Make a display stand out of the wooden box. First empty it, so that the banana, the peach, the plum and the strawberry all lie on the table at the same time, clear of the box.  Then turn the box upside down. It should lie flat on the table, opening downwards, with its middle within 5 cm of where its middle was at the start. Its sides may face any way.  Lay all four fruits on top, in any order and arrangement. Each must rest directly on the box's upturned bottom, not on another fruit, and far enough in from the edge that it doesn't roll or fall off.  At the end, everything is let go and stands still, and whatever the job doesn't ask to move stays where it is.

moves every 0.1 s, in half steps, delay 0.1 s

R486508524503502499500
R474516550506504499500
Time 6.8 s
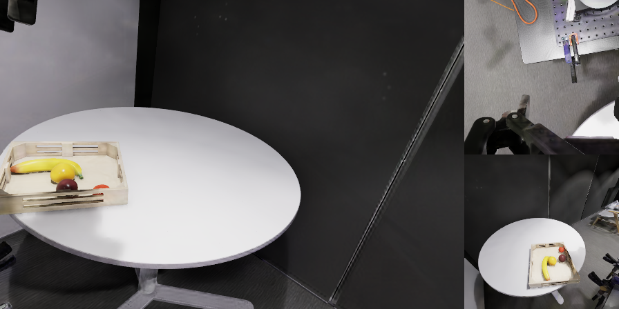C526 R444519335503594466432527568088e362453270

R452528588510506500500
R438538617513510499500
R428546635513512499500
R426548638514512500500
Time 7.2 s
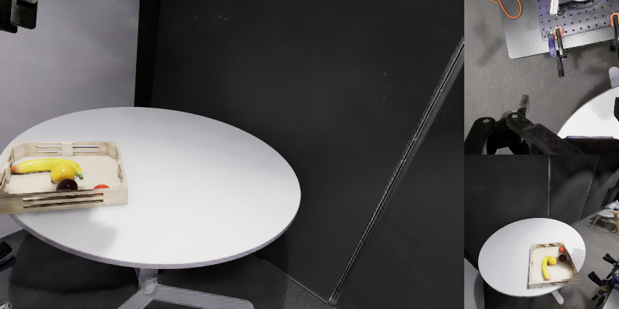C526 R438522346502595470433524570088e363452272

R426548641514514500500
R428546639514514500500
R429544640514514500500
R427542644516514501500
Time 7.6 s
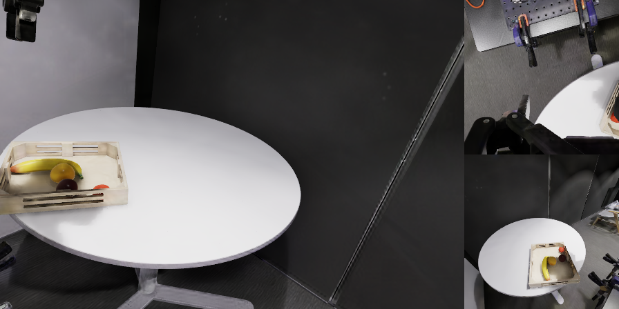C526 R427530366502597477437519575088e367450278

R427540644516514501500
R426540645515514503500
R426540645515514503500
R425540647515514503500
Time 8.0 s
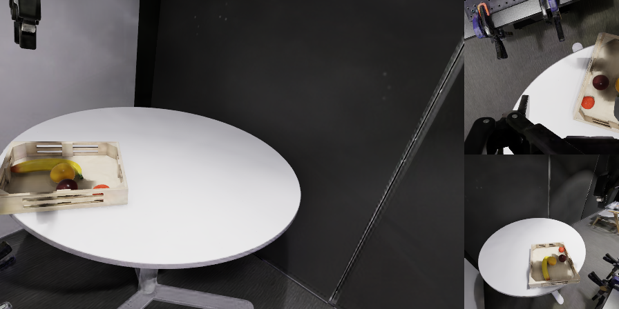C526 R416536386502599485441513579088e372447286

R425540647515516503500
R422542648515516503500
R422542648514514505500
R422542648514514505500
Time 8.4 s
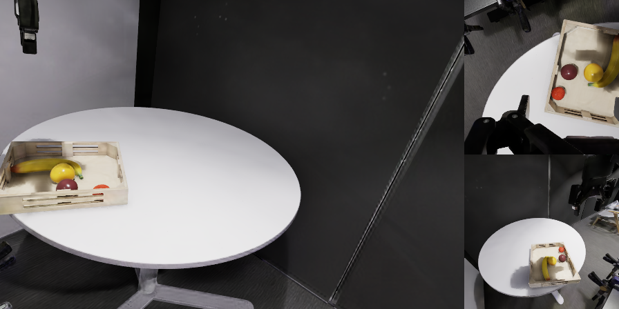C526 R407542404502600492445508583088e377446296

R435536628512512503500
R451530609509510501500
R472518573504508501500
R489506545503506499500
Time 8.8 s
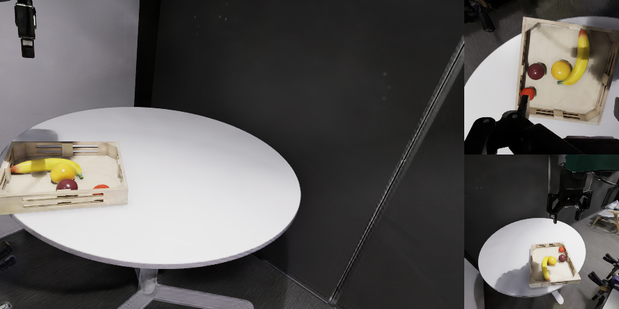C526 R395548423500600499449501586088e383447309

R498500525
R503494514
R503494509
R503494507
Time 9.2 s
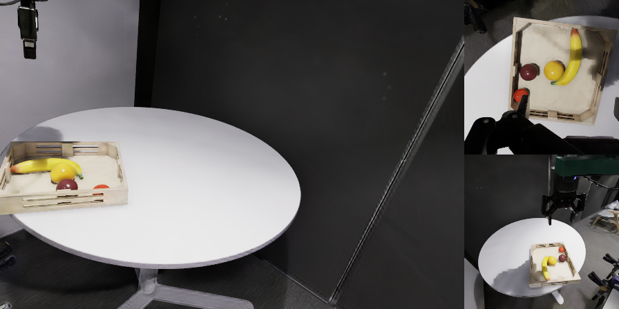C526 R394549427499600499450500587088e386447312

R501498506
hold
hold
hold
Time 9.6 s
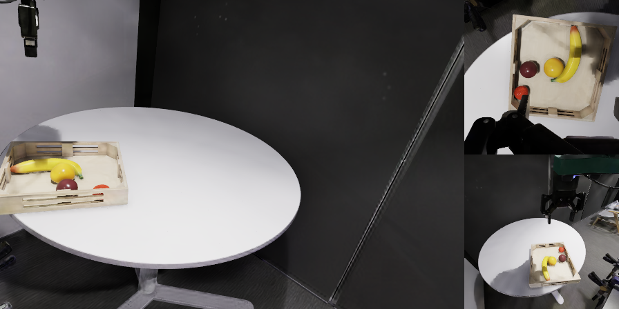C526 R394549427500600500451500587088e386447312

hold
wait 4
R497522505
R495548511
R488588518500500500493
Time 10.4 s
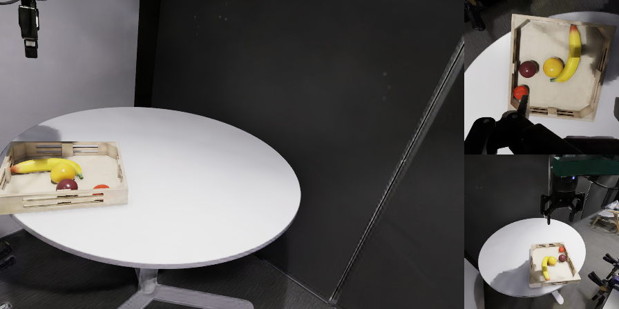C526 R394550428500600500451500587088e386448314

R482622524499500502493
R478644526499500502491
R477652528
R478650529499500502492
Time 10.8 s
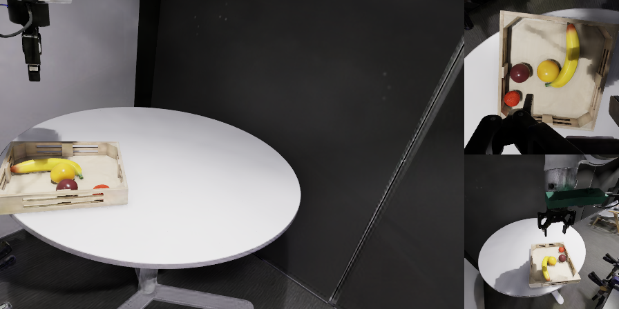C526 R392565432501600500451500587079e391450322

R478648529499500502495
R482644531499502502492
R483644532
R485640536499502502492
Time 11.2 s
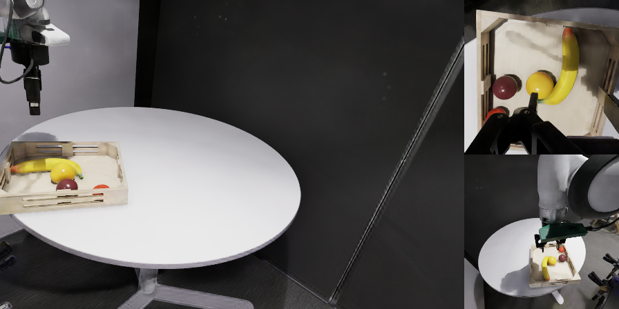C526 R389585435500600500450500587072e397456334

R486640539
R490620537500502500495
R493600532
R499560523
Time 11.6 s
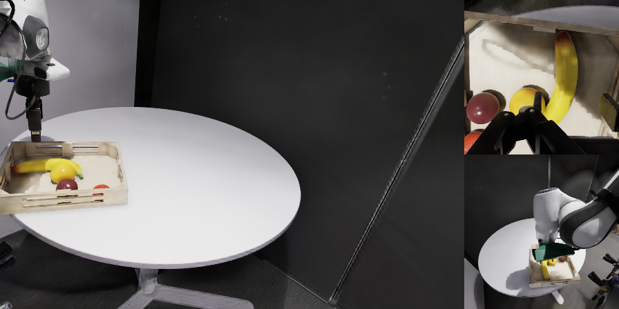C526 R385608440499600500451500587063e401468349

R506526516
R509502511
R512492508
R511492502
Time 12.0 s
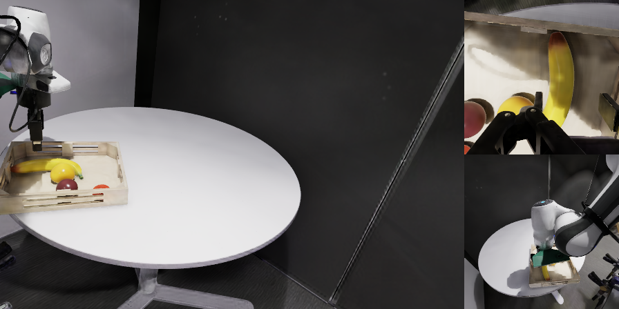C526 R384614442499600500451499587063e402473354

R511494498
R508496496
R506494494
R505494496
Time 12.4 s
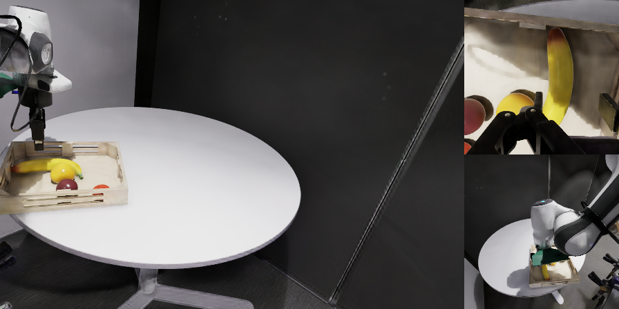C526 R385614443499600500451500587063e401473354

R502494497
R502494497
R502496494
R500498493
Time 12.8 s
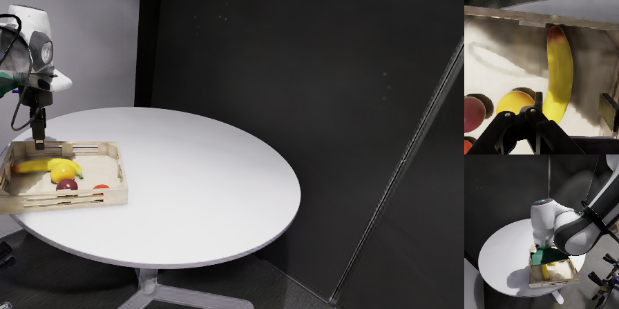C526 R386613443500600501451499587063e401472354

R500500493
R500500493
R500500493
R501500496
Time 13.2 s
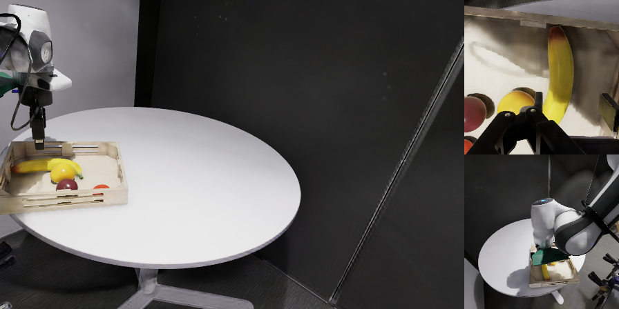C526 R386613443500600500451500587063e401472353

hold
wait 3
R500522507500498500500
R501544513500496500500
R502568516
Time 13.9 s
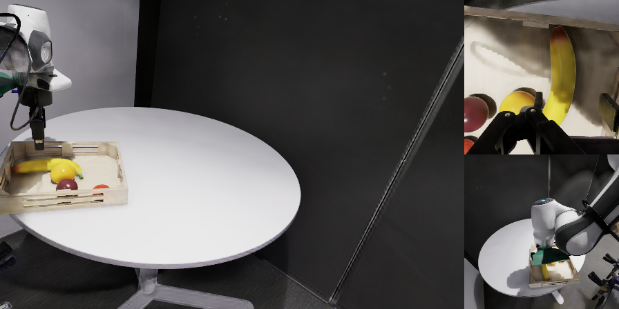C526 R386614442500600500451500587063e401472354

R498588518
R494594523
R493594524
R492582523
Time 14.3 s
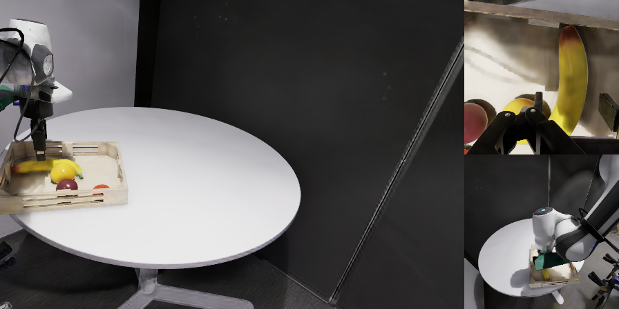C526 R387622440501600498450503587063e401477357

R494570520
R493550522
R493534522
R494522523
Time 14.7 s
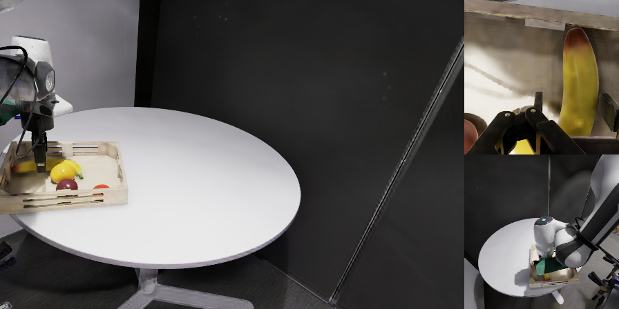C526 R387630440501600498450503586063e401481361

R494516523
R494514523
R494516520
R494516515503500502460
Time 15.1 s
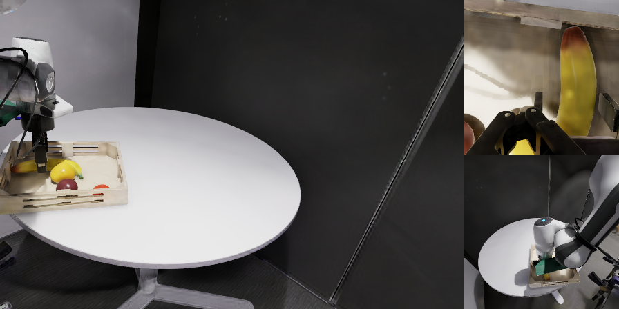C526 R387631441501600499450502586063e401482362

R495514511502500501460
R498510506502500501460
R499504504500500500460
R502498501500500500461
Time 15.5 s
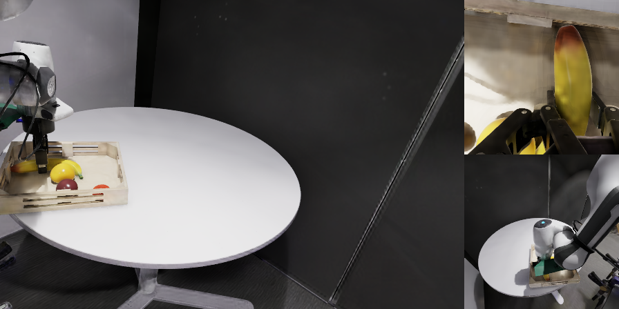C526 R386633443500600500450500586039e401484363

R501498498500500500468
R501476496500500500468
R501452496500500500468
R506414494
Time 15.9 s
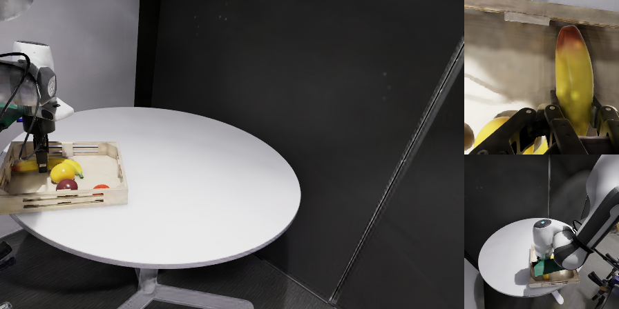C526 R386633443500600500450500586032e401484363

R513380492
R515376481
R517384471493498503490
R512420465493496503490
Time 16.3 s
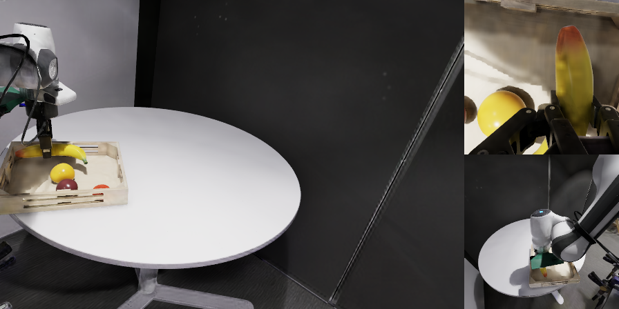C526 R388621447502600503451498587032e401479359

R504454462492496504490
R499478463492496504490
R493488464491496506490
R494488469494496506490
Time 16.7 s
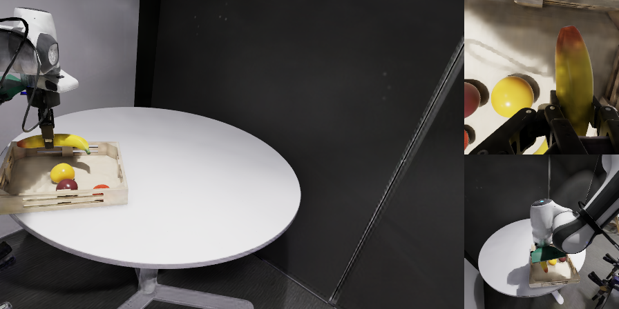C526 R390614446503600503451499587032e401474355

R495486472494498506490
R497484479495498504490
R498486484
R500490490
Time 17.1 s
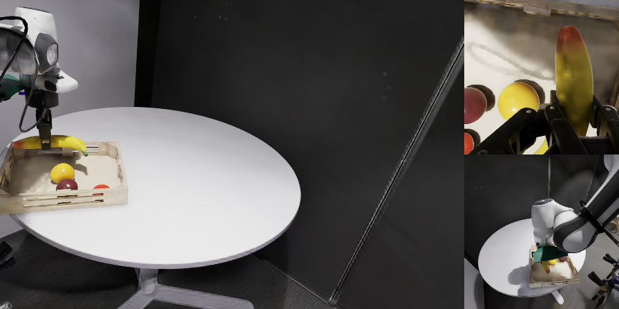C526 R389614444500600500450500587032e402473354

R498496496
hold
hold
R501504503
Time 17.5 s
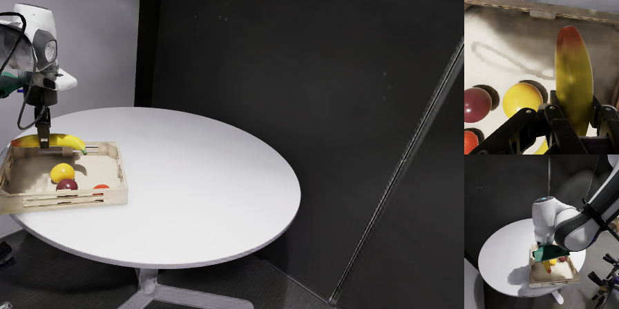C526 R389612442500600499449501586032e402472353

R501504506
R501504506
R501504506
R501504506
R501504506
R501504506
R501504506
R501504506
R501502506
R501502503
R501502503
hold
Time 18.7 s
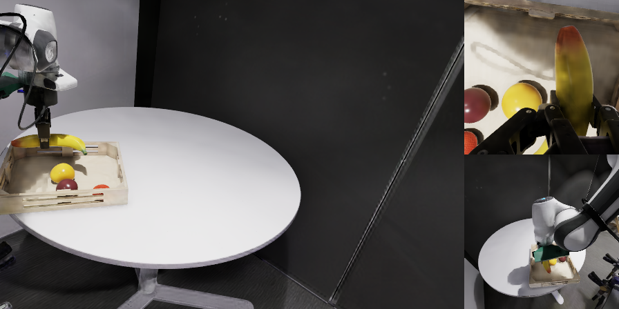C526 R389613442500600499449500586032e402472353

hold
R529500500500490500490
R557500498500480500490
R584500497500472500490
R600500495500468500490
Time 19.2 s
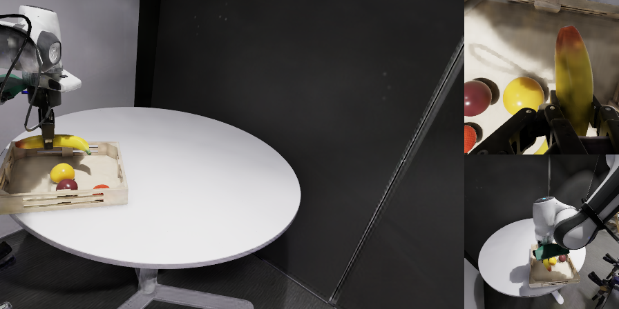C526 R391613443500600500447500585032e403472353

R603500495500464500490
R573500496500472500490
R567500497500470500490
R567498497500468500490
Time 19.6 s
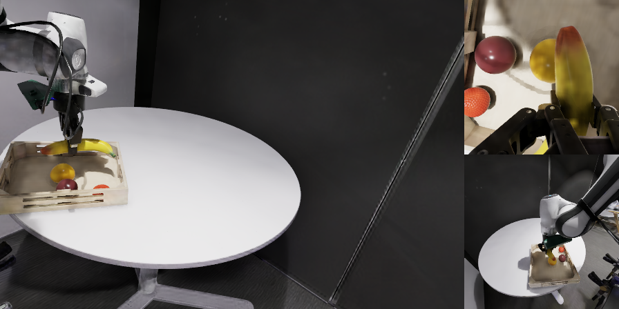C526 R407613442500600500436500577032e409472351

R577498497500464500490
R563498496498470499490
R570498497498470499490
R572498498498466499490
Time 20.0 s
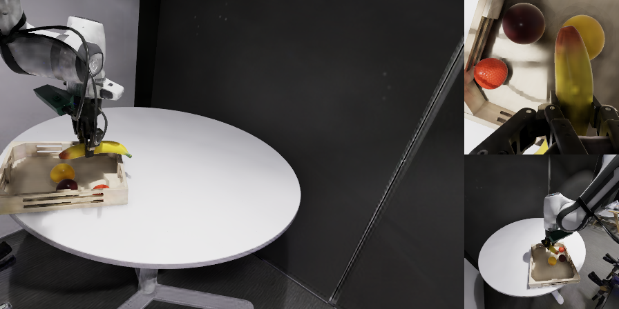C526 R419613441499600500425500566032e414473349

R583498498500462500490
R566498499501470498490
R572500498501470498490
R574500497499468497490
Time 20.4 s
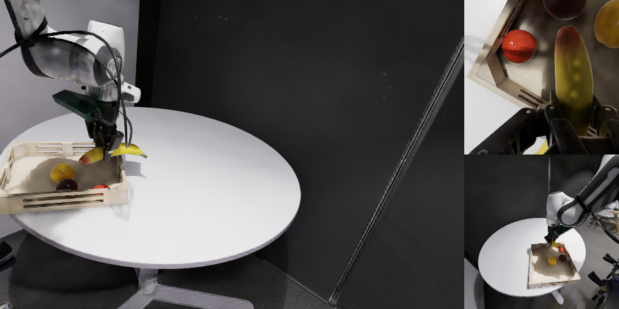C526 R431613441499600500416499555032e419475348

R583500498498462499490
R567498502498470499490
R571500502498470499490
R574500502500468500490
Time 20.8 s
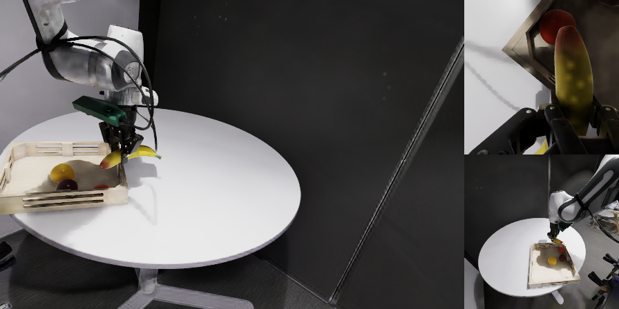C526 R443613440499600500409500542032e424477346

R584500501500464500490
R569500501501470498490
R574500502499470497490
R575500503499466497490
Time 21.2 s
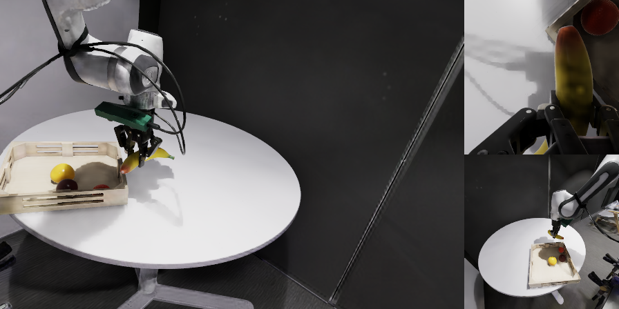C526 R454613439499600500404499529032e429479345

R584498504498464499490
R570498504500470500490
R575500503500470500490
R580500503501468498490
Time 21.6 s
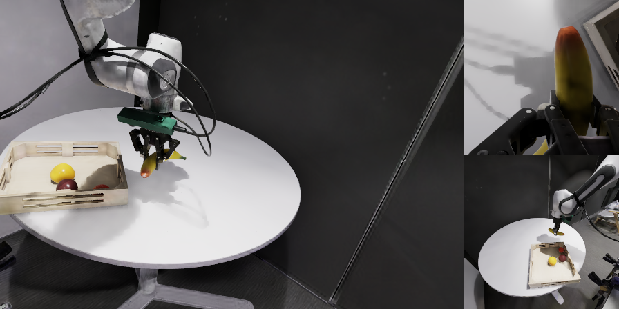C526 R466613439499600500401499515032e434483344

R587500503501464498490
R570500504501472498490
R574504504498470499490
R579508505498464499490
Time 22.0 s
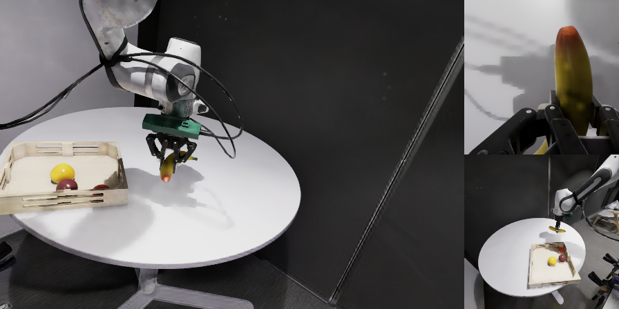C526 R477613438499600500400499501032e438487343

R585512507499462497490
R581534509501468498490
R574554509501474498490
R562568508500480500490
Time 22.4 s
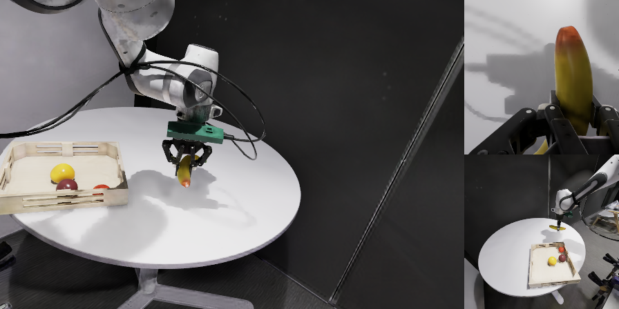C526 R488615438500600500401500486032e442493343

R542554509500486500490
R529550510499490497490
R520542509501494496490
R516538508501494496490
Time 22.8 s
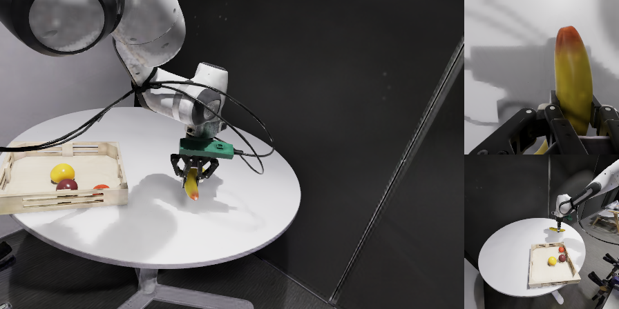C526 R493624438498600500402498481032e446502344

R515534510501494496490
R514530512500496493490
R514522512500496493490
R513520509500496493490
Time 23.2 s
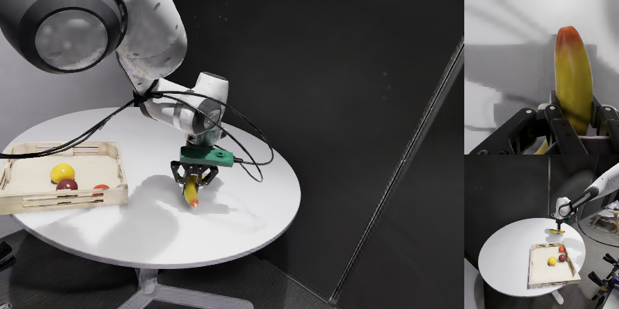C526 R494629438497600500402497480032e447506345

R513516506500496493490
R512518503500496493490
R511518502500496493490
R511516502503496492490
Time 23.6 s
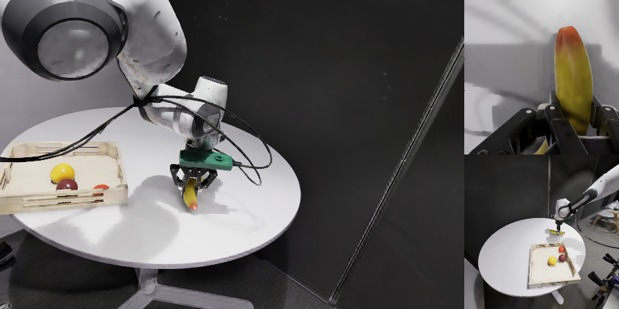C526 R493632438497600499402496480032e447508346

R511510505503496492490
R513504506503496492490
R511500505501496491490
R511500505501496491490
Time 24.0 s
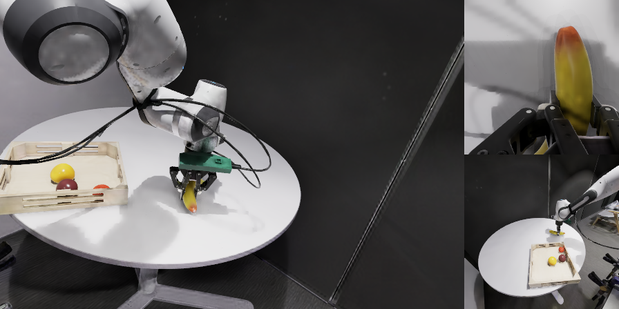C526 R493634438497600499402496480032e447509346

R511500505501496491524
R508502503502498494524
R504502501501500496524
R501502498501500498516
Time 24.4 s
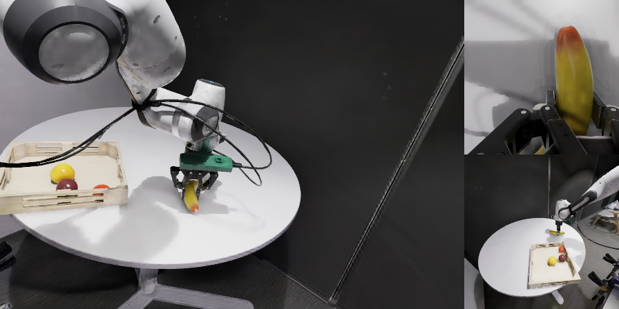C526 R495634439500600500402500478045e447509347

R499500497500502500507
hold
hold
hold
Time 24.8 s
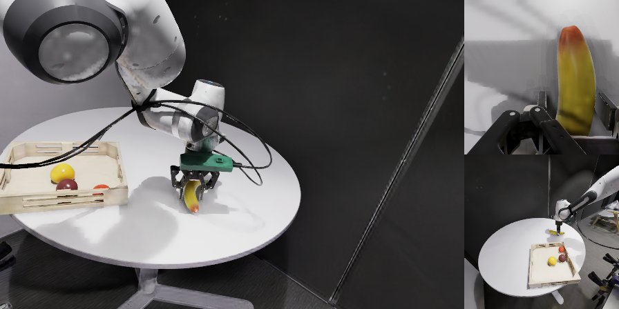C526 R495634439500600500403500478056e447509347

hold
hold
R498470499
R498442499
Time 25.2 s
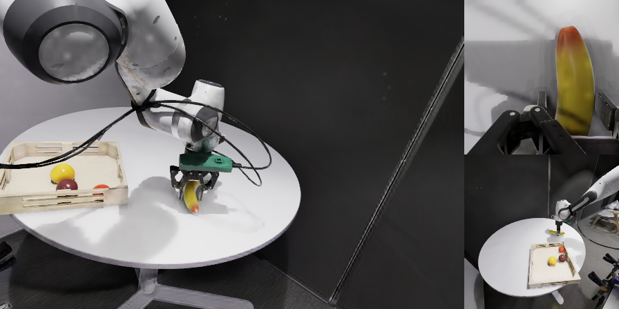C526 R495634439500600500402500478056e446508346

R482400498500508500505
R463368494499516502505
R415376486498522503507
R373398477496524507500
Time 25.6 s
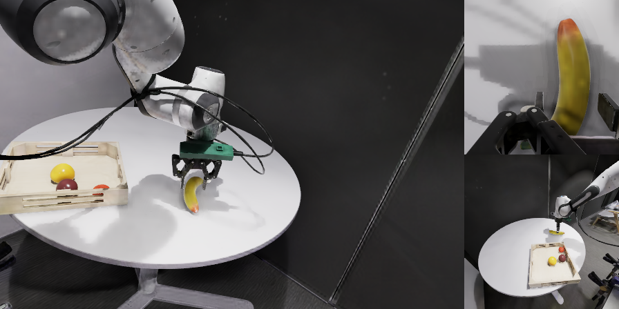C526 R496626441503600502402503481061e445504346

R340436469494524508506
R327464467496524507500
R324480471497522505506
R328484473498522503500
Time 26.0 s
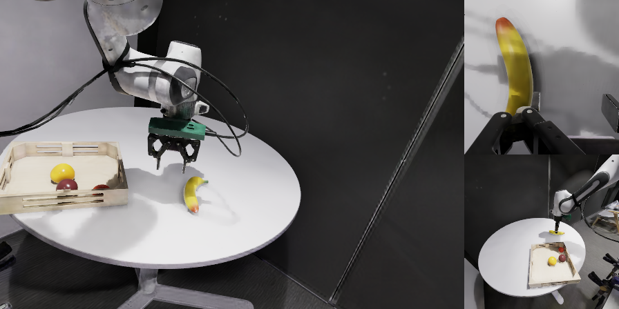C526 R475615440501600500400501495068e438488344

R331482475501522503507
R335478476501522503500
R339476478499522502506
R340476479499524502500
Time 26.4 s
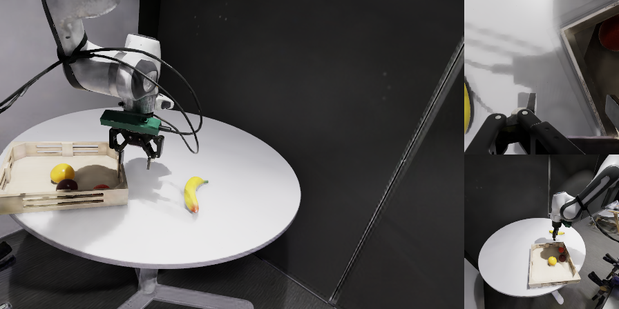C526 R450615438500600500400500505075e430480345

R341476482500524500506
R343476483500522500500
R344476484500522500507
R348476486500522500500
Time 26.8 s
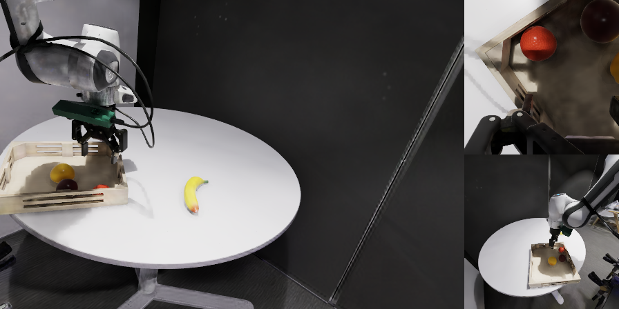C526 R429615437500600500401500515082e422474346

R371478488500520500500
R393480490500516500500
R437482494502512501500
R472484495502508501500
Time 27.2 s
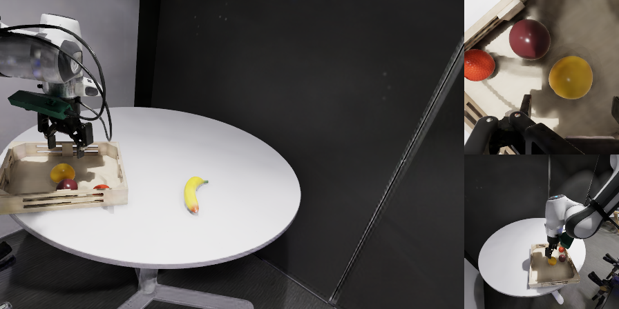C526 R406614435501600499403501525085e413470347

R494486498
R502488501
R499488502
R495486504
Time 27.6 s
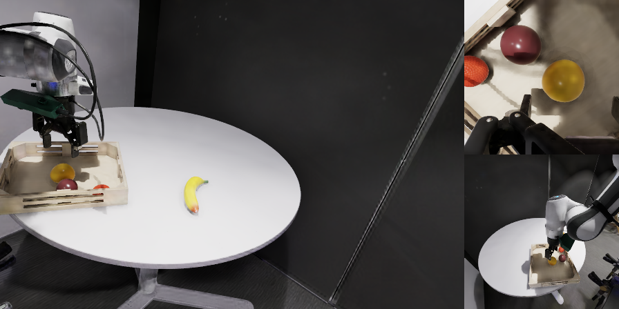C526 R404613434501600500404501527085e411469347

R493488503
R494490501
R496494499
hold
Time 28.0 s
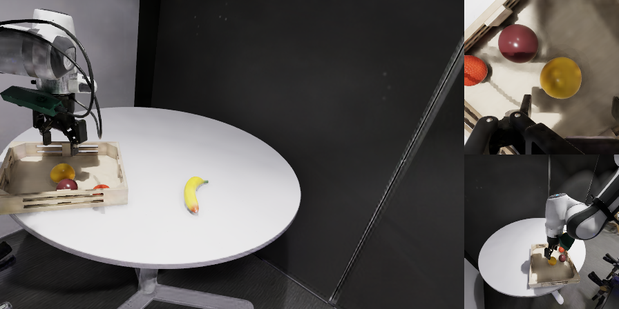C526 R404612435500600500404500529085e410469346

hold
R504504498
R504504498
hold
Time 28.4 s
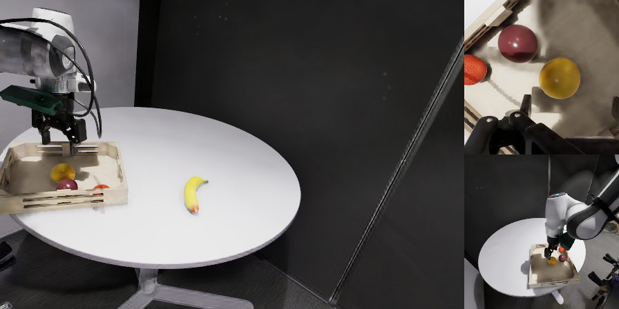C526 R404611435500600500404500528085e410468346

hold
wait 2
R501522503498490499500
R502542504498482499500
R504564505500482500500
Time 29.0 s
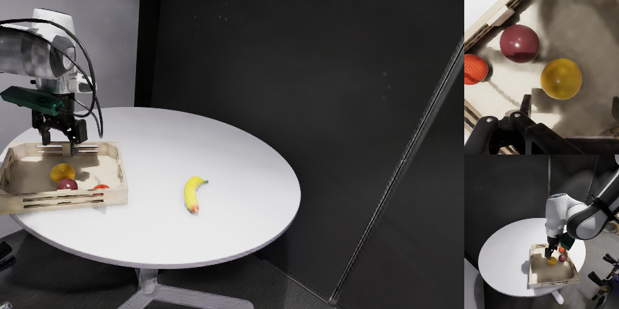C526 R404612434500600500403500526085e410469347

R505582511500486500500
R506588516503492499500
R503590521504494501500
R501578520
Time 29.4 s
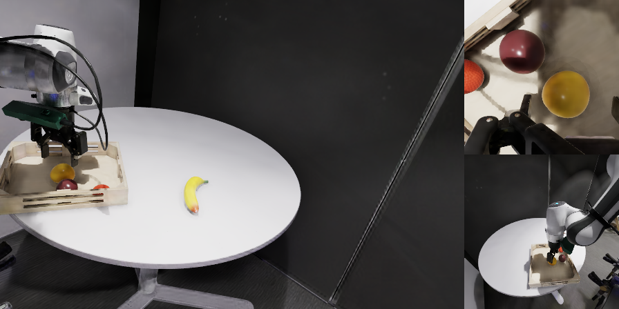C526 R404621432500600498402500520085e412473350

R499568516
R500546517
R499528519
R501514520
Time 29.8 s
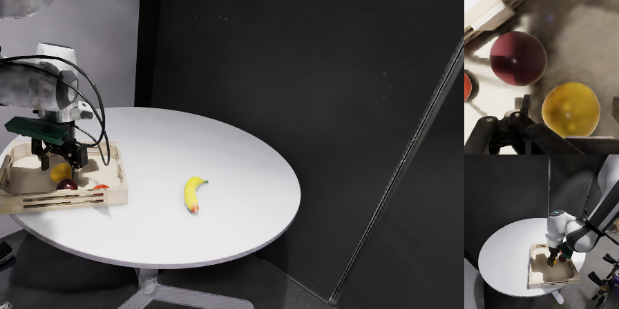C526 R404629432499600498402500518085e413478355

R501508520
R502508516
R499508509
R499508504500502500460
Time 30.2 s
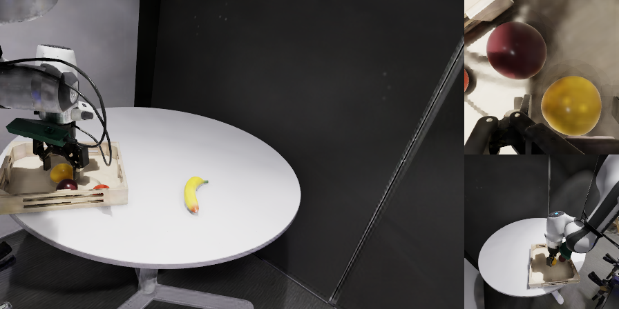C526 R404630434500600500402500518085e413480355

R499504502500502500460
R500502500500502500460
R500498500500500500460
R501498498500500500460
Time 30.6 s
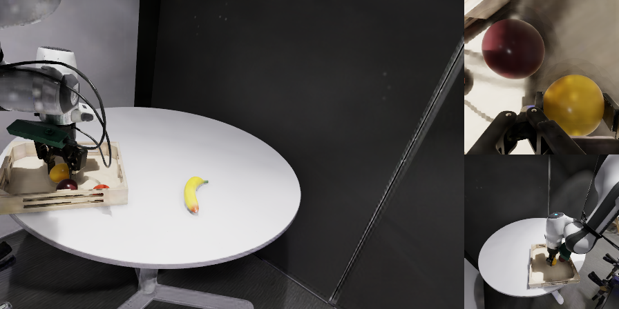C526 R404631434500600500402500519059e413481356

R501500496498500499460
R501478496498500499460
R501456496498500499460
R507420497
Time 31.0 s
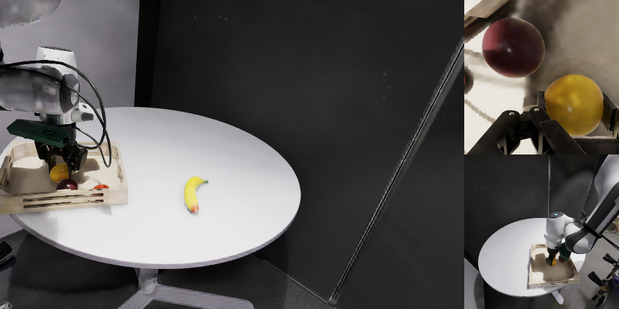C526 R404631435500600500402500519057e413480356

R511386495
R514382490
R517390482
R511426473495498504490
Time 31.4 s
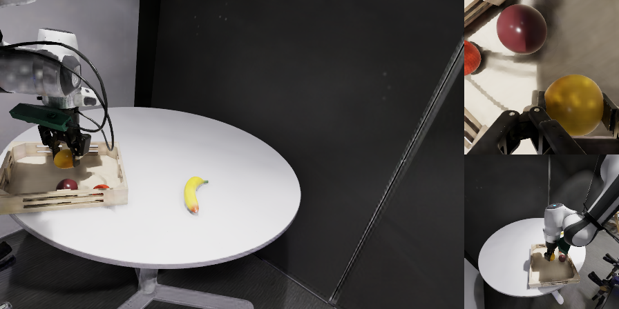C526 R406619438502600502402501520057e412475352

R501458469495496504490
R495480468494496506490
R491488470494496506490
R492488476494496506490
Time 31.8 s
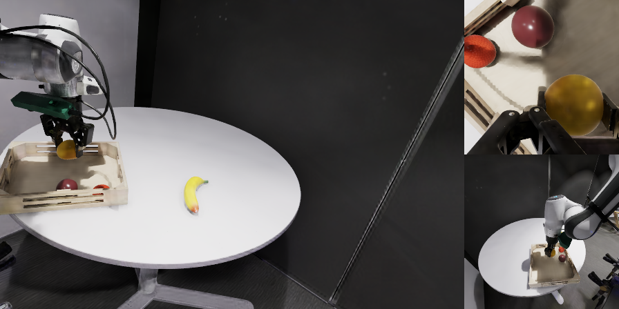C526 R408614438503600502402502520057e412471348

R493486478494496506490
R497486483495496504490
R499488487
R500492493
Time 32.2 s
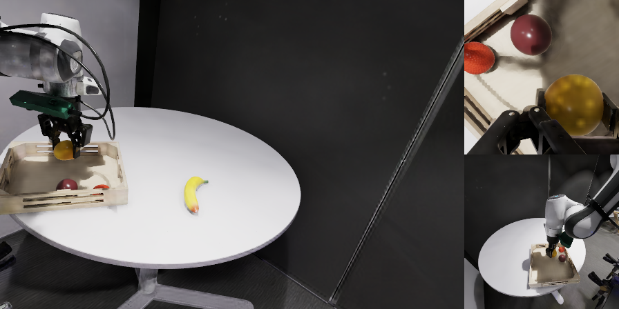C526 R407613436500600500402500519057e412470347

R499496494
hold
hold
hold
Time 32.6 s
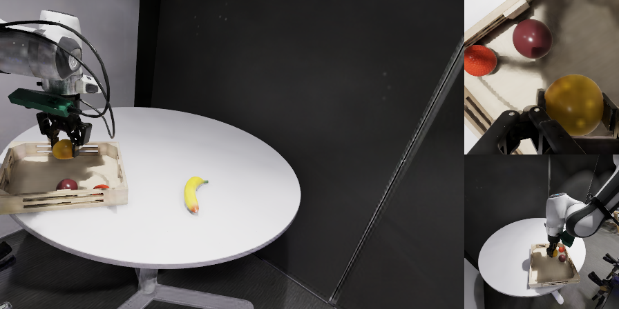C526 R407612434500600499402500518057e412469346

R501502503
R499502504
R499502504
R499502504
R499502504
R499502504
R499502504
R499502504
R501502506
R501502506
R501502503
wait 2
R525502510
R551502518500498500490
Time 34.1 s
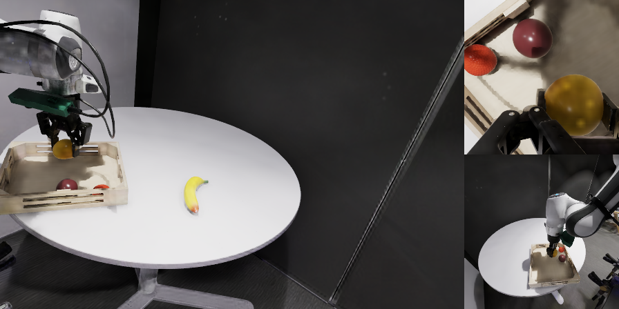C526 R407612435500600499402500518057e412469346

R577504525500496500490
R595504528500492500490
R601506529499492502490
R572508522499492502490
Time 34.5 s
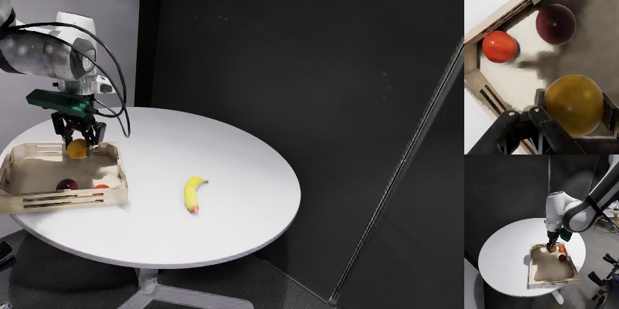C526 R417611438501600500401501517057e415471347

R569508523499492502490
R570508525499492502490
R582506529499492502490
R566504523499494502490
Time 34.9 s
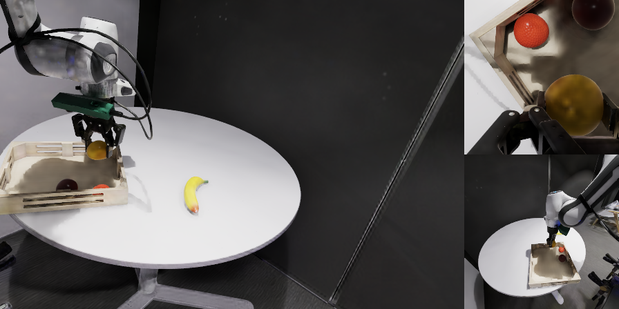C526 R428611441501600500401501514057e420474347

R571506524499494502490
R575506524499492502490
R586506529499490502490
R568506521499492502490
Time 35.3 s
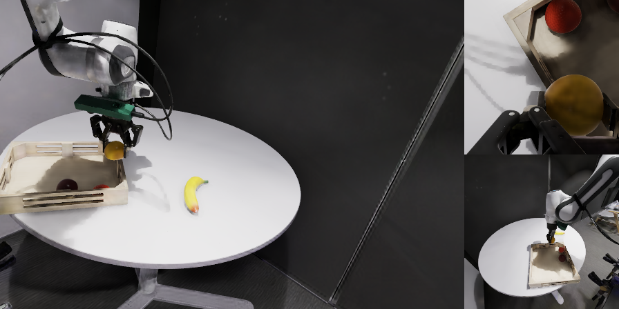C526 R439611445501600500401501511057e423478348

R571508524499494502490
R575508524499492502490
R586508529499492502490
R568508524499494502490
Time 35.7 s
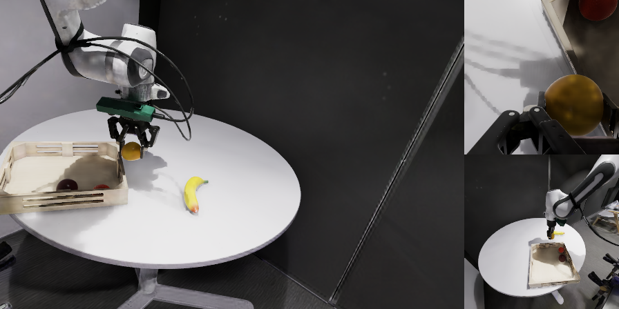C526 R450611448501600500400501508057e427482349

R573512525499494502490
R577516528499492502490
R588516530499490502490
R570516525501494503490
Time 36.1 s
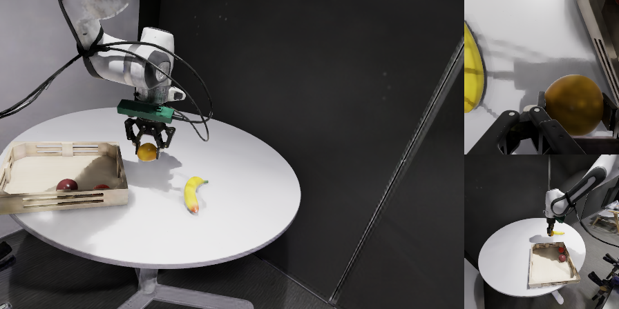C526 R460612451501600500400501505057e431488351

R564538524501494503490
R556558521
R553568521
R545560519
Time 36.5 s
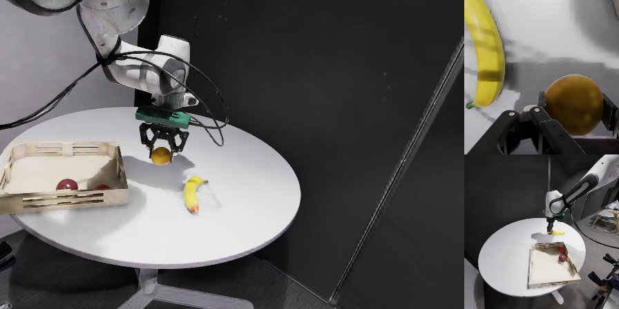C526 R469616454500600500400500503057e434495353

R533558515
R523552513
R515546510
R513540509
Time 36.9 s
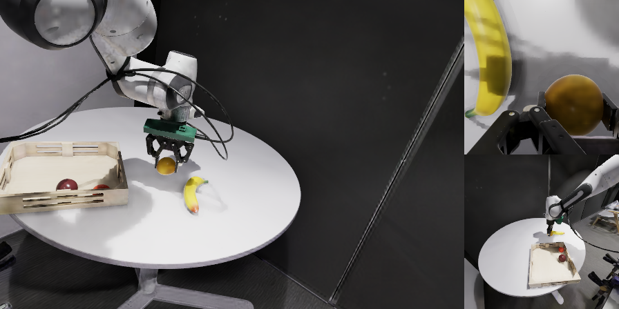C526 R472623456498600500400498503057e436503355

R513534506499496494490
R514524505499496494490
R513522502499496494490
R513520499
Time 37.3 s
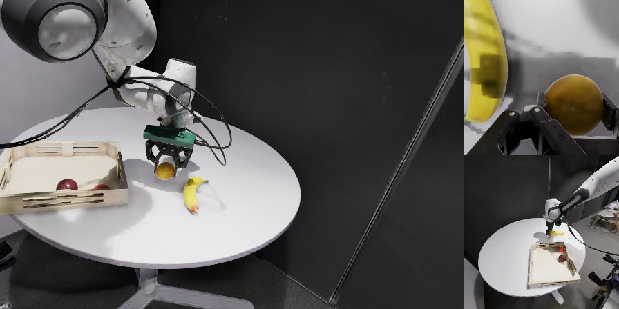C526 R472628456498600500400498503057e436507357

R512522496
R513524495
R514520497
R514516500502498494490
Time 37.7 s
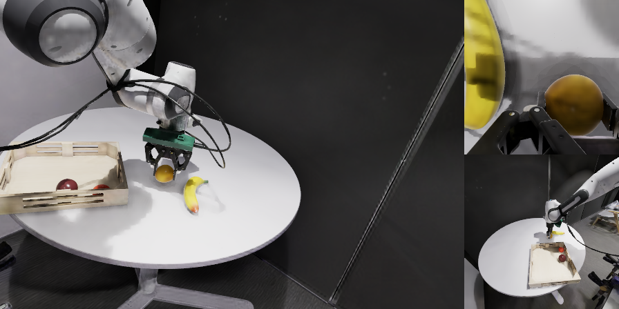C526 R472631456497600499400498503057e436509357

R515510503502498494490
R515508503502498494490
R515506503502496494490
R515506503502496494524
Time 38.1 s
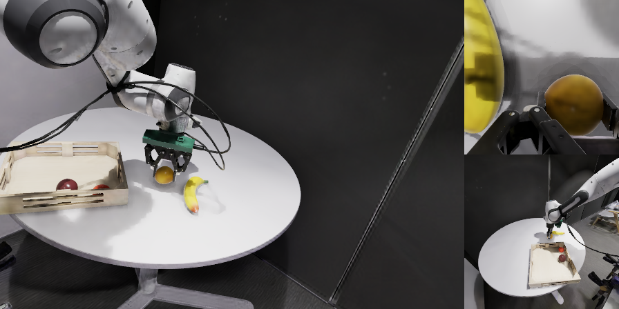C526 R472631455497600499400497503057e436509357

R512506503502498494524
R509506501501498496524
R504504501501498498516
R503502499501500498506
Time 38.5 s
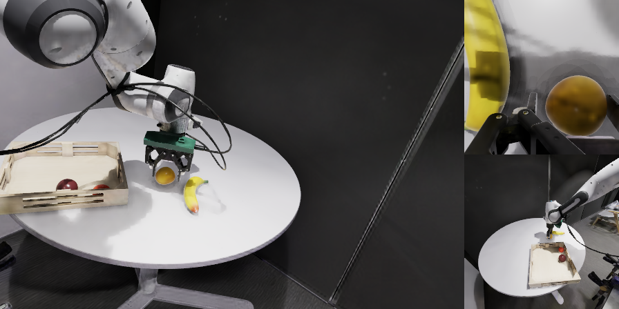C526 R473632456500600500400500501077e435510358

hold
hold
hold
R498472499
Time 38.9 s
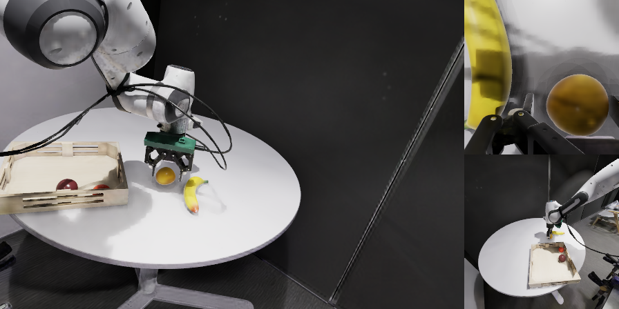C526 R474632456500600500400500501080e435509357

R497444498
R478406485499496502500
R457374471499492502500
R414386437495490504500
R381410408494488506500
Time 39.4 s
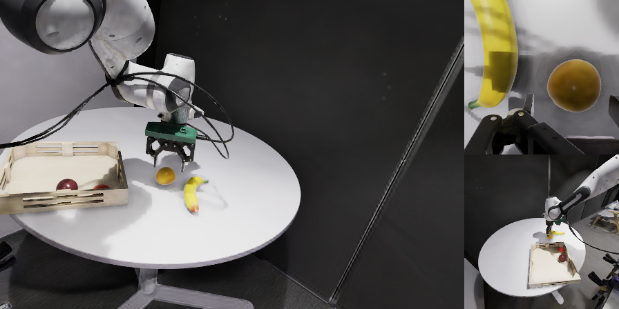C526 R473623458502600502400502499080e434503356

R359444383492490504500
R349468374495492504500
R347478370496494502500
R349478369497494501500
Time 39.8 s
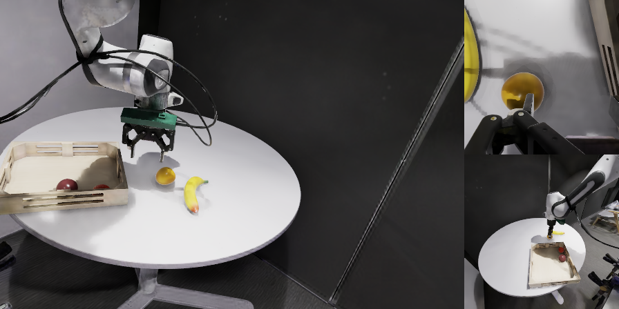C526 R456616449500600501400500492080e430487350

R355474371497494501500
R359472373498494499500
R364470377499494497495
R364472379499494497495
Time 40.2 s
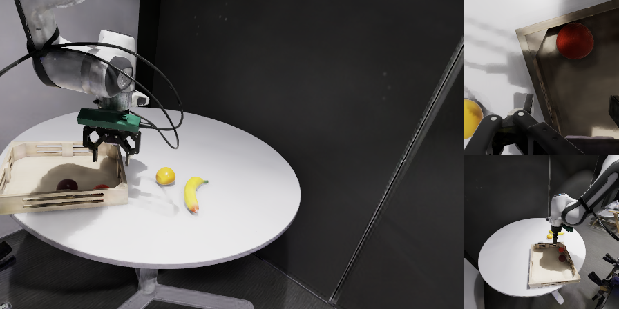C526 R434616435499600500401499487079e424475345

R386472394499496497495
R405474409498496496500
R442476436
R470478458
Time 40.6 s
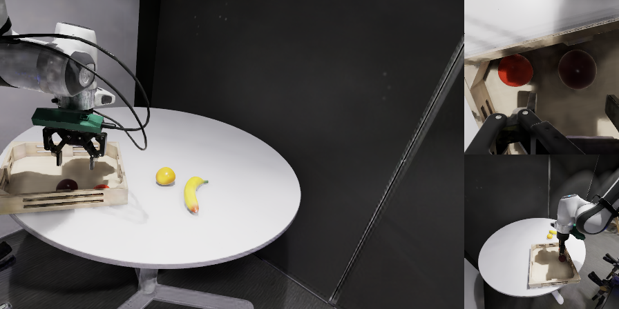C526 R419615424498600500401498483074e418467340

R490480476
R496484485
R496486488
R495488487
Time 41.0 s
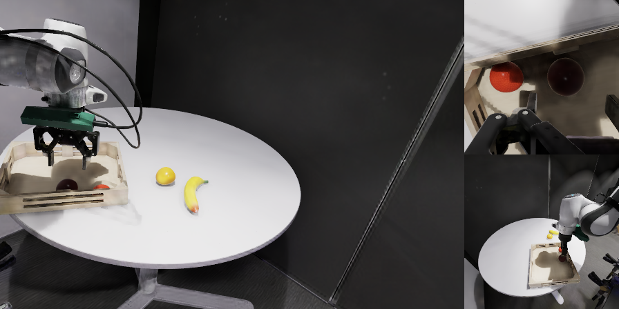C526 R416613420499600499402499482074e415465339

R496488488
R496490492
R498492496
hold
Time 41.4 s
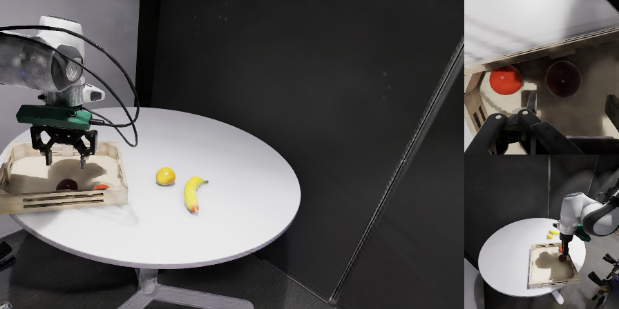C526 R415612419500600499401500484074e414463338

hold
hold
R502504501
R499504502
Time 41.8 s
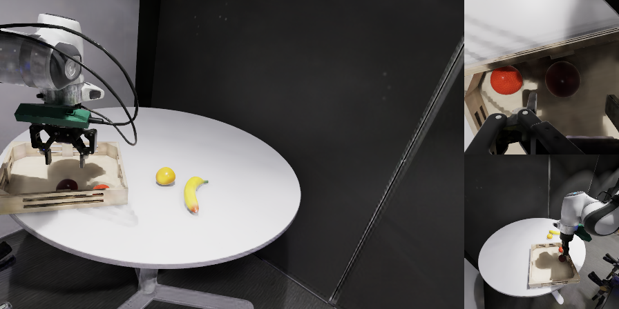C526 R415611418500600499401500484074e413463337

R499504502
R499504502
R499504502
R499504502
R499504502
R499504502
R499504502
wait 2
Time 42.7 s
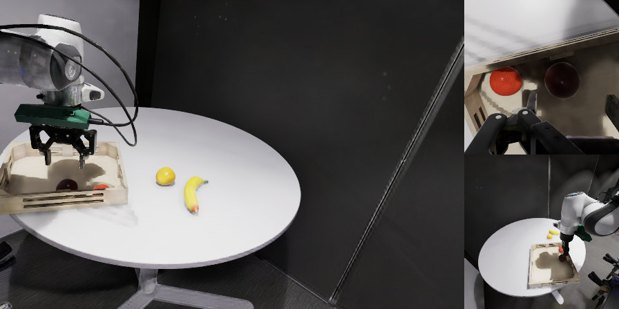C526 R415612418500600499401500484074e414463337

R502500504
R502498504
R502498504
R502500504
R501500503
hold
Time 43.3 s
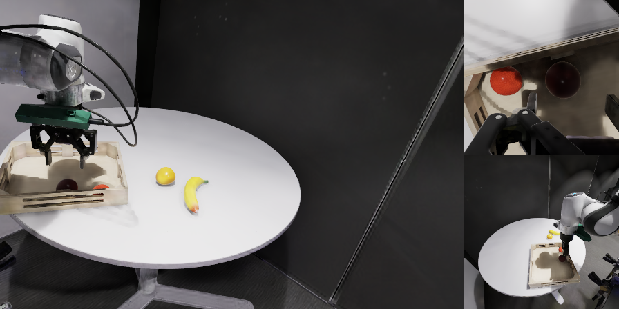C526 R415612418500600499401500484074e414463337

R499524504
R502546508
R502568508
R503582509
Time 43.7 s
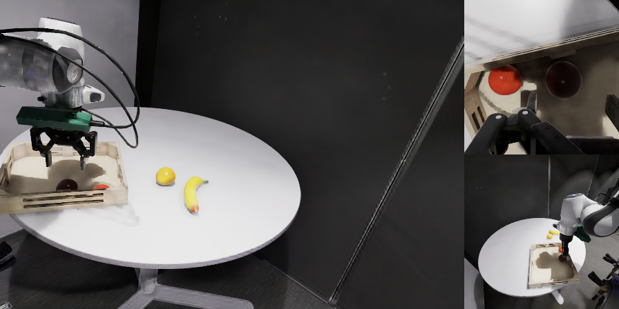C526 R415614419500600500402500482074e415465339

R500584507
R500580507
R501566503
R500556500
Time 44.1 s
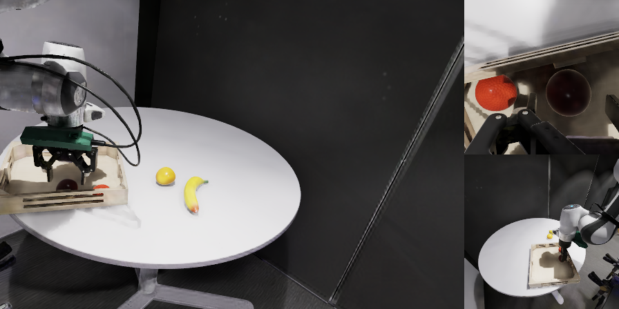C526 R415624419499600499402499482074e419471344

R503534499
R503518502
R505506503
R505500503501504496500
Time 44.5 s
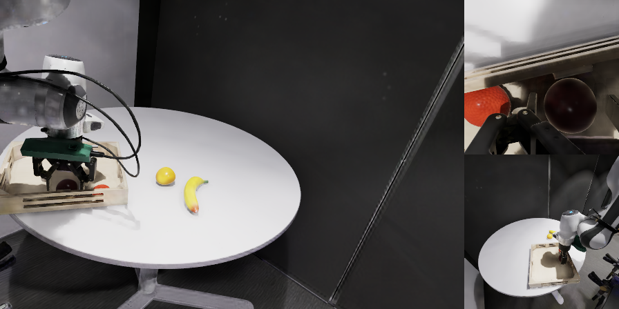C526 R414631418498600499402498482074e420475348

R506500502501504496500
R504500501
R503500499501502496460
R503498499499502497460
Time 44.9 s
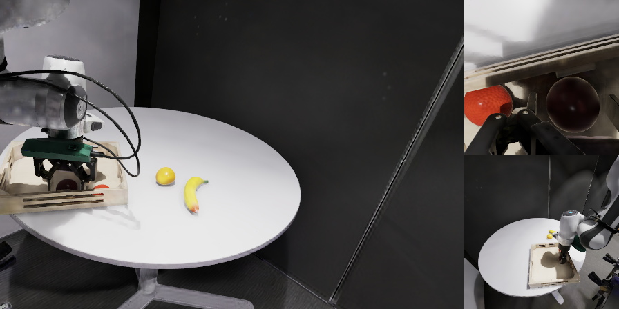C526 R415632419499600500401499483073e419476349

R501496498501500498460
R504496498501500498460
R504496498500500500460
R502496497500500500460
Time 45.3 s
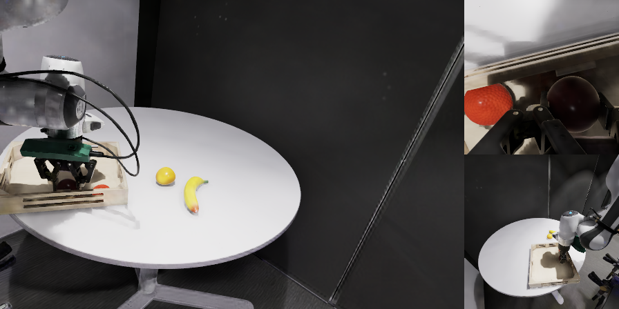C526 R415632419500600500401500484051e418476349

R501474496500500500460
R501452496
R505418496
R507390490
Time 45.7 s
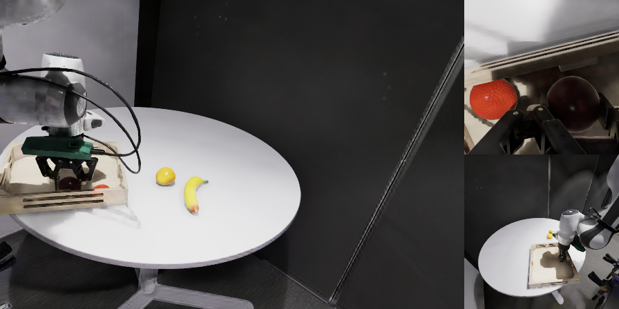C526 R416631420501600501401501484051e418475349

R511392483
R516404480494498501490
R508438477493496503490
R500468476494496506490
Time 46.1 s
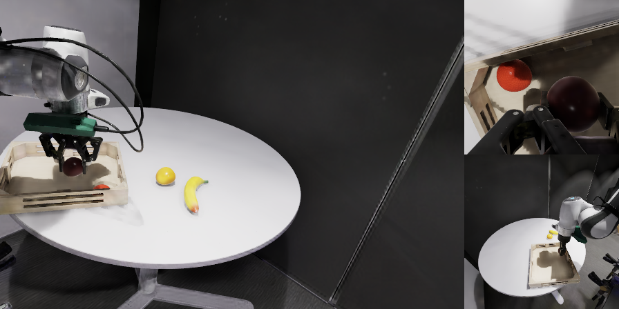C526 R419615422502600502401503485051e416466341

R491488477494496506490
R489498481496496507490
R490500483496498507490
R492498487496498507490
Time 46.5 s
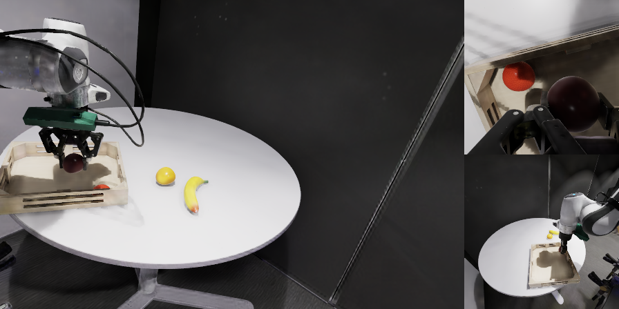C526 R419613421502600502401503485051e415464338

R495496489497498505490
R497496493
R499496497
hold
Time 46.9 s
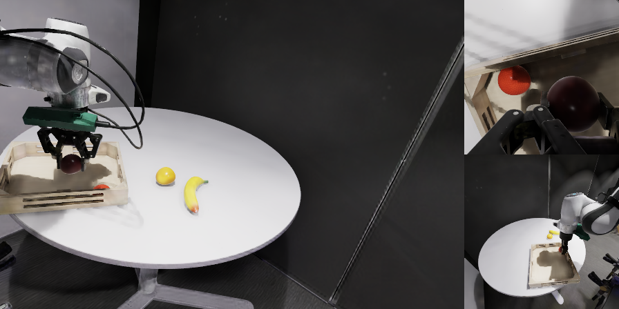C526 R418613419500600500401500484051e415464338

hold
hold
hold
R525500505500496500490
R553502511500492500490
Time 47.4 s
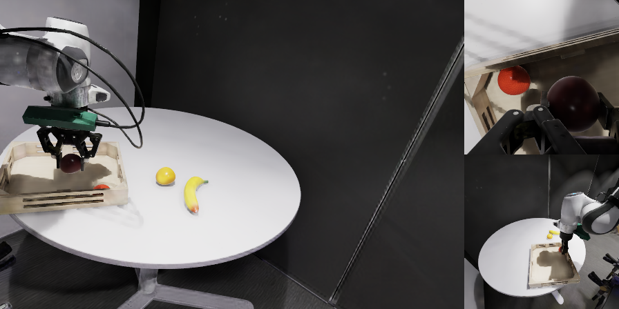C526 R418612419500600500401500484051e415464337

R580502518500490500490
R596502526500490500490
R601508532500488500490
R571514531501492503490
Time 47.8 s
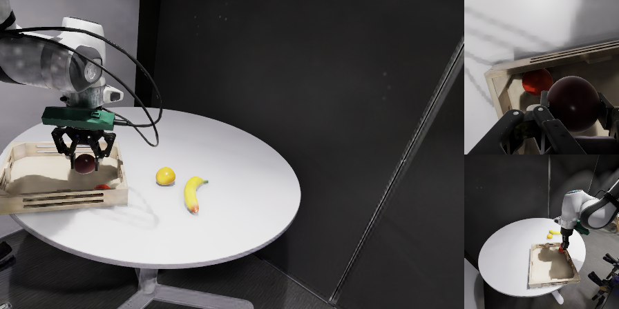C526 R429610419501600500402501479051e418464336

R570520533501490503490
R572522532501490503490
R587520535501488503490
R571520531499492502490
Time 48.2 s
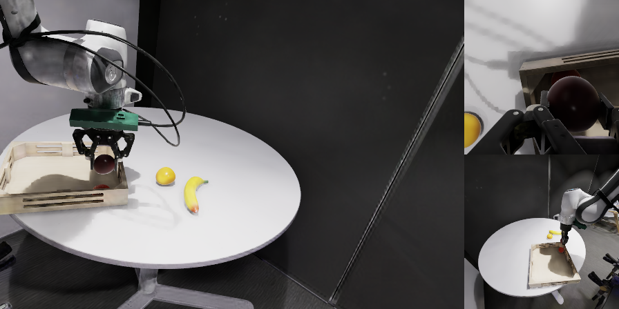C526 R439610422501600500403501474051e422466335

R576522530499492502490
R580524532499490502490
R592522536501488503490
R574522530501492503490
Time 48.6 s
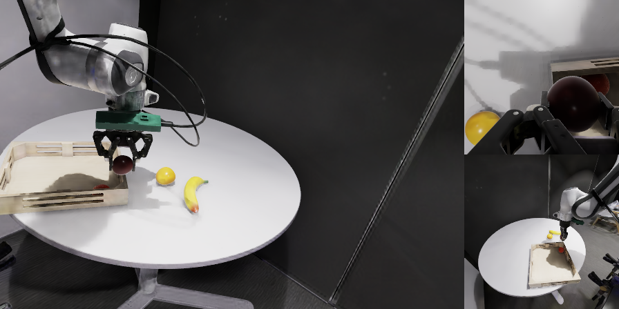C526 R450610424501600500405501469051e427469336

R579528529501492503490
R582532532501490503490
R593534534499488502490
R575534529500492500490
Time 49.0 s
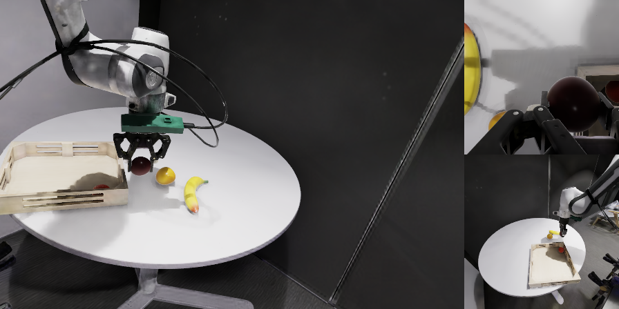C526 R461610426500600500407500464051e431473336

R567556529500494500490
R560576526500494500490
R558588525500494500490
R552582523
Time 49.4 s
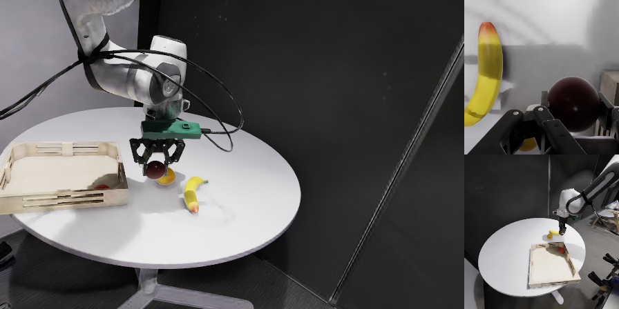C526 R469613429499600500408499461051e436479338

R541582521
R531576518
R525570517499496494490
R522566517499496494490
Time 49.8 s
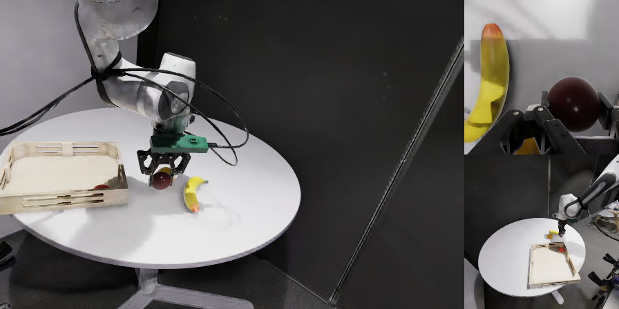C526 R473620430497600500408497460051e440485340

R522560517500496493490
R522550515500498493490
R519546511500498493490
R518546510501498491490
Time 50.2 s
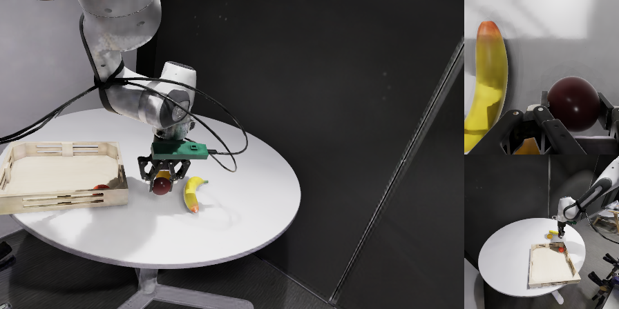C526 R473625430496600499408496460051e441489342

R517546507501498491490
R515548506501498491490
R515546506501498491490
R514540507501498491490
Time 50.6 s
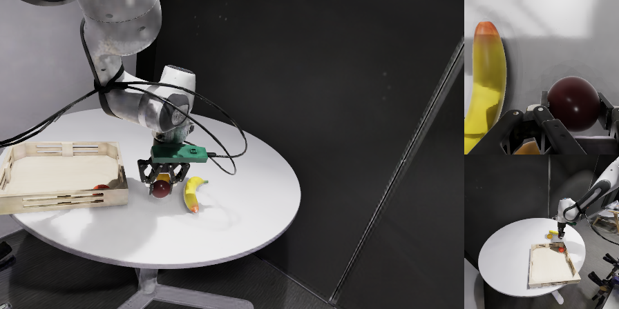C526 R473628430497600499409497459051e441490343

R516534508501500491490
R516530508502500494490
R516530508502500494490
R516530508502500494521
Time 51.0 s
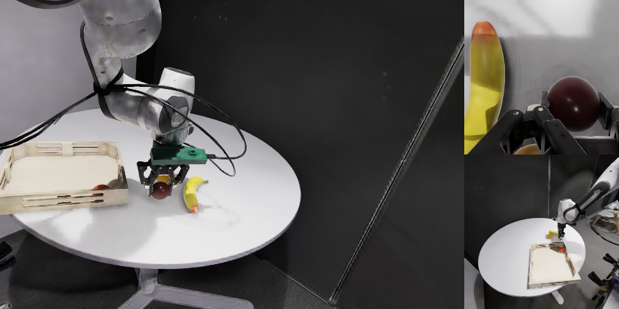C526 R473629430497600499409497459051e441491343

R513528509502500494521
R507522507501502496521
R504512505499502497514
R502502504
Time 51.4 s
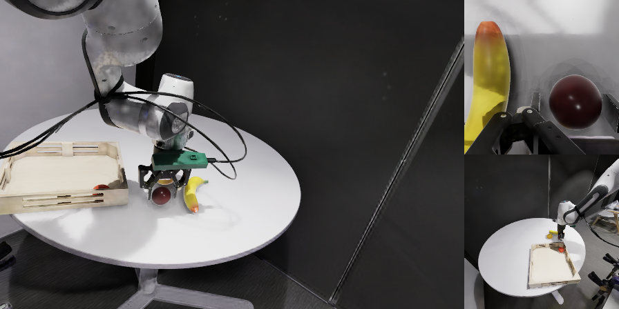C526 R475632431499600500409499458068e442494344

R502496501
R501494498
R501496496
R499496494
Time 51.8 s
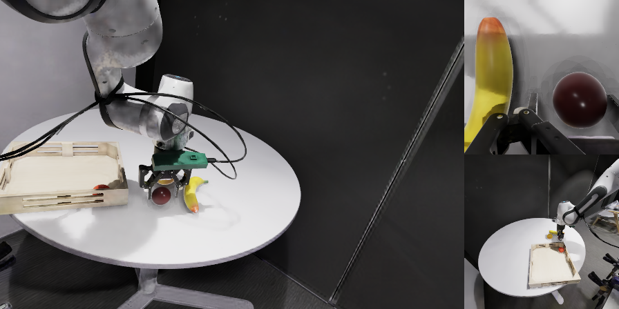C526 R475633432500600500409500459073e442495345

R497496493
R497496493
R497496493
R497496493
R497496493
R497496493
R497496493
R499496494
R498496496
R498498496
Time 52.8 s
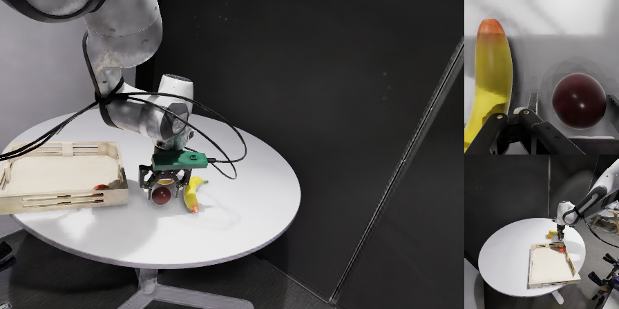C526 R475633431500600500409500459073e442494345

hold
hold
hold
hold
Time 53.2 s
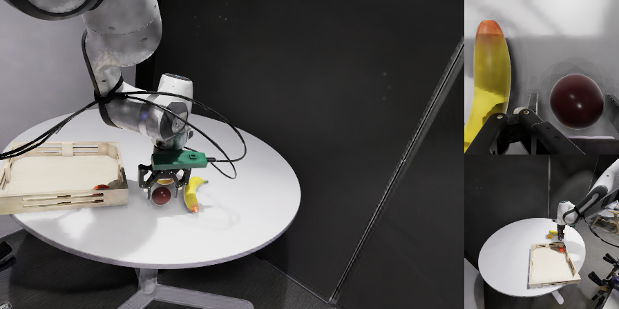C526 R475633431500600499409500459073e441493345

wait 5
R499476502
R499450502
R482414498500492500495
R464386493500484500495
R423396482501478503493
R389414471501474503500
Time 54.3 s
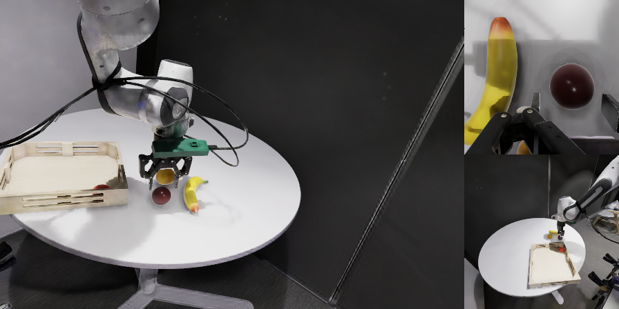C526 R475625432501600500409501458068e440489343

R364450461498472503494
R352474458498474503500
R353486461501474503493
R358490467504476501500
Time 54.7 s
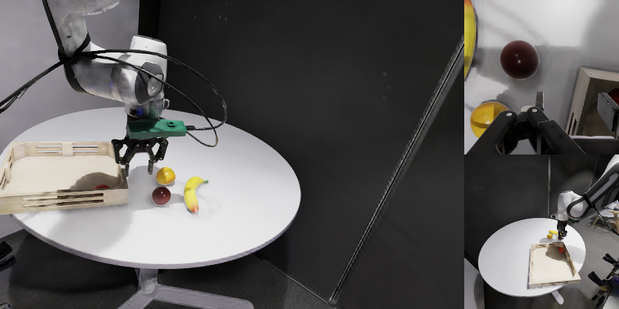C526 R455615427500600498416499446060e433476338

R383490477506480499500
R406488482506484499500
R446486495504490498500
R476486503505494496500
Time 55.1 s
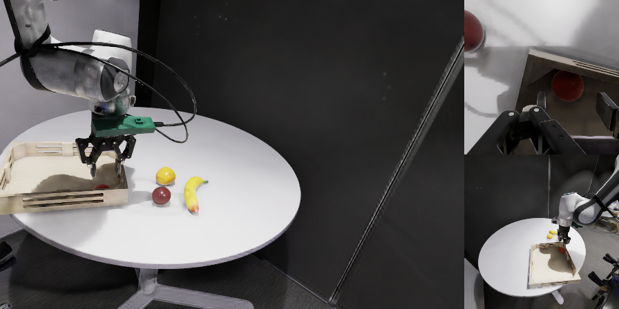C526 R437615422499600497421497438057e427470337

R495488511507498497500
R499492516507498497500
R500494517506500499500
R500496517506500499500
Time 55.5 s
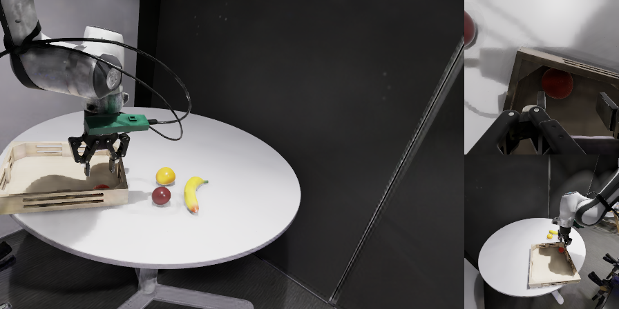C526 R435614421500600497422498437057e425469336

R502496516
R501496513
R500498507
R499498504
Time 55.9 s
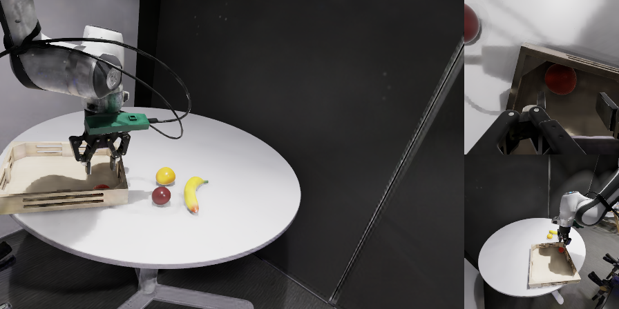C526 R435613422500600500422500437057e425469336

hold
hold
hold
hold
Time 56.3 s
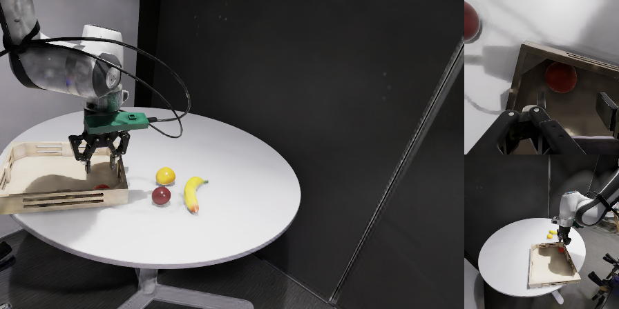C526 R435613423500600500422500437057e425469337

hold
R506524506
R505548511
R503564514
R497576515
R495578514
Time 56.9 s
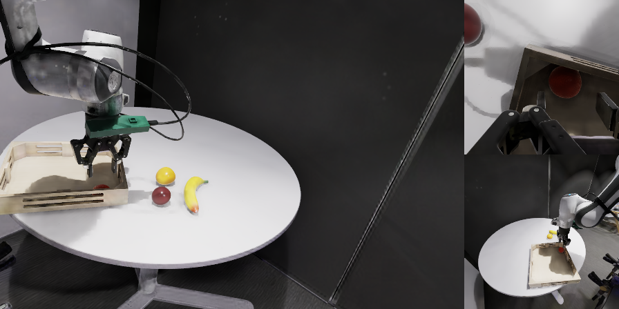C526 R436617423502600499422501437057e425471339

R497578512
R498570511
R497562508
R496554507
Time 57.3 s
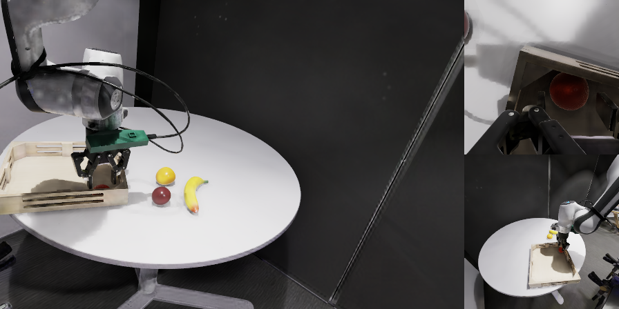C526 R436626423501600499422500437058e428476343

R495548504
R495536504
R495526504
R497518505
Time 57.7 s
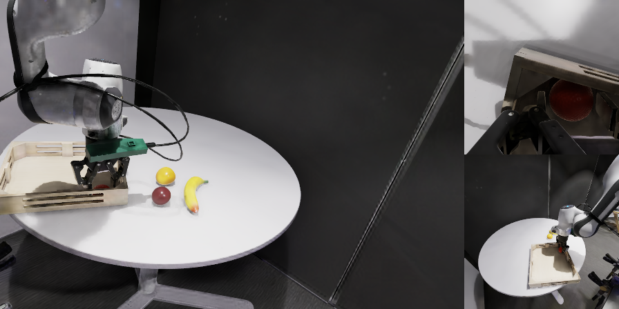C526 R435631423501600499422500437058e429479345

R497514505
R497514505
R497514505
R497514505501500503460
R498510503502500501460
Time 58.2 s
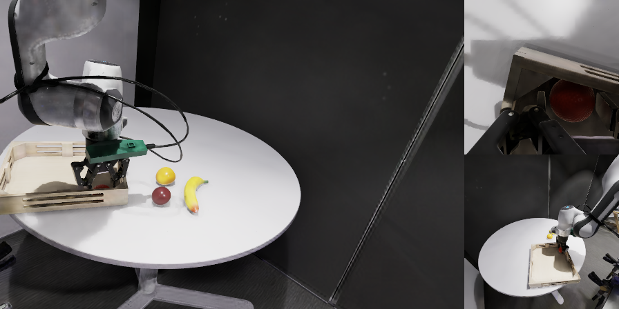C526 R435631423501600499422500437056e429480346

R499506502502500501460
R500504500500500500460
R498504499500500500460
R498504499500500500460
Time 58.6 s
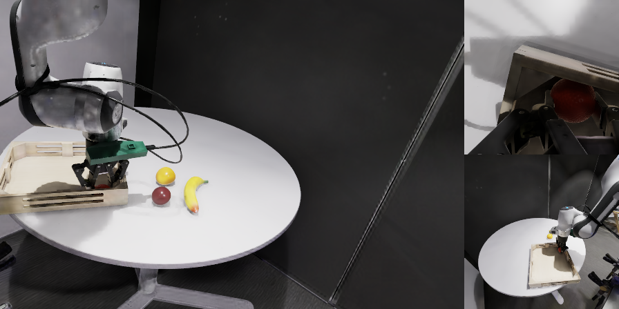C526 R435632424500600500422500437042e430481346

R499482497500500500460
R499460497
R504424493
R509388490
R514380483
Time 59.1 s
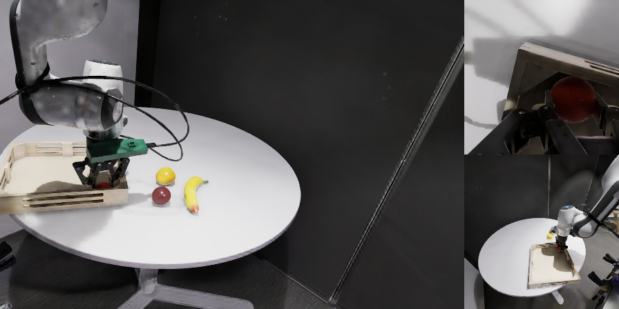C526 R436629426501600501422501437042e429479345

R516384470
R506418463493496503490
R496448463493496503490
R489470466492496504490
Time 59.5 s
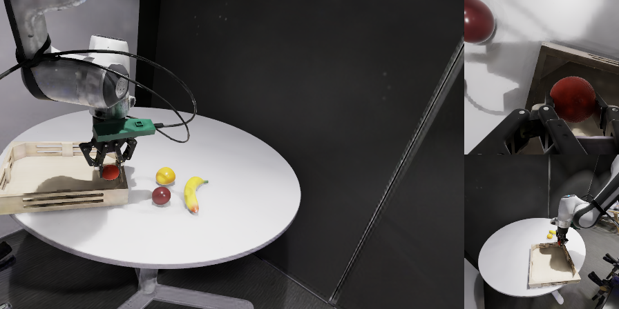C526 R439617427502600503421503438042e428473339

R485480468494496506490
R487482472494496506490
R488480475495496504490
R493480478
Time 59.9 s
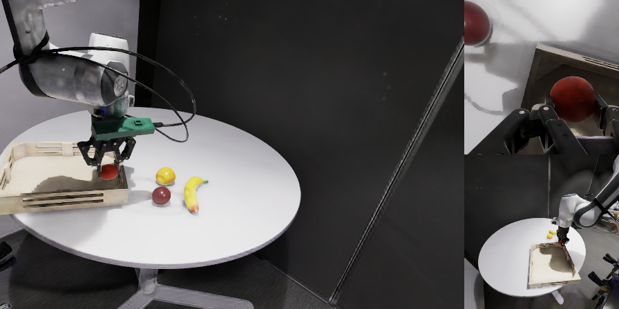C526 R438616425501600501422501438042e427471338

R496482485
R498488492
R499494497
hold
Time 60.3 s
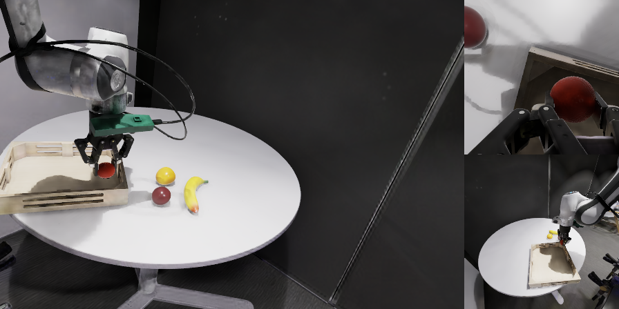C526 R438613422500600500423500437042e426469336

R501504503
R501506503
R502504504
R502504504
R502504504
R501504506
R499504504
R499504504
R499504504
R501504506
R501504506
R501502506
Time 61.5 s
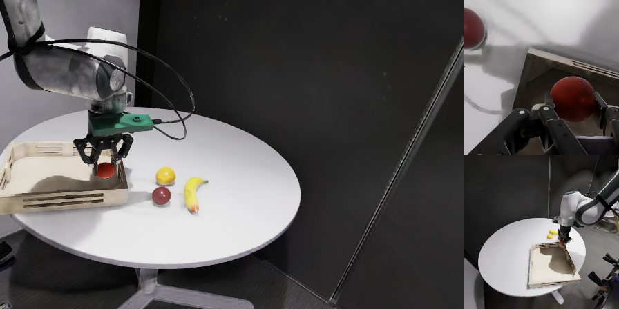C526 R437613422500600500423500437042e426469336

R501502506
R502500504
hold
R530500491500502500490
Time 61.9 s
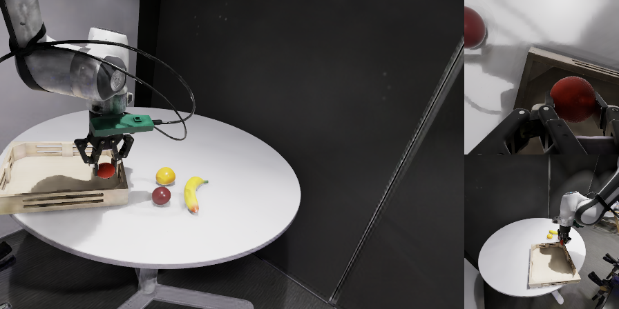C526 R438614422500600500423500437042e426469336

R557500480500506500490
R582500471500508500490
R596502466500510500490
R597502464499510502490
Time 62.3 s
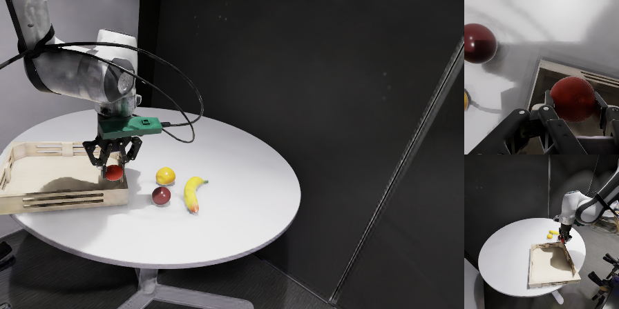C526 R445613420501600500421500439042e428469335

R571502473499506502490
R568502474499506502490
R568504474499506502490
R579504469499508502490
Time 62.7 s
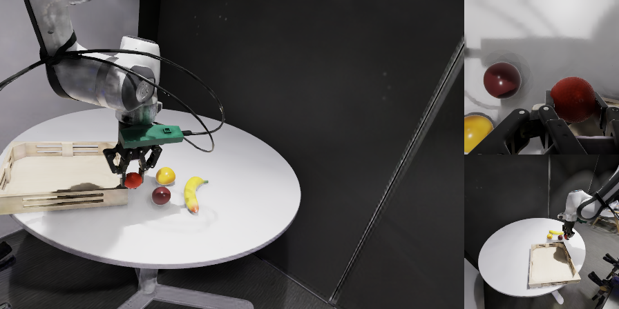C526 R457614416501600501418501442042e431470332

R565504472499506502490
R563522475499506502490
R559542477496506502490
R557556480496506502490
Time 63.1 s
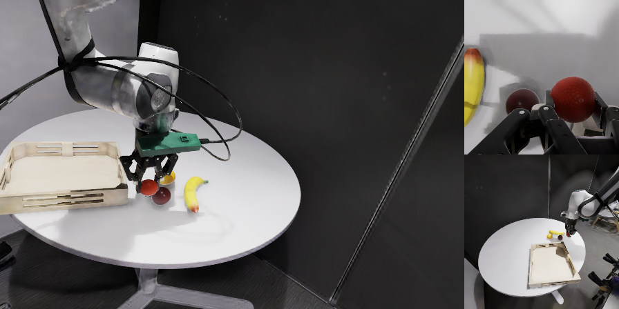C526 R469615412501600501416501446042e435472330

R545552487
R532556495
R519552501
R514550505
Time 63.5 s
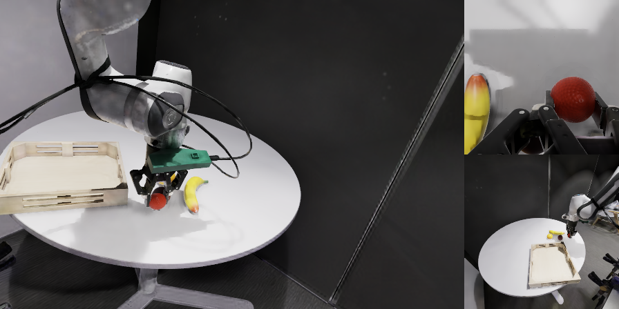C526 R475622409499600499414499448042e440477331

R511546505
R511540505
R511530505
R508524503
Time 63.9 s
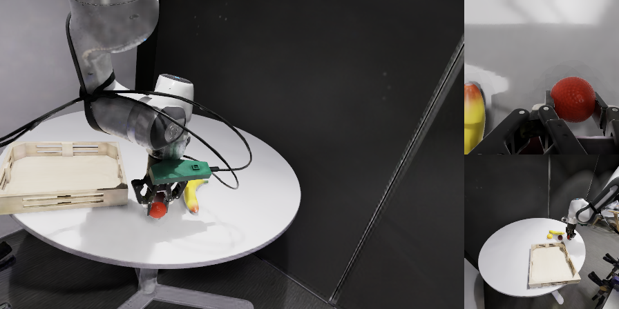C526 R476628409498600499414498448042e442482333

R506520502
R503520499
R504520498
R504518498
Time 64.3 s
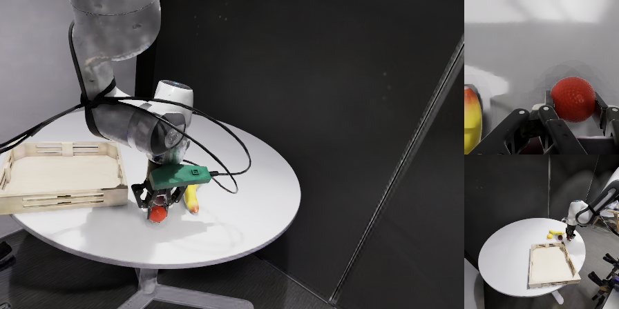C526 R476632409498600499415498448042e443484334

R504512498
R504508501
R506504502
R506502502
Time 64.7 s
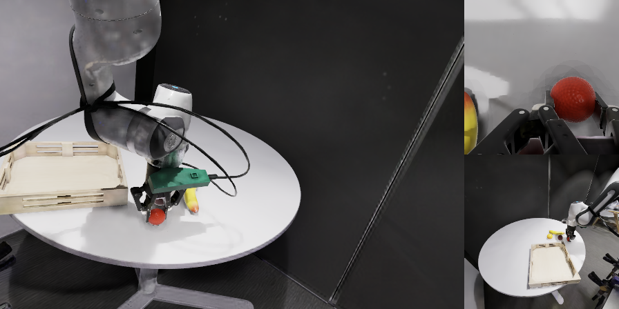C526 R475633409498600499415498448042e444485334

R506502502501500496524
R504504501501500496524
R503504499501502496524
R501502498499502497517
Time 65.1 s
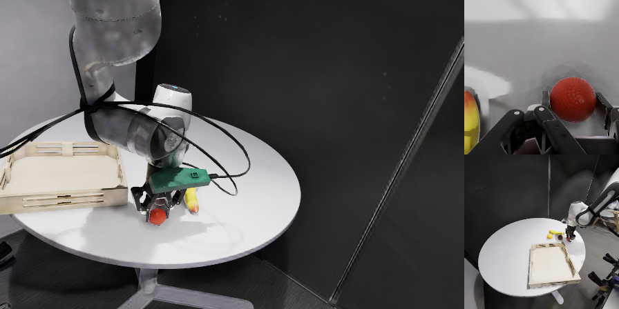C526 R476633409498600500415499447050e444485335

R498502499499502497507
hold
hold
hold
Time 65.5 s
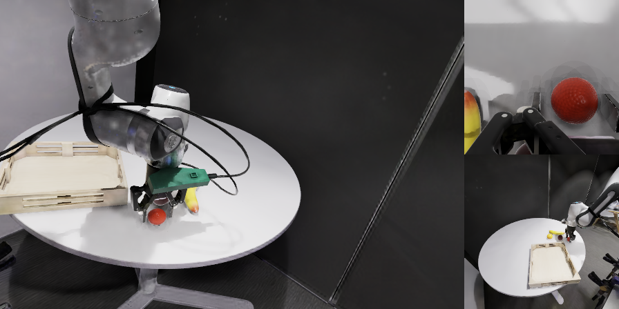C526 R476634410500600500415500448067e443485335

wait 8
R501496498
R501496498
R501496498
R501496498
R501496498
hold
hold
R499470497
R499442497
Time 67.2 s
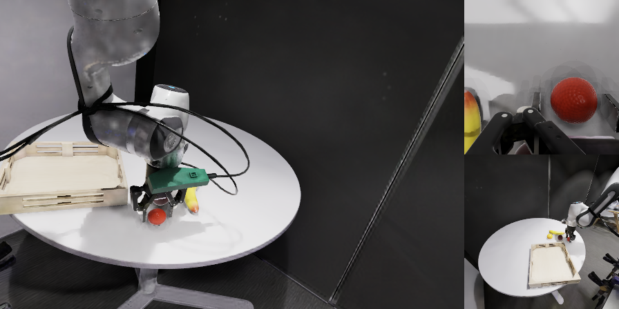C526 R476634409501600500415500448067e443484335

R484406513499504502500
R468376526499508504500
R435390557497510505492
R410414579497512505492
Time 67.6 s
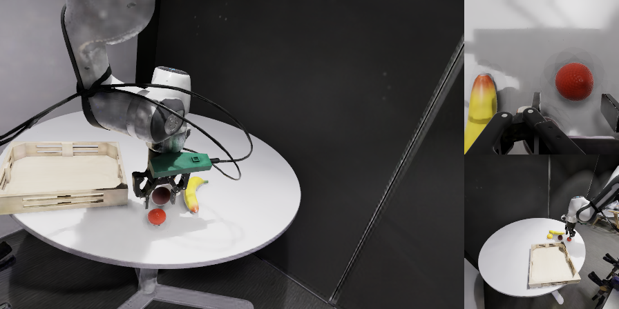C526 R477625412502600501414502449067e440479333

R389452596497512505491
R381482608497510505500
R383496616496510507495
R391500622496512507500
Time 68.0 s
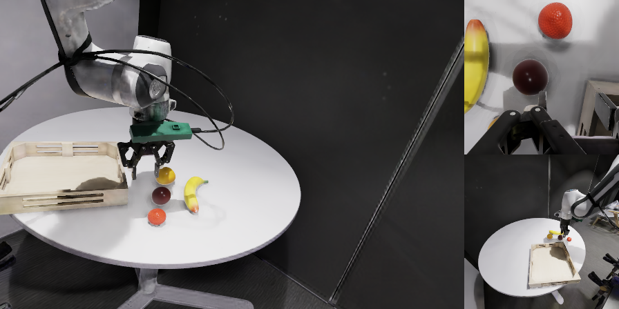C526 R461613426503600501412503453055e432474337

R398504626497512508495
R401508629497514508500
R417514613497512508500
R431516598497510508500
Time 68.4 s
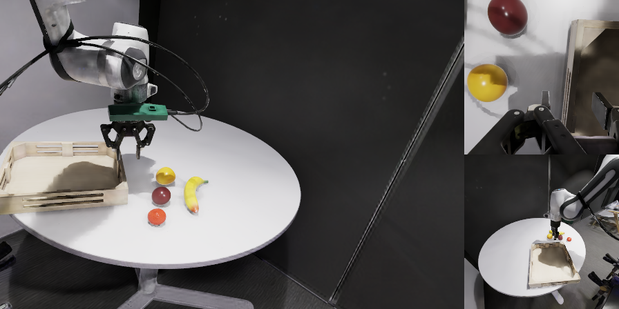C526 R445610443503600502410504457050e426477345

R458518566496508507500
R481518538496506507500
R497518519496506507500
R502516511496504507500
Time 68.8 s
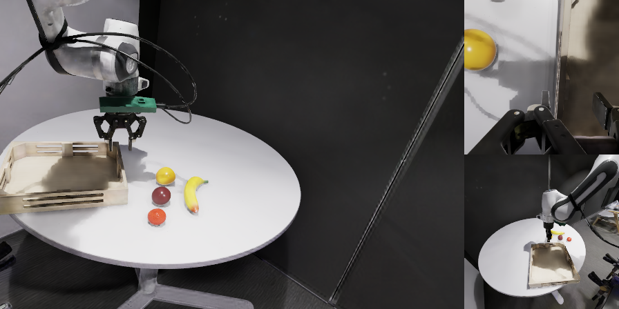C526 R438611452503600502409503459050e424481351

R499514509496504507500
R496512509496504507500
R493510510497502505500
R494508508
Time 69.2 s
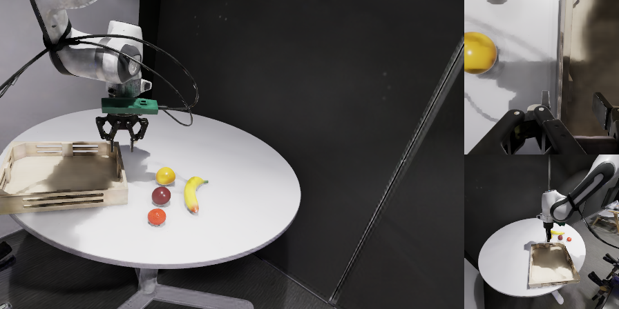C526 R439612452501600501408502461050e424482351

R496504507
hold
hold
R502498497
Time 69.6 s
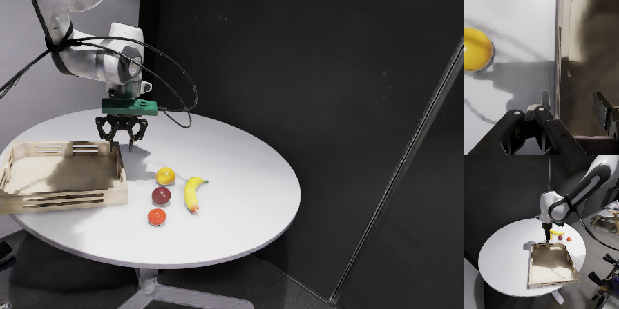C526 R438613453500600500408500461050e424484353

R502498497
R501498496
R501498496
R499498497
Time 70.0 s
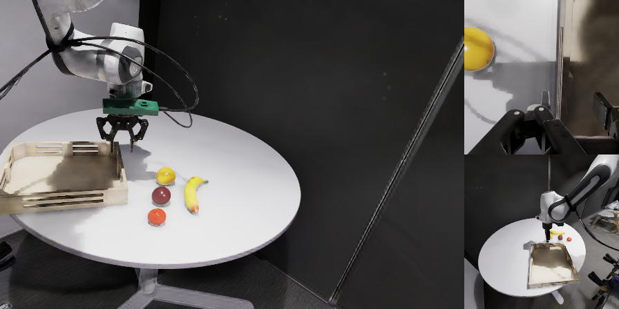C526 R438613453500600500408500461050e424484353

R499498497
R499498497
R499498497
R499498497
R499498497
R499498497
R499498497
R499498497
R499498497
R499516504
R502536511
R502558516
R499576519
R500584522
R503584524
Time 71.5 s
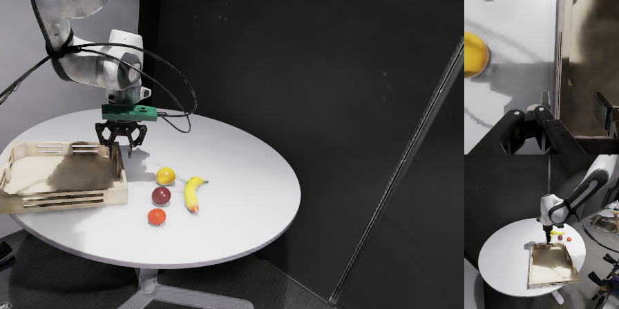C526 R438618452500600498408499460050e424486354

R505572521
R505562518
R507544519
R507528519
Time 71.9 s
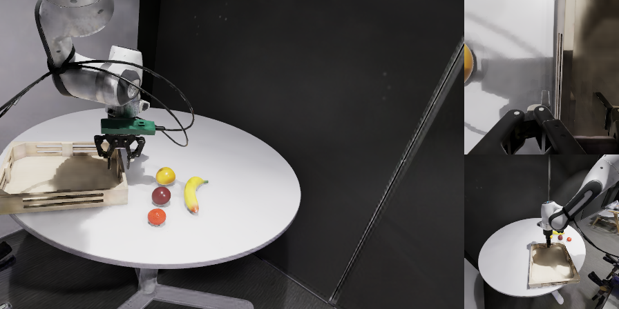C526 R437627451499600498408498461050e425491357

R507518522
R507514522
R507514522
R508516520
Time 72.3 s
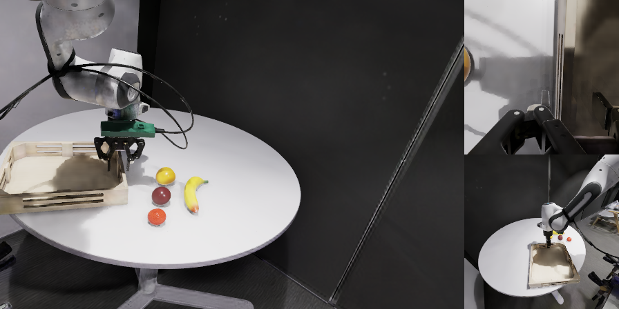C526 R437628451499600498408498460050e425492357

R505516518504500498460
R503514514503502499460
R502510508500502500460
R499502504500502500464
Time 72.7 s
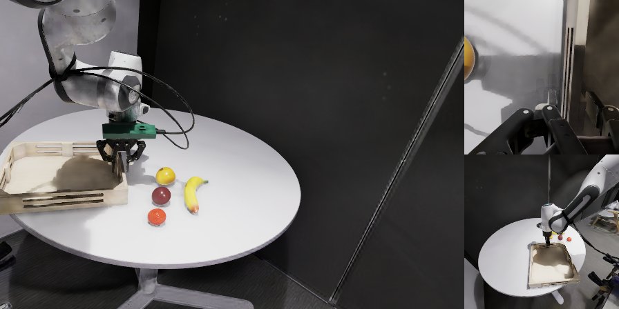C526 R438630453500600500408500460031e426494358

R499498502500502500474
R498494499500500500484
R501468496502500494490
R503440492505500486490
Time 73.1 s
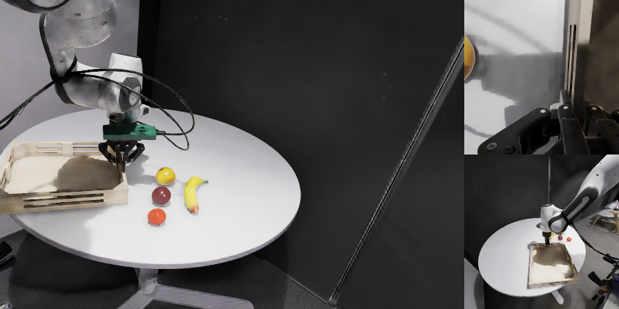C526 R439631454500600500408500460010e426495359

R508396488510500475490
R512356482514500466490
R516330472516502458490
R512362465512502467490
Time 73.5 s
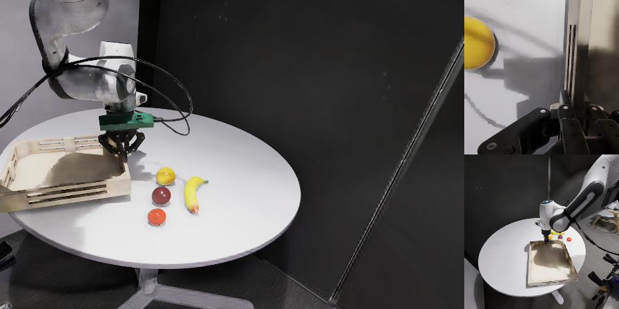C526 R440621457511599505409513460010e422488357

R512360457514504466490
R514364454513508463490
R519354455516512458490
R517346456516514455490
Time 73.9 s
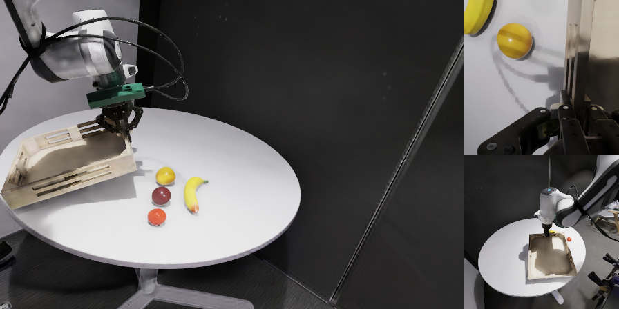C526 R442603456530595512413533464010e412475351

R515340457517516454490
R517344454515516452490
R518350452514518451490
R521366451514518451490
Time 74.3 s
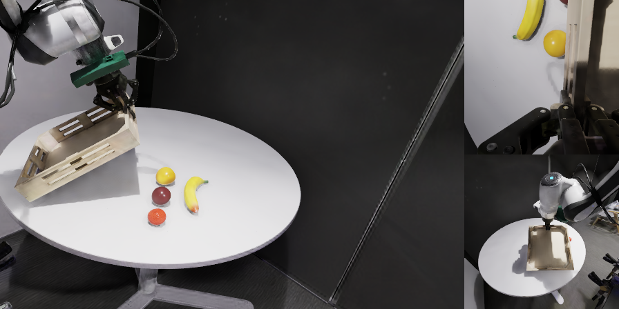C526 R444583455553583518421556474010e402465345

R522380452512518450490
R523394455511518452490
R524404458509516451490
R524412461509516451490
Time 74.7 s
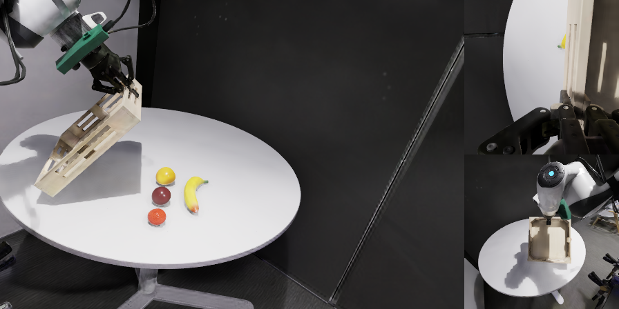C526 R446569453570568519434573483010e396460340

R526418462509516448490
R526426462507516447490
R526432465507516447490
R526446469504518447490
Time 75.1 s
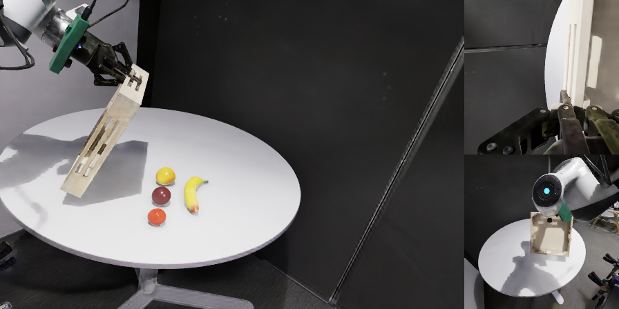C526 R449557450588545516456589493010e391460341

R526456472504518447490
R526470476503518446490
R527478482501516445490
R523486487501512452490
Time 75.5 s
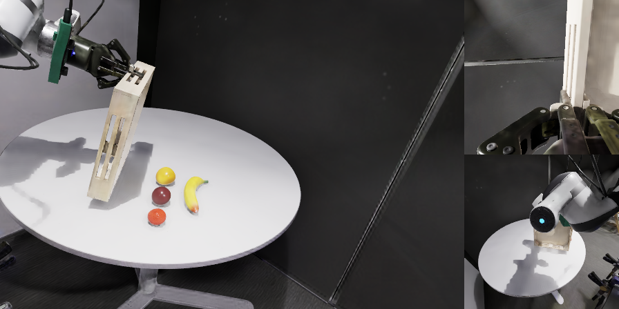C526 R452553446597521510479598499010e388463345

R521490490499508458490
R518494495499506470490
R515492496498506482490
R514496497496506488490
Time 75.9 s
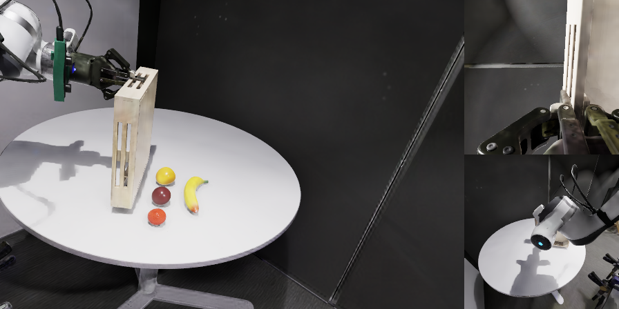C526 R453556446600505508495600501010e386469353

R512498496497506491490
R511492495497506491490
R510496492497506491490
R509496490497504491490
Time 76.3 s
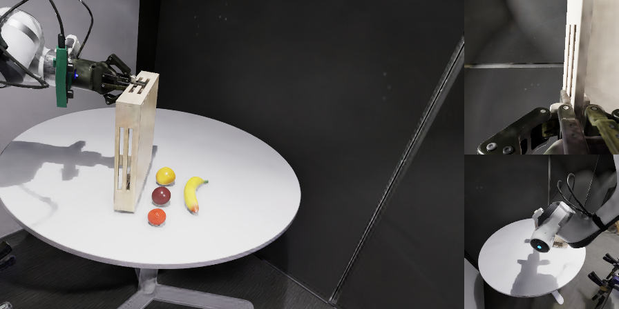C526 R454558447600504508496600501010e385472355

R509498487496504492490
R509492487496504492490
R508492484496506492490
R508498481496506492490
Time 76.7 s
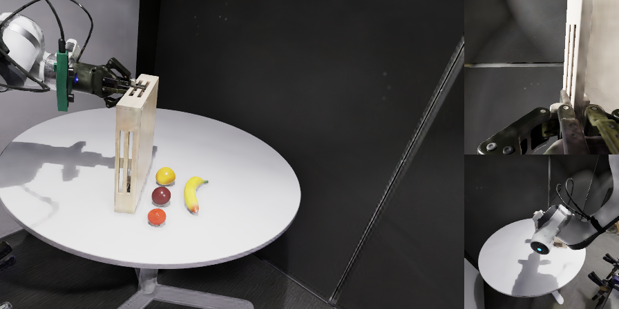C526 R454560447600503508497600501010e385473356

R506500480496506492490
R506502480496506492490
R507504478496506495490
R507504478496506495490
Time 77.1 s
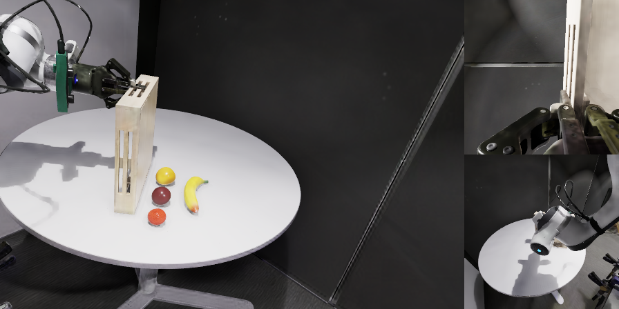C526 R454561447600502508498600501010e385474357

R510502478496506495490
R509502480496506495490
R509502480495506497490
R507502478495506497490
R507502478495504497490
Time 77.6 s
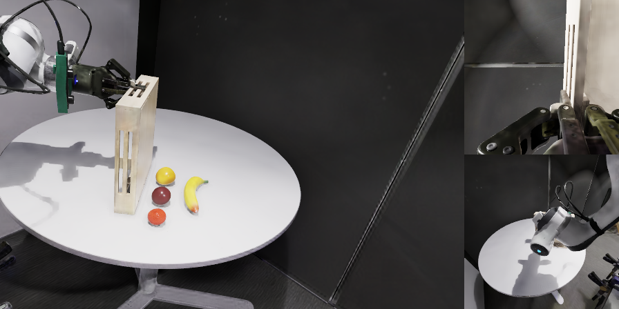C526 R454561447600501508499600501010e385474357

R505502482
R503502485
R501504488
R498504492
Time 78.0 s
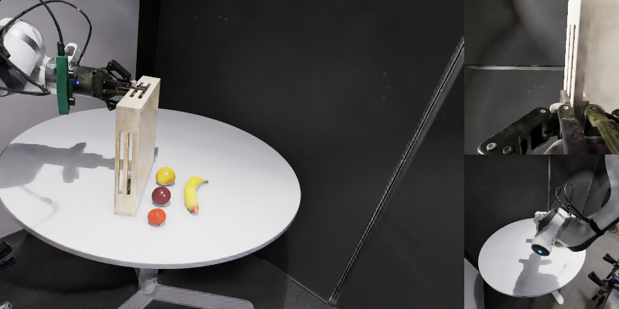C526 R455561446600499506501600500010e385475358

R497504493
R496504495
R498504496
R498504496
R498504496
R498504496499500504514
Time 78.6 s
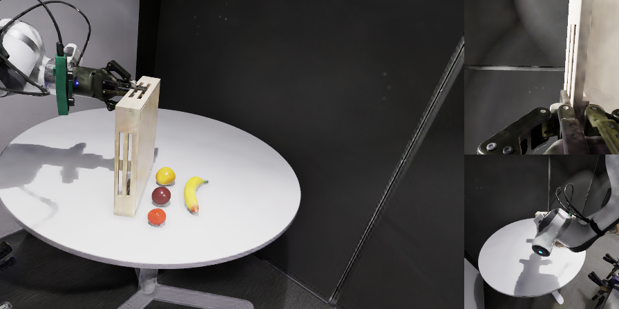C526 R455561445600498506502600500010e385475358

R499504497499500504511
R498504499499500504534
R498498506501500503525
R499492512502498501540
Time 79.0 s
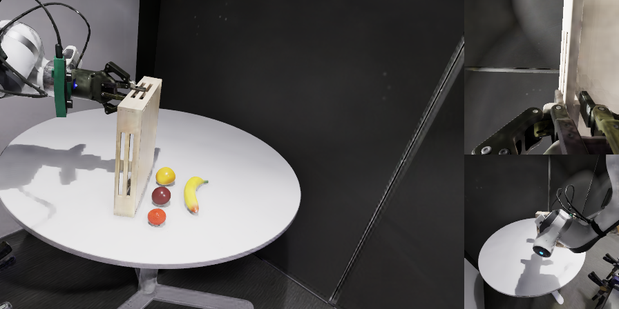C526 R455562443600499505501600499026e385475357

R499492512502500501540
R498494511500500510540
R496498509499500519540
R496500507499500533530
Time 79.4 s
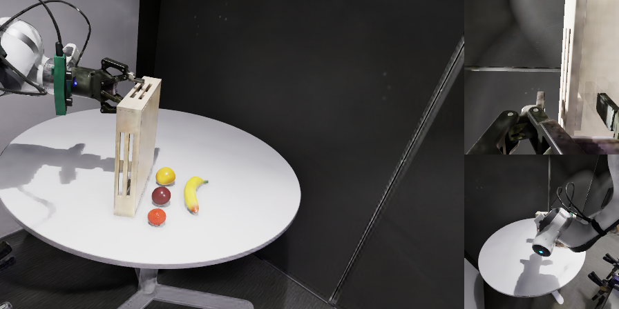C526 R454562444600502506498600499063e385473356

R495498504497500544520
R496496499497500551511
R496494495497500554500
R497494491497500554500
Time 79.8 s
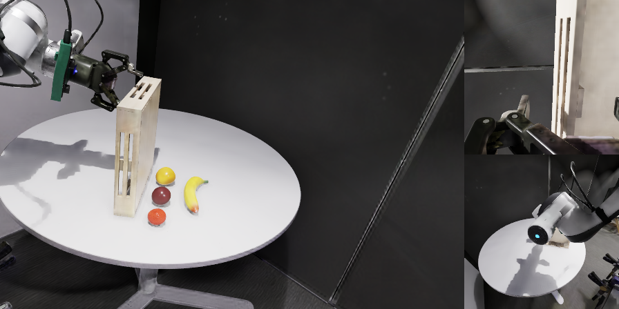C526 R452562446597524506476597498089e388468351

R498496489496500553500
R501498488496500553500
R503500488496500553500
R505502489496500553500
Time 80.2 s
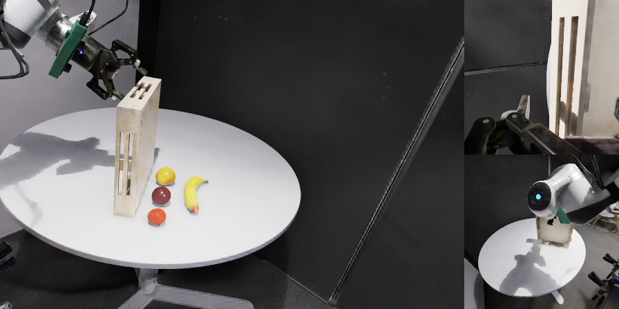C526 R451561446586550506450587498089e392461343

R507504490494500552500
R507504490494500552500
R507506493494500552500
R508506496494500552500
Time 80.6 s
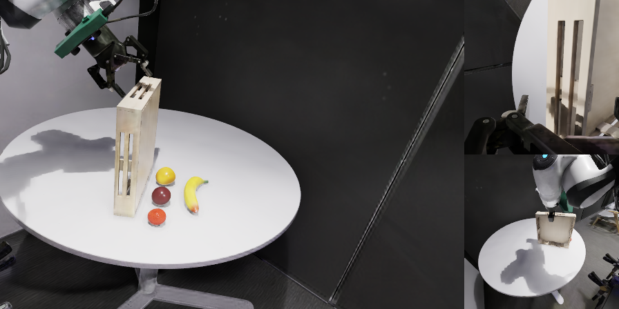C526 R451561445569572505428569496089e396458337

R508506498496500553500
R508506503496500553500
R509506504496500553500
R509508504493498553500
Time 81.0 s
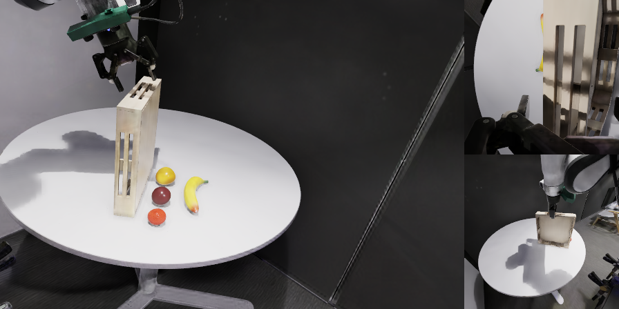C526 R452560444546589503411546496089e399456333

R508510506493498553500
R509514504493500553500
R507518504490500554500
R506520506492500548500
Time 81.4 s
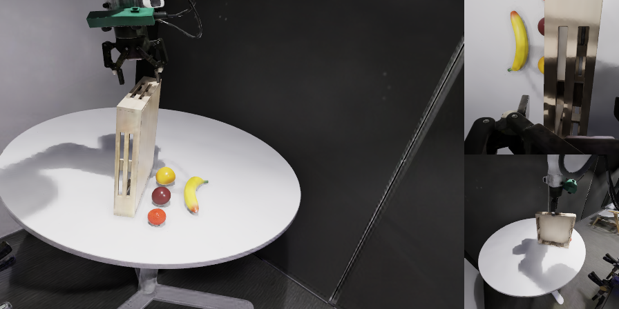C526 R452559444521598504402521495089e404457332

R506522509491498542500
R503522509491500528500
R502522508493500517500
R498520506493500510500
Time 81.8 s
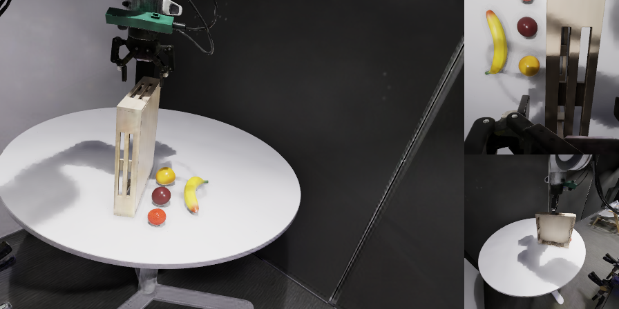C526 R453559444504600503400504494089e408459334

R498518503493500507500
R500516500493500507500
R503516499493500507500
R506516499494500506500
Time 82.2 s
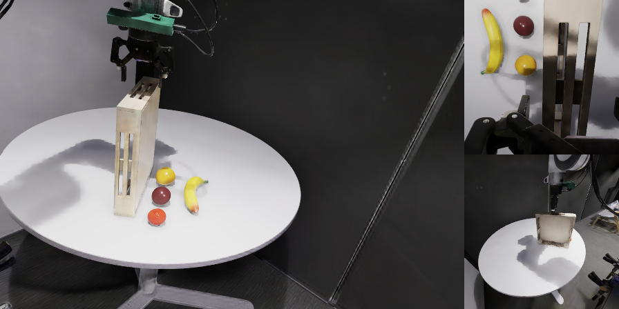C526 R452560445502600502400502494089e409460335

R504512501
R503506502
hold
hold
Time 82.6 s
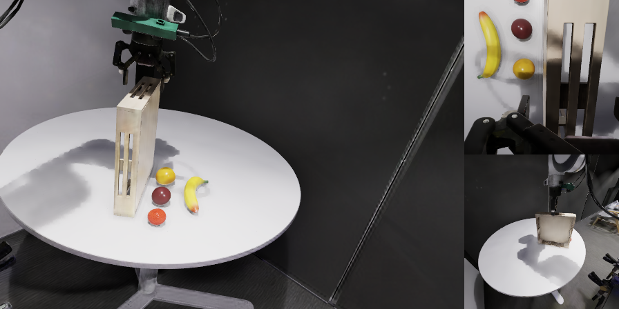C526 R453562445500600499400500494089e411462337

R497496498
R498498496
R499498494
R499498494
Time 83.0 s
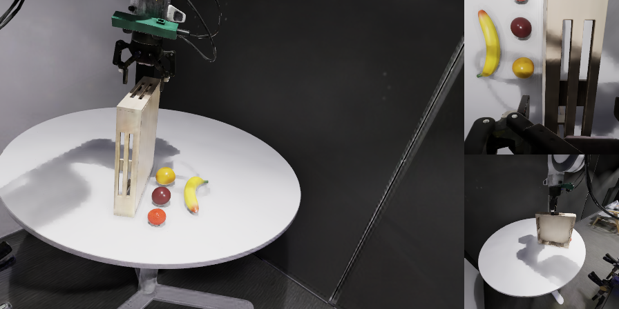C526 R453561446500600499400499494089e411462337

R499498494
R499498494
R499498494
R499498494
R499498494
R499500494
R501500496
R501500496
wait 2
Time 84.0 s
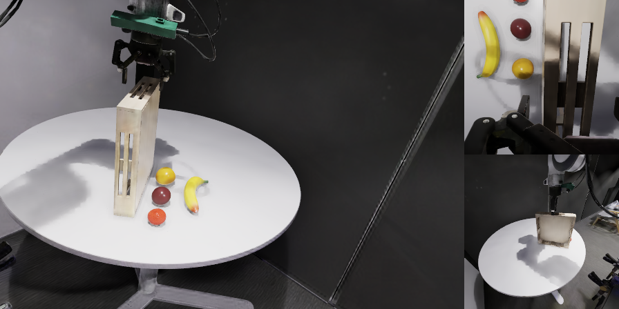C526 R452561445500600499400500493089e411462337

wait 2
R503502502
R507518507
R508536513
R506546509
R504550508
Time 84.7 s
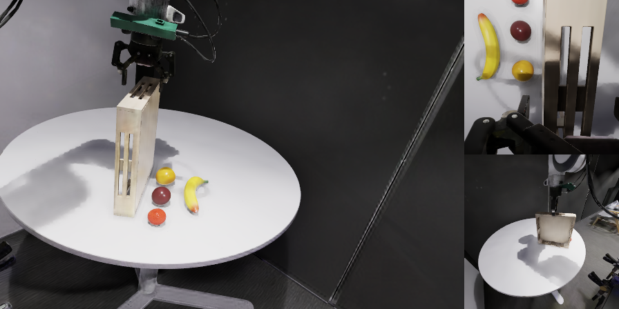C526 R453562444499600499400499494089e411462337

R503540509
R503526509
R504514512
R505508513
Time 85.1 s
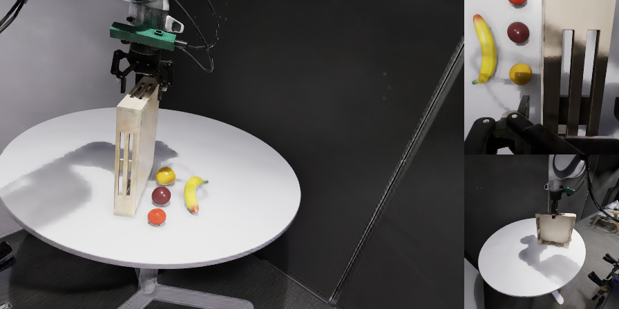C526 R452567443499600498400499494089e412462338

R505508513
R505508513
R505508511502500497460
R503508509501500498460
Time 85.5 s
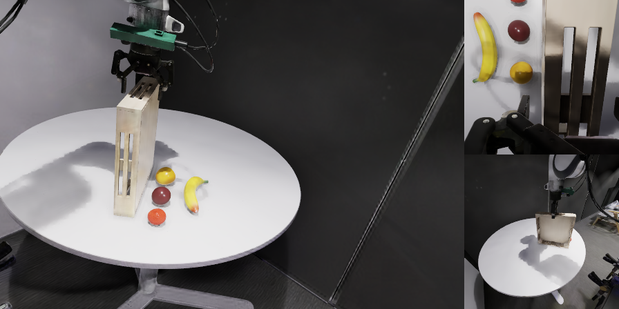C526 R453567444499600499400499494089e412462338

R503506507501500498460
R501504506500502500460
R501500503500502500460
R501498503500502500460
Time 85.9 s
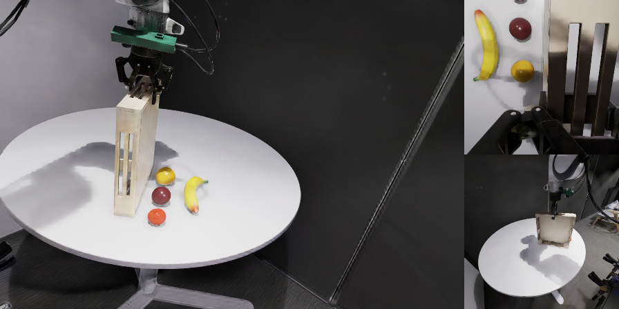C526 R453569445500600500400500493054e412463338

R476496500500502490460
R453496497501502481460
R424498495501502469460
R404500488503500463490
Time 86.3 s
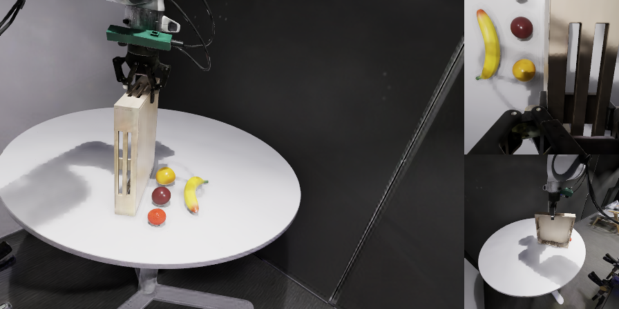C526 R451568446505600500400505494054e410462338

R407502481502500468490
R407508473502500468490
R414512471504500466490
R424512470503502471490
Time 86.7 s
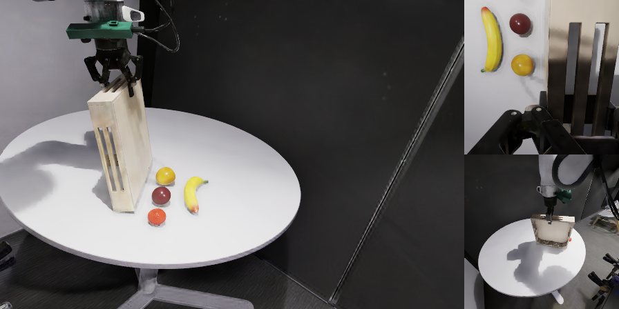C526 R437569447524597501403524494054e402459337

R421518471504502469490
R421522471502502468490
R430522472503502471490
R427530472501502469490
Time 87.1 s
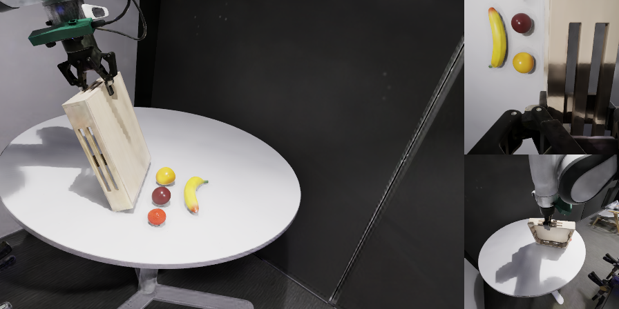C526 R425572446541591503409541494054e395458337

R425534471501502467490
R433534474500504471490
R434542477500506468490
R434548480501506467490
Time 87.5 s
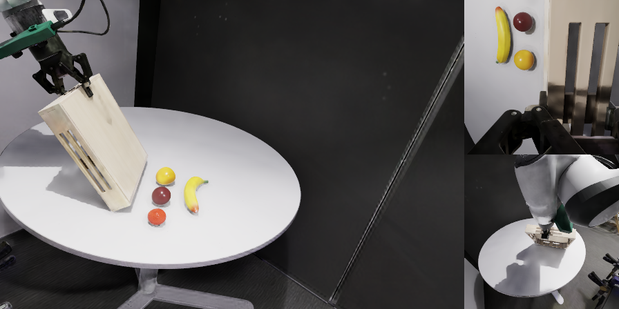C526 R413576445555583505417555493054e390459339

R445546482500506468490
R445554485501508467490
R446560487501508467490
R458554491500508471490
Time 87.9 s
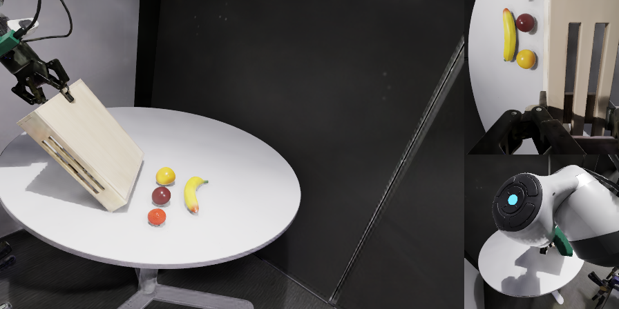C526 R403581443567574507426567493054e384462344

R457562493500508468490
R455568491501508467490
R470554494501508474490
R472558495501508474490
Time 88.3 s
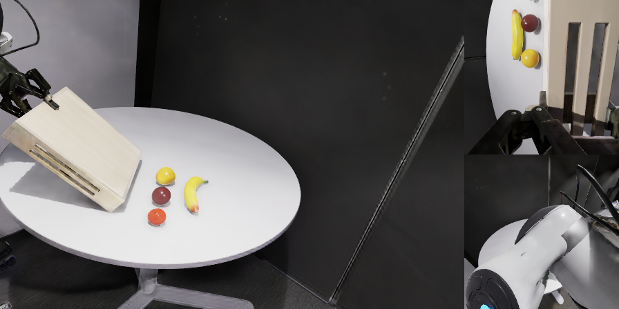C526 R394590442579560508440580495054e376470353

R472562495501508474490
R476568496500508478514
R476576496500508483509
R483580496500508490519
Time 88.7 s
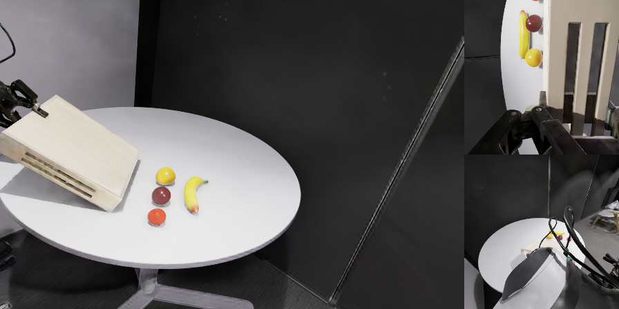C526 R388598441586550508450587496057e369480359

R495574497497508493512
R504558501497508493516
R508548503499506494508
R509542504499504494514
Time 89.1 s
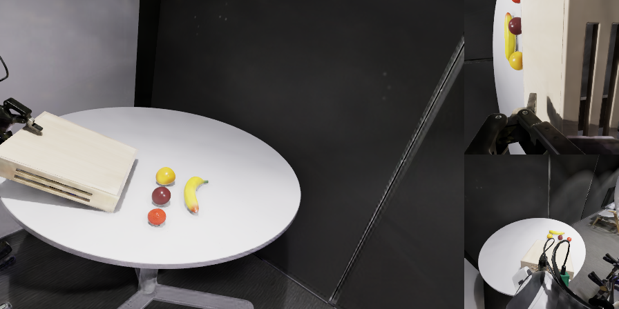C526 R385611441587549507451587496078e366489364

R508542503499504494507
R506540502499504494506
R503538502
R503534502
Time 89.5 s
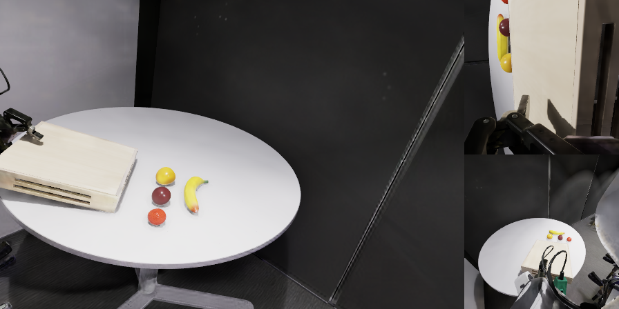C526 R385619441587548506452588497088e365495367

R503530502
R505518503
R507506504
R498496503
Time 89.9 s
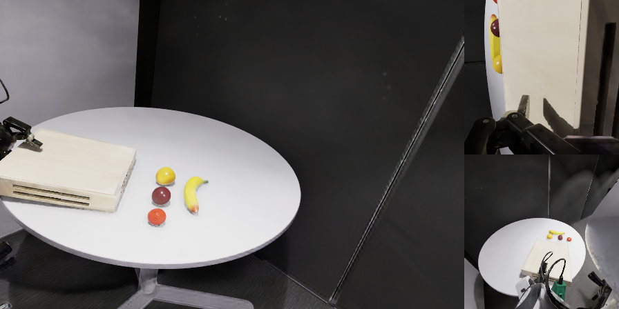C526 R385624440588548506452588497088e364500369

R487490501
R477488499
R471488497
R478488493
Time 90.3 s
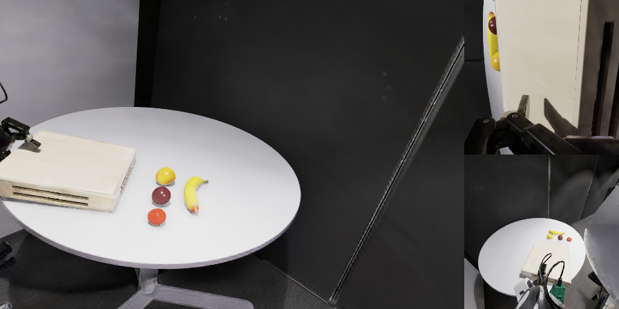C526 R382625442587548507452588497088e362501369

R481488489498504496500
R485488487498506496500
R486488485495508497500
R491488484495508497500
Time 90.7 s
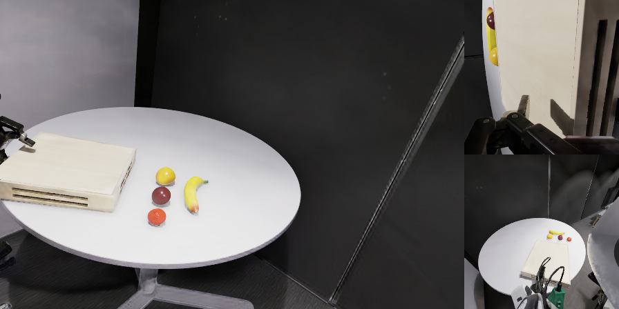C526 R379625442587548509452588497088e360502368

R490488483495508497500
R488490482494508498500
R485494480494510498500
R487496479494510498500
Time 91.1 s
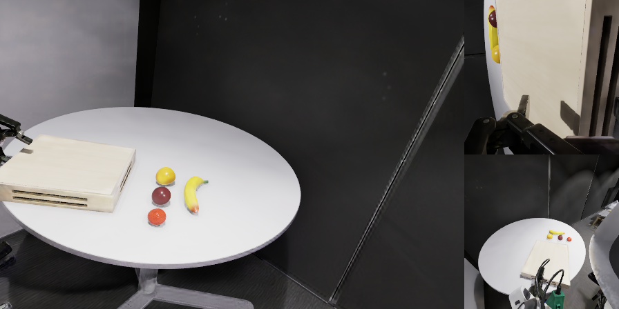C526 R377624443588547510453588497088e359502368

R493498478494510498500
R497500479493510500500
R500500478493510500500
R503498478493510500500
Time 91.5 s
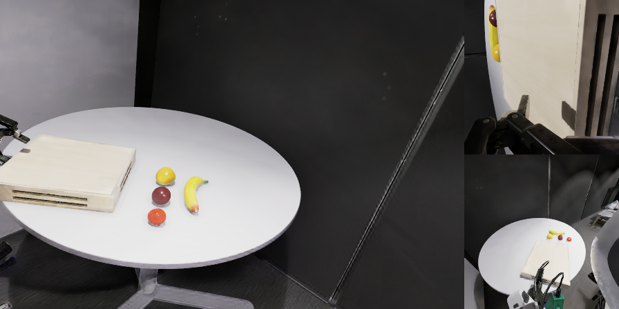C526 R375624443588547510453588498088e359503368

R503498478493510500500
R501498481493508500500
R501500488494504501500
R501500496
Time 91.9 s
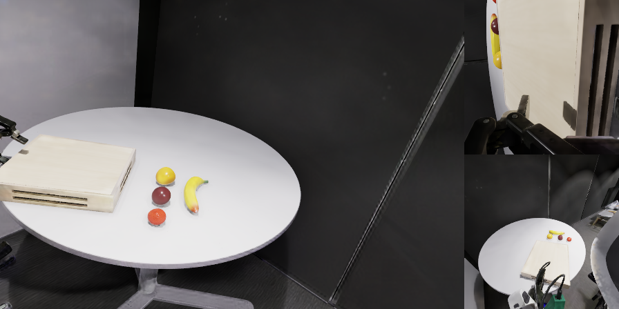C526 R375623441588546506454589498088e359503368

hold
R504500501
hold
hold
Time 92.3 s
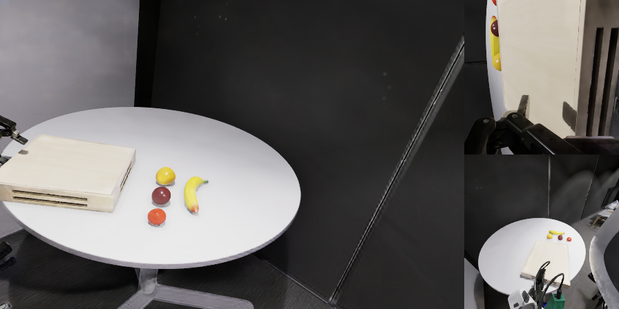C526 R375623440588547505453588497088e359503368

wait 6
R500472500
R500444500
R506400502499500512500
R512362496499500523500
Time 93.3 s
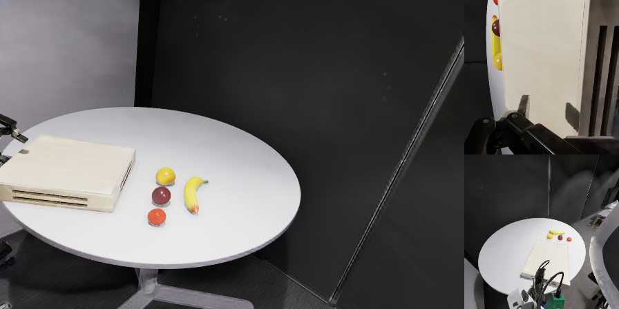C526 R375622441588547505453588497088e359503368

R549354492497500537494
R583360488497498547494
R623406482498496549493
R649450473497496547500
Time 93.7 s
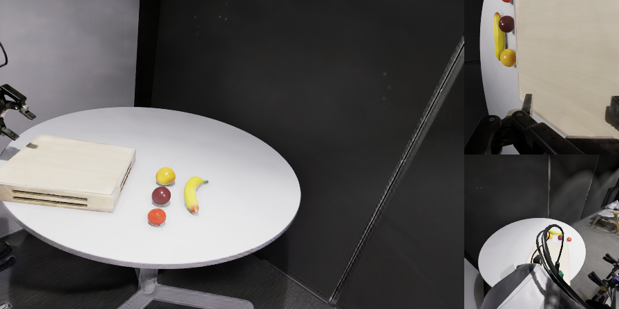C526 R378605444582558504442582497082e367486363

R657490468497496544500
R651516467496498541500
R643524474496498538500
R639524480497498537500
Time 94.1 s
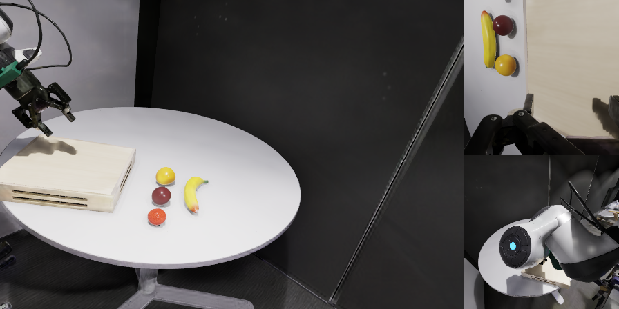C526 R405600444565576503424565495080e387472355

R636520488500496536494
R635518493500496536494
R637516494500498536493
R636516495500498536500
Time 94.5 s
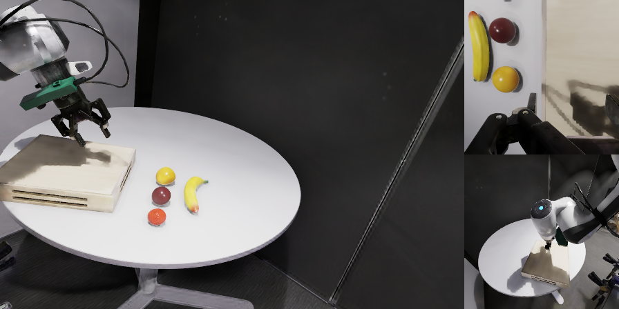C526 R428604443550586501414550494074e400470352

R637520501501498534500
R639524509503496536500
R639530516503496536500
R637534522503496536500
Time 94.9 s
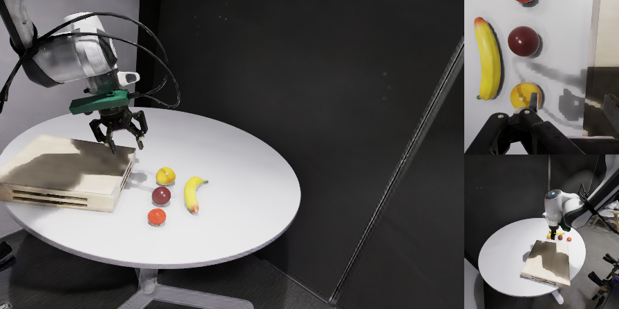C526 R451606440535594500406535494072e413472349

R637536525503498536494
R640538529503498536494
R641538527500498536493
R641538527500498536500
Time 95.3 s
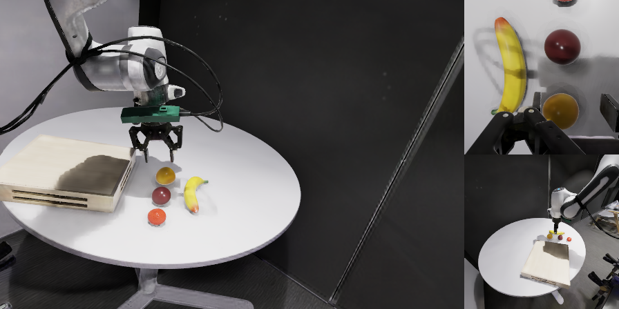C526 R473609441518598500402518493065e428480347

R621536528500498532500
R601532529501500527500
R560526529502500518500
R528518526502500511500
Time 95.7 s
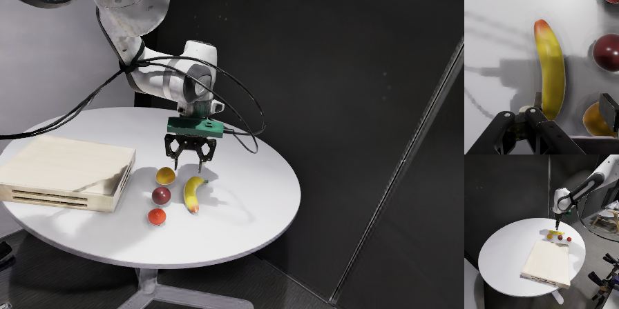C526 R491613441504600499400504493063e439493346

R506512523501500506500
R499506516
R498502511
R501502506
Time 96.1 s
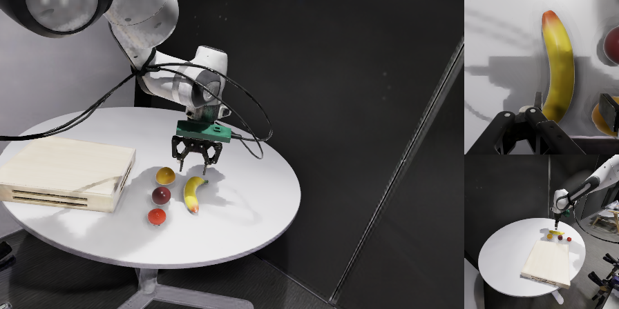C526 R493615444500600500400500493063e441498347

R501502503
hold
hold
hold
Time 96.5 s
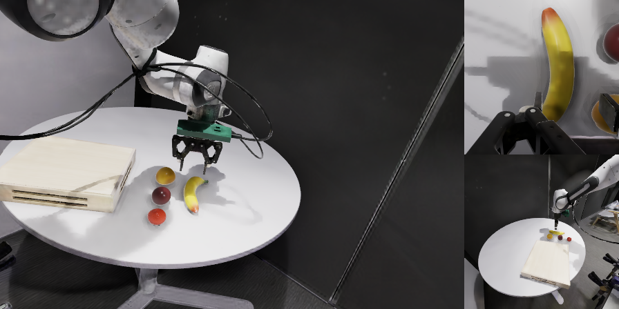C526 R493615444500600500400500493063e441499348

hold
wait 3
R506522506
R507544512
R507566514
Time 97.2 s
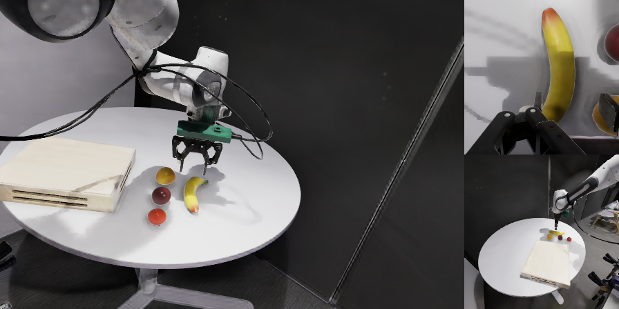C526 R493616444500600500400500493063e441500348

R505582513
R507584512
R508578510
R506564509
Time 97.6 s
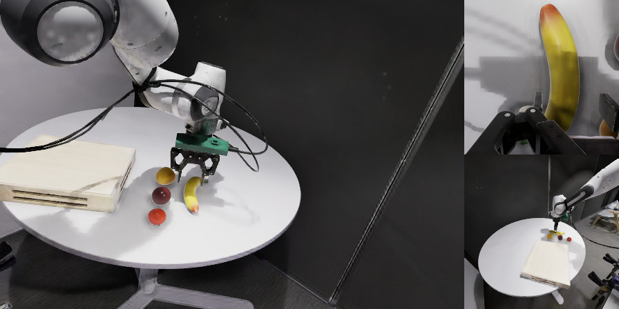C526 R493626444499600498400499493063e442507351

R504552505
R506532506505500496500
R507516507505500496500
R509504508
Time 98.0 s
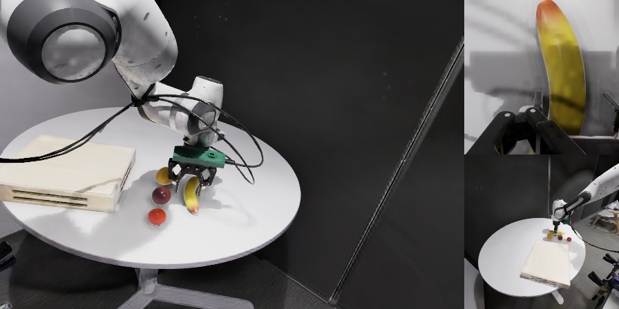C526 R492634444498600498400498493063e442512352

R509500508
R507500507
R506502506
R505502503502498497460
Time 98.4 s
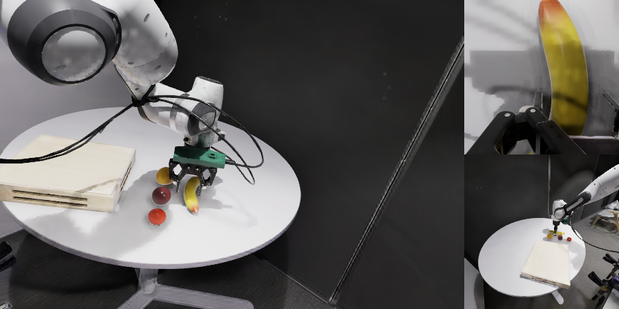C526 R493634445499600499400499493063e442512352

R504504501501498498460
R504504498499498497460
R502504497499500497460
R502502497500500500461
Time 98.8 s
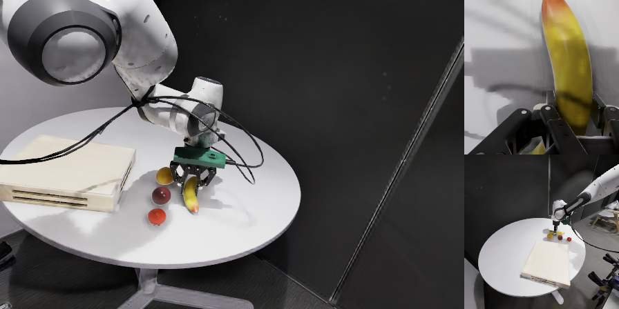C526 R493634445500600500400500493037e442513352

R499502497500500500467
R498478496500500500467
R498456496500500500467
R492416494
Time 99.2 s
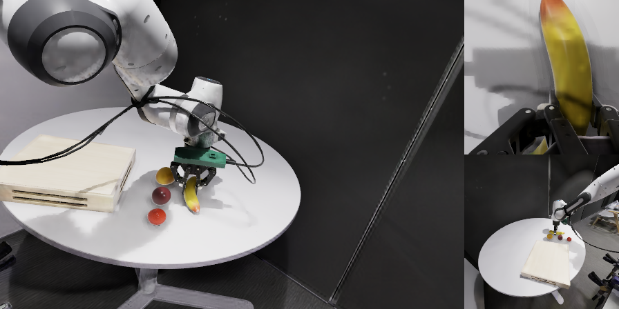C526 R493634445500600500400500492033e442513352

R483382493
R472376488
R465384481497502505490
R464420475496504507490
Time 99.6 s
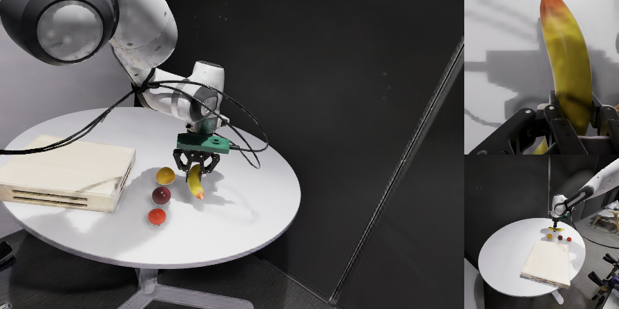C526 R494622448503600502400503491033e441506351

R466452475494506508490
R471476475494506508490
R475486480496506509490
R477488484497506508490
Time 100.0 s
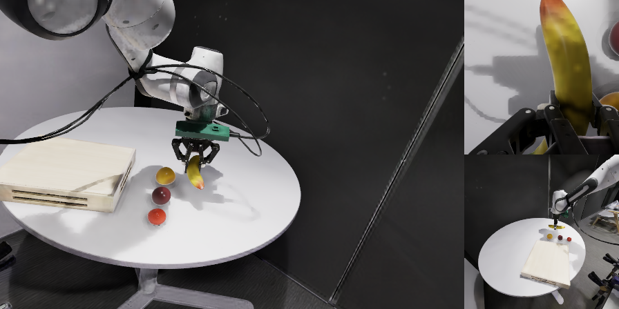C526 R493616446503600501401503490033e440499349

R479484488497506508490
R482482490498504506490
R487484494
R492488497
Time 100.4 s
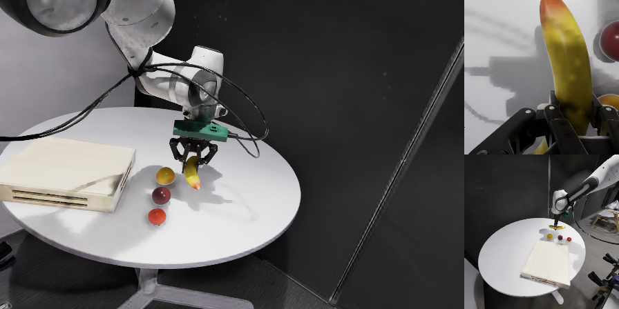C526 R491615445501600500400501492033e440498349

R497496498
hold
R500506500
R502506501
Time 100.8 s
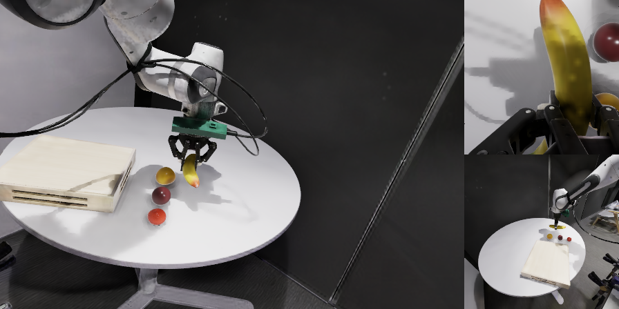C526 R490614444500600499400500492033e440496348

R502504504
R504502505
R504502505
R504502505
R504502505
R504502505
R504502505
R504502505
R504502505
R504502505
R504502505
R502502504
R502502504
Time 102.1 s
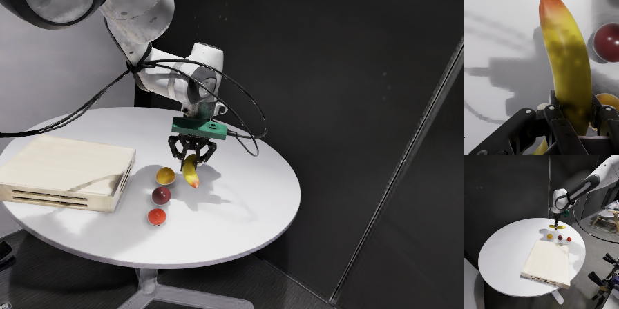C526 R490614444500600500400500493033e440496348

R501504503
hold
hold
hold
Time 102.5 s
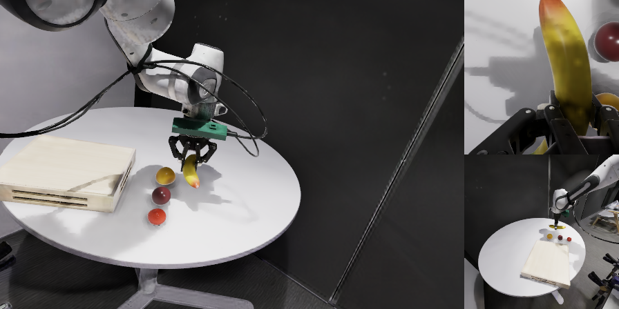C526 R490614444500600500400500493033e440497348

hold
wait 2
R472498498
R445498496
R416498492500496500490
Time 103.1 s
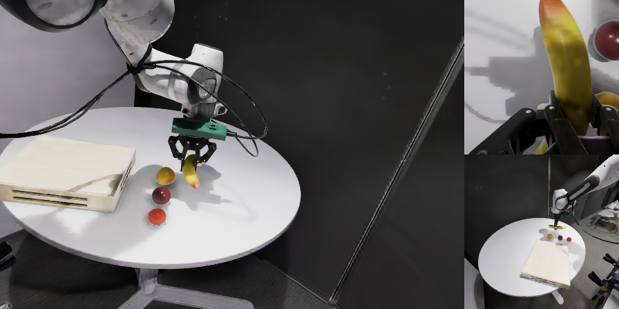C526 R490614445500600500400500492033e440497348

R397494484
R391486475497496498490
R419480470
R421478466
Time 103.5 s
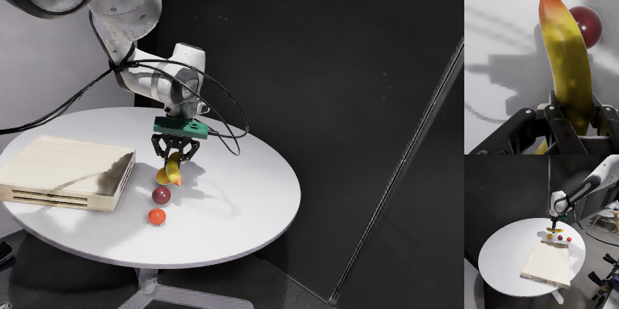C526 R476616448498600501401498490033e437494349

R421480463496498495490
R411482464
R427484465
R424484466498498496490
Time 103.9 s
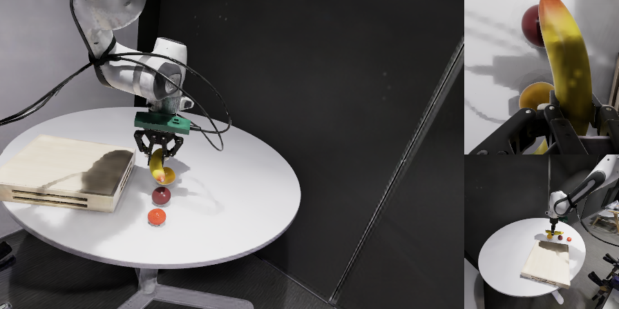C526 R466615447498600501401498489033e434489349

R421484466498496496490
R411484467498496496490
R429484469497498493490
R425482468497498493490
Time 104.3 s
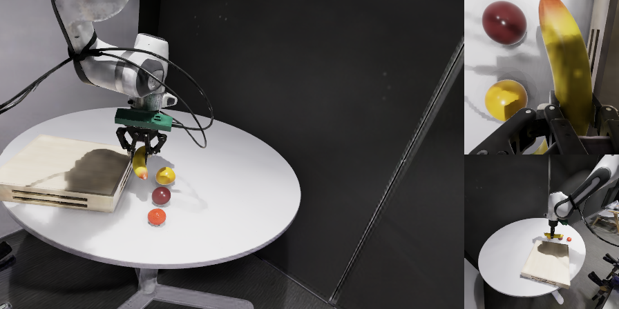C526 R452615446497600501401497486033e430484349

R422482469497498493490
R413482468499496494490
R432484469499498494490
R429484469499498494490
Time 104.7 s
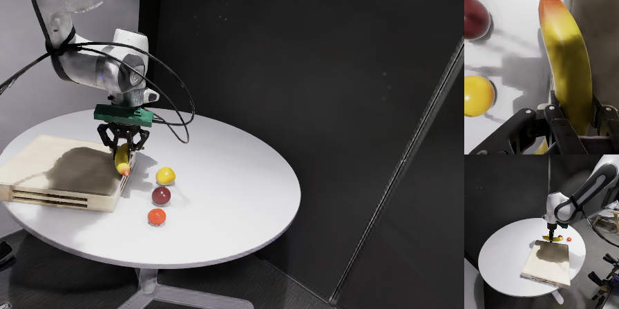C526 R440615445497600501401498485033e426481349

R426484470499498494490
R416484470499496494490
R433484471499498494490
R431484470497498493490
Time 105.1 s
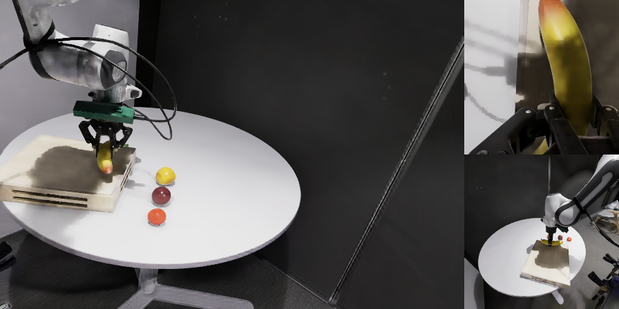C526 R428615444497600501402497483033e422478349

R428482471499498494490
R418484471499496494490
R436484474499498494490
R431486473499498494490
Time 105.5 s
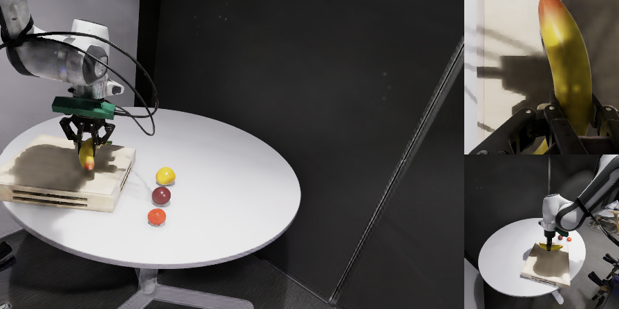C526 R416614444497600500402497481033e418476350

R430488475500498493490
R426490474500498493490
R437490475499498494490
R450500478499498494490
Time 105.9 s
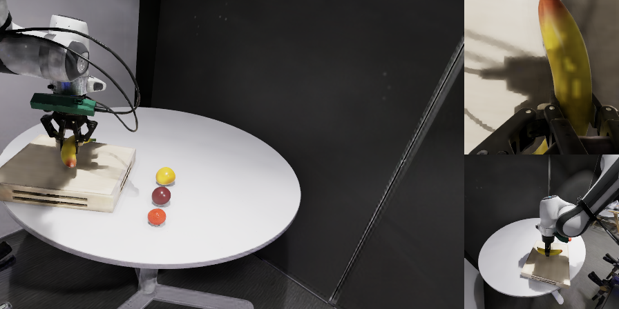C526 R404614443497600500402498480033e414475351

R466506479
R476512482
R481516485
R486518488501498496490
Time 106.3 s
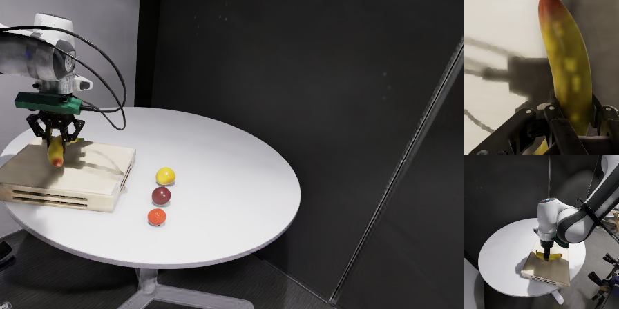C526 R397615442498600499402498479033e411475352

R492514490
R501516488
R506518487
R507520486
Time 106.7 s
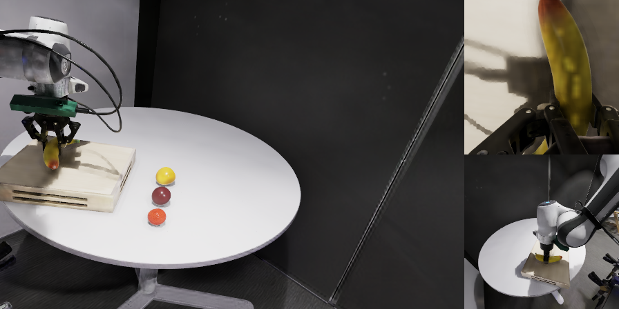C526 R395617442498600499403498478033e410476353

R508520484
R506518485
R505510486
R505506489
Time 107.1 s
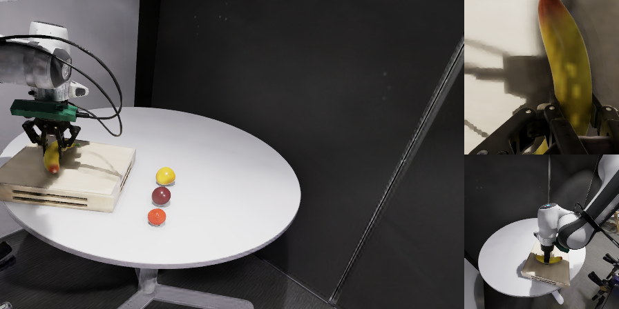C526 R395620441498600499403498478033e411477354

R505502489
R505500489
R507500490501502496524
R508502488501502496524
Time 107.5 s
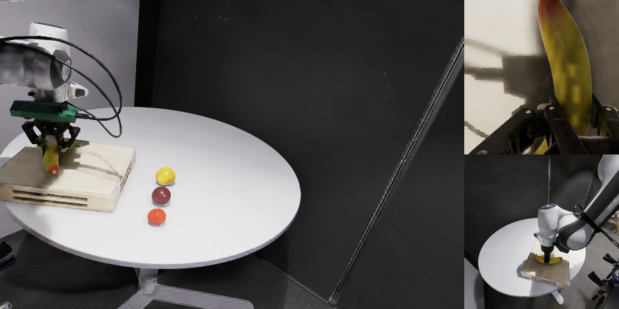C526 R395621441498600500403498478033e411477354

R505500489501502496524
R504498491501500496516
R503496492499500497506
R503492495
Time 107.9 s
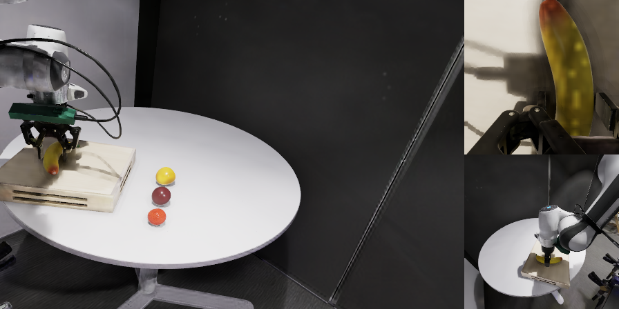C526 R395622440499600500402499478057e410477355

R502492497
R502494497
R501496498
hold
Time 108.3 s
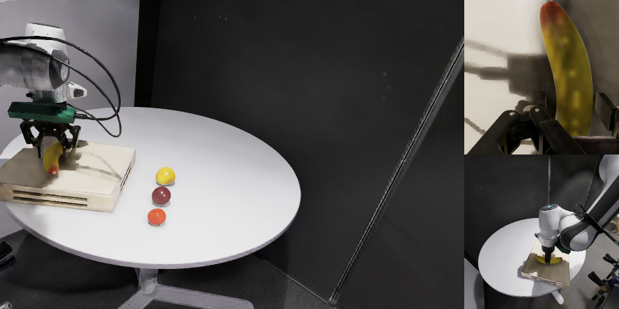C526 R396621440500600500402500478056e410476354

hold
R499476497
R501450498
R527420503499500502506
R550398505499500502506
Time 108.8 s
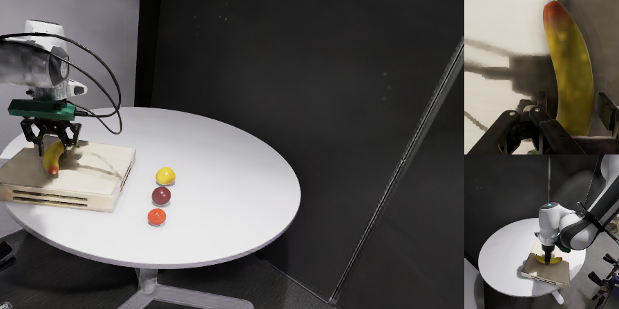C526 R396618441501600501402501478057e410474353

R589414512498498503508
R618442515
R634474520496496507506
R635496529496496509500
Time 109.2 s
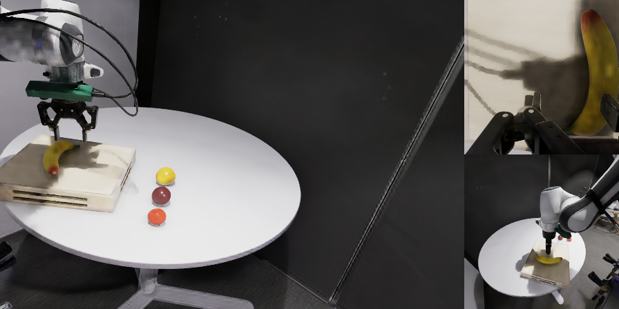C526 R410605442504600501402504480066e411469347

R633506535496496509507
R632514544498496511500
R632518548498496511507
R632520551498496511500
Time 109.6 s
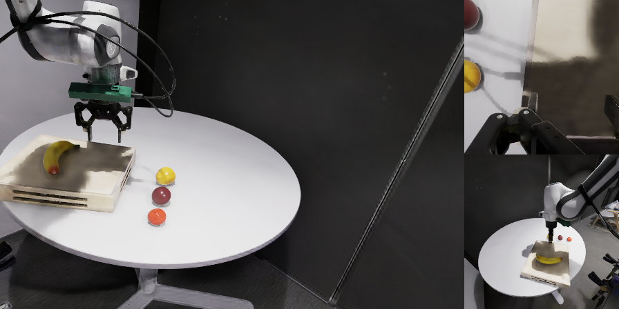C526 R432603445504600501402505480073e418472346

R633526549498496511507
R635532550498496511500
R632546551499496512507
R631558550499498512500
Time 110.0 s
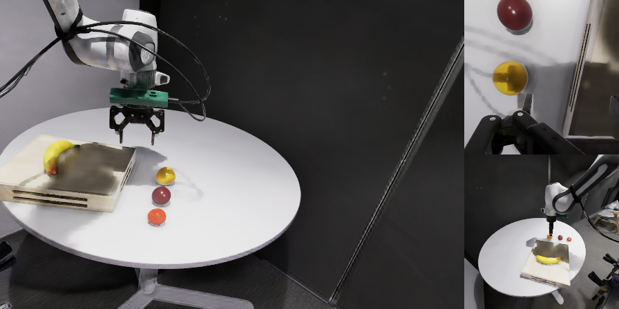C526 R453604449505600500402505479081e425479348

R610564545499498512505
R590564539499498512500
R554552531501496513500
R526536525502496511500
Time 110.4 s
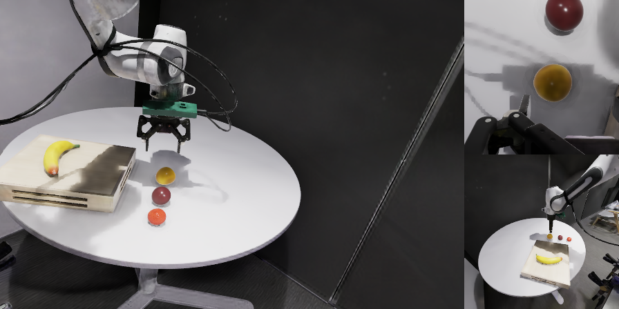C526 R470609453505600499402504480086e431490352

R509524518500496510500
R502516511500498510500
R499514509500498510500
R496514507500498510500
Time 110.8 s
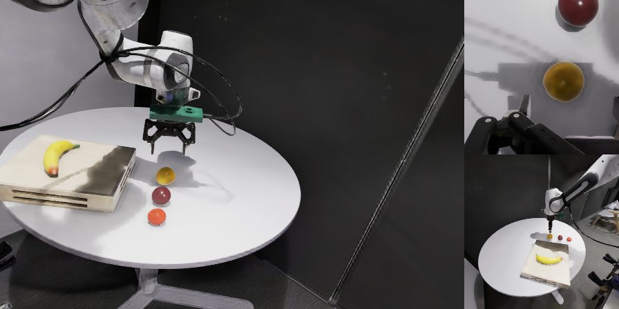C526 R473611455504600500402504479086e433494353

R497514505499498509500
R497512505500498507500
R499508504
hold
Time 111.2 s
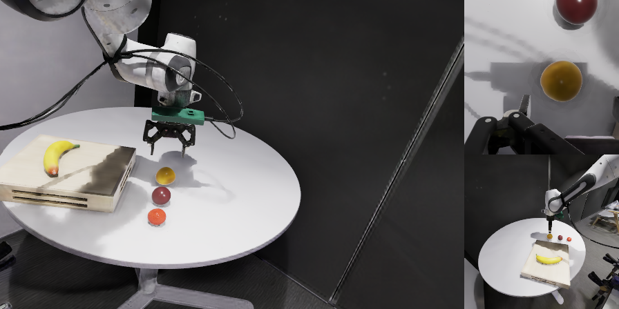C526 R472613456501600499402500478086e433496354

hold
R502496497
R501496496
R498496496
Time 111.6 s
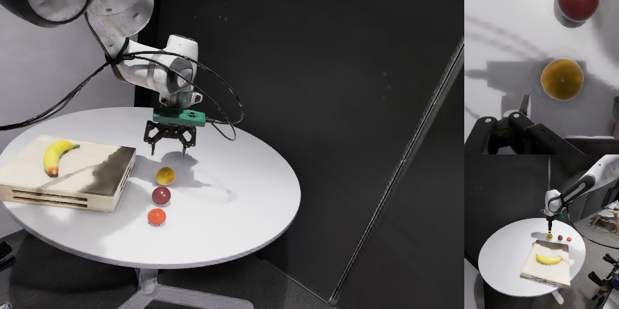C526 R472614456499600500402499478086e434497354

R498498496
R498498496
R499498494
R499498494
R499498494
R499498494
R499498494
R499498494
R501498496
R501496498
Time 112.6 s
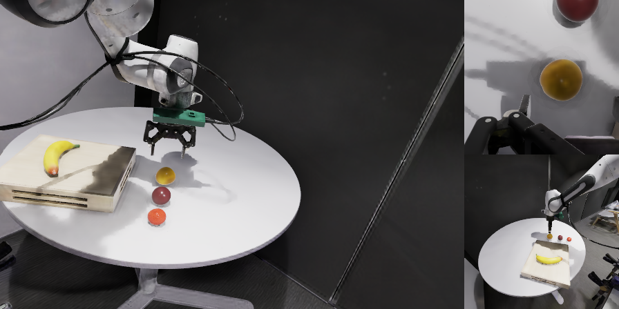C526 R472614456499600500402499478086e434497354

R501496498
hold
hold
hold
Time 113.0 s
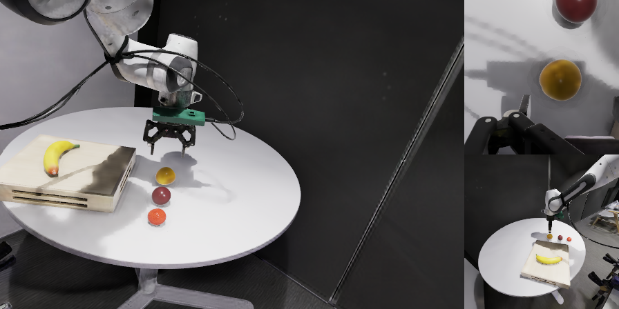C526 R472613456499600500403499478086e434497354

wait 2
R507524507
R510546514
R510570517
R510588521
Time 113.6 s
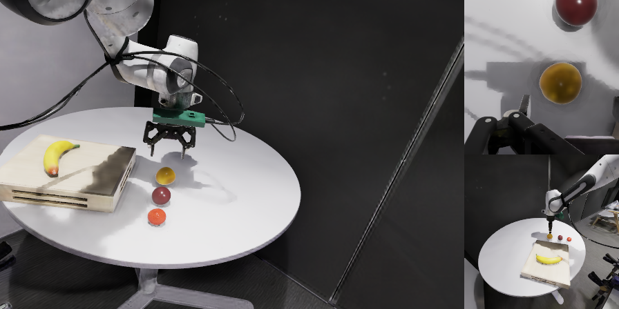C526 R472615455499600499402499478086e434498354

R509594526
R508590527
R508578524
R507564519503498495500
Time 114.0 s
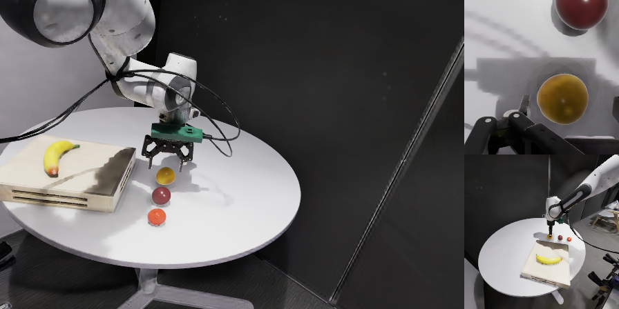C526 R472626454497600498402497479086e435504356

R509544518503498495500
R511528519503498495500
R512516522504498493500
R512512522504498493500
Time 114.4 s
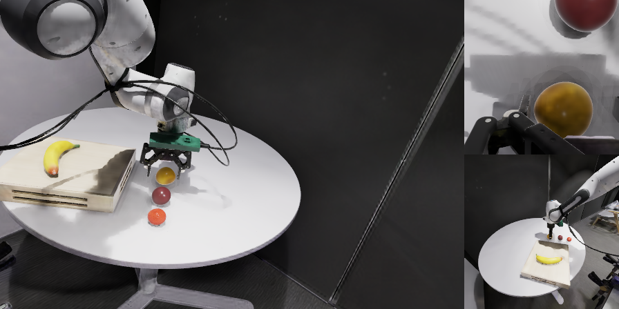C526 R471631454497600498402497479086e435507357

R512512522502498494500
R511514519502498494500
R508514517502498494460
R507514512502500497460
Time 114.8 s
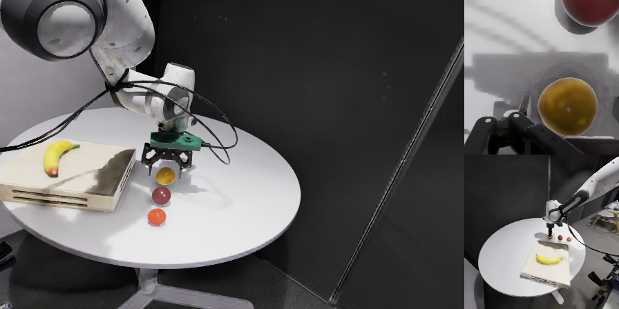C526 R472631455499600499402499478085e435508357

R504510508501500498460
R503504502500502500460
R503498499500502500460
R499500497500502500460
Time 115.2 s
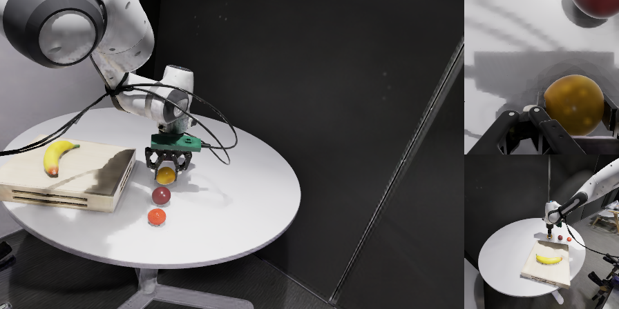C526 R473633457500600500403500478057e435510358

R498476496500502500460
R498452496500500500460
R491414496
R483380493
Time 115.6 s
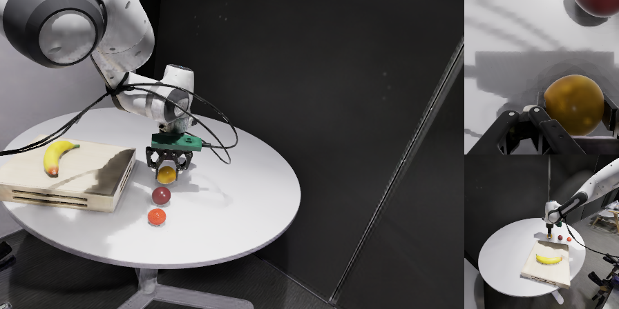C526 R473631457501600501402501478057e434509358

R472376488
R461386479495500504490
R464422471494502506490
R466456468493502507490
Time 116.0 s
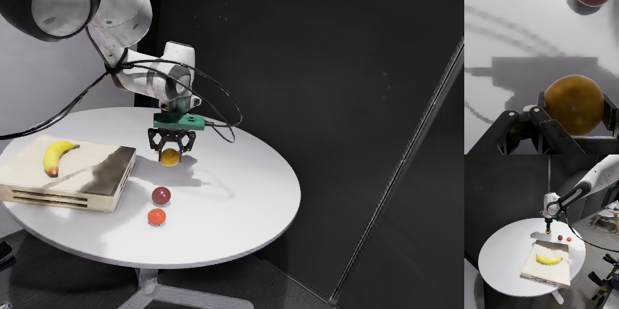C526 R473616461503600502403504478057e433502357

R472480467494502508490
R474490470496502509490
R477490473496502509490
R480486477497502508490
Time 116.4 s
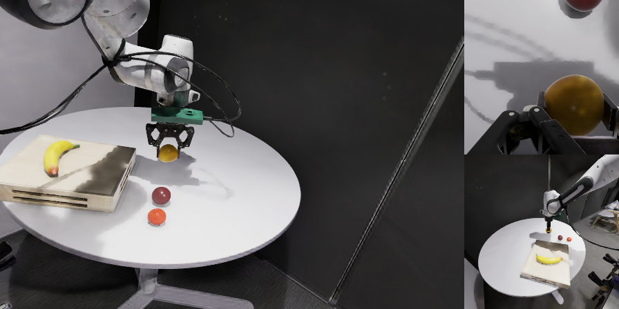C526 R472614459503600501403503478057e432498356

R482484480498500506490
R486486485
R490490491
R493496496
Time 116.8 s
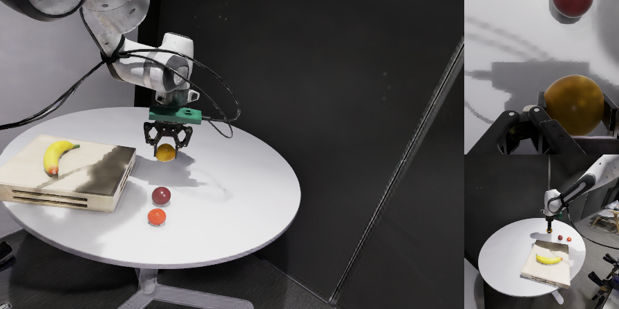C526 R470613457501600500402501479057e432496355

hold
R501504503
R502504504
R504504505
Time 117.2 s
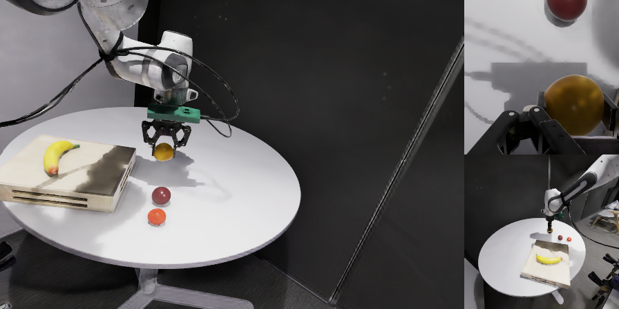C526 R469612456500600500402500479057e432495354

R504504505
R504504505
R504504505
R504504505
R504504505
R503504507
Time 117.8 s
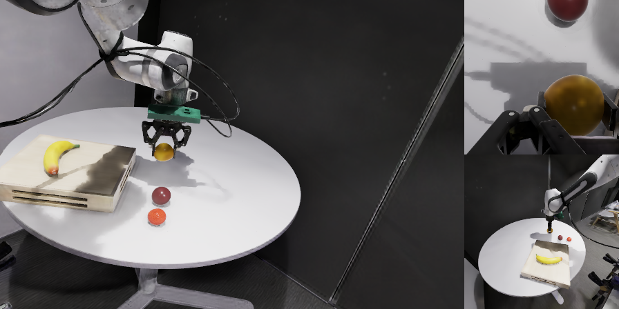C526 R469612456500600500402500478057e432495354

R503504507
R503502507
R503502507
R501502506
R501502506
R501500503
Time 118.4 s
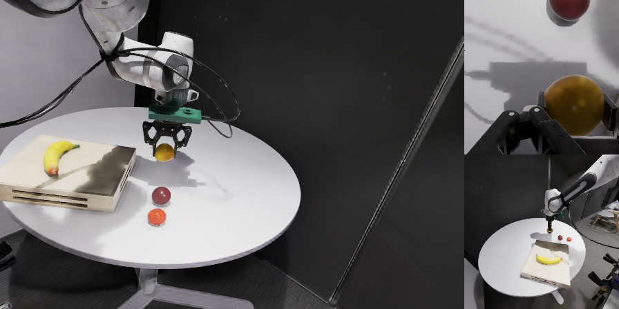C526 R470612456500600500402500478057e432495354

hold
hold
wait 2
R471498504
R445498506
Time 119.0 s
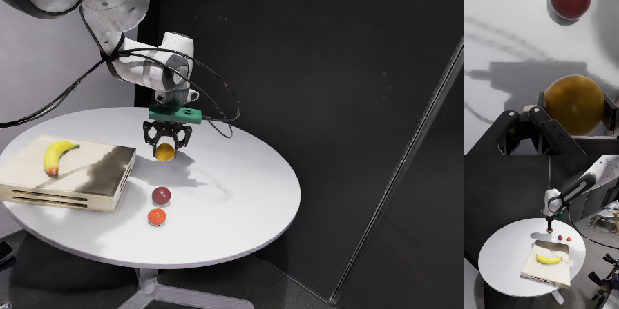C526 R470612457500600500402500478057e432495354

R420496508
R402494506
R398490501
R429486491498506499490
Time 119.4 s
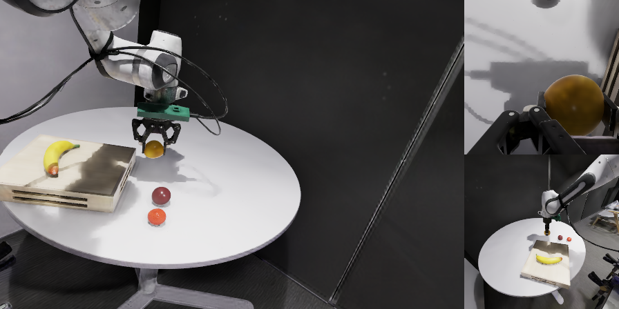C526 R459614460499600501403499476057e430495356

R431482487497506498490
R431482485498506496490
R417484487499506497490
R432486486499506497490
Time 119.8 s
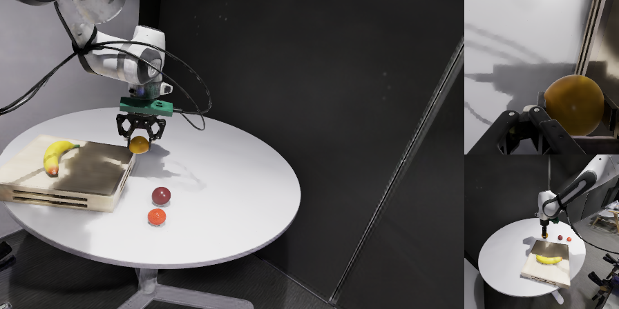C526 R449613462499600500403499476057e426493357

R428488485498506496490
R428488485498506496490
R426490488499506497490
R436490488499506497490
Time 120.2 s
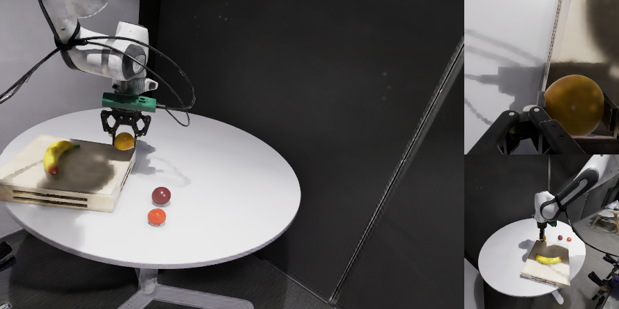C526 R436613463498600500403498476057e422491359

R450500488499506497490
R465508488499506494490
R475514488499504494490
R481516489499504494490
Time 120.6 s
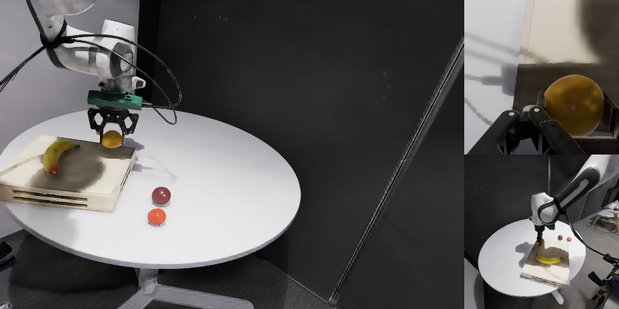C526 R427614464498600500403498476057e419490360

R488518492499504494490
R497514493499504494490
R504516491500506493490
R508516488502506494490
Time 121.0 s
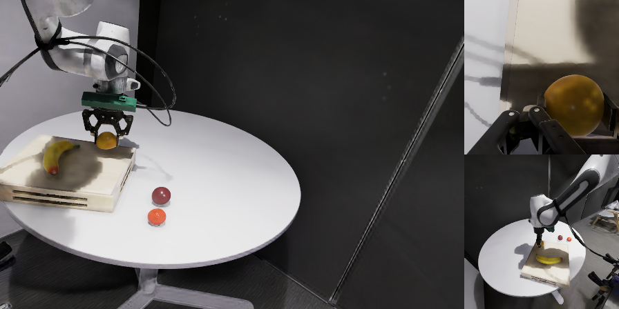C526 R424616464497600499403497476057e418491361

R509520487502504494490
R507522486500504493490
R507518486499504494490
R508512488500504493490
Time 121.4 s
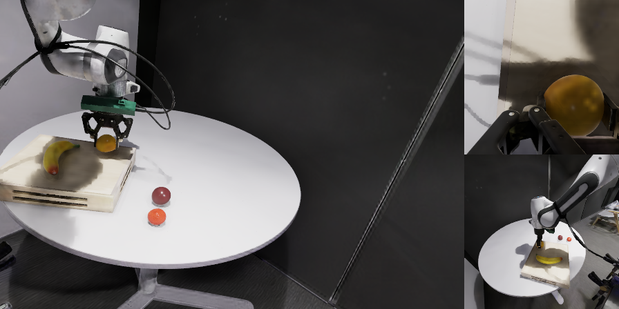C526 R423618464497600500403497477057e418491361

R509506490500504493490
R508502491500504493490
R509502490500504493490
R508502491500504493524
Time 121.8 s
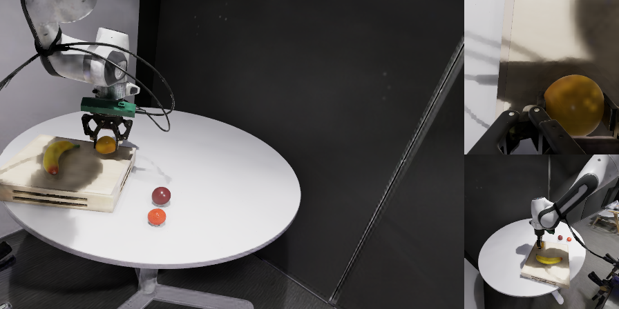C526 R423619463497600500403497477057e418492361

R507502490500502493524
R504498491499502494524
R503496492499500497516
R502492494499500497506
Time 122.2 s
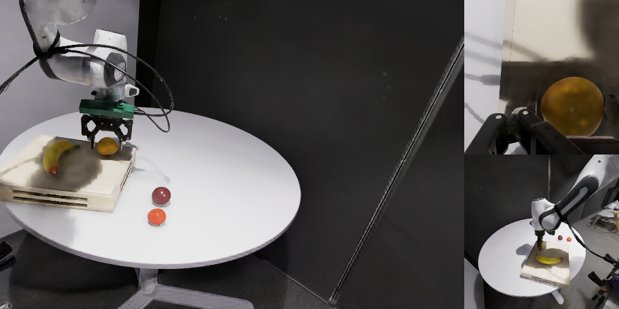C526 R424620463499600500402499478078e418492361

R503492495
R502494497
hold
hold
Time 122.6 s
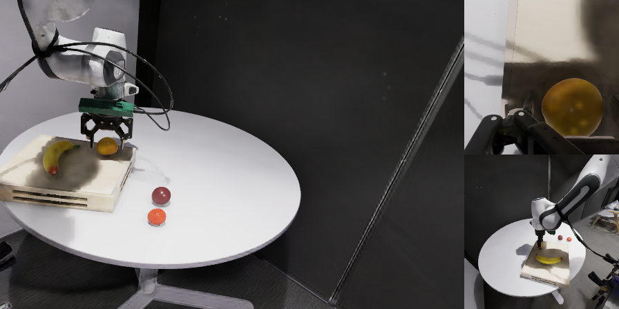C526 R425619462500600500402500478080e418491361

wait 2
R499478502
R499452502
R516416491
R527390477
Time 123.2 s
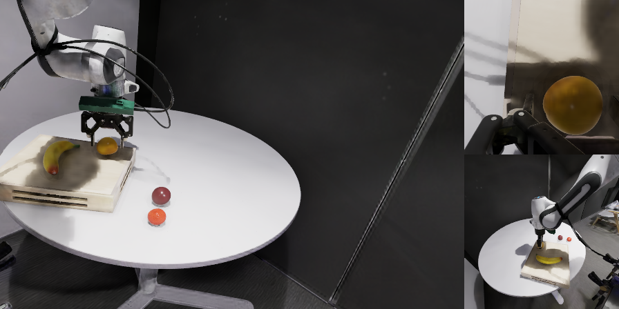C526 R425616463501600501402502478080e417489360

R556402449
R579424426496500507500
R598458409496498509500
R604482404495496511500
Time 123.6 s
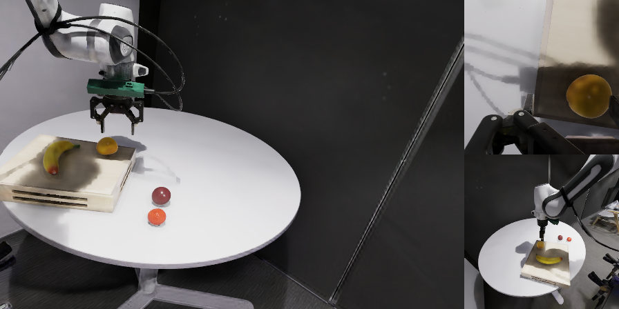C526 R436603459505600501402505480080e418480354

R602496407497496512500
R597498414499494512500
R593506423502494511500
R593514427503494509500
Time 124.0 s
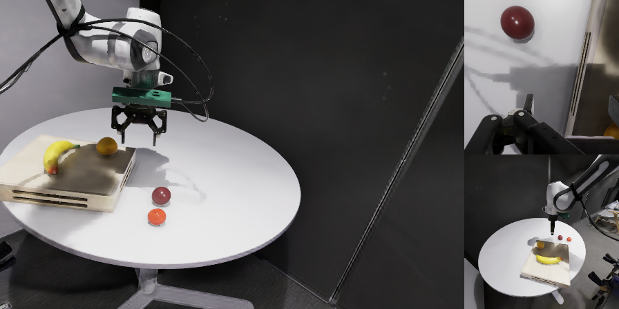C526 R453602446504600499402504480080e424476347

R588536434503496509500
R585554439504496508500
R564560456504496508500
R545564473504494508500
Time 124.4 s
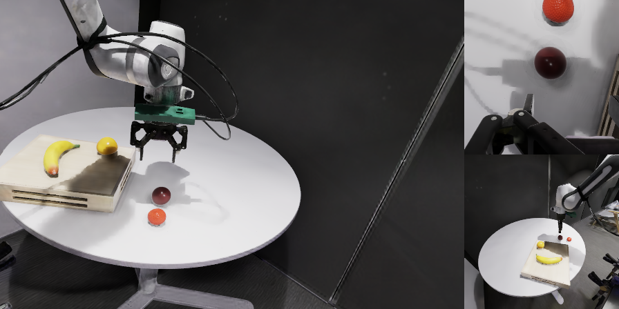C526 R471607432503600498402503481080e430476341

R522548493504494508500
R506530509503494507500
R499514516503494507500
R499506519504494505500
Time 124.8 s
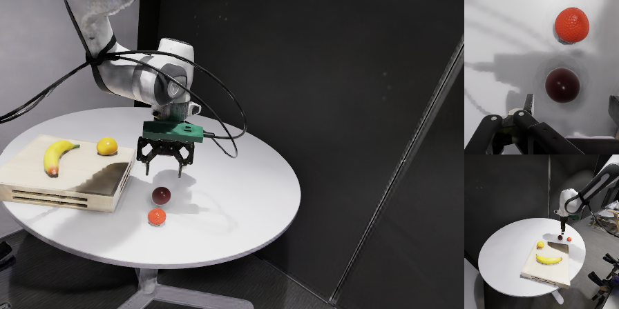C526 R475613427502600498402502480080e433478341

R499504519504494505500
R499504519504494505500
R499504519504496505500
R497506515504498505500
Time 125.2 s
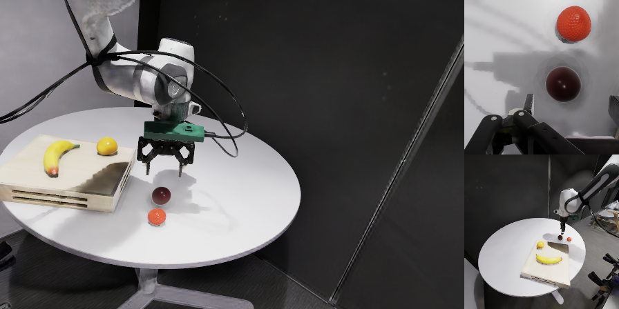C526 R475613428502600499402502478080e433479341

R498506511
R498504503
hold
hold
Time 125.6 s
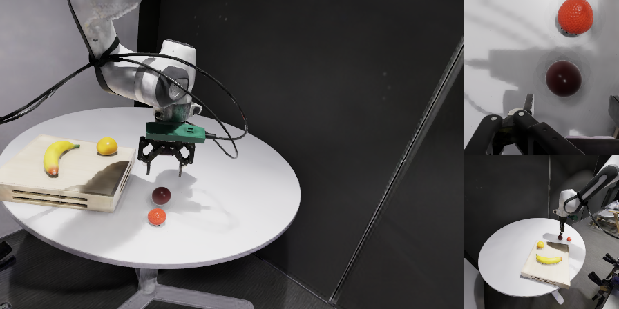C526 R475614430500600500403500478080e434480341

hold
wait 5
R502522501
R507544504
R507568504
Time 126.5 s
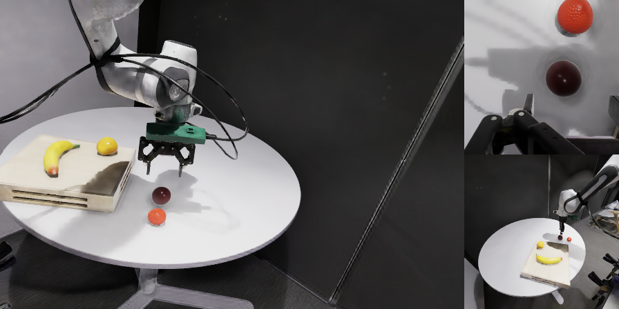C526 R475614430499600500402500478080e435481341

R510584507
R513588506
R513584506
R511570505497498493500
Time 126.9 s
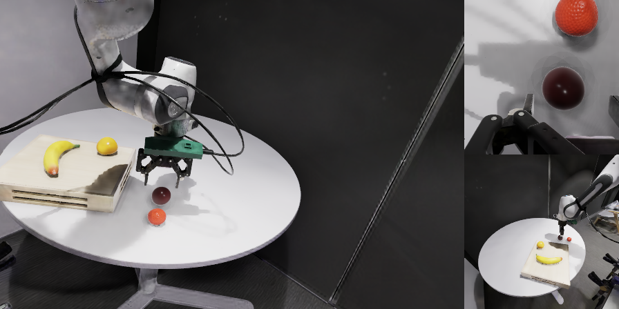C526 R474623430497600501402497479080e437485343

R511558502497498493500
R511538502497498493500
R513524502498498492500
R515512503498498492500
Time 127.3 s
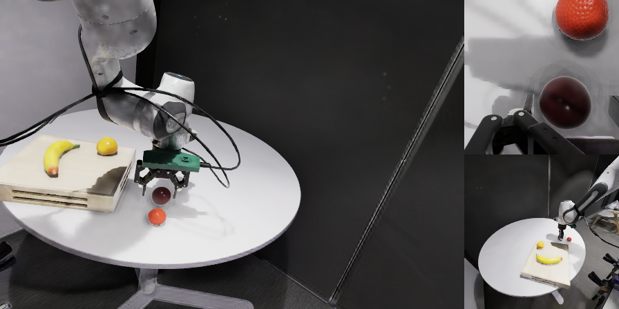C526 R473632429496600501402496479080e439491345

R515508503497498491500
R513506502497498491500
R513508502497498491500
R509508501497500493460
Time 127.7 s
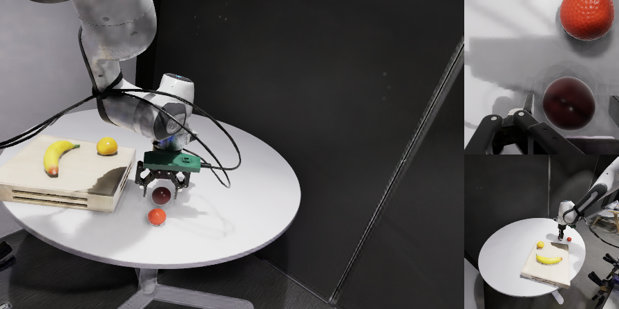C526 R474632430498600501403498478080e439491346

R506506502498502496460
R503504502499502497460
R503502499500502500460
R503502499500502500460
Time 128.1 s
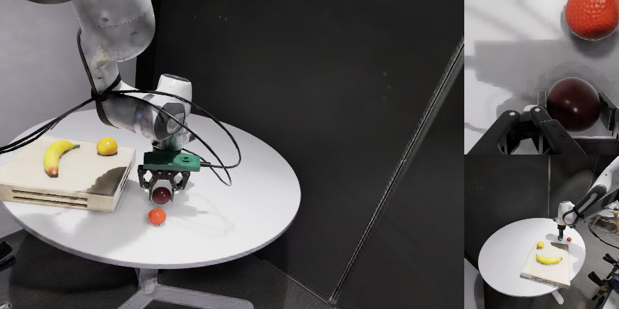C526 R475633430500600500403500478054e438492347

R501502498500500500460
R498478499500500500460
R497454498502500501460
R491416499
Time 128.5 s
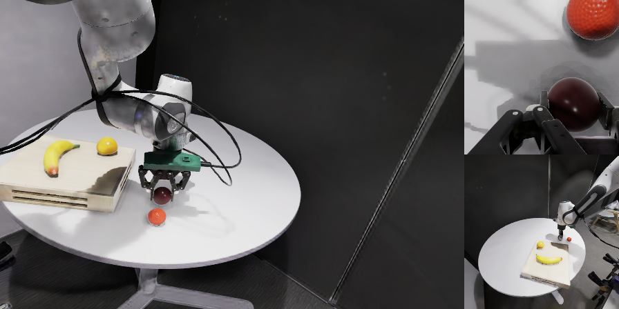C526 R475633430501600500402500478052e438491347

R482382498
R471376493
R462384481496500507490
R462420474496502507490
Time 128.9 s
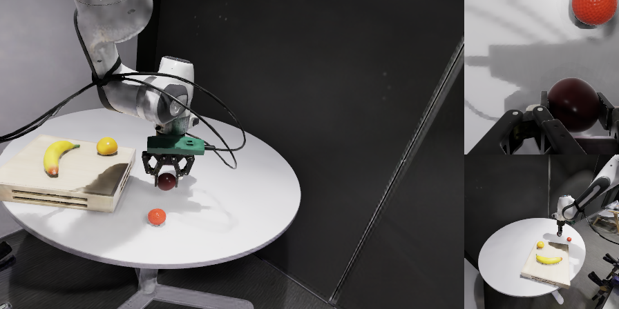C526 R476621434503600502403503478052e436486345

R466452472494502508490
R471478471496502509490
R475488473496502509490
R475490476497502508490
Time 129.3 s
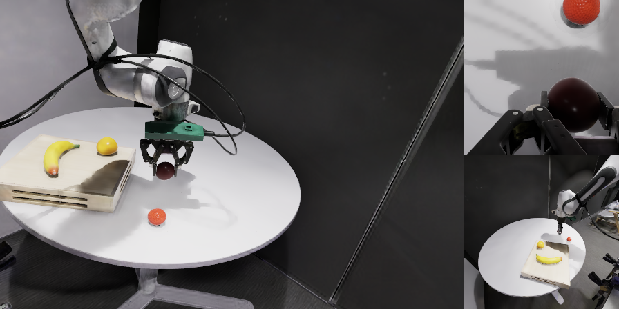C526 R475614433503600501403504478052e433481343

R477486480497502508490
R481484482498500506490
R486484488
R493488493
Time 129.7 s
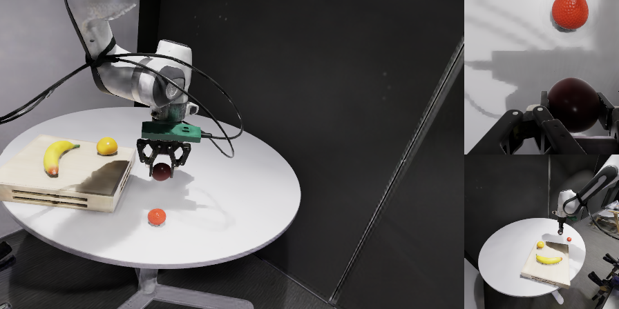C526 R473614431501600500402501479052e433480342

R498494496
hold
R502504501
R503506502
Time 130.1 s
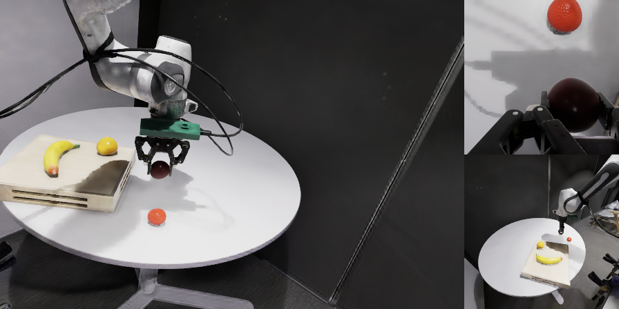C526 R472612430500600500402500479052e433478341

R502504504
R504504505
R504504505
R504504505
R504504505
R504504505
R504504505
R504504505
R504504505
R502504504
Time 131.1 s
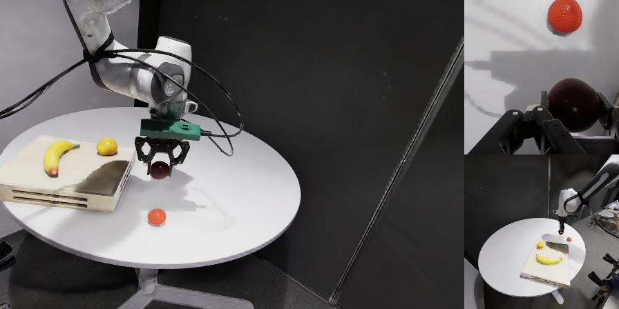C526 R472612430500600499402500478052e433478341

R502502504
hold
hold
hold
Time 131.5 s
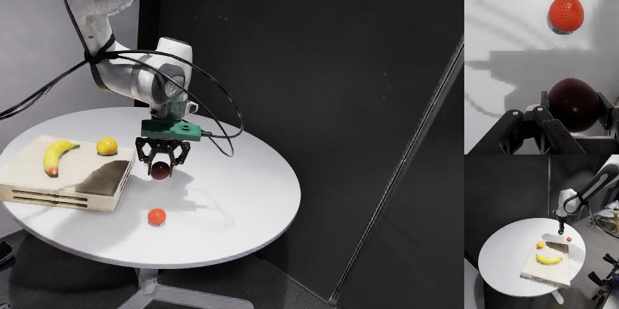C526 R472613430500600500402500478052e433479341

hold
R473498508
R446498516
R417496523
R398494525
R392492524
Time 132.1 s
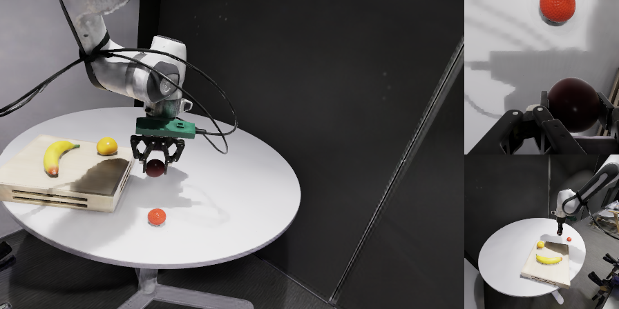C526 R466613433499600500403499476052e431479343

R420490511
R423486506499506497490
R423482506499506497490
R412482508499506497490
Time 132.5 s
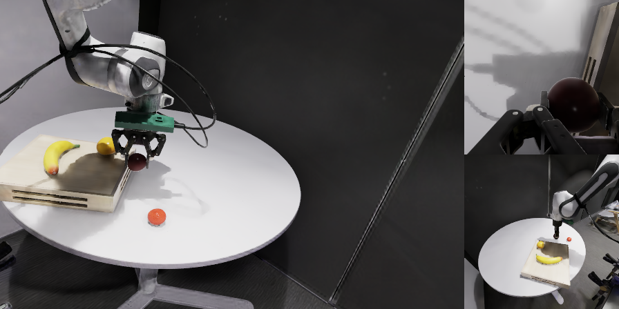C526 R453614438499600500403498476052e427478346

R426482506501506496490
R423484506501506496490
R421486507501506496490
R418488507
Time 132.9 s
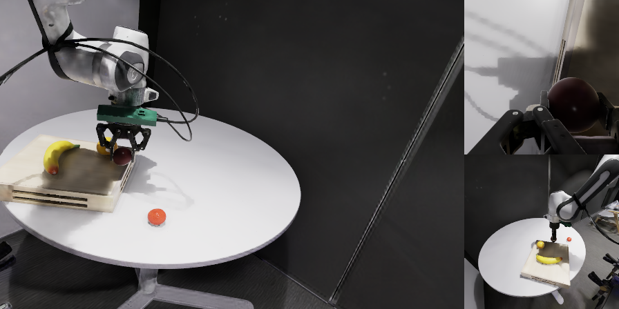C526 R442613441498600500403498476052e423477348

R429488505
R442498504
R457506503
R468514500
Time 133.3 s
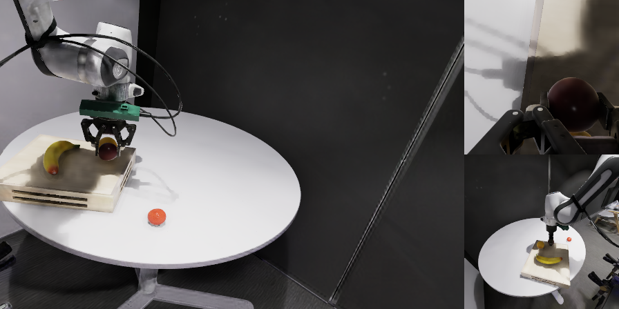C526 R431613444498600499403498477052e420477350

R476518500
R480520501
R488516499
R495516497502502494490
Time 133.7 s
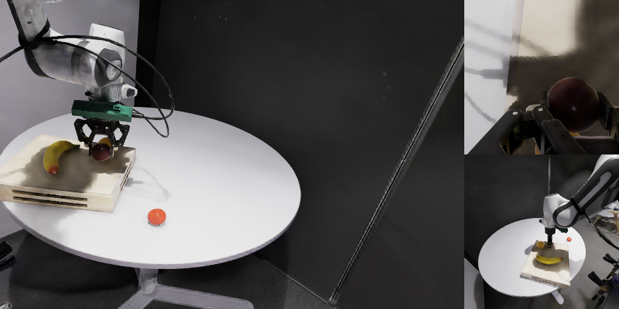C526 R426615445497600499403497477052e419478351

R502516494502502494490
R503518492502502494490
R502522489500502493490
R502518489500502493490
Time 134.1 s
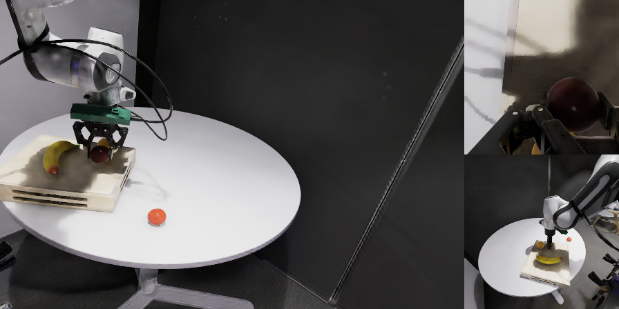C526 R426617445497600500403497477052e419479352

R501512491500504493490
R502506494502504494490
R502502494502504494490
R502500494500502493490
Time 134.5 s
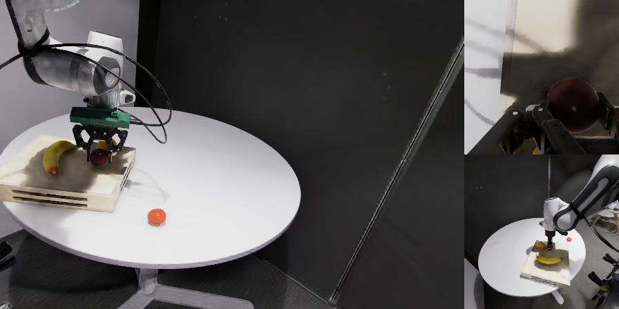C526 R426619445497600500403497477052e419480353

R502502494500502493521
R500502493501502496521
R499500494499502497521
R502496494499502497513
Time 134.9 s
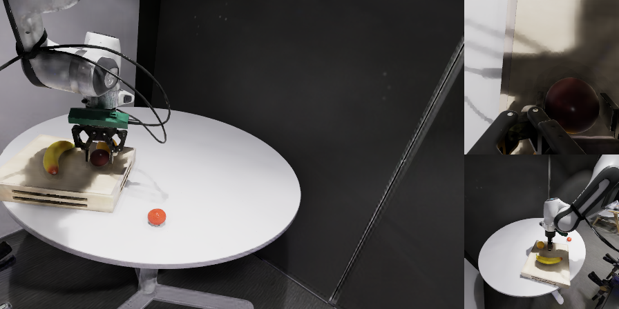C526 R426620444499600500402499478064e419480353

R502494497
R502494497
R501494498
R501496498
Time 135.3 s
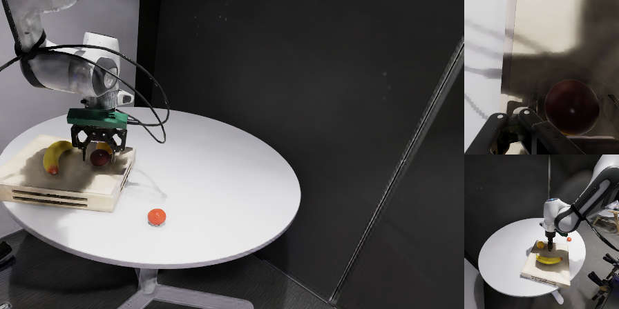C526 R426620444500600500402500479072e418480353

hold
hold
R499474497
R498448499
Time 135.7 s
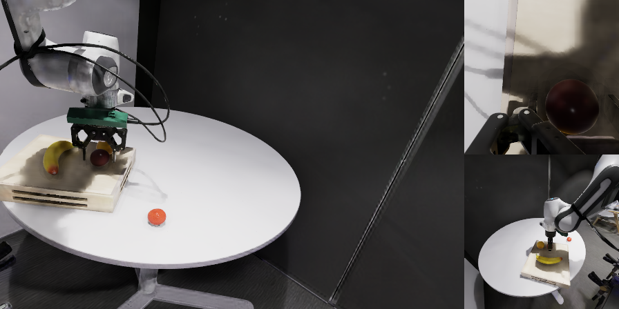C526 R426619444500600500402500479072e418479352

R516412487
R528386473
R557400444
R581424422497498508500
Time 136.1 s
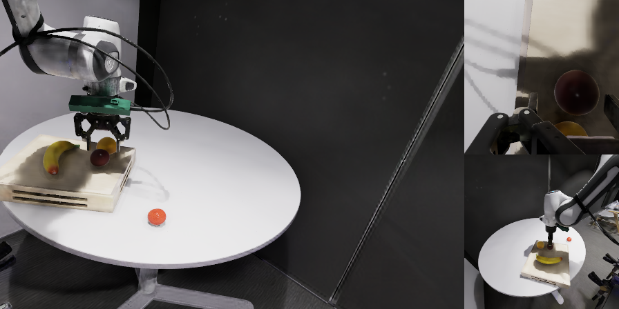C526 R430609444503600501402503479072e417474348

R600460406497496508500
R606486400496496509500
R604498404498496511500
R601500411499496509500
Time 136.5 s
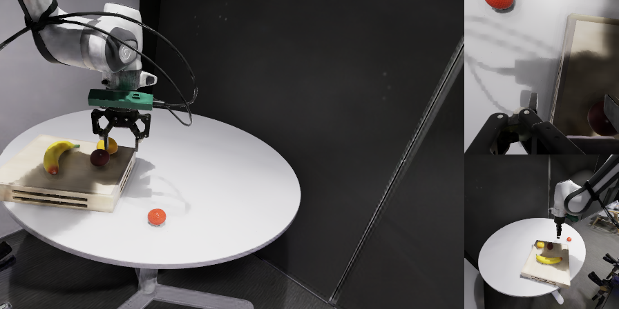C526 R445601433504600500402504480072e418467339

R601510419502496508500
R600518423503494507500
R595542431504494508500
R589562437504496508500
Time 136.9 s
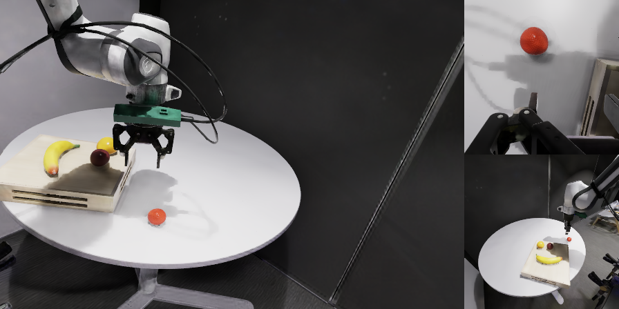C526 R465603417503600498402503480072e424466333

R568570457504496508500
R552574473504496508500
R528556495506494506500
R513536509504494505500
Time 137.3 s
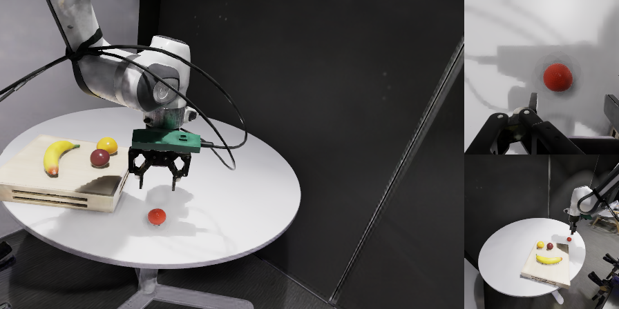C526 R475611407502600498402502481072e429468331

R508520517504494505500
R507510519503494502500
R508508520503494502500
R507510519503494502500
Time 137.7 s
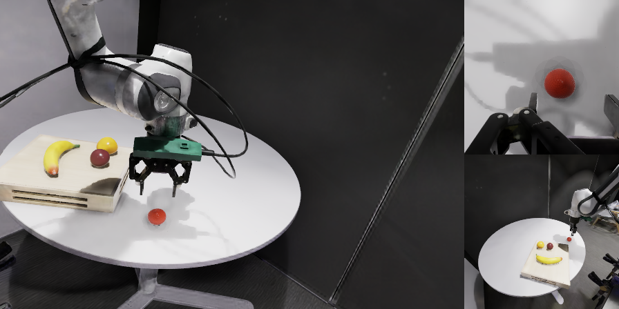C526 R476613406501600498402501481072e431469331

R505510518502494504500
R503510514
R499508509
R499504502
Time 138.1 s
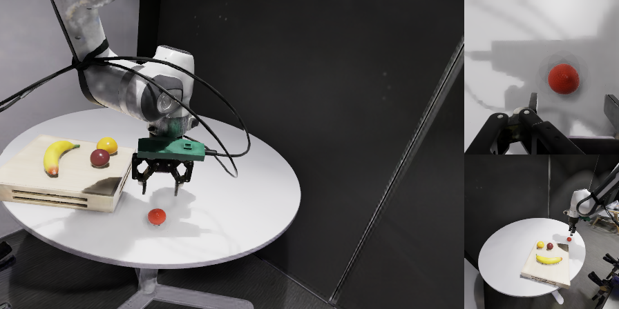C526 R477614409501600500402501478072e432471332

hold
R498496496
R498494496
R497496498
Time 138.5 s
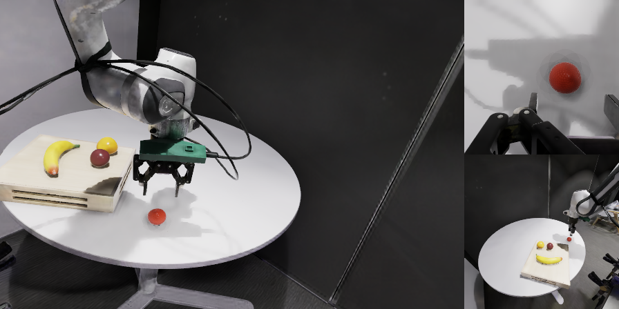C526 R477615409500600500403500478072e433472332

R495496497
R496496495
R498496496
R498496496
R499496497
R499496497
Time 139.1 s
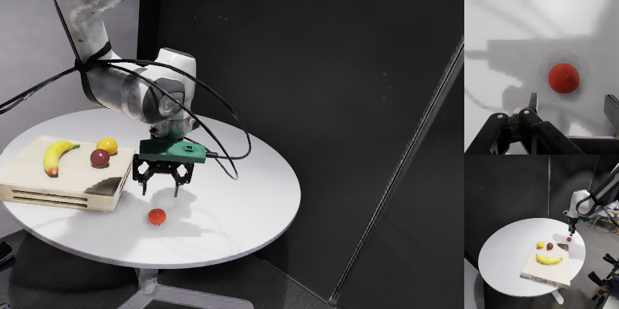C526 R477615409500600500403500478072e433472332

R498496499
R498496499
hold
hold
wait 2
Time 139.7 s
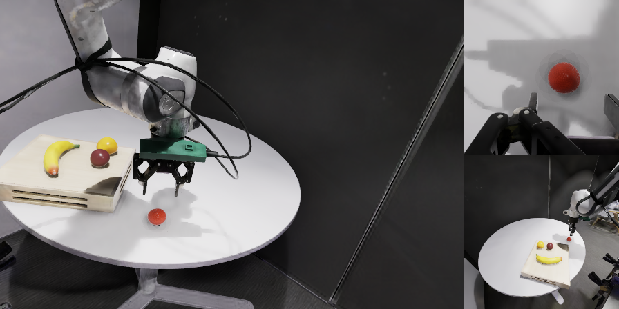C526 R477614409500600500402500478072e433472332

hold
R502524501
R505546503
R507568504
R510588507
R514594512
R517594514
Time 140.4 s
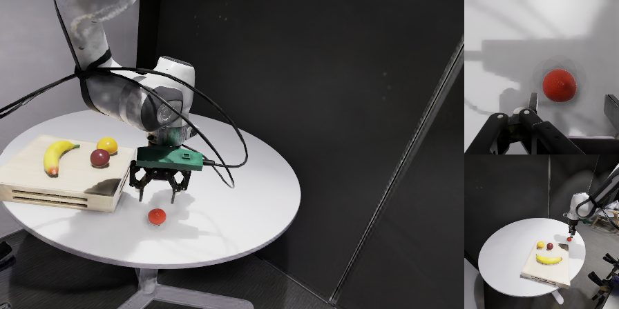C526 R475621407498600498402497478072e435474334

R517582514503500495500
R517570511504500493500
R518550512503500492500
R518534512503500492500
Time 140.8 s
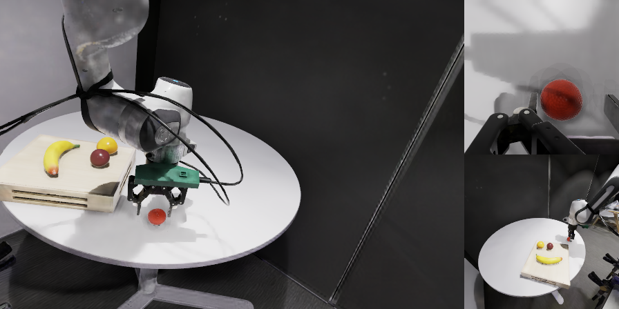C526 R475630407497600499403497478072e438480337

R518522512503502492500
R519516515503502492500
R518516512502502494500
R517516511502502494500
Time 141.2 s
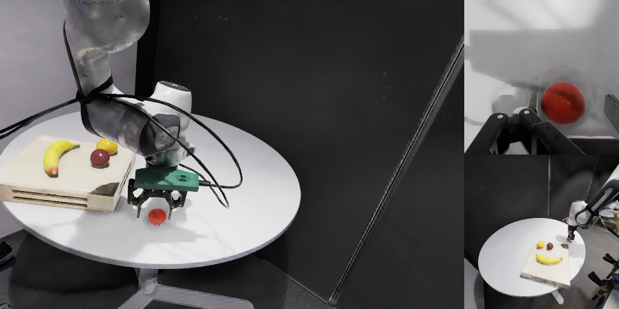C526 R475632407497600499403497477072e438481338

R513518509502502494460
R507516507502502497460
R504510505501500498460
R502504501500500500460
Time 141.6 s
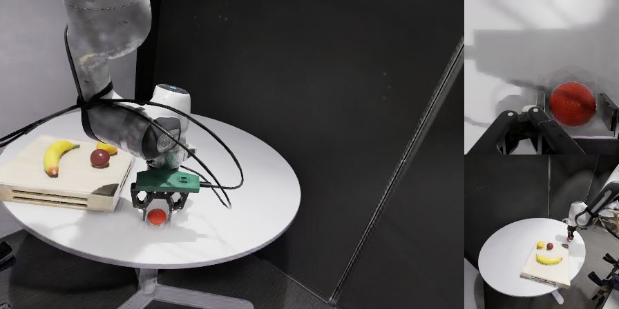C526 R477633408500600500402500478059e439483339

R502498501500500500460
R499498497500500500460
R498476496499500502460
R498452496499500502460
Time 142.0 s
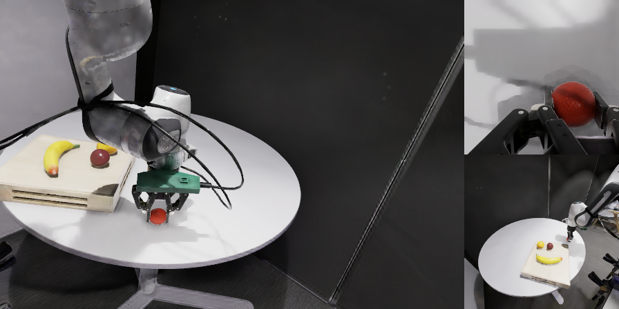C526 R477634409500600500402500478044e439484339

R492414497
R481378497
R471374493
R464382485
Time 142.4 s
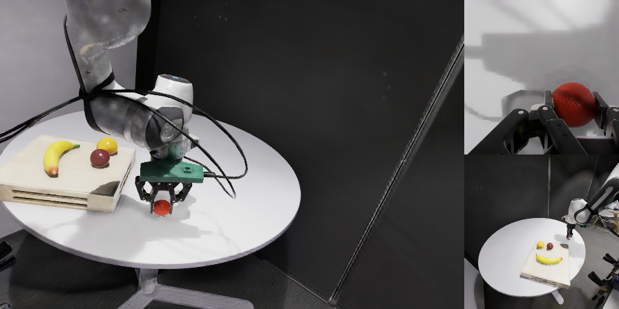C526 R479626412502600501402502478044e437480337

R464418478
R467452473498500506490
R472476474498500506490
R475488476497500508490
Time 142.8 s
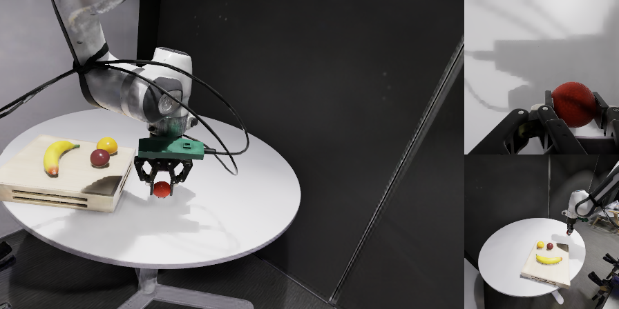C526 R477615412503600501403503478044e432473334

R477488480498500506490
R481486482498500506490
R484486484
R489486488
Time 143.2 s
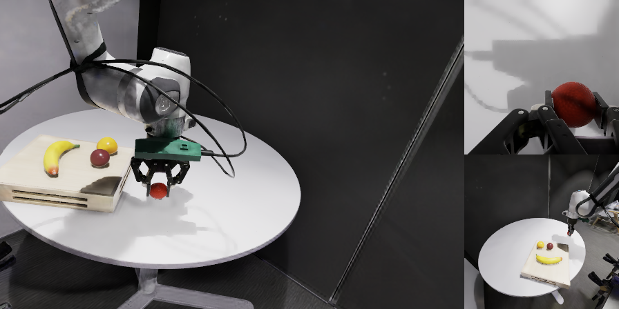C526 R475615411502600500402502479044e432472333

R494490494
R498494496
hold
hold
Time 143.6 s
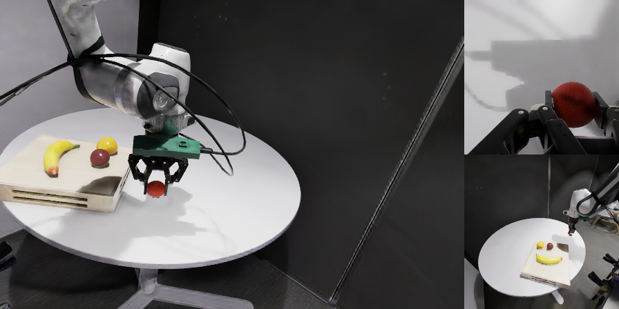C526 R474613409500600500402500478044e431470332

R502504504
R502504504
R502504504
R502504504
R502504504
R502504504
R502504504
R502504504
R502504504
R502504504
R502502504
R502502504
R502502504
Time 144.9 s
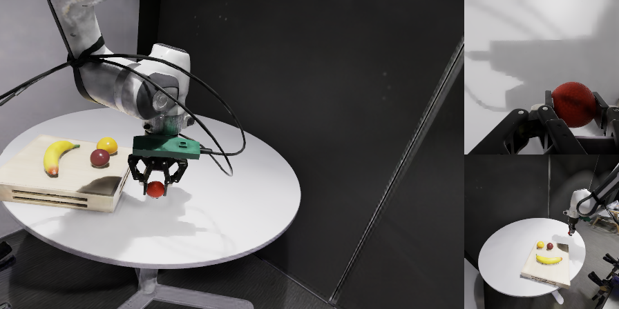C526 R474613409500600499403500478044e431470332

hold
hold
hold
R473498508
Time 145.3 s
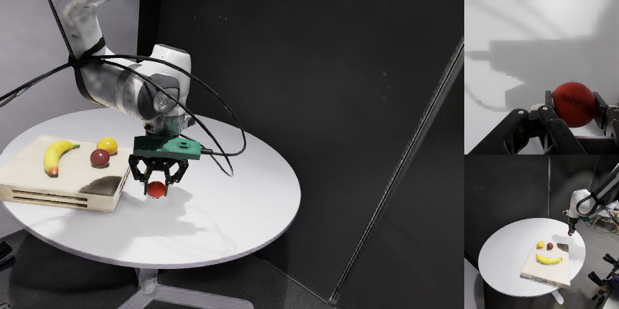C526 R474614409500600500403500478044e431470332

R446496516
R418494524
R402494528
R397490524
R423488513
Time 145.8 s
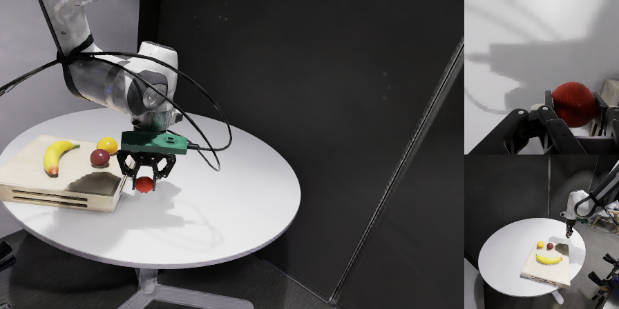C526 R464615414498600499403498476044e429470335

R427484508502506497490
R427482508502506497490
R416482511502506497490
R430482508502504497490
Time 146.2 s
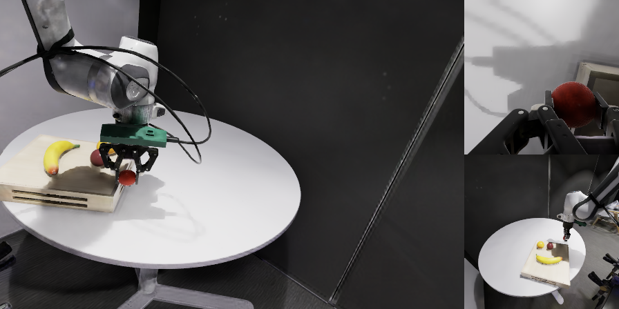C526 R452614418498600499403498476044e425469337

R426484510503504495490
R422486512503504495490
R419488513502506494490
R430488508501504496490
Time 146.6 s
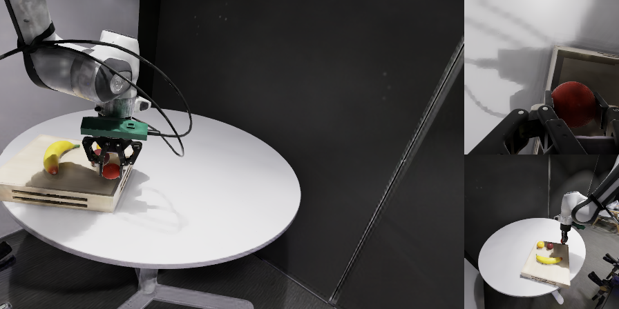C526 R441614422498600499403498476044e421468339

R445498506501504496490
R462506503503504495490
R472512503503504495490
R477518502503504495490
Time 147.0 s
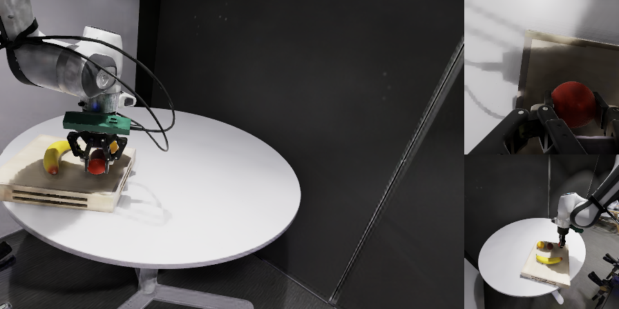C526 R431614425498600499403497477044e418468341

R482520502502504494490
R490516500502502494490
R497516498502502494490
R502516497502502494490
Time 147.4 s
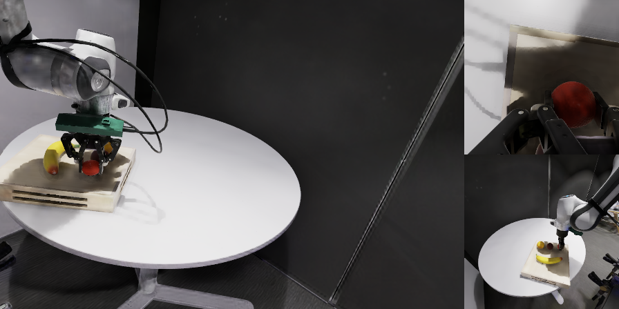C526 R428617425498600499403497477044e418469343

R506518494503502495490
R504522493503502495490
R504518493503502495490
R503514495502502494490
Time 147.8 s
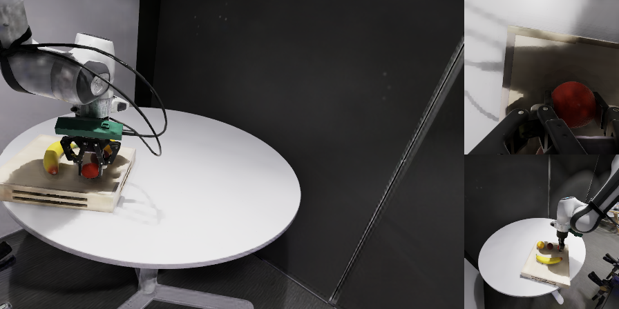C526 R428618425498600499403498477044e418470344

R502508497502504494490
R502502497502504494490
R503500499503502495490
R504500498503502495523
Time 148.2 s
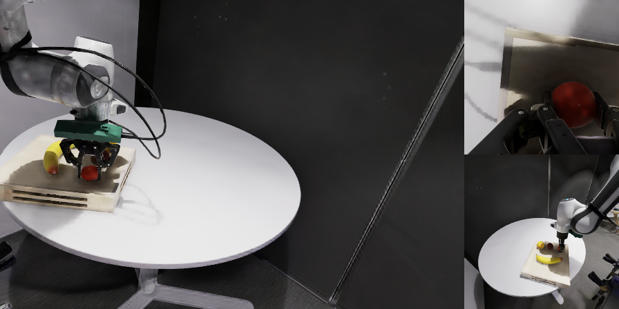C526 R427620424498600499403498477044e418471345

R503502495502502497523
R502502494501502498523
R499500494501500498515
R499498497500500500506
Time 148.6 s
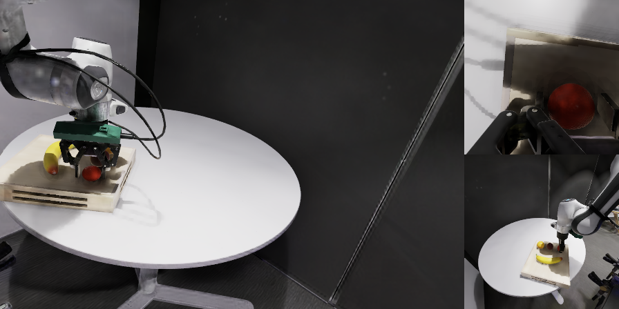C526 R428621424500600500402500478064e418471345

R499496497
R501496498
R501496498
R501496498
R501496498
R501496498
R499496497
hold
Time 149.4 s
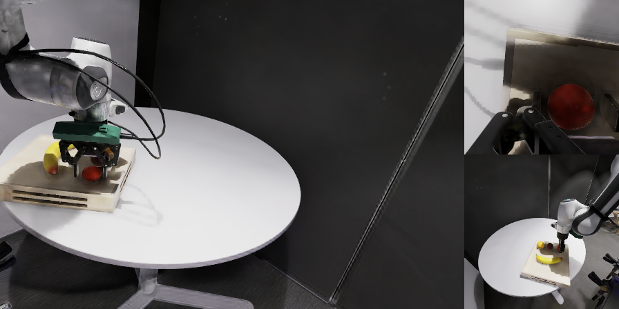C526 R428620424500600500402500478066e418471345

hold
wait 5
R500470500
R500440500
R500394507500500500507
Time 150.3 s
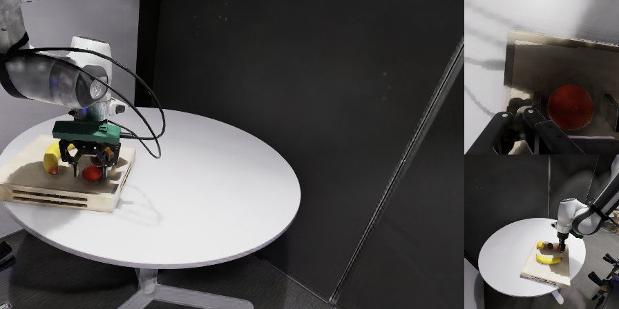C526 R428619424500600500402500479066e417469343

R502360511500498500507
R504340515500496500515
R505334518501496498510
R505356518501496498513
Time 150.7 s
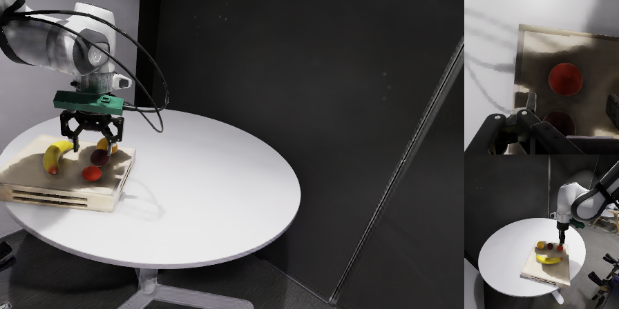C526 R429601426500600500402500480079e413462336

R505382518500496500505
R503430514
R503468514
R502494511
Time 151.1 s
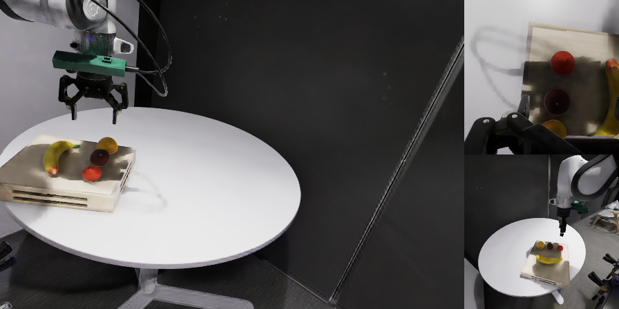C526 R429583427502600499402502479088e406455328

R501506513
R501506513
R500506514
R500504514
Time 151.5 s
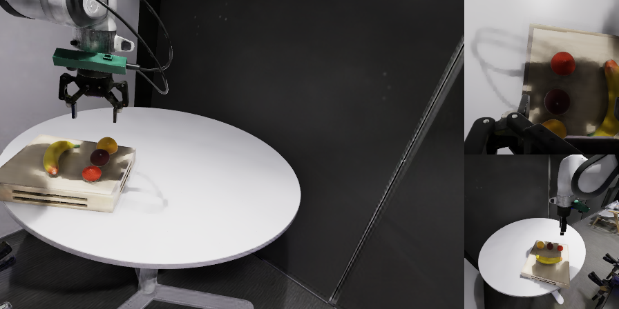C526 R430582427501600499402501479088e406455328

R500504514
R499502512
R500502507
hold
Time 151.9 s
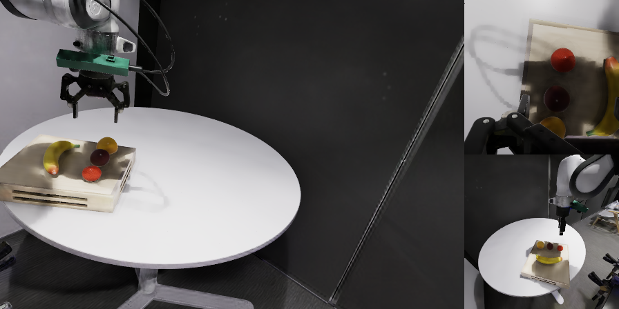C526 R430583429500600500402500478088e407456329

hold
hold
hold
hold
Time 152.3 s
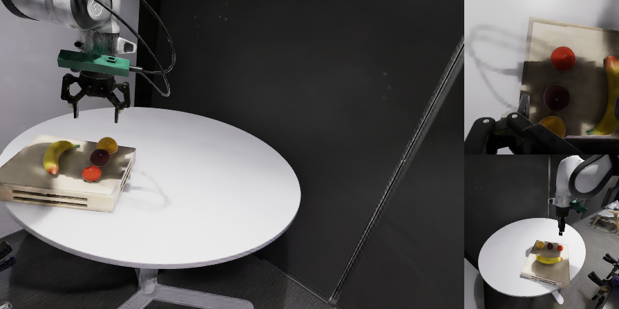C526 R430583429500600500402500478088e407456329

hold
hold
hold
hold
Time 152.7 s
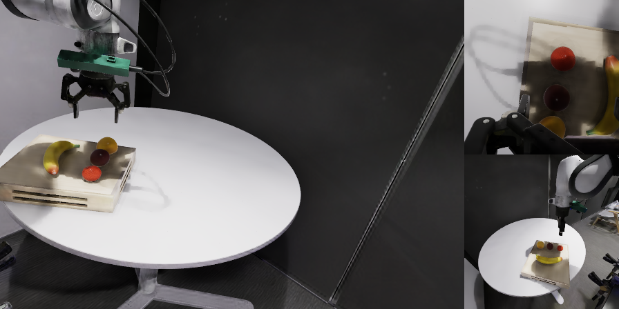C526 R430583429500600500402499478088e407456329

hold
hold
hold
hold
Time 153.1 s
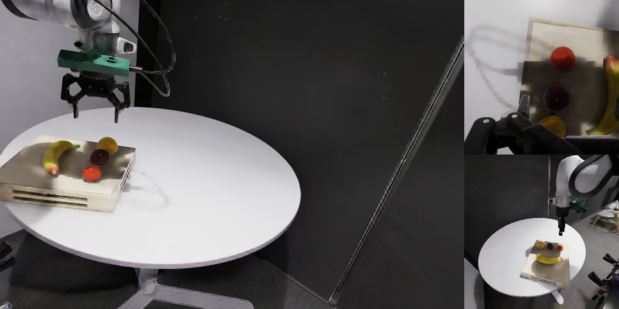C526 R430583429500600500402499478088e407456329

hold
hold
hold
hold
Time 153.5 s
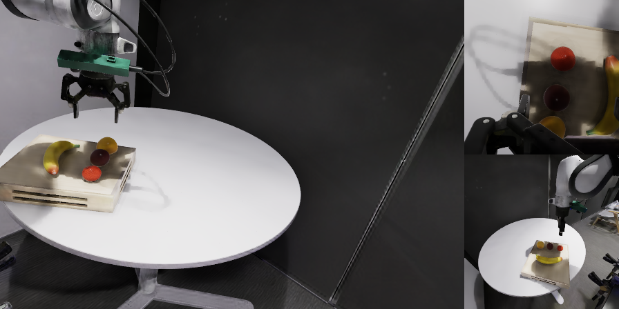C526 R430583429500600500402499478088e407456329

done
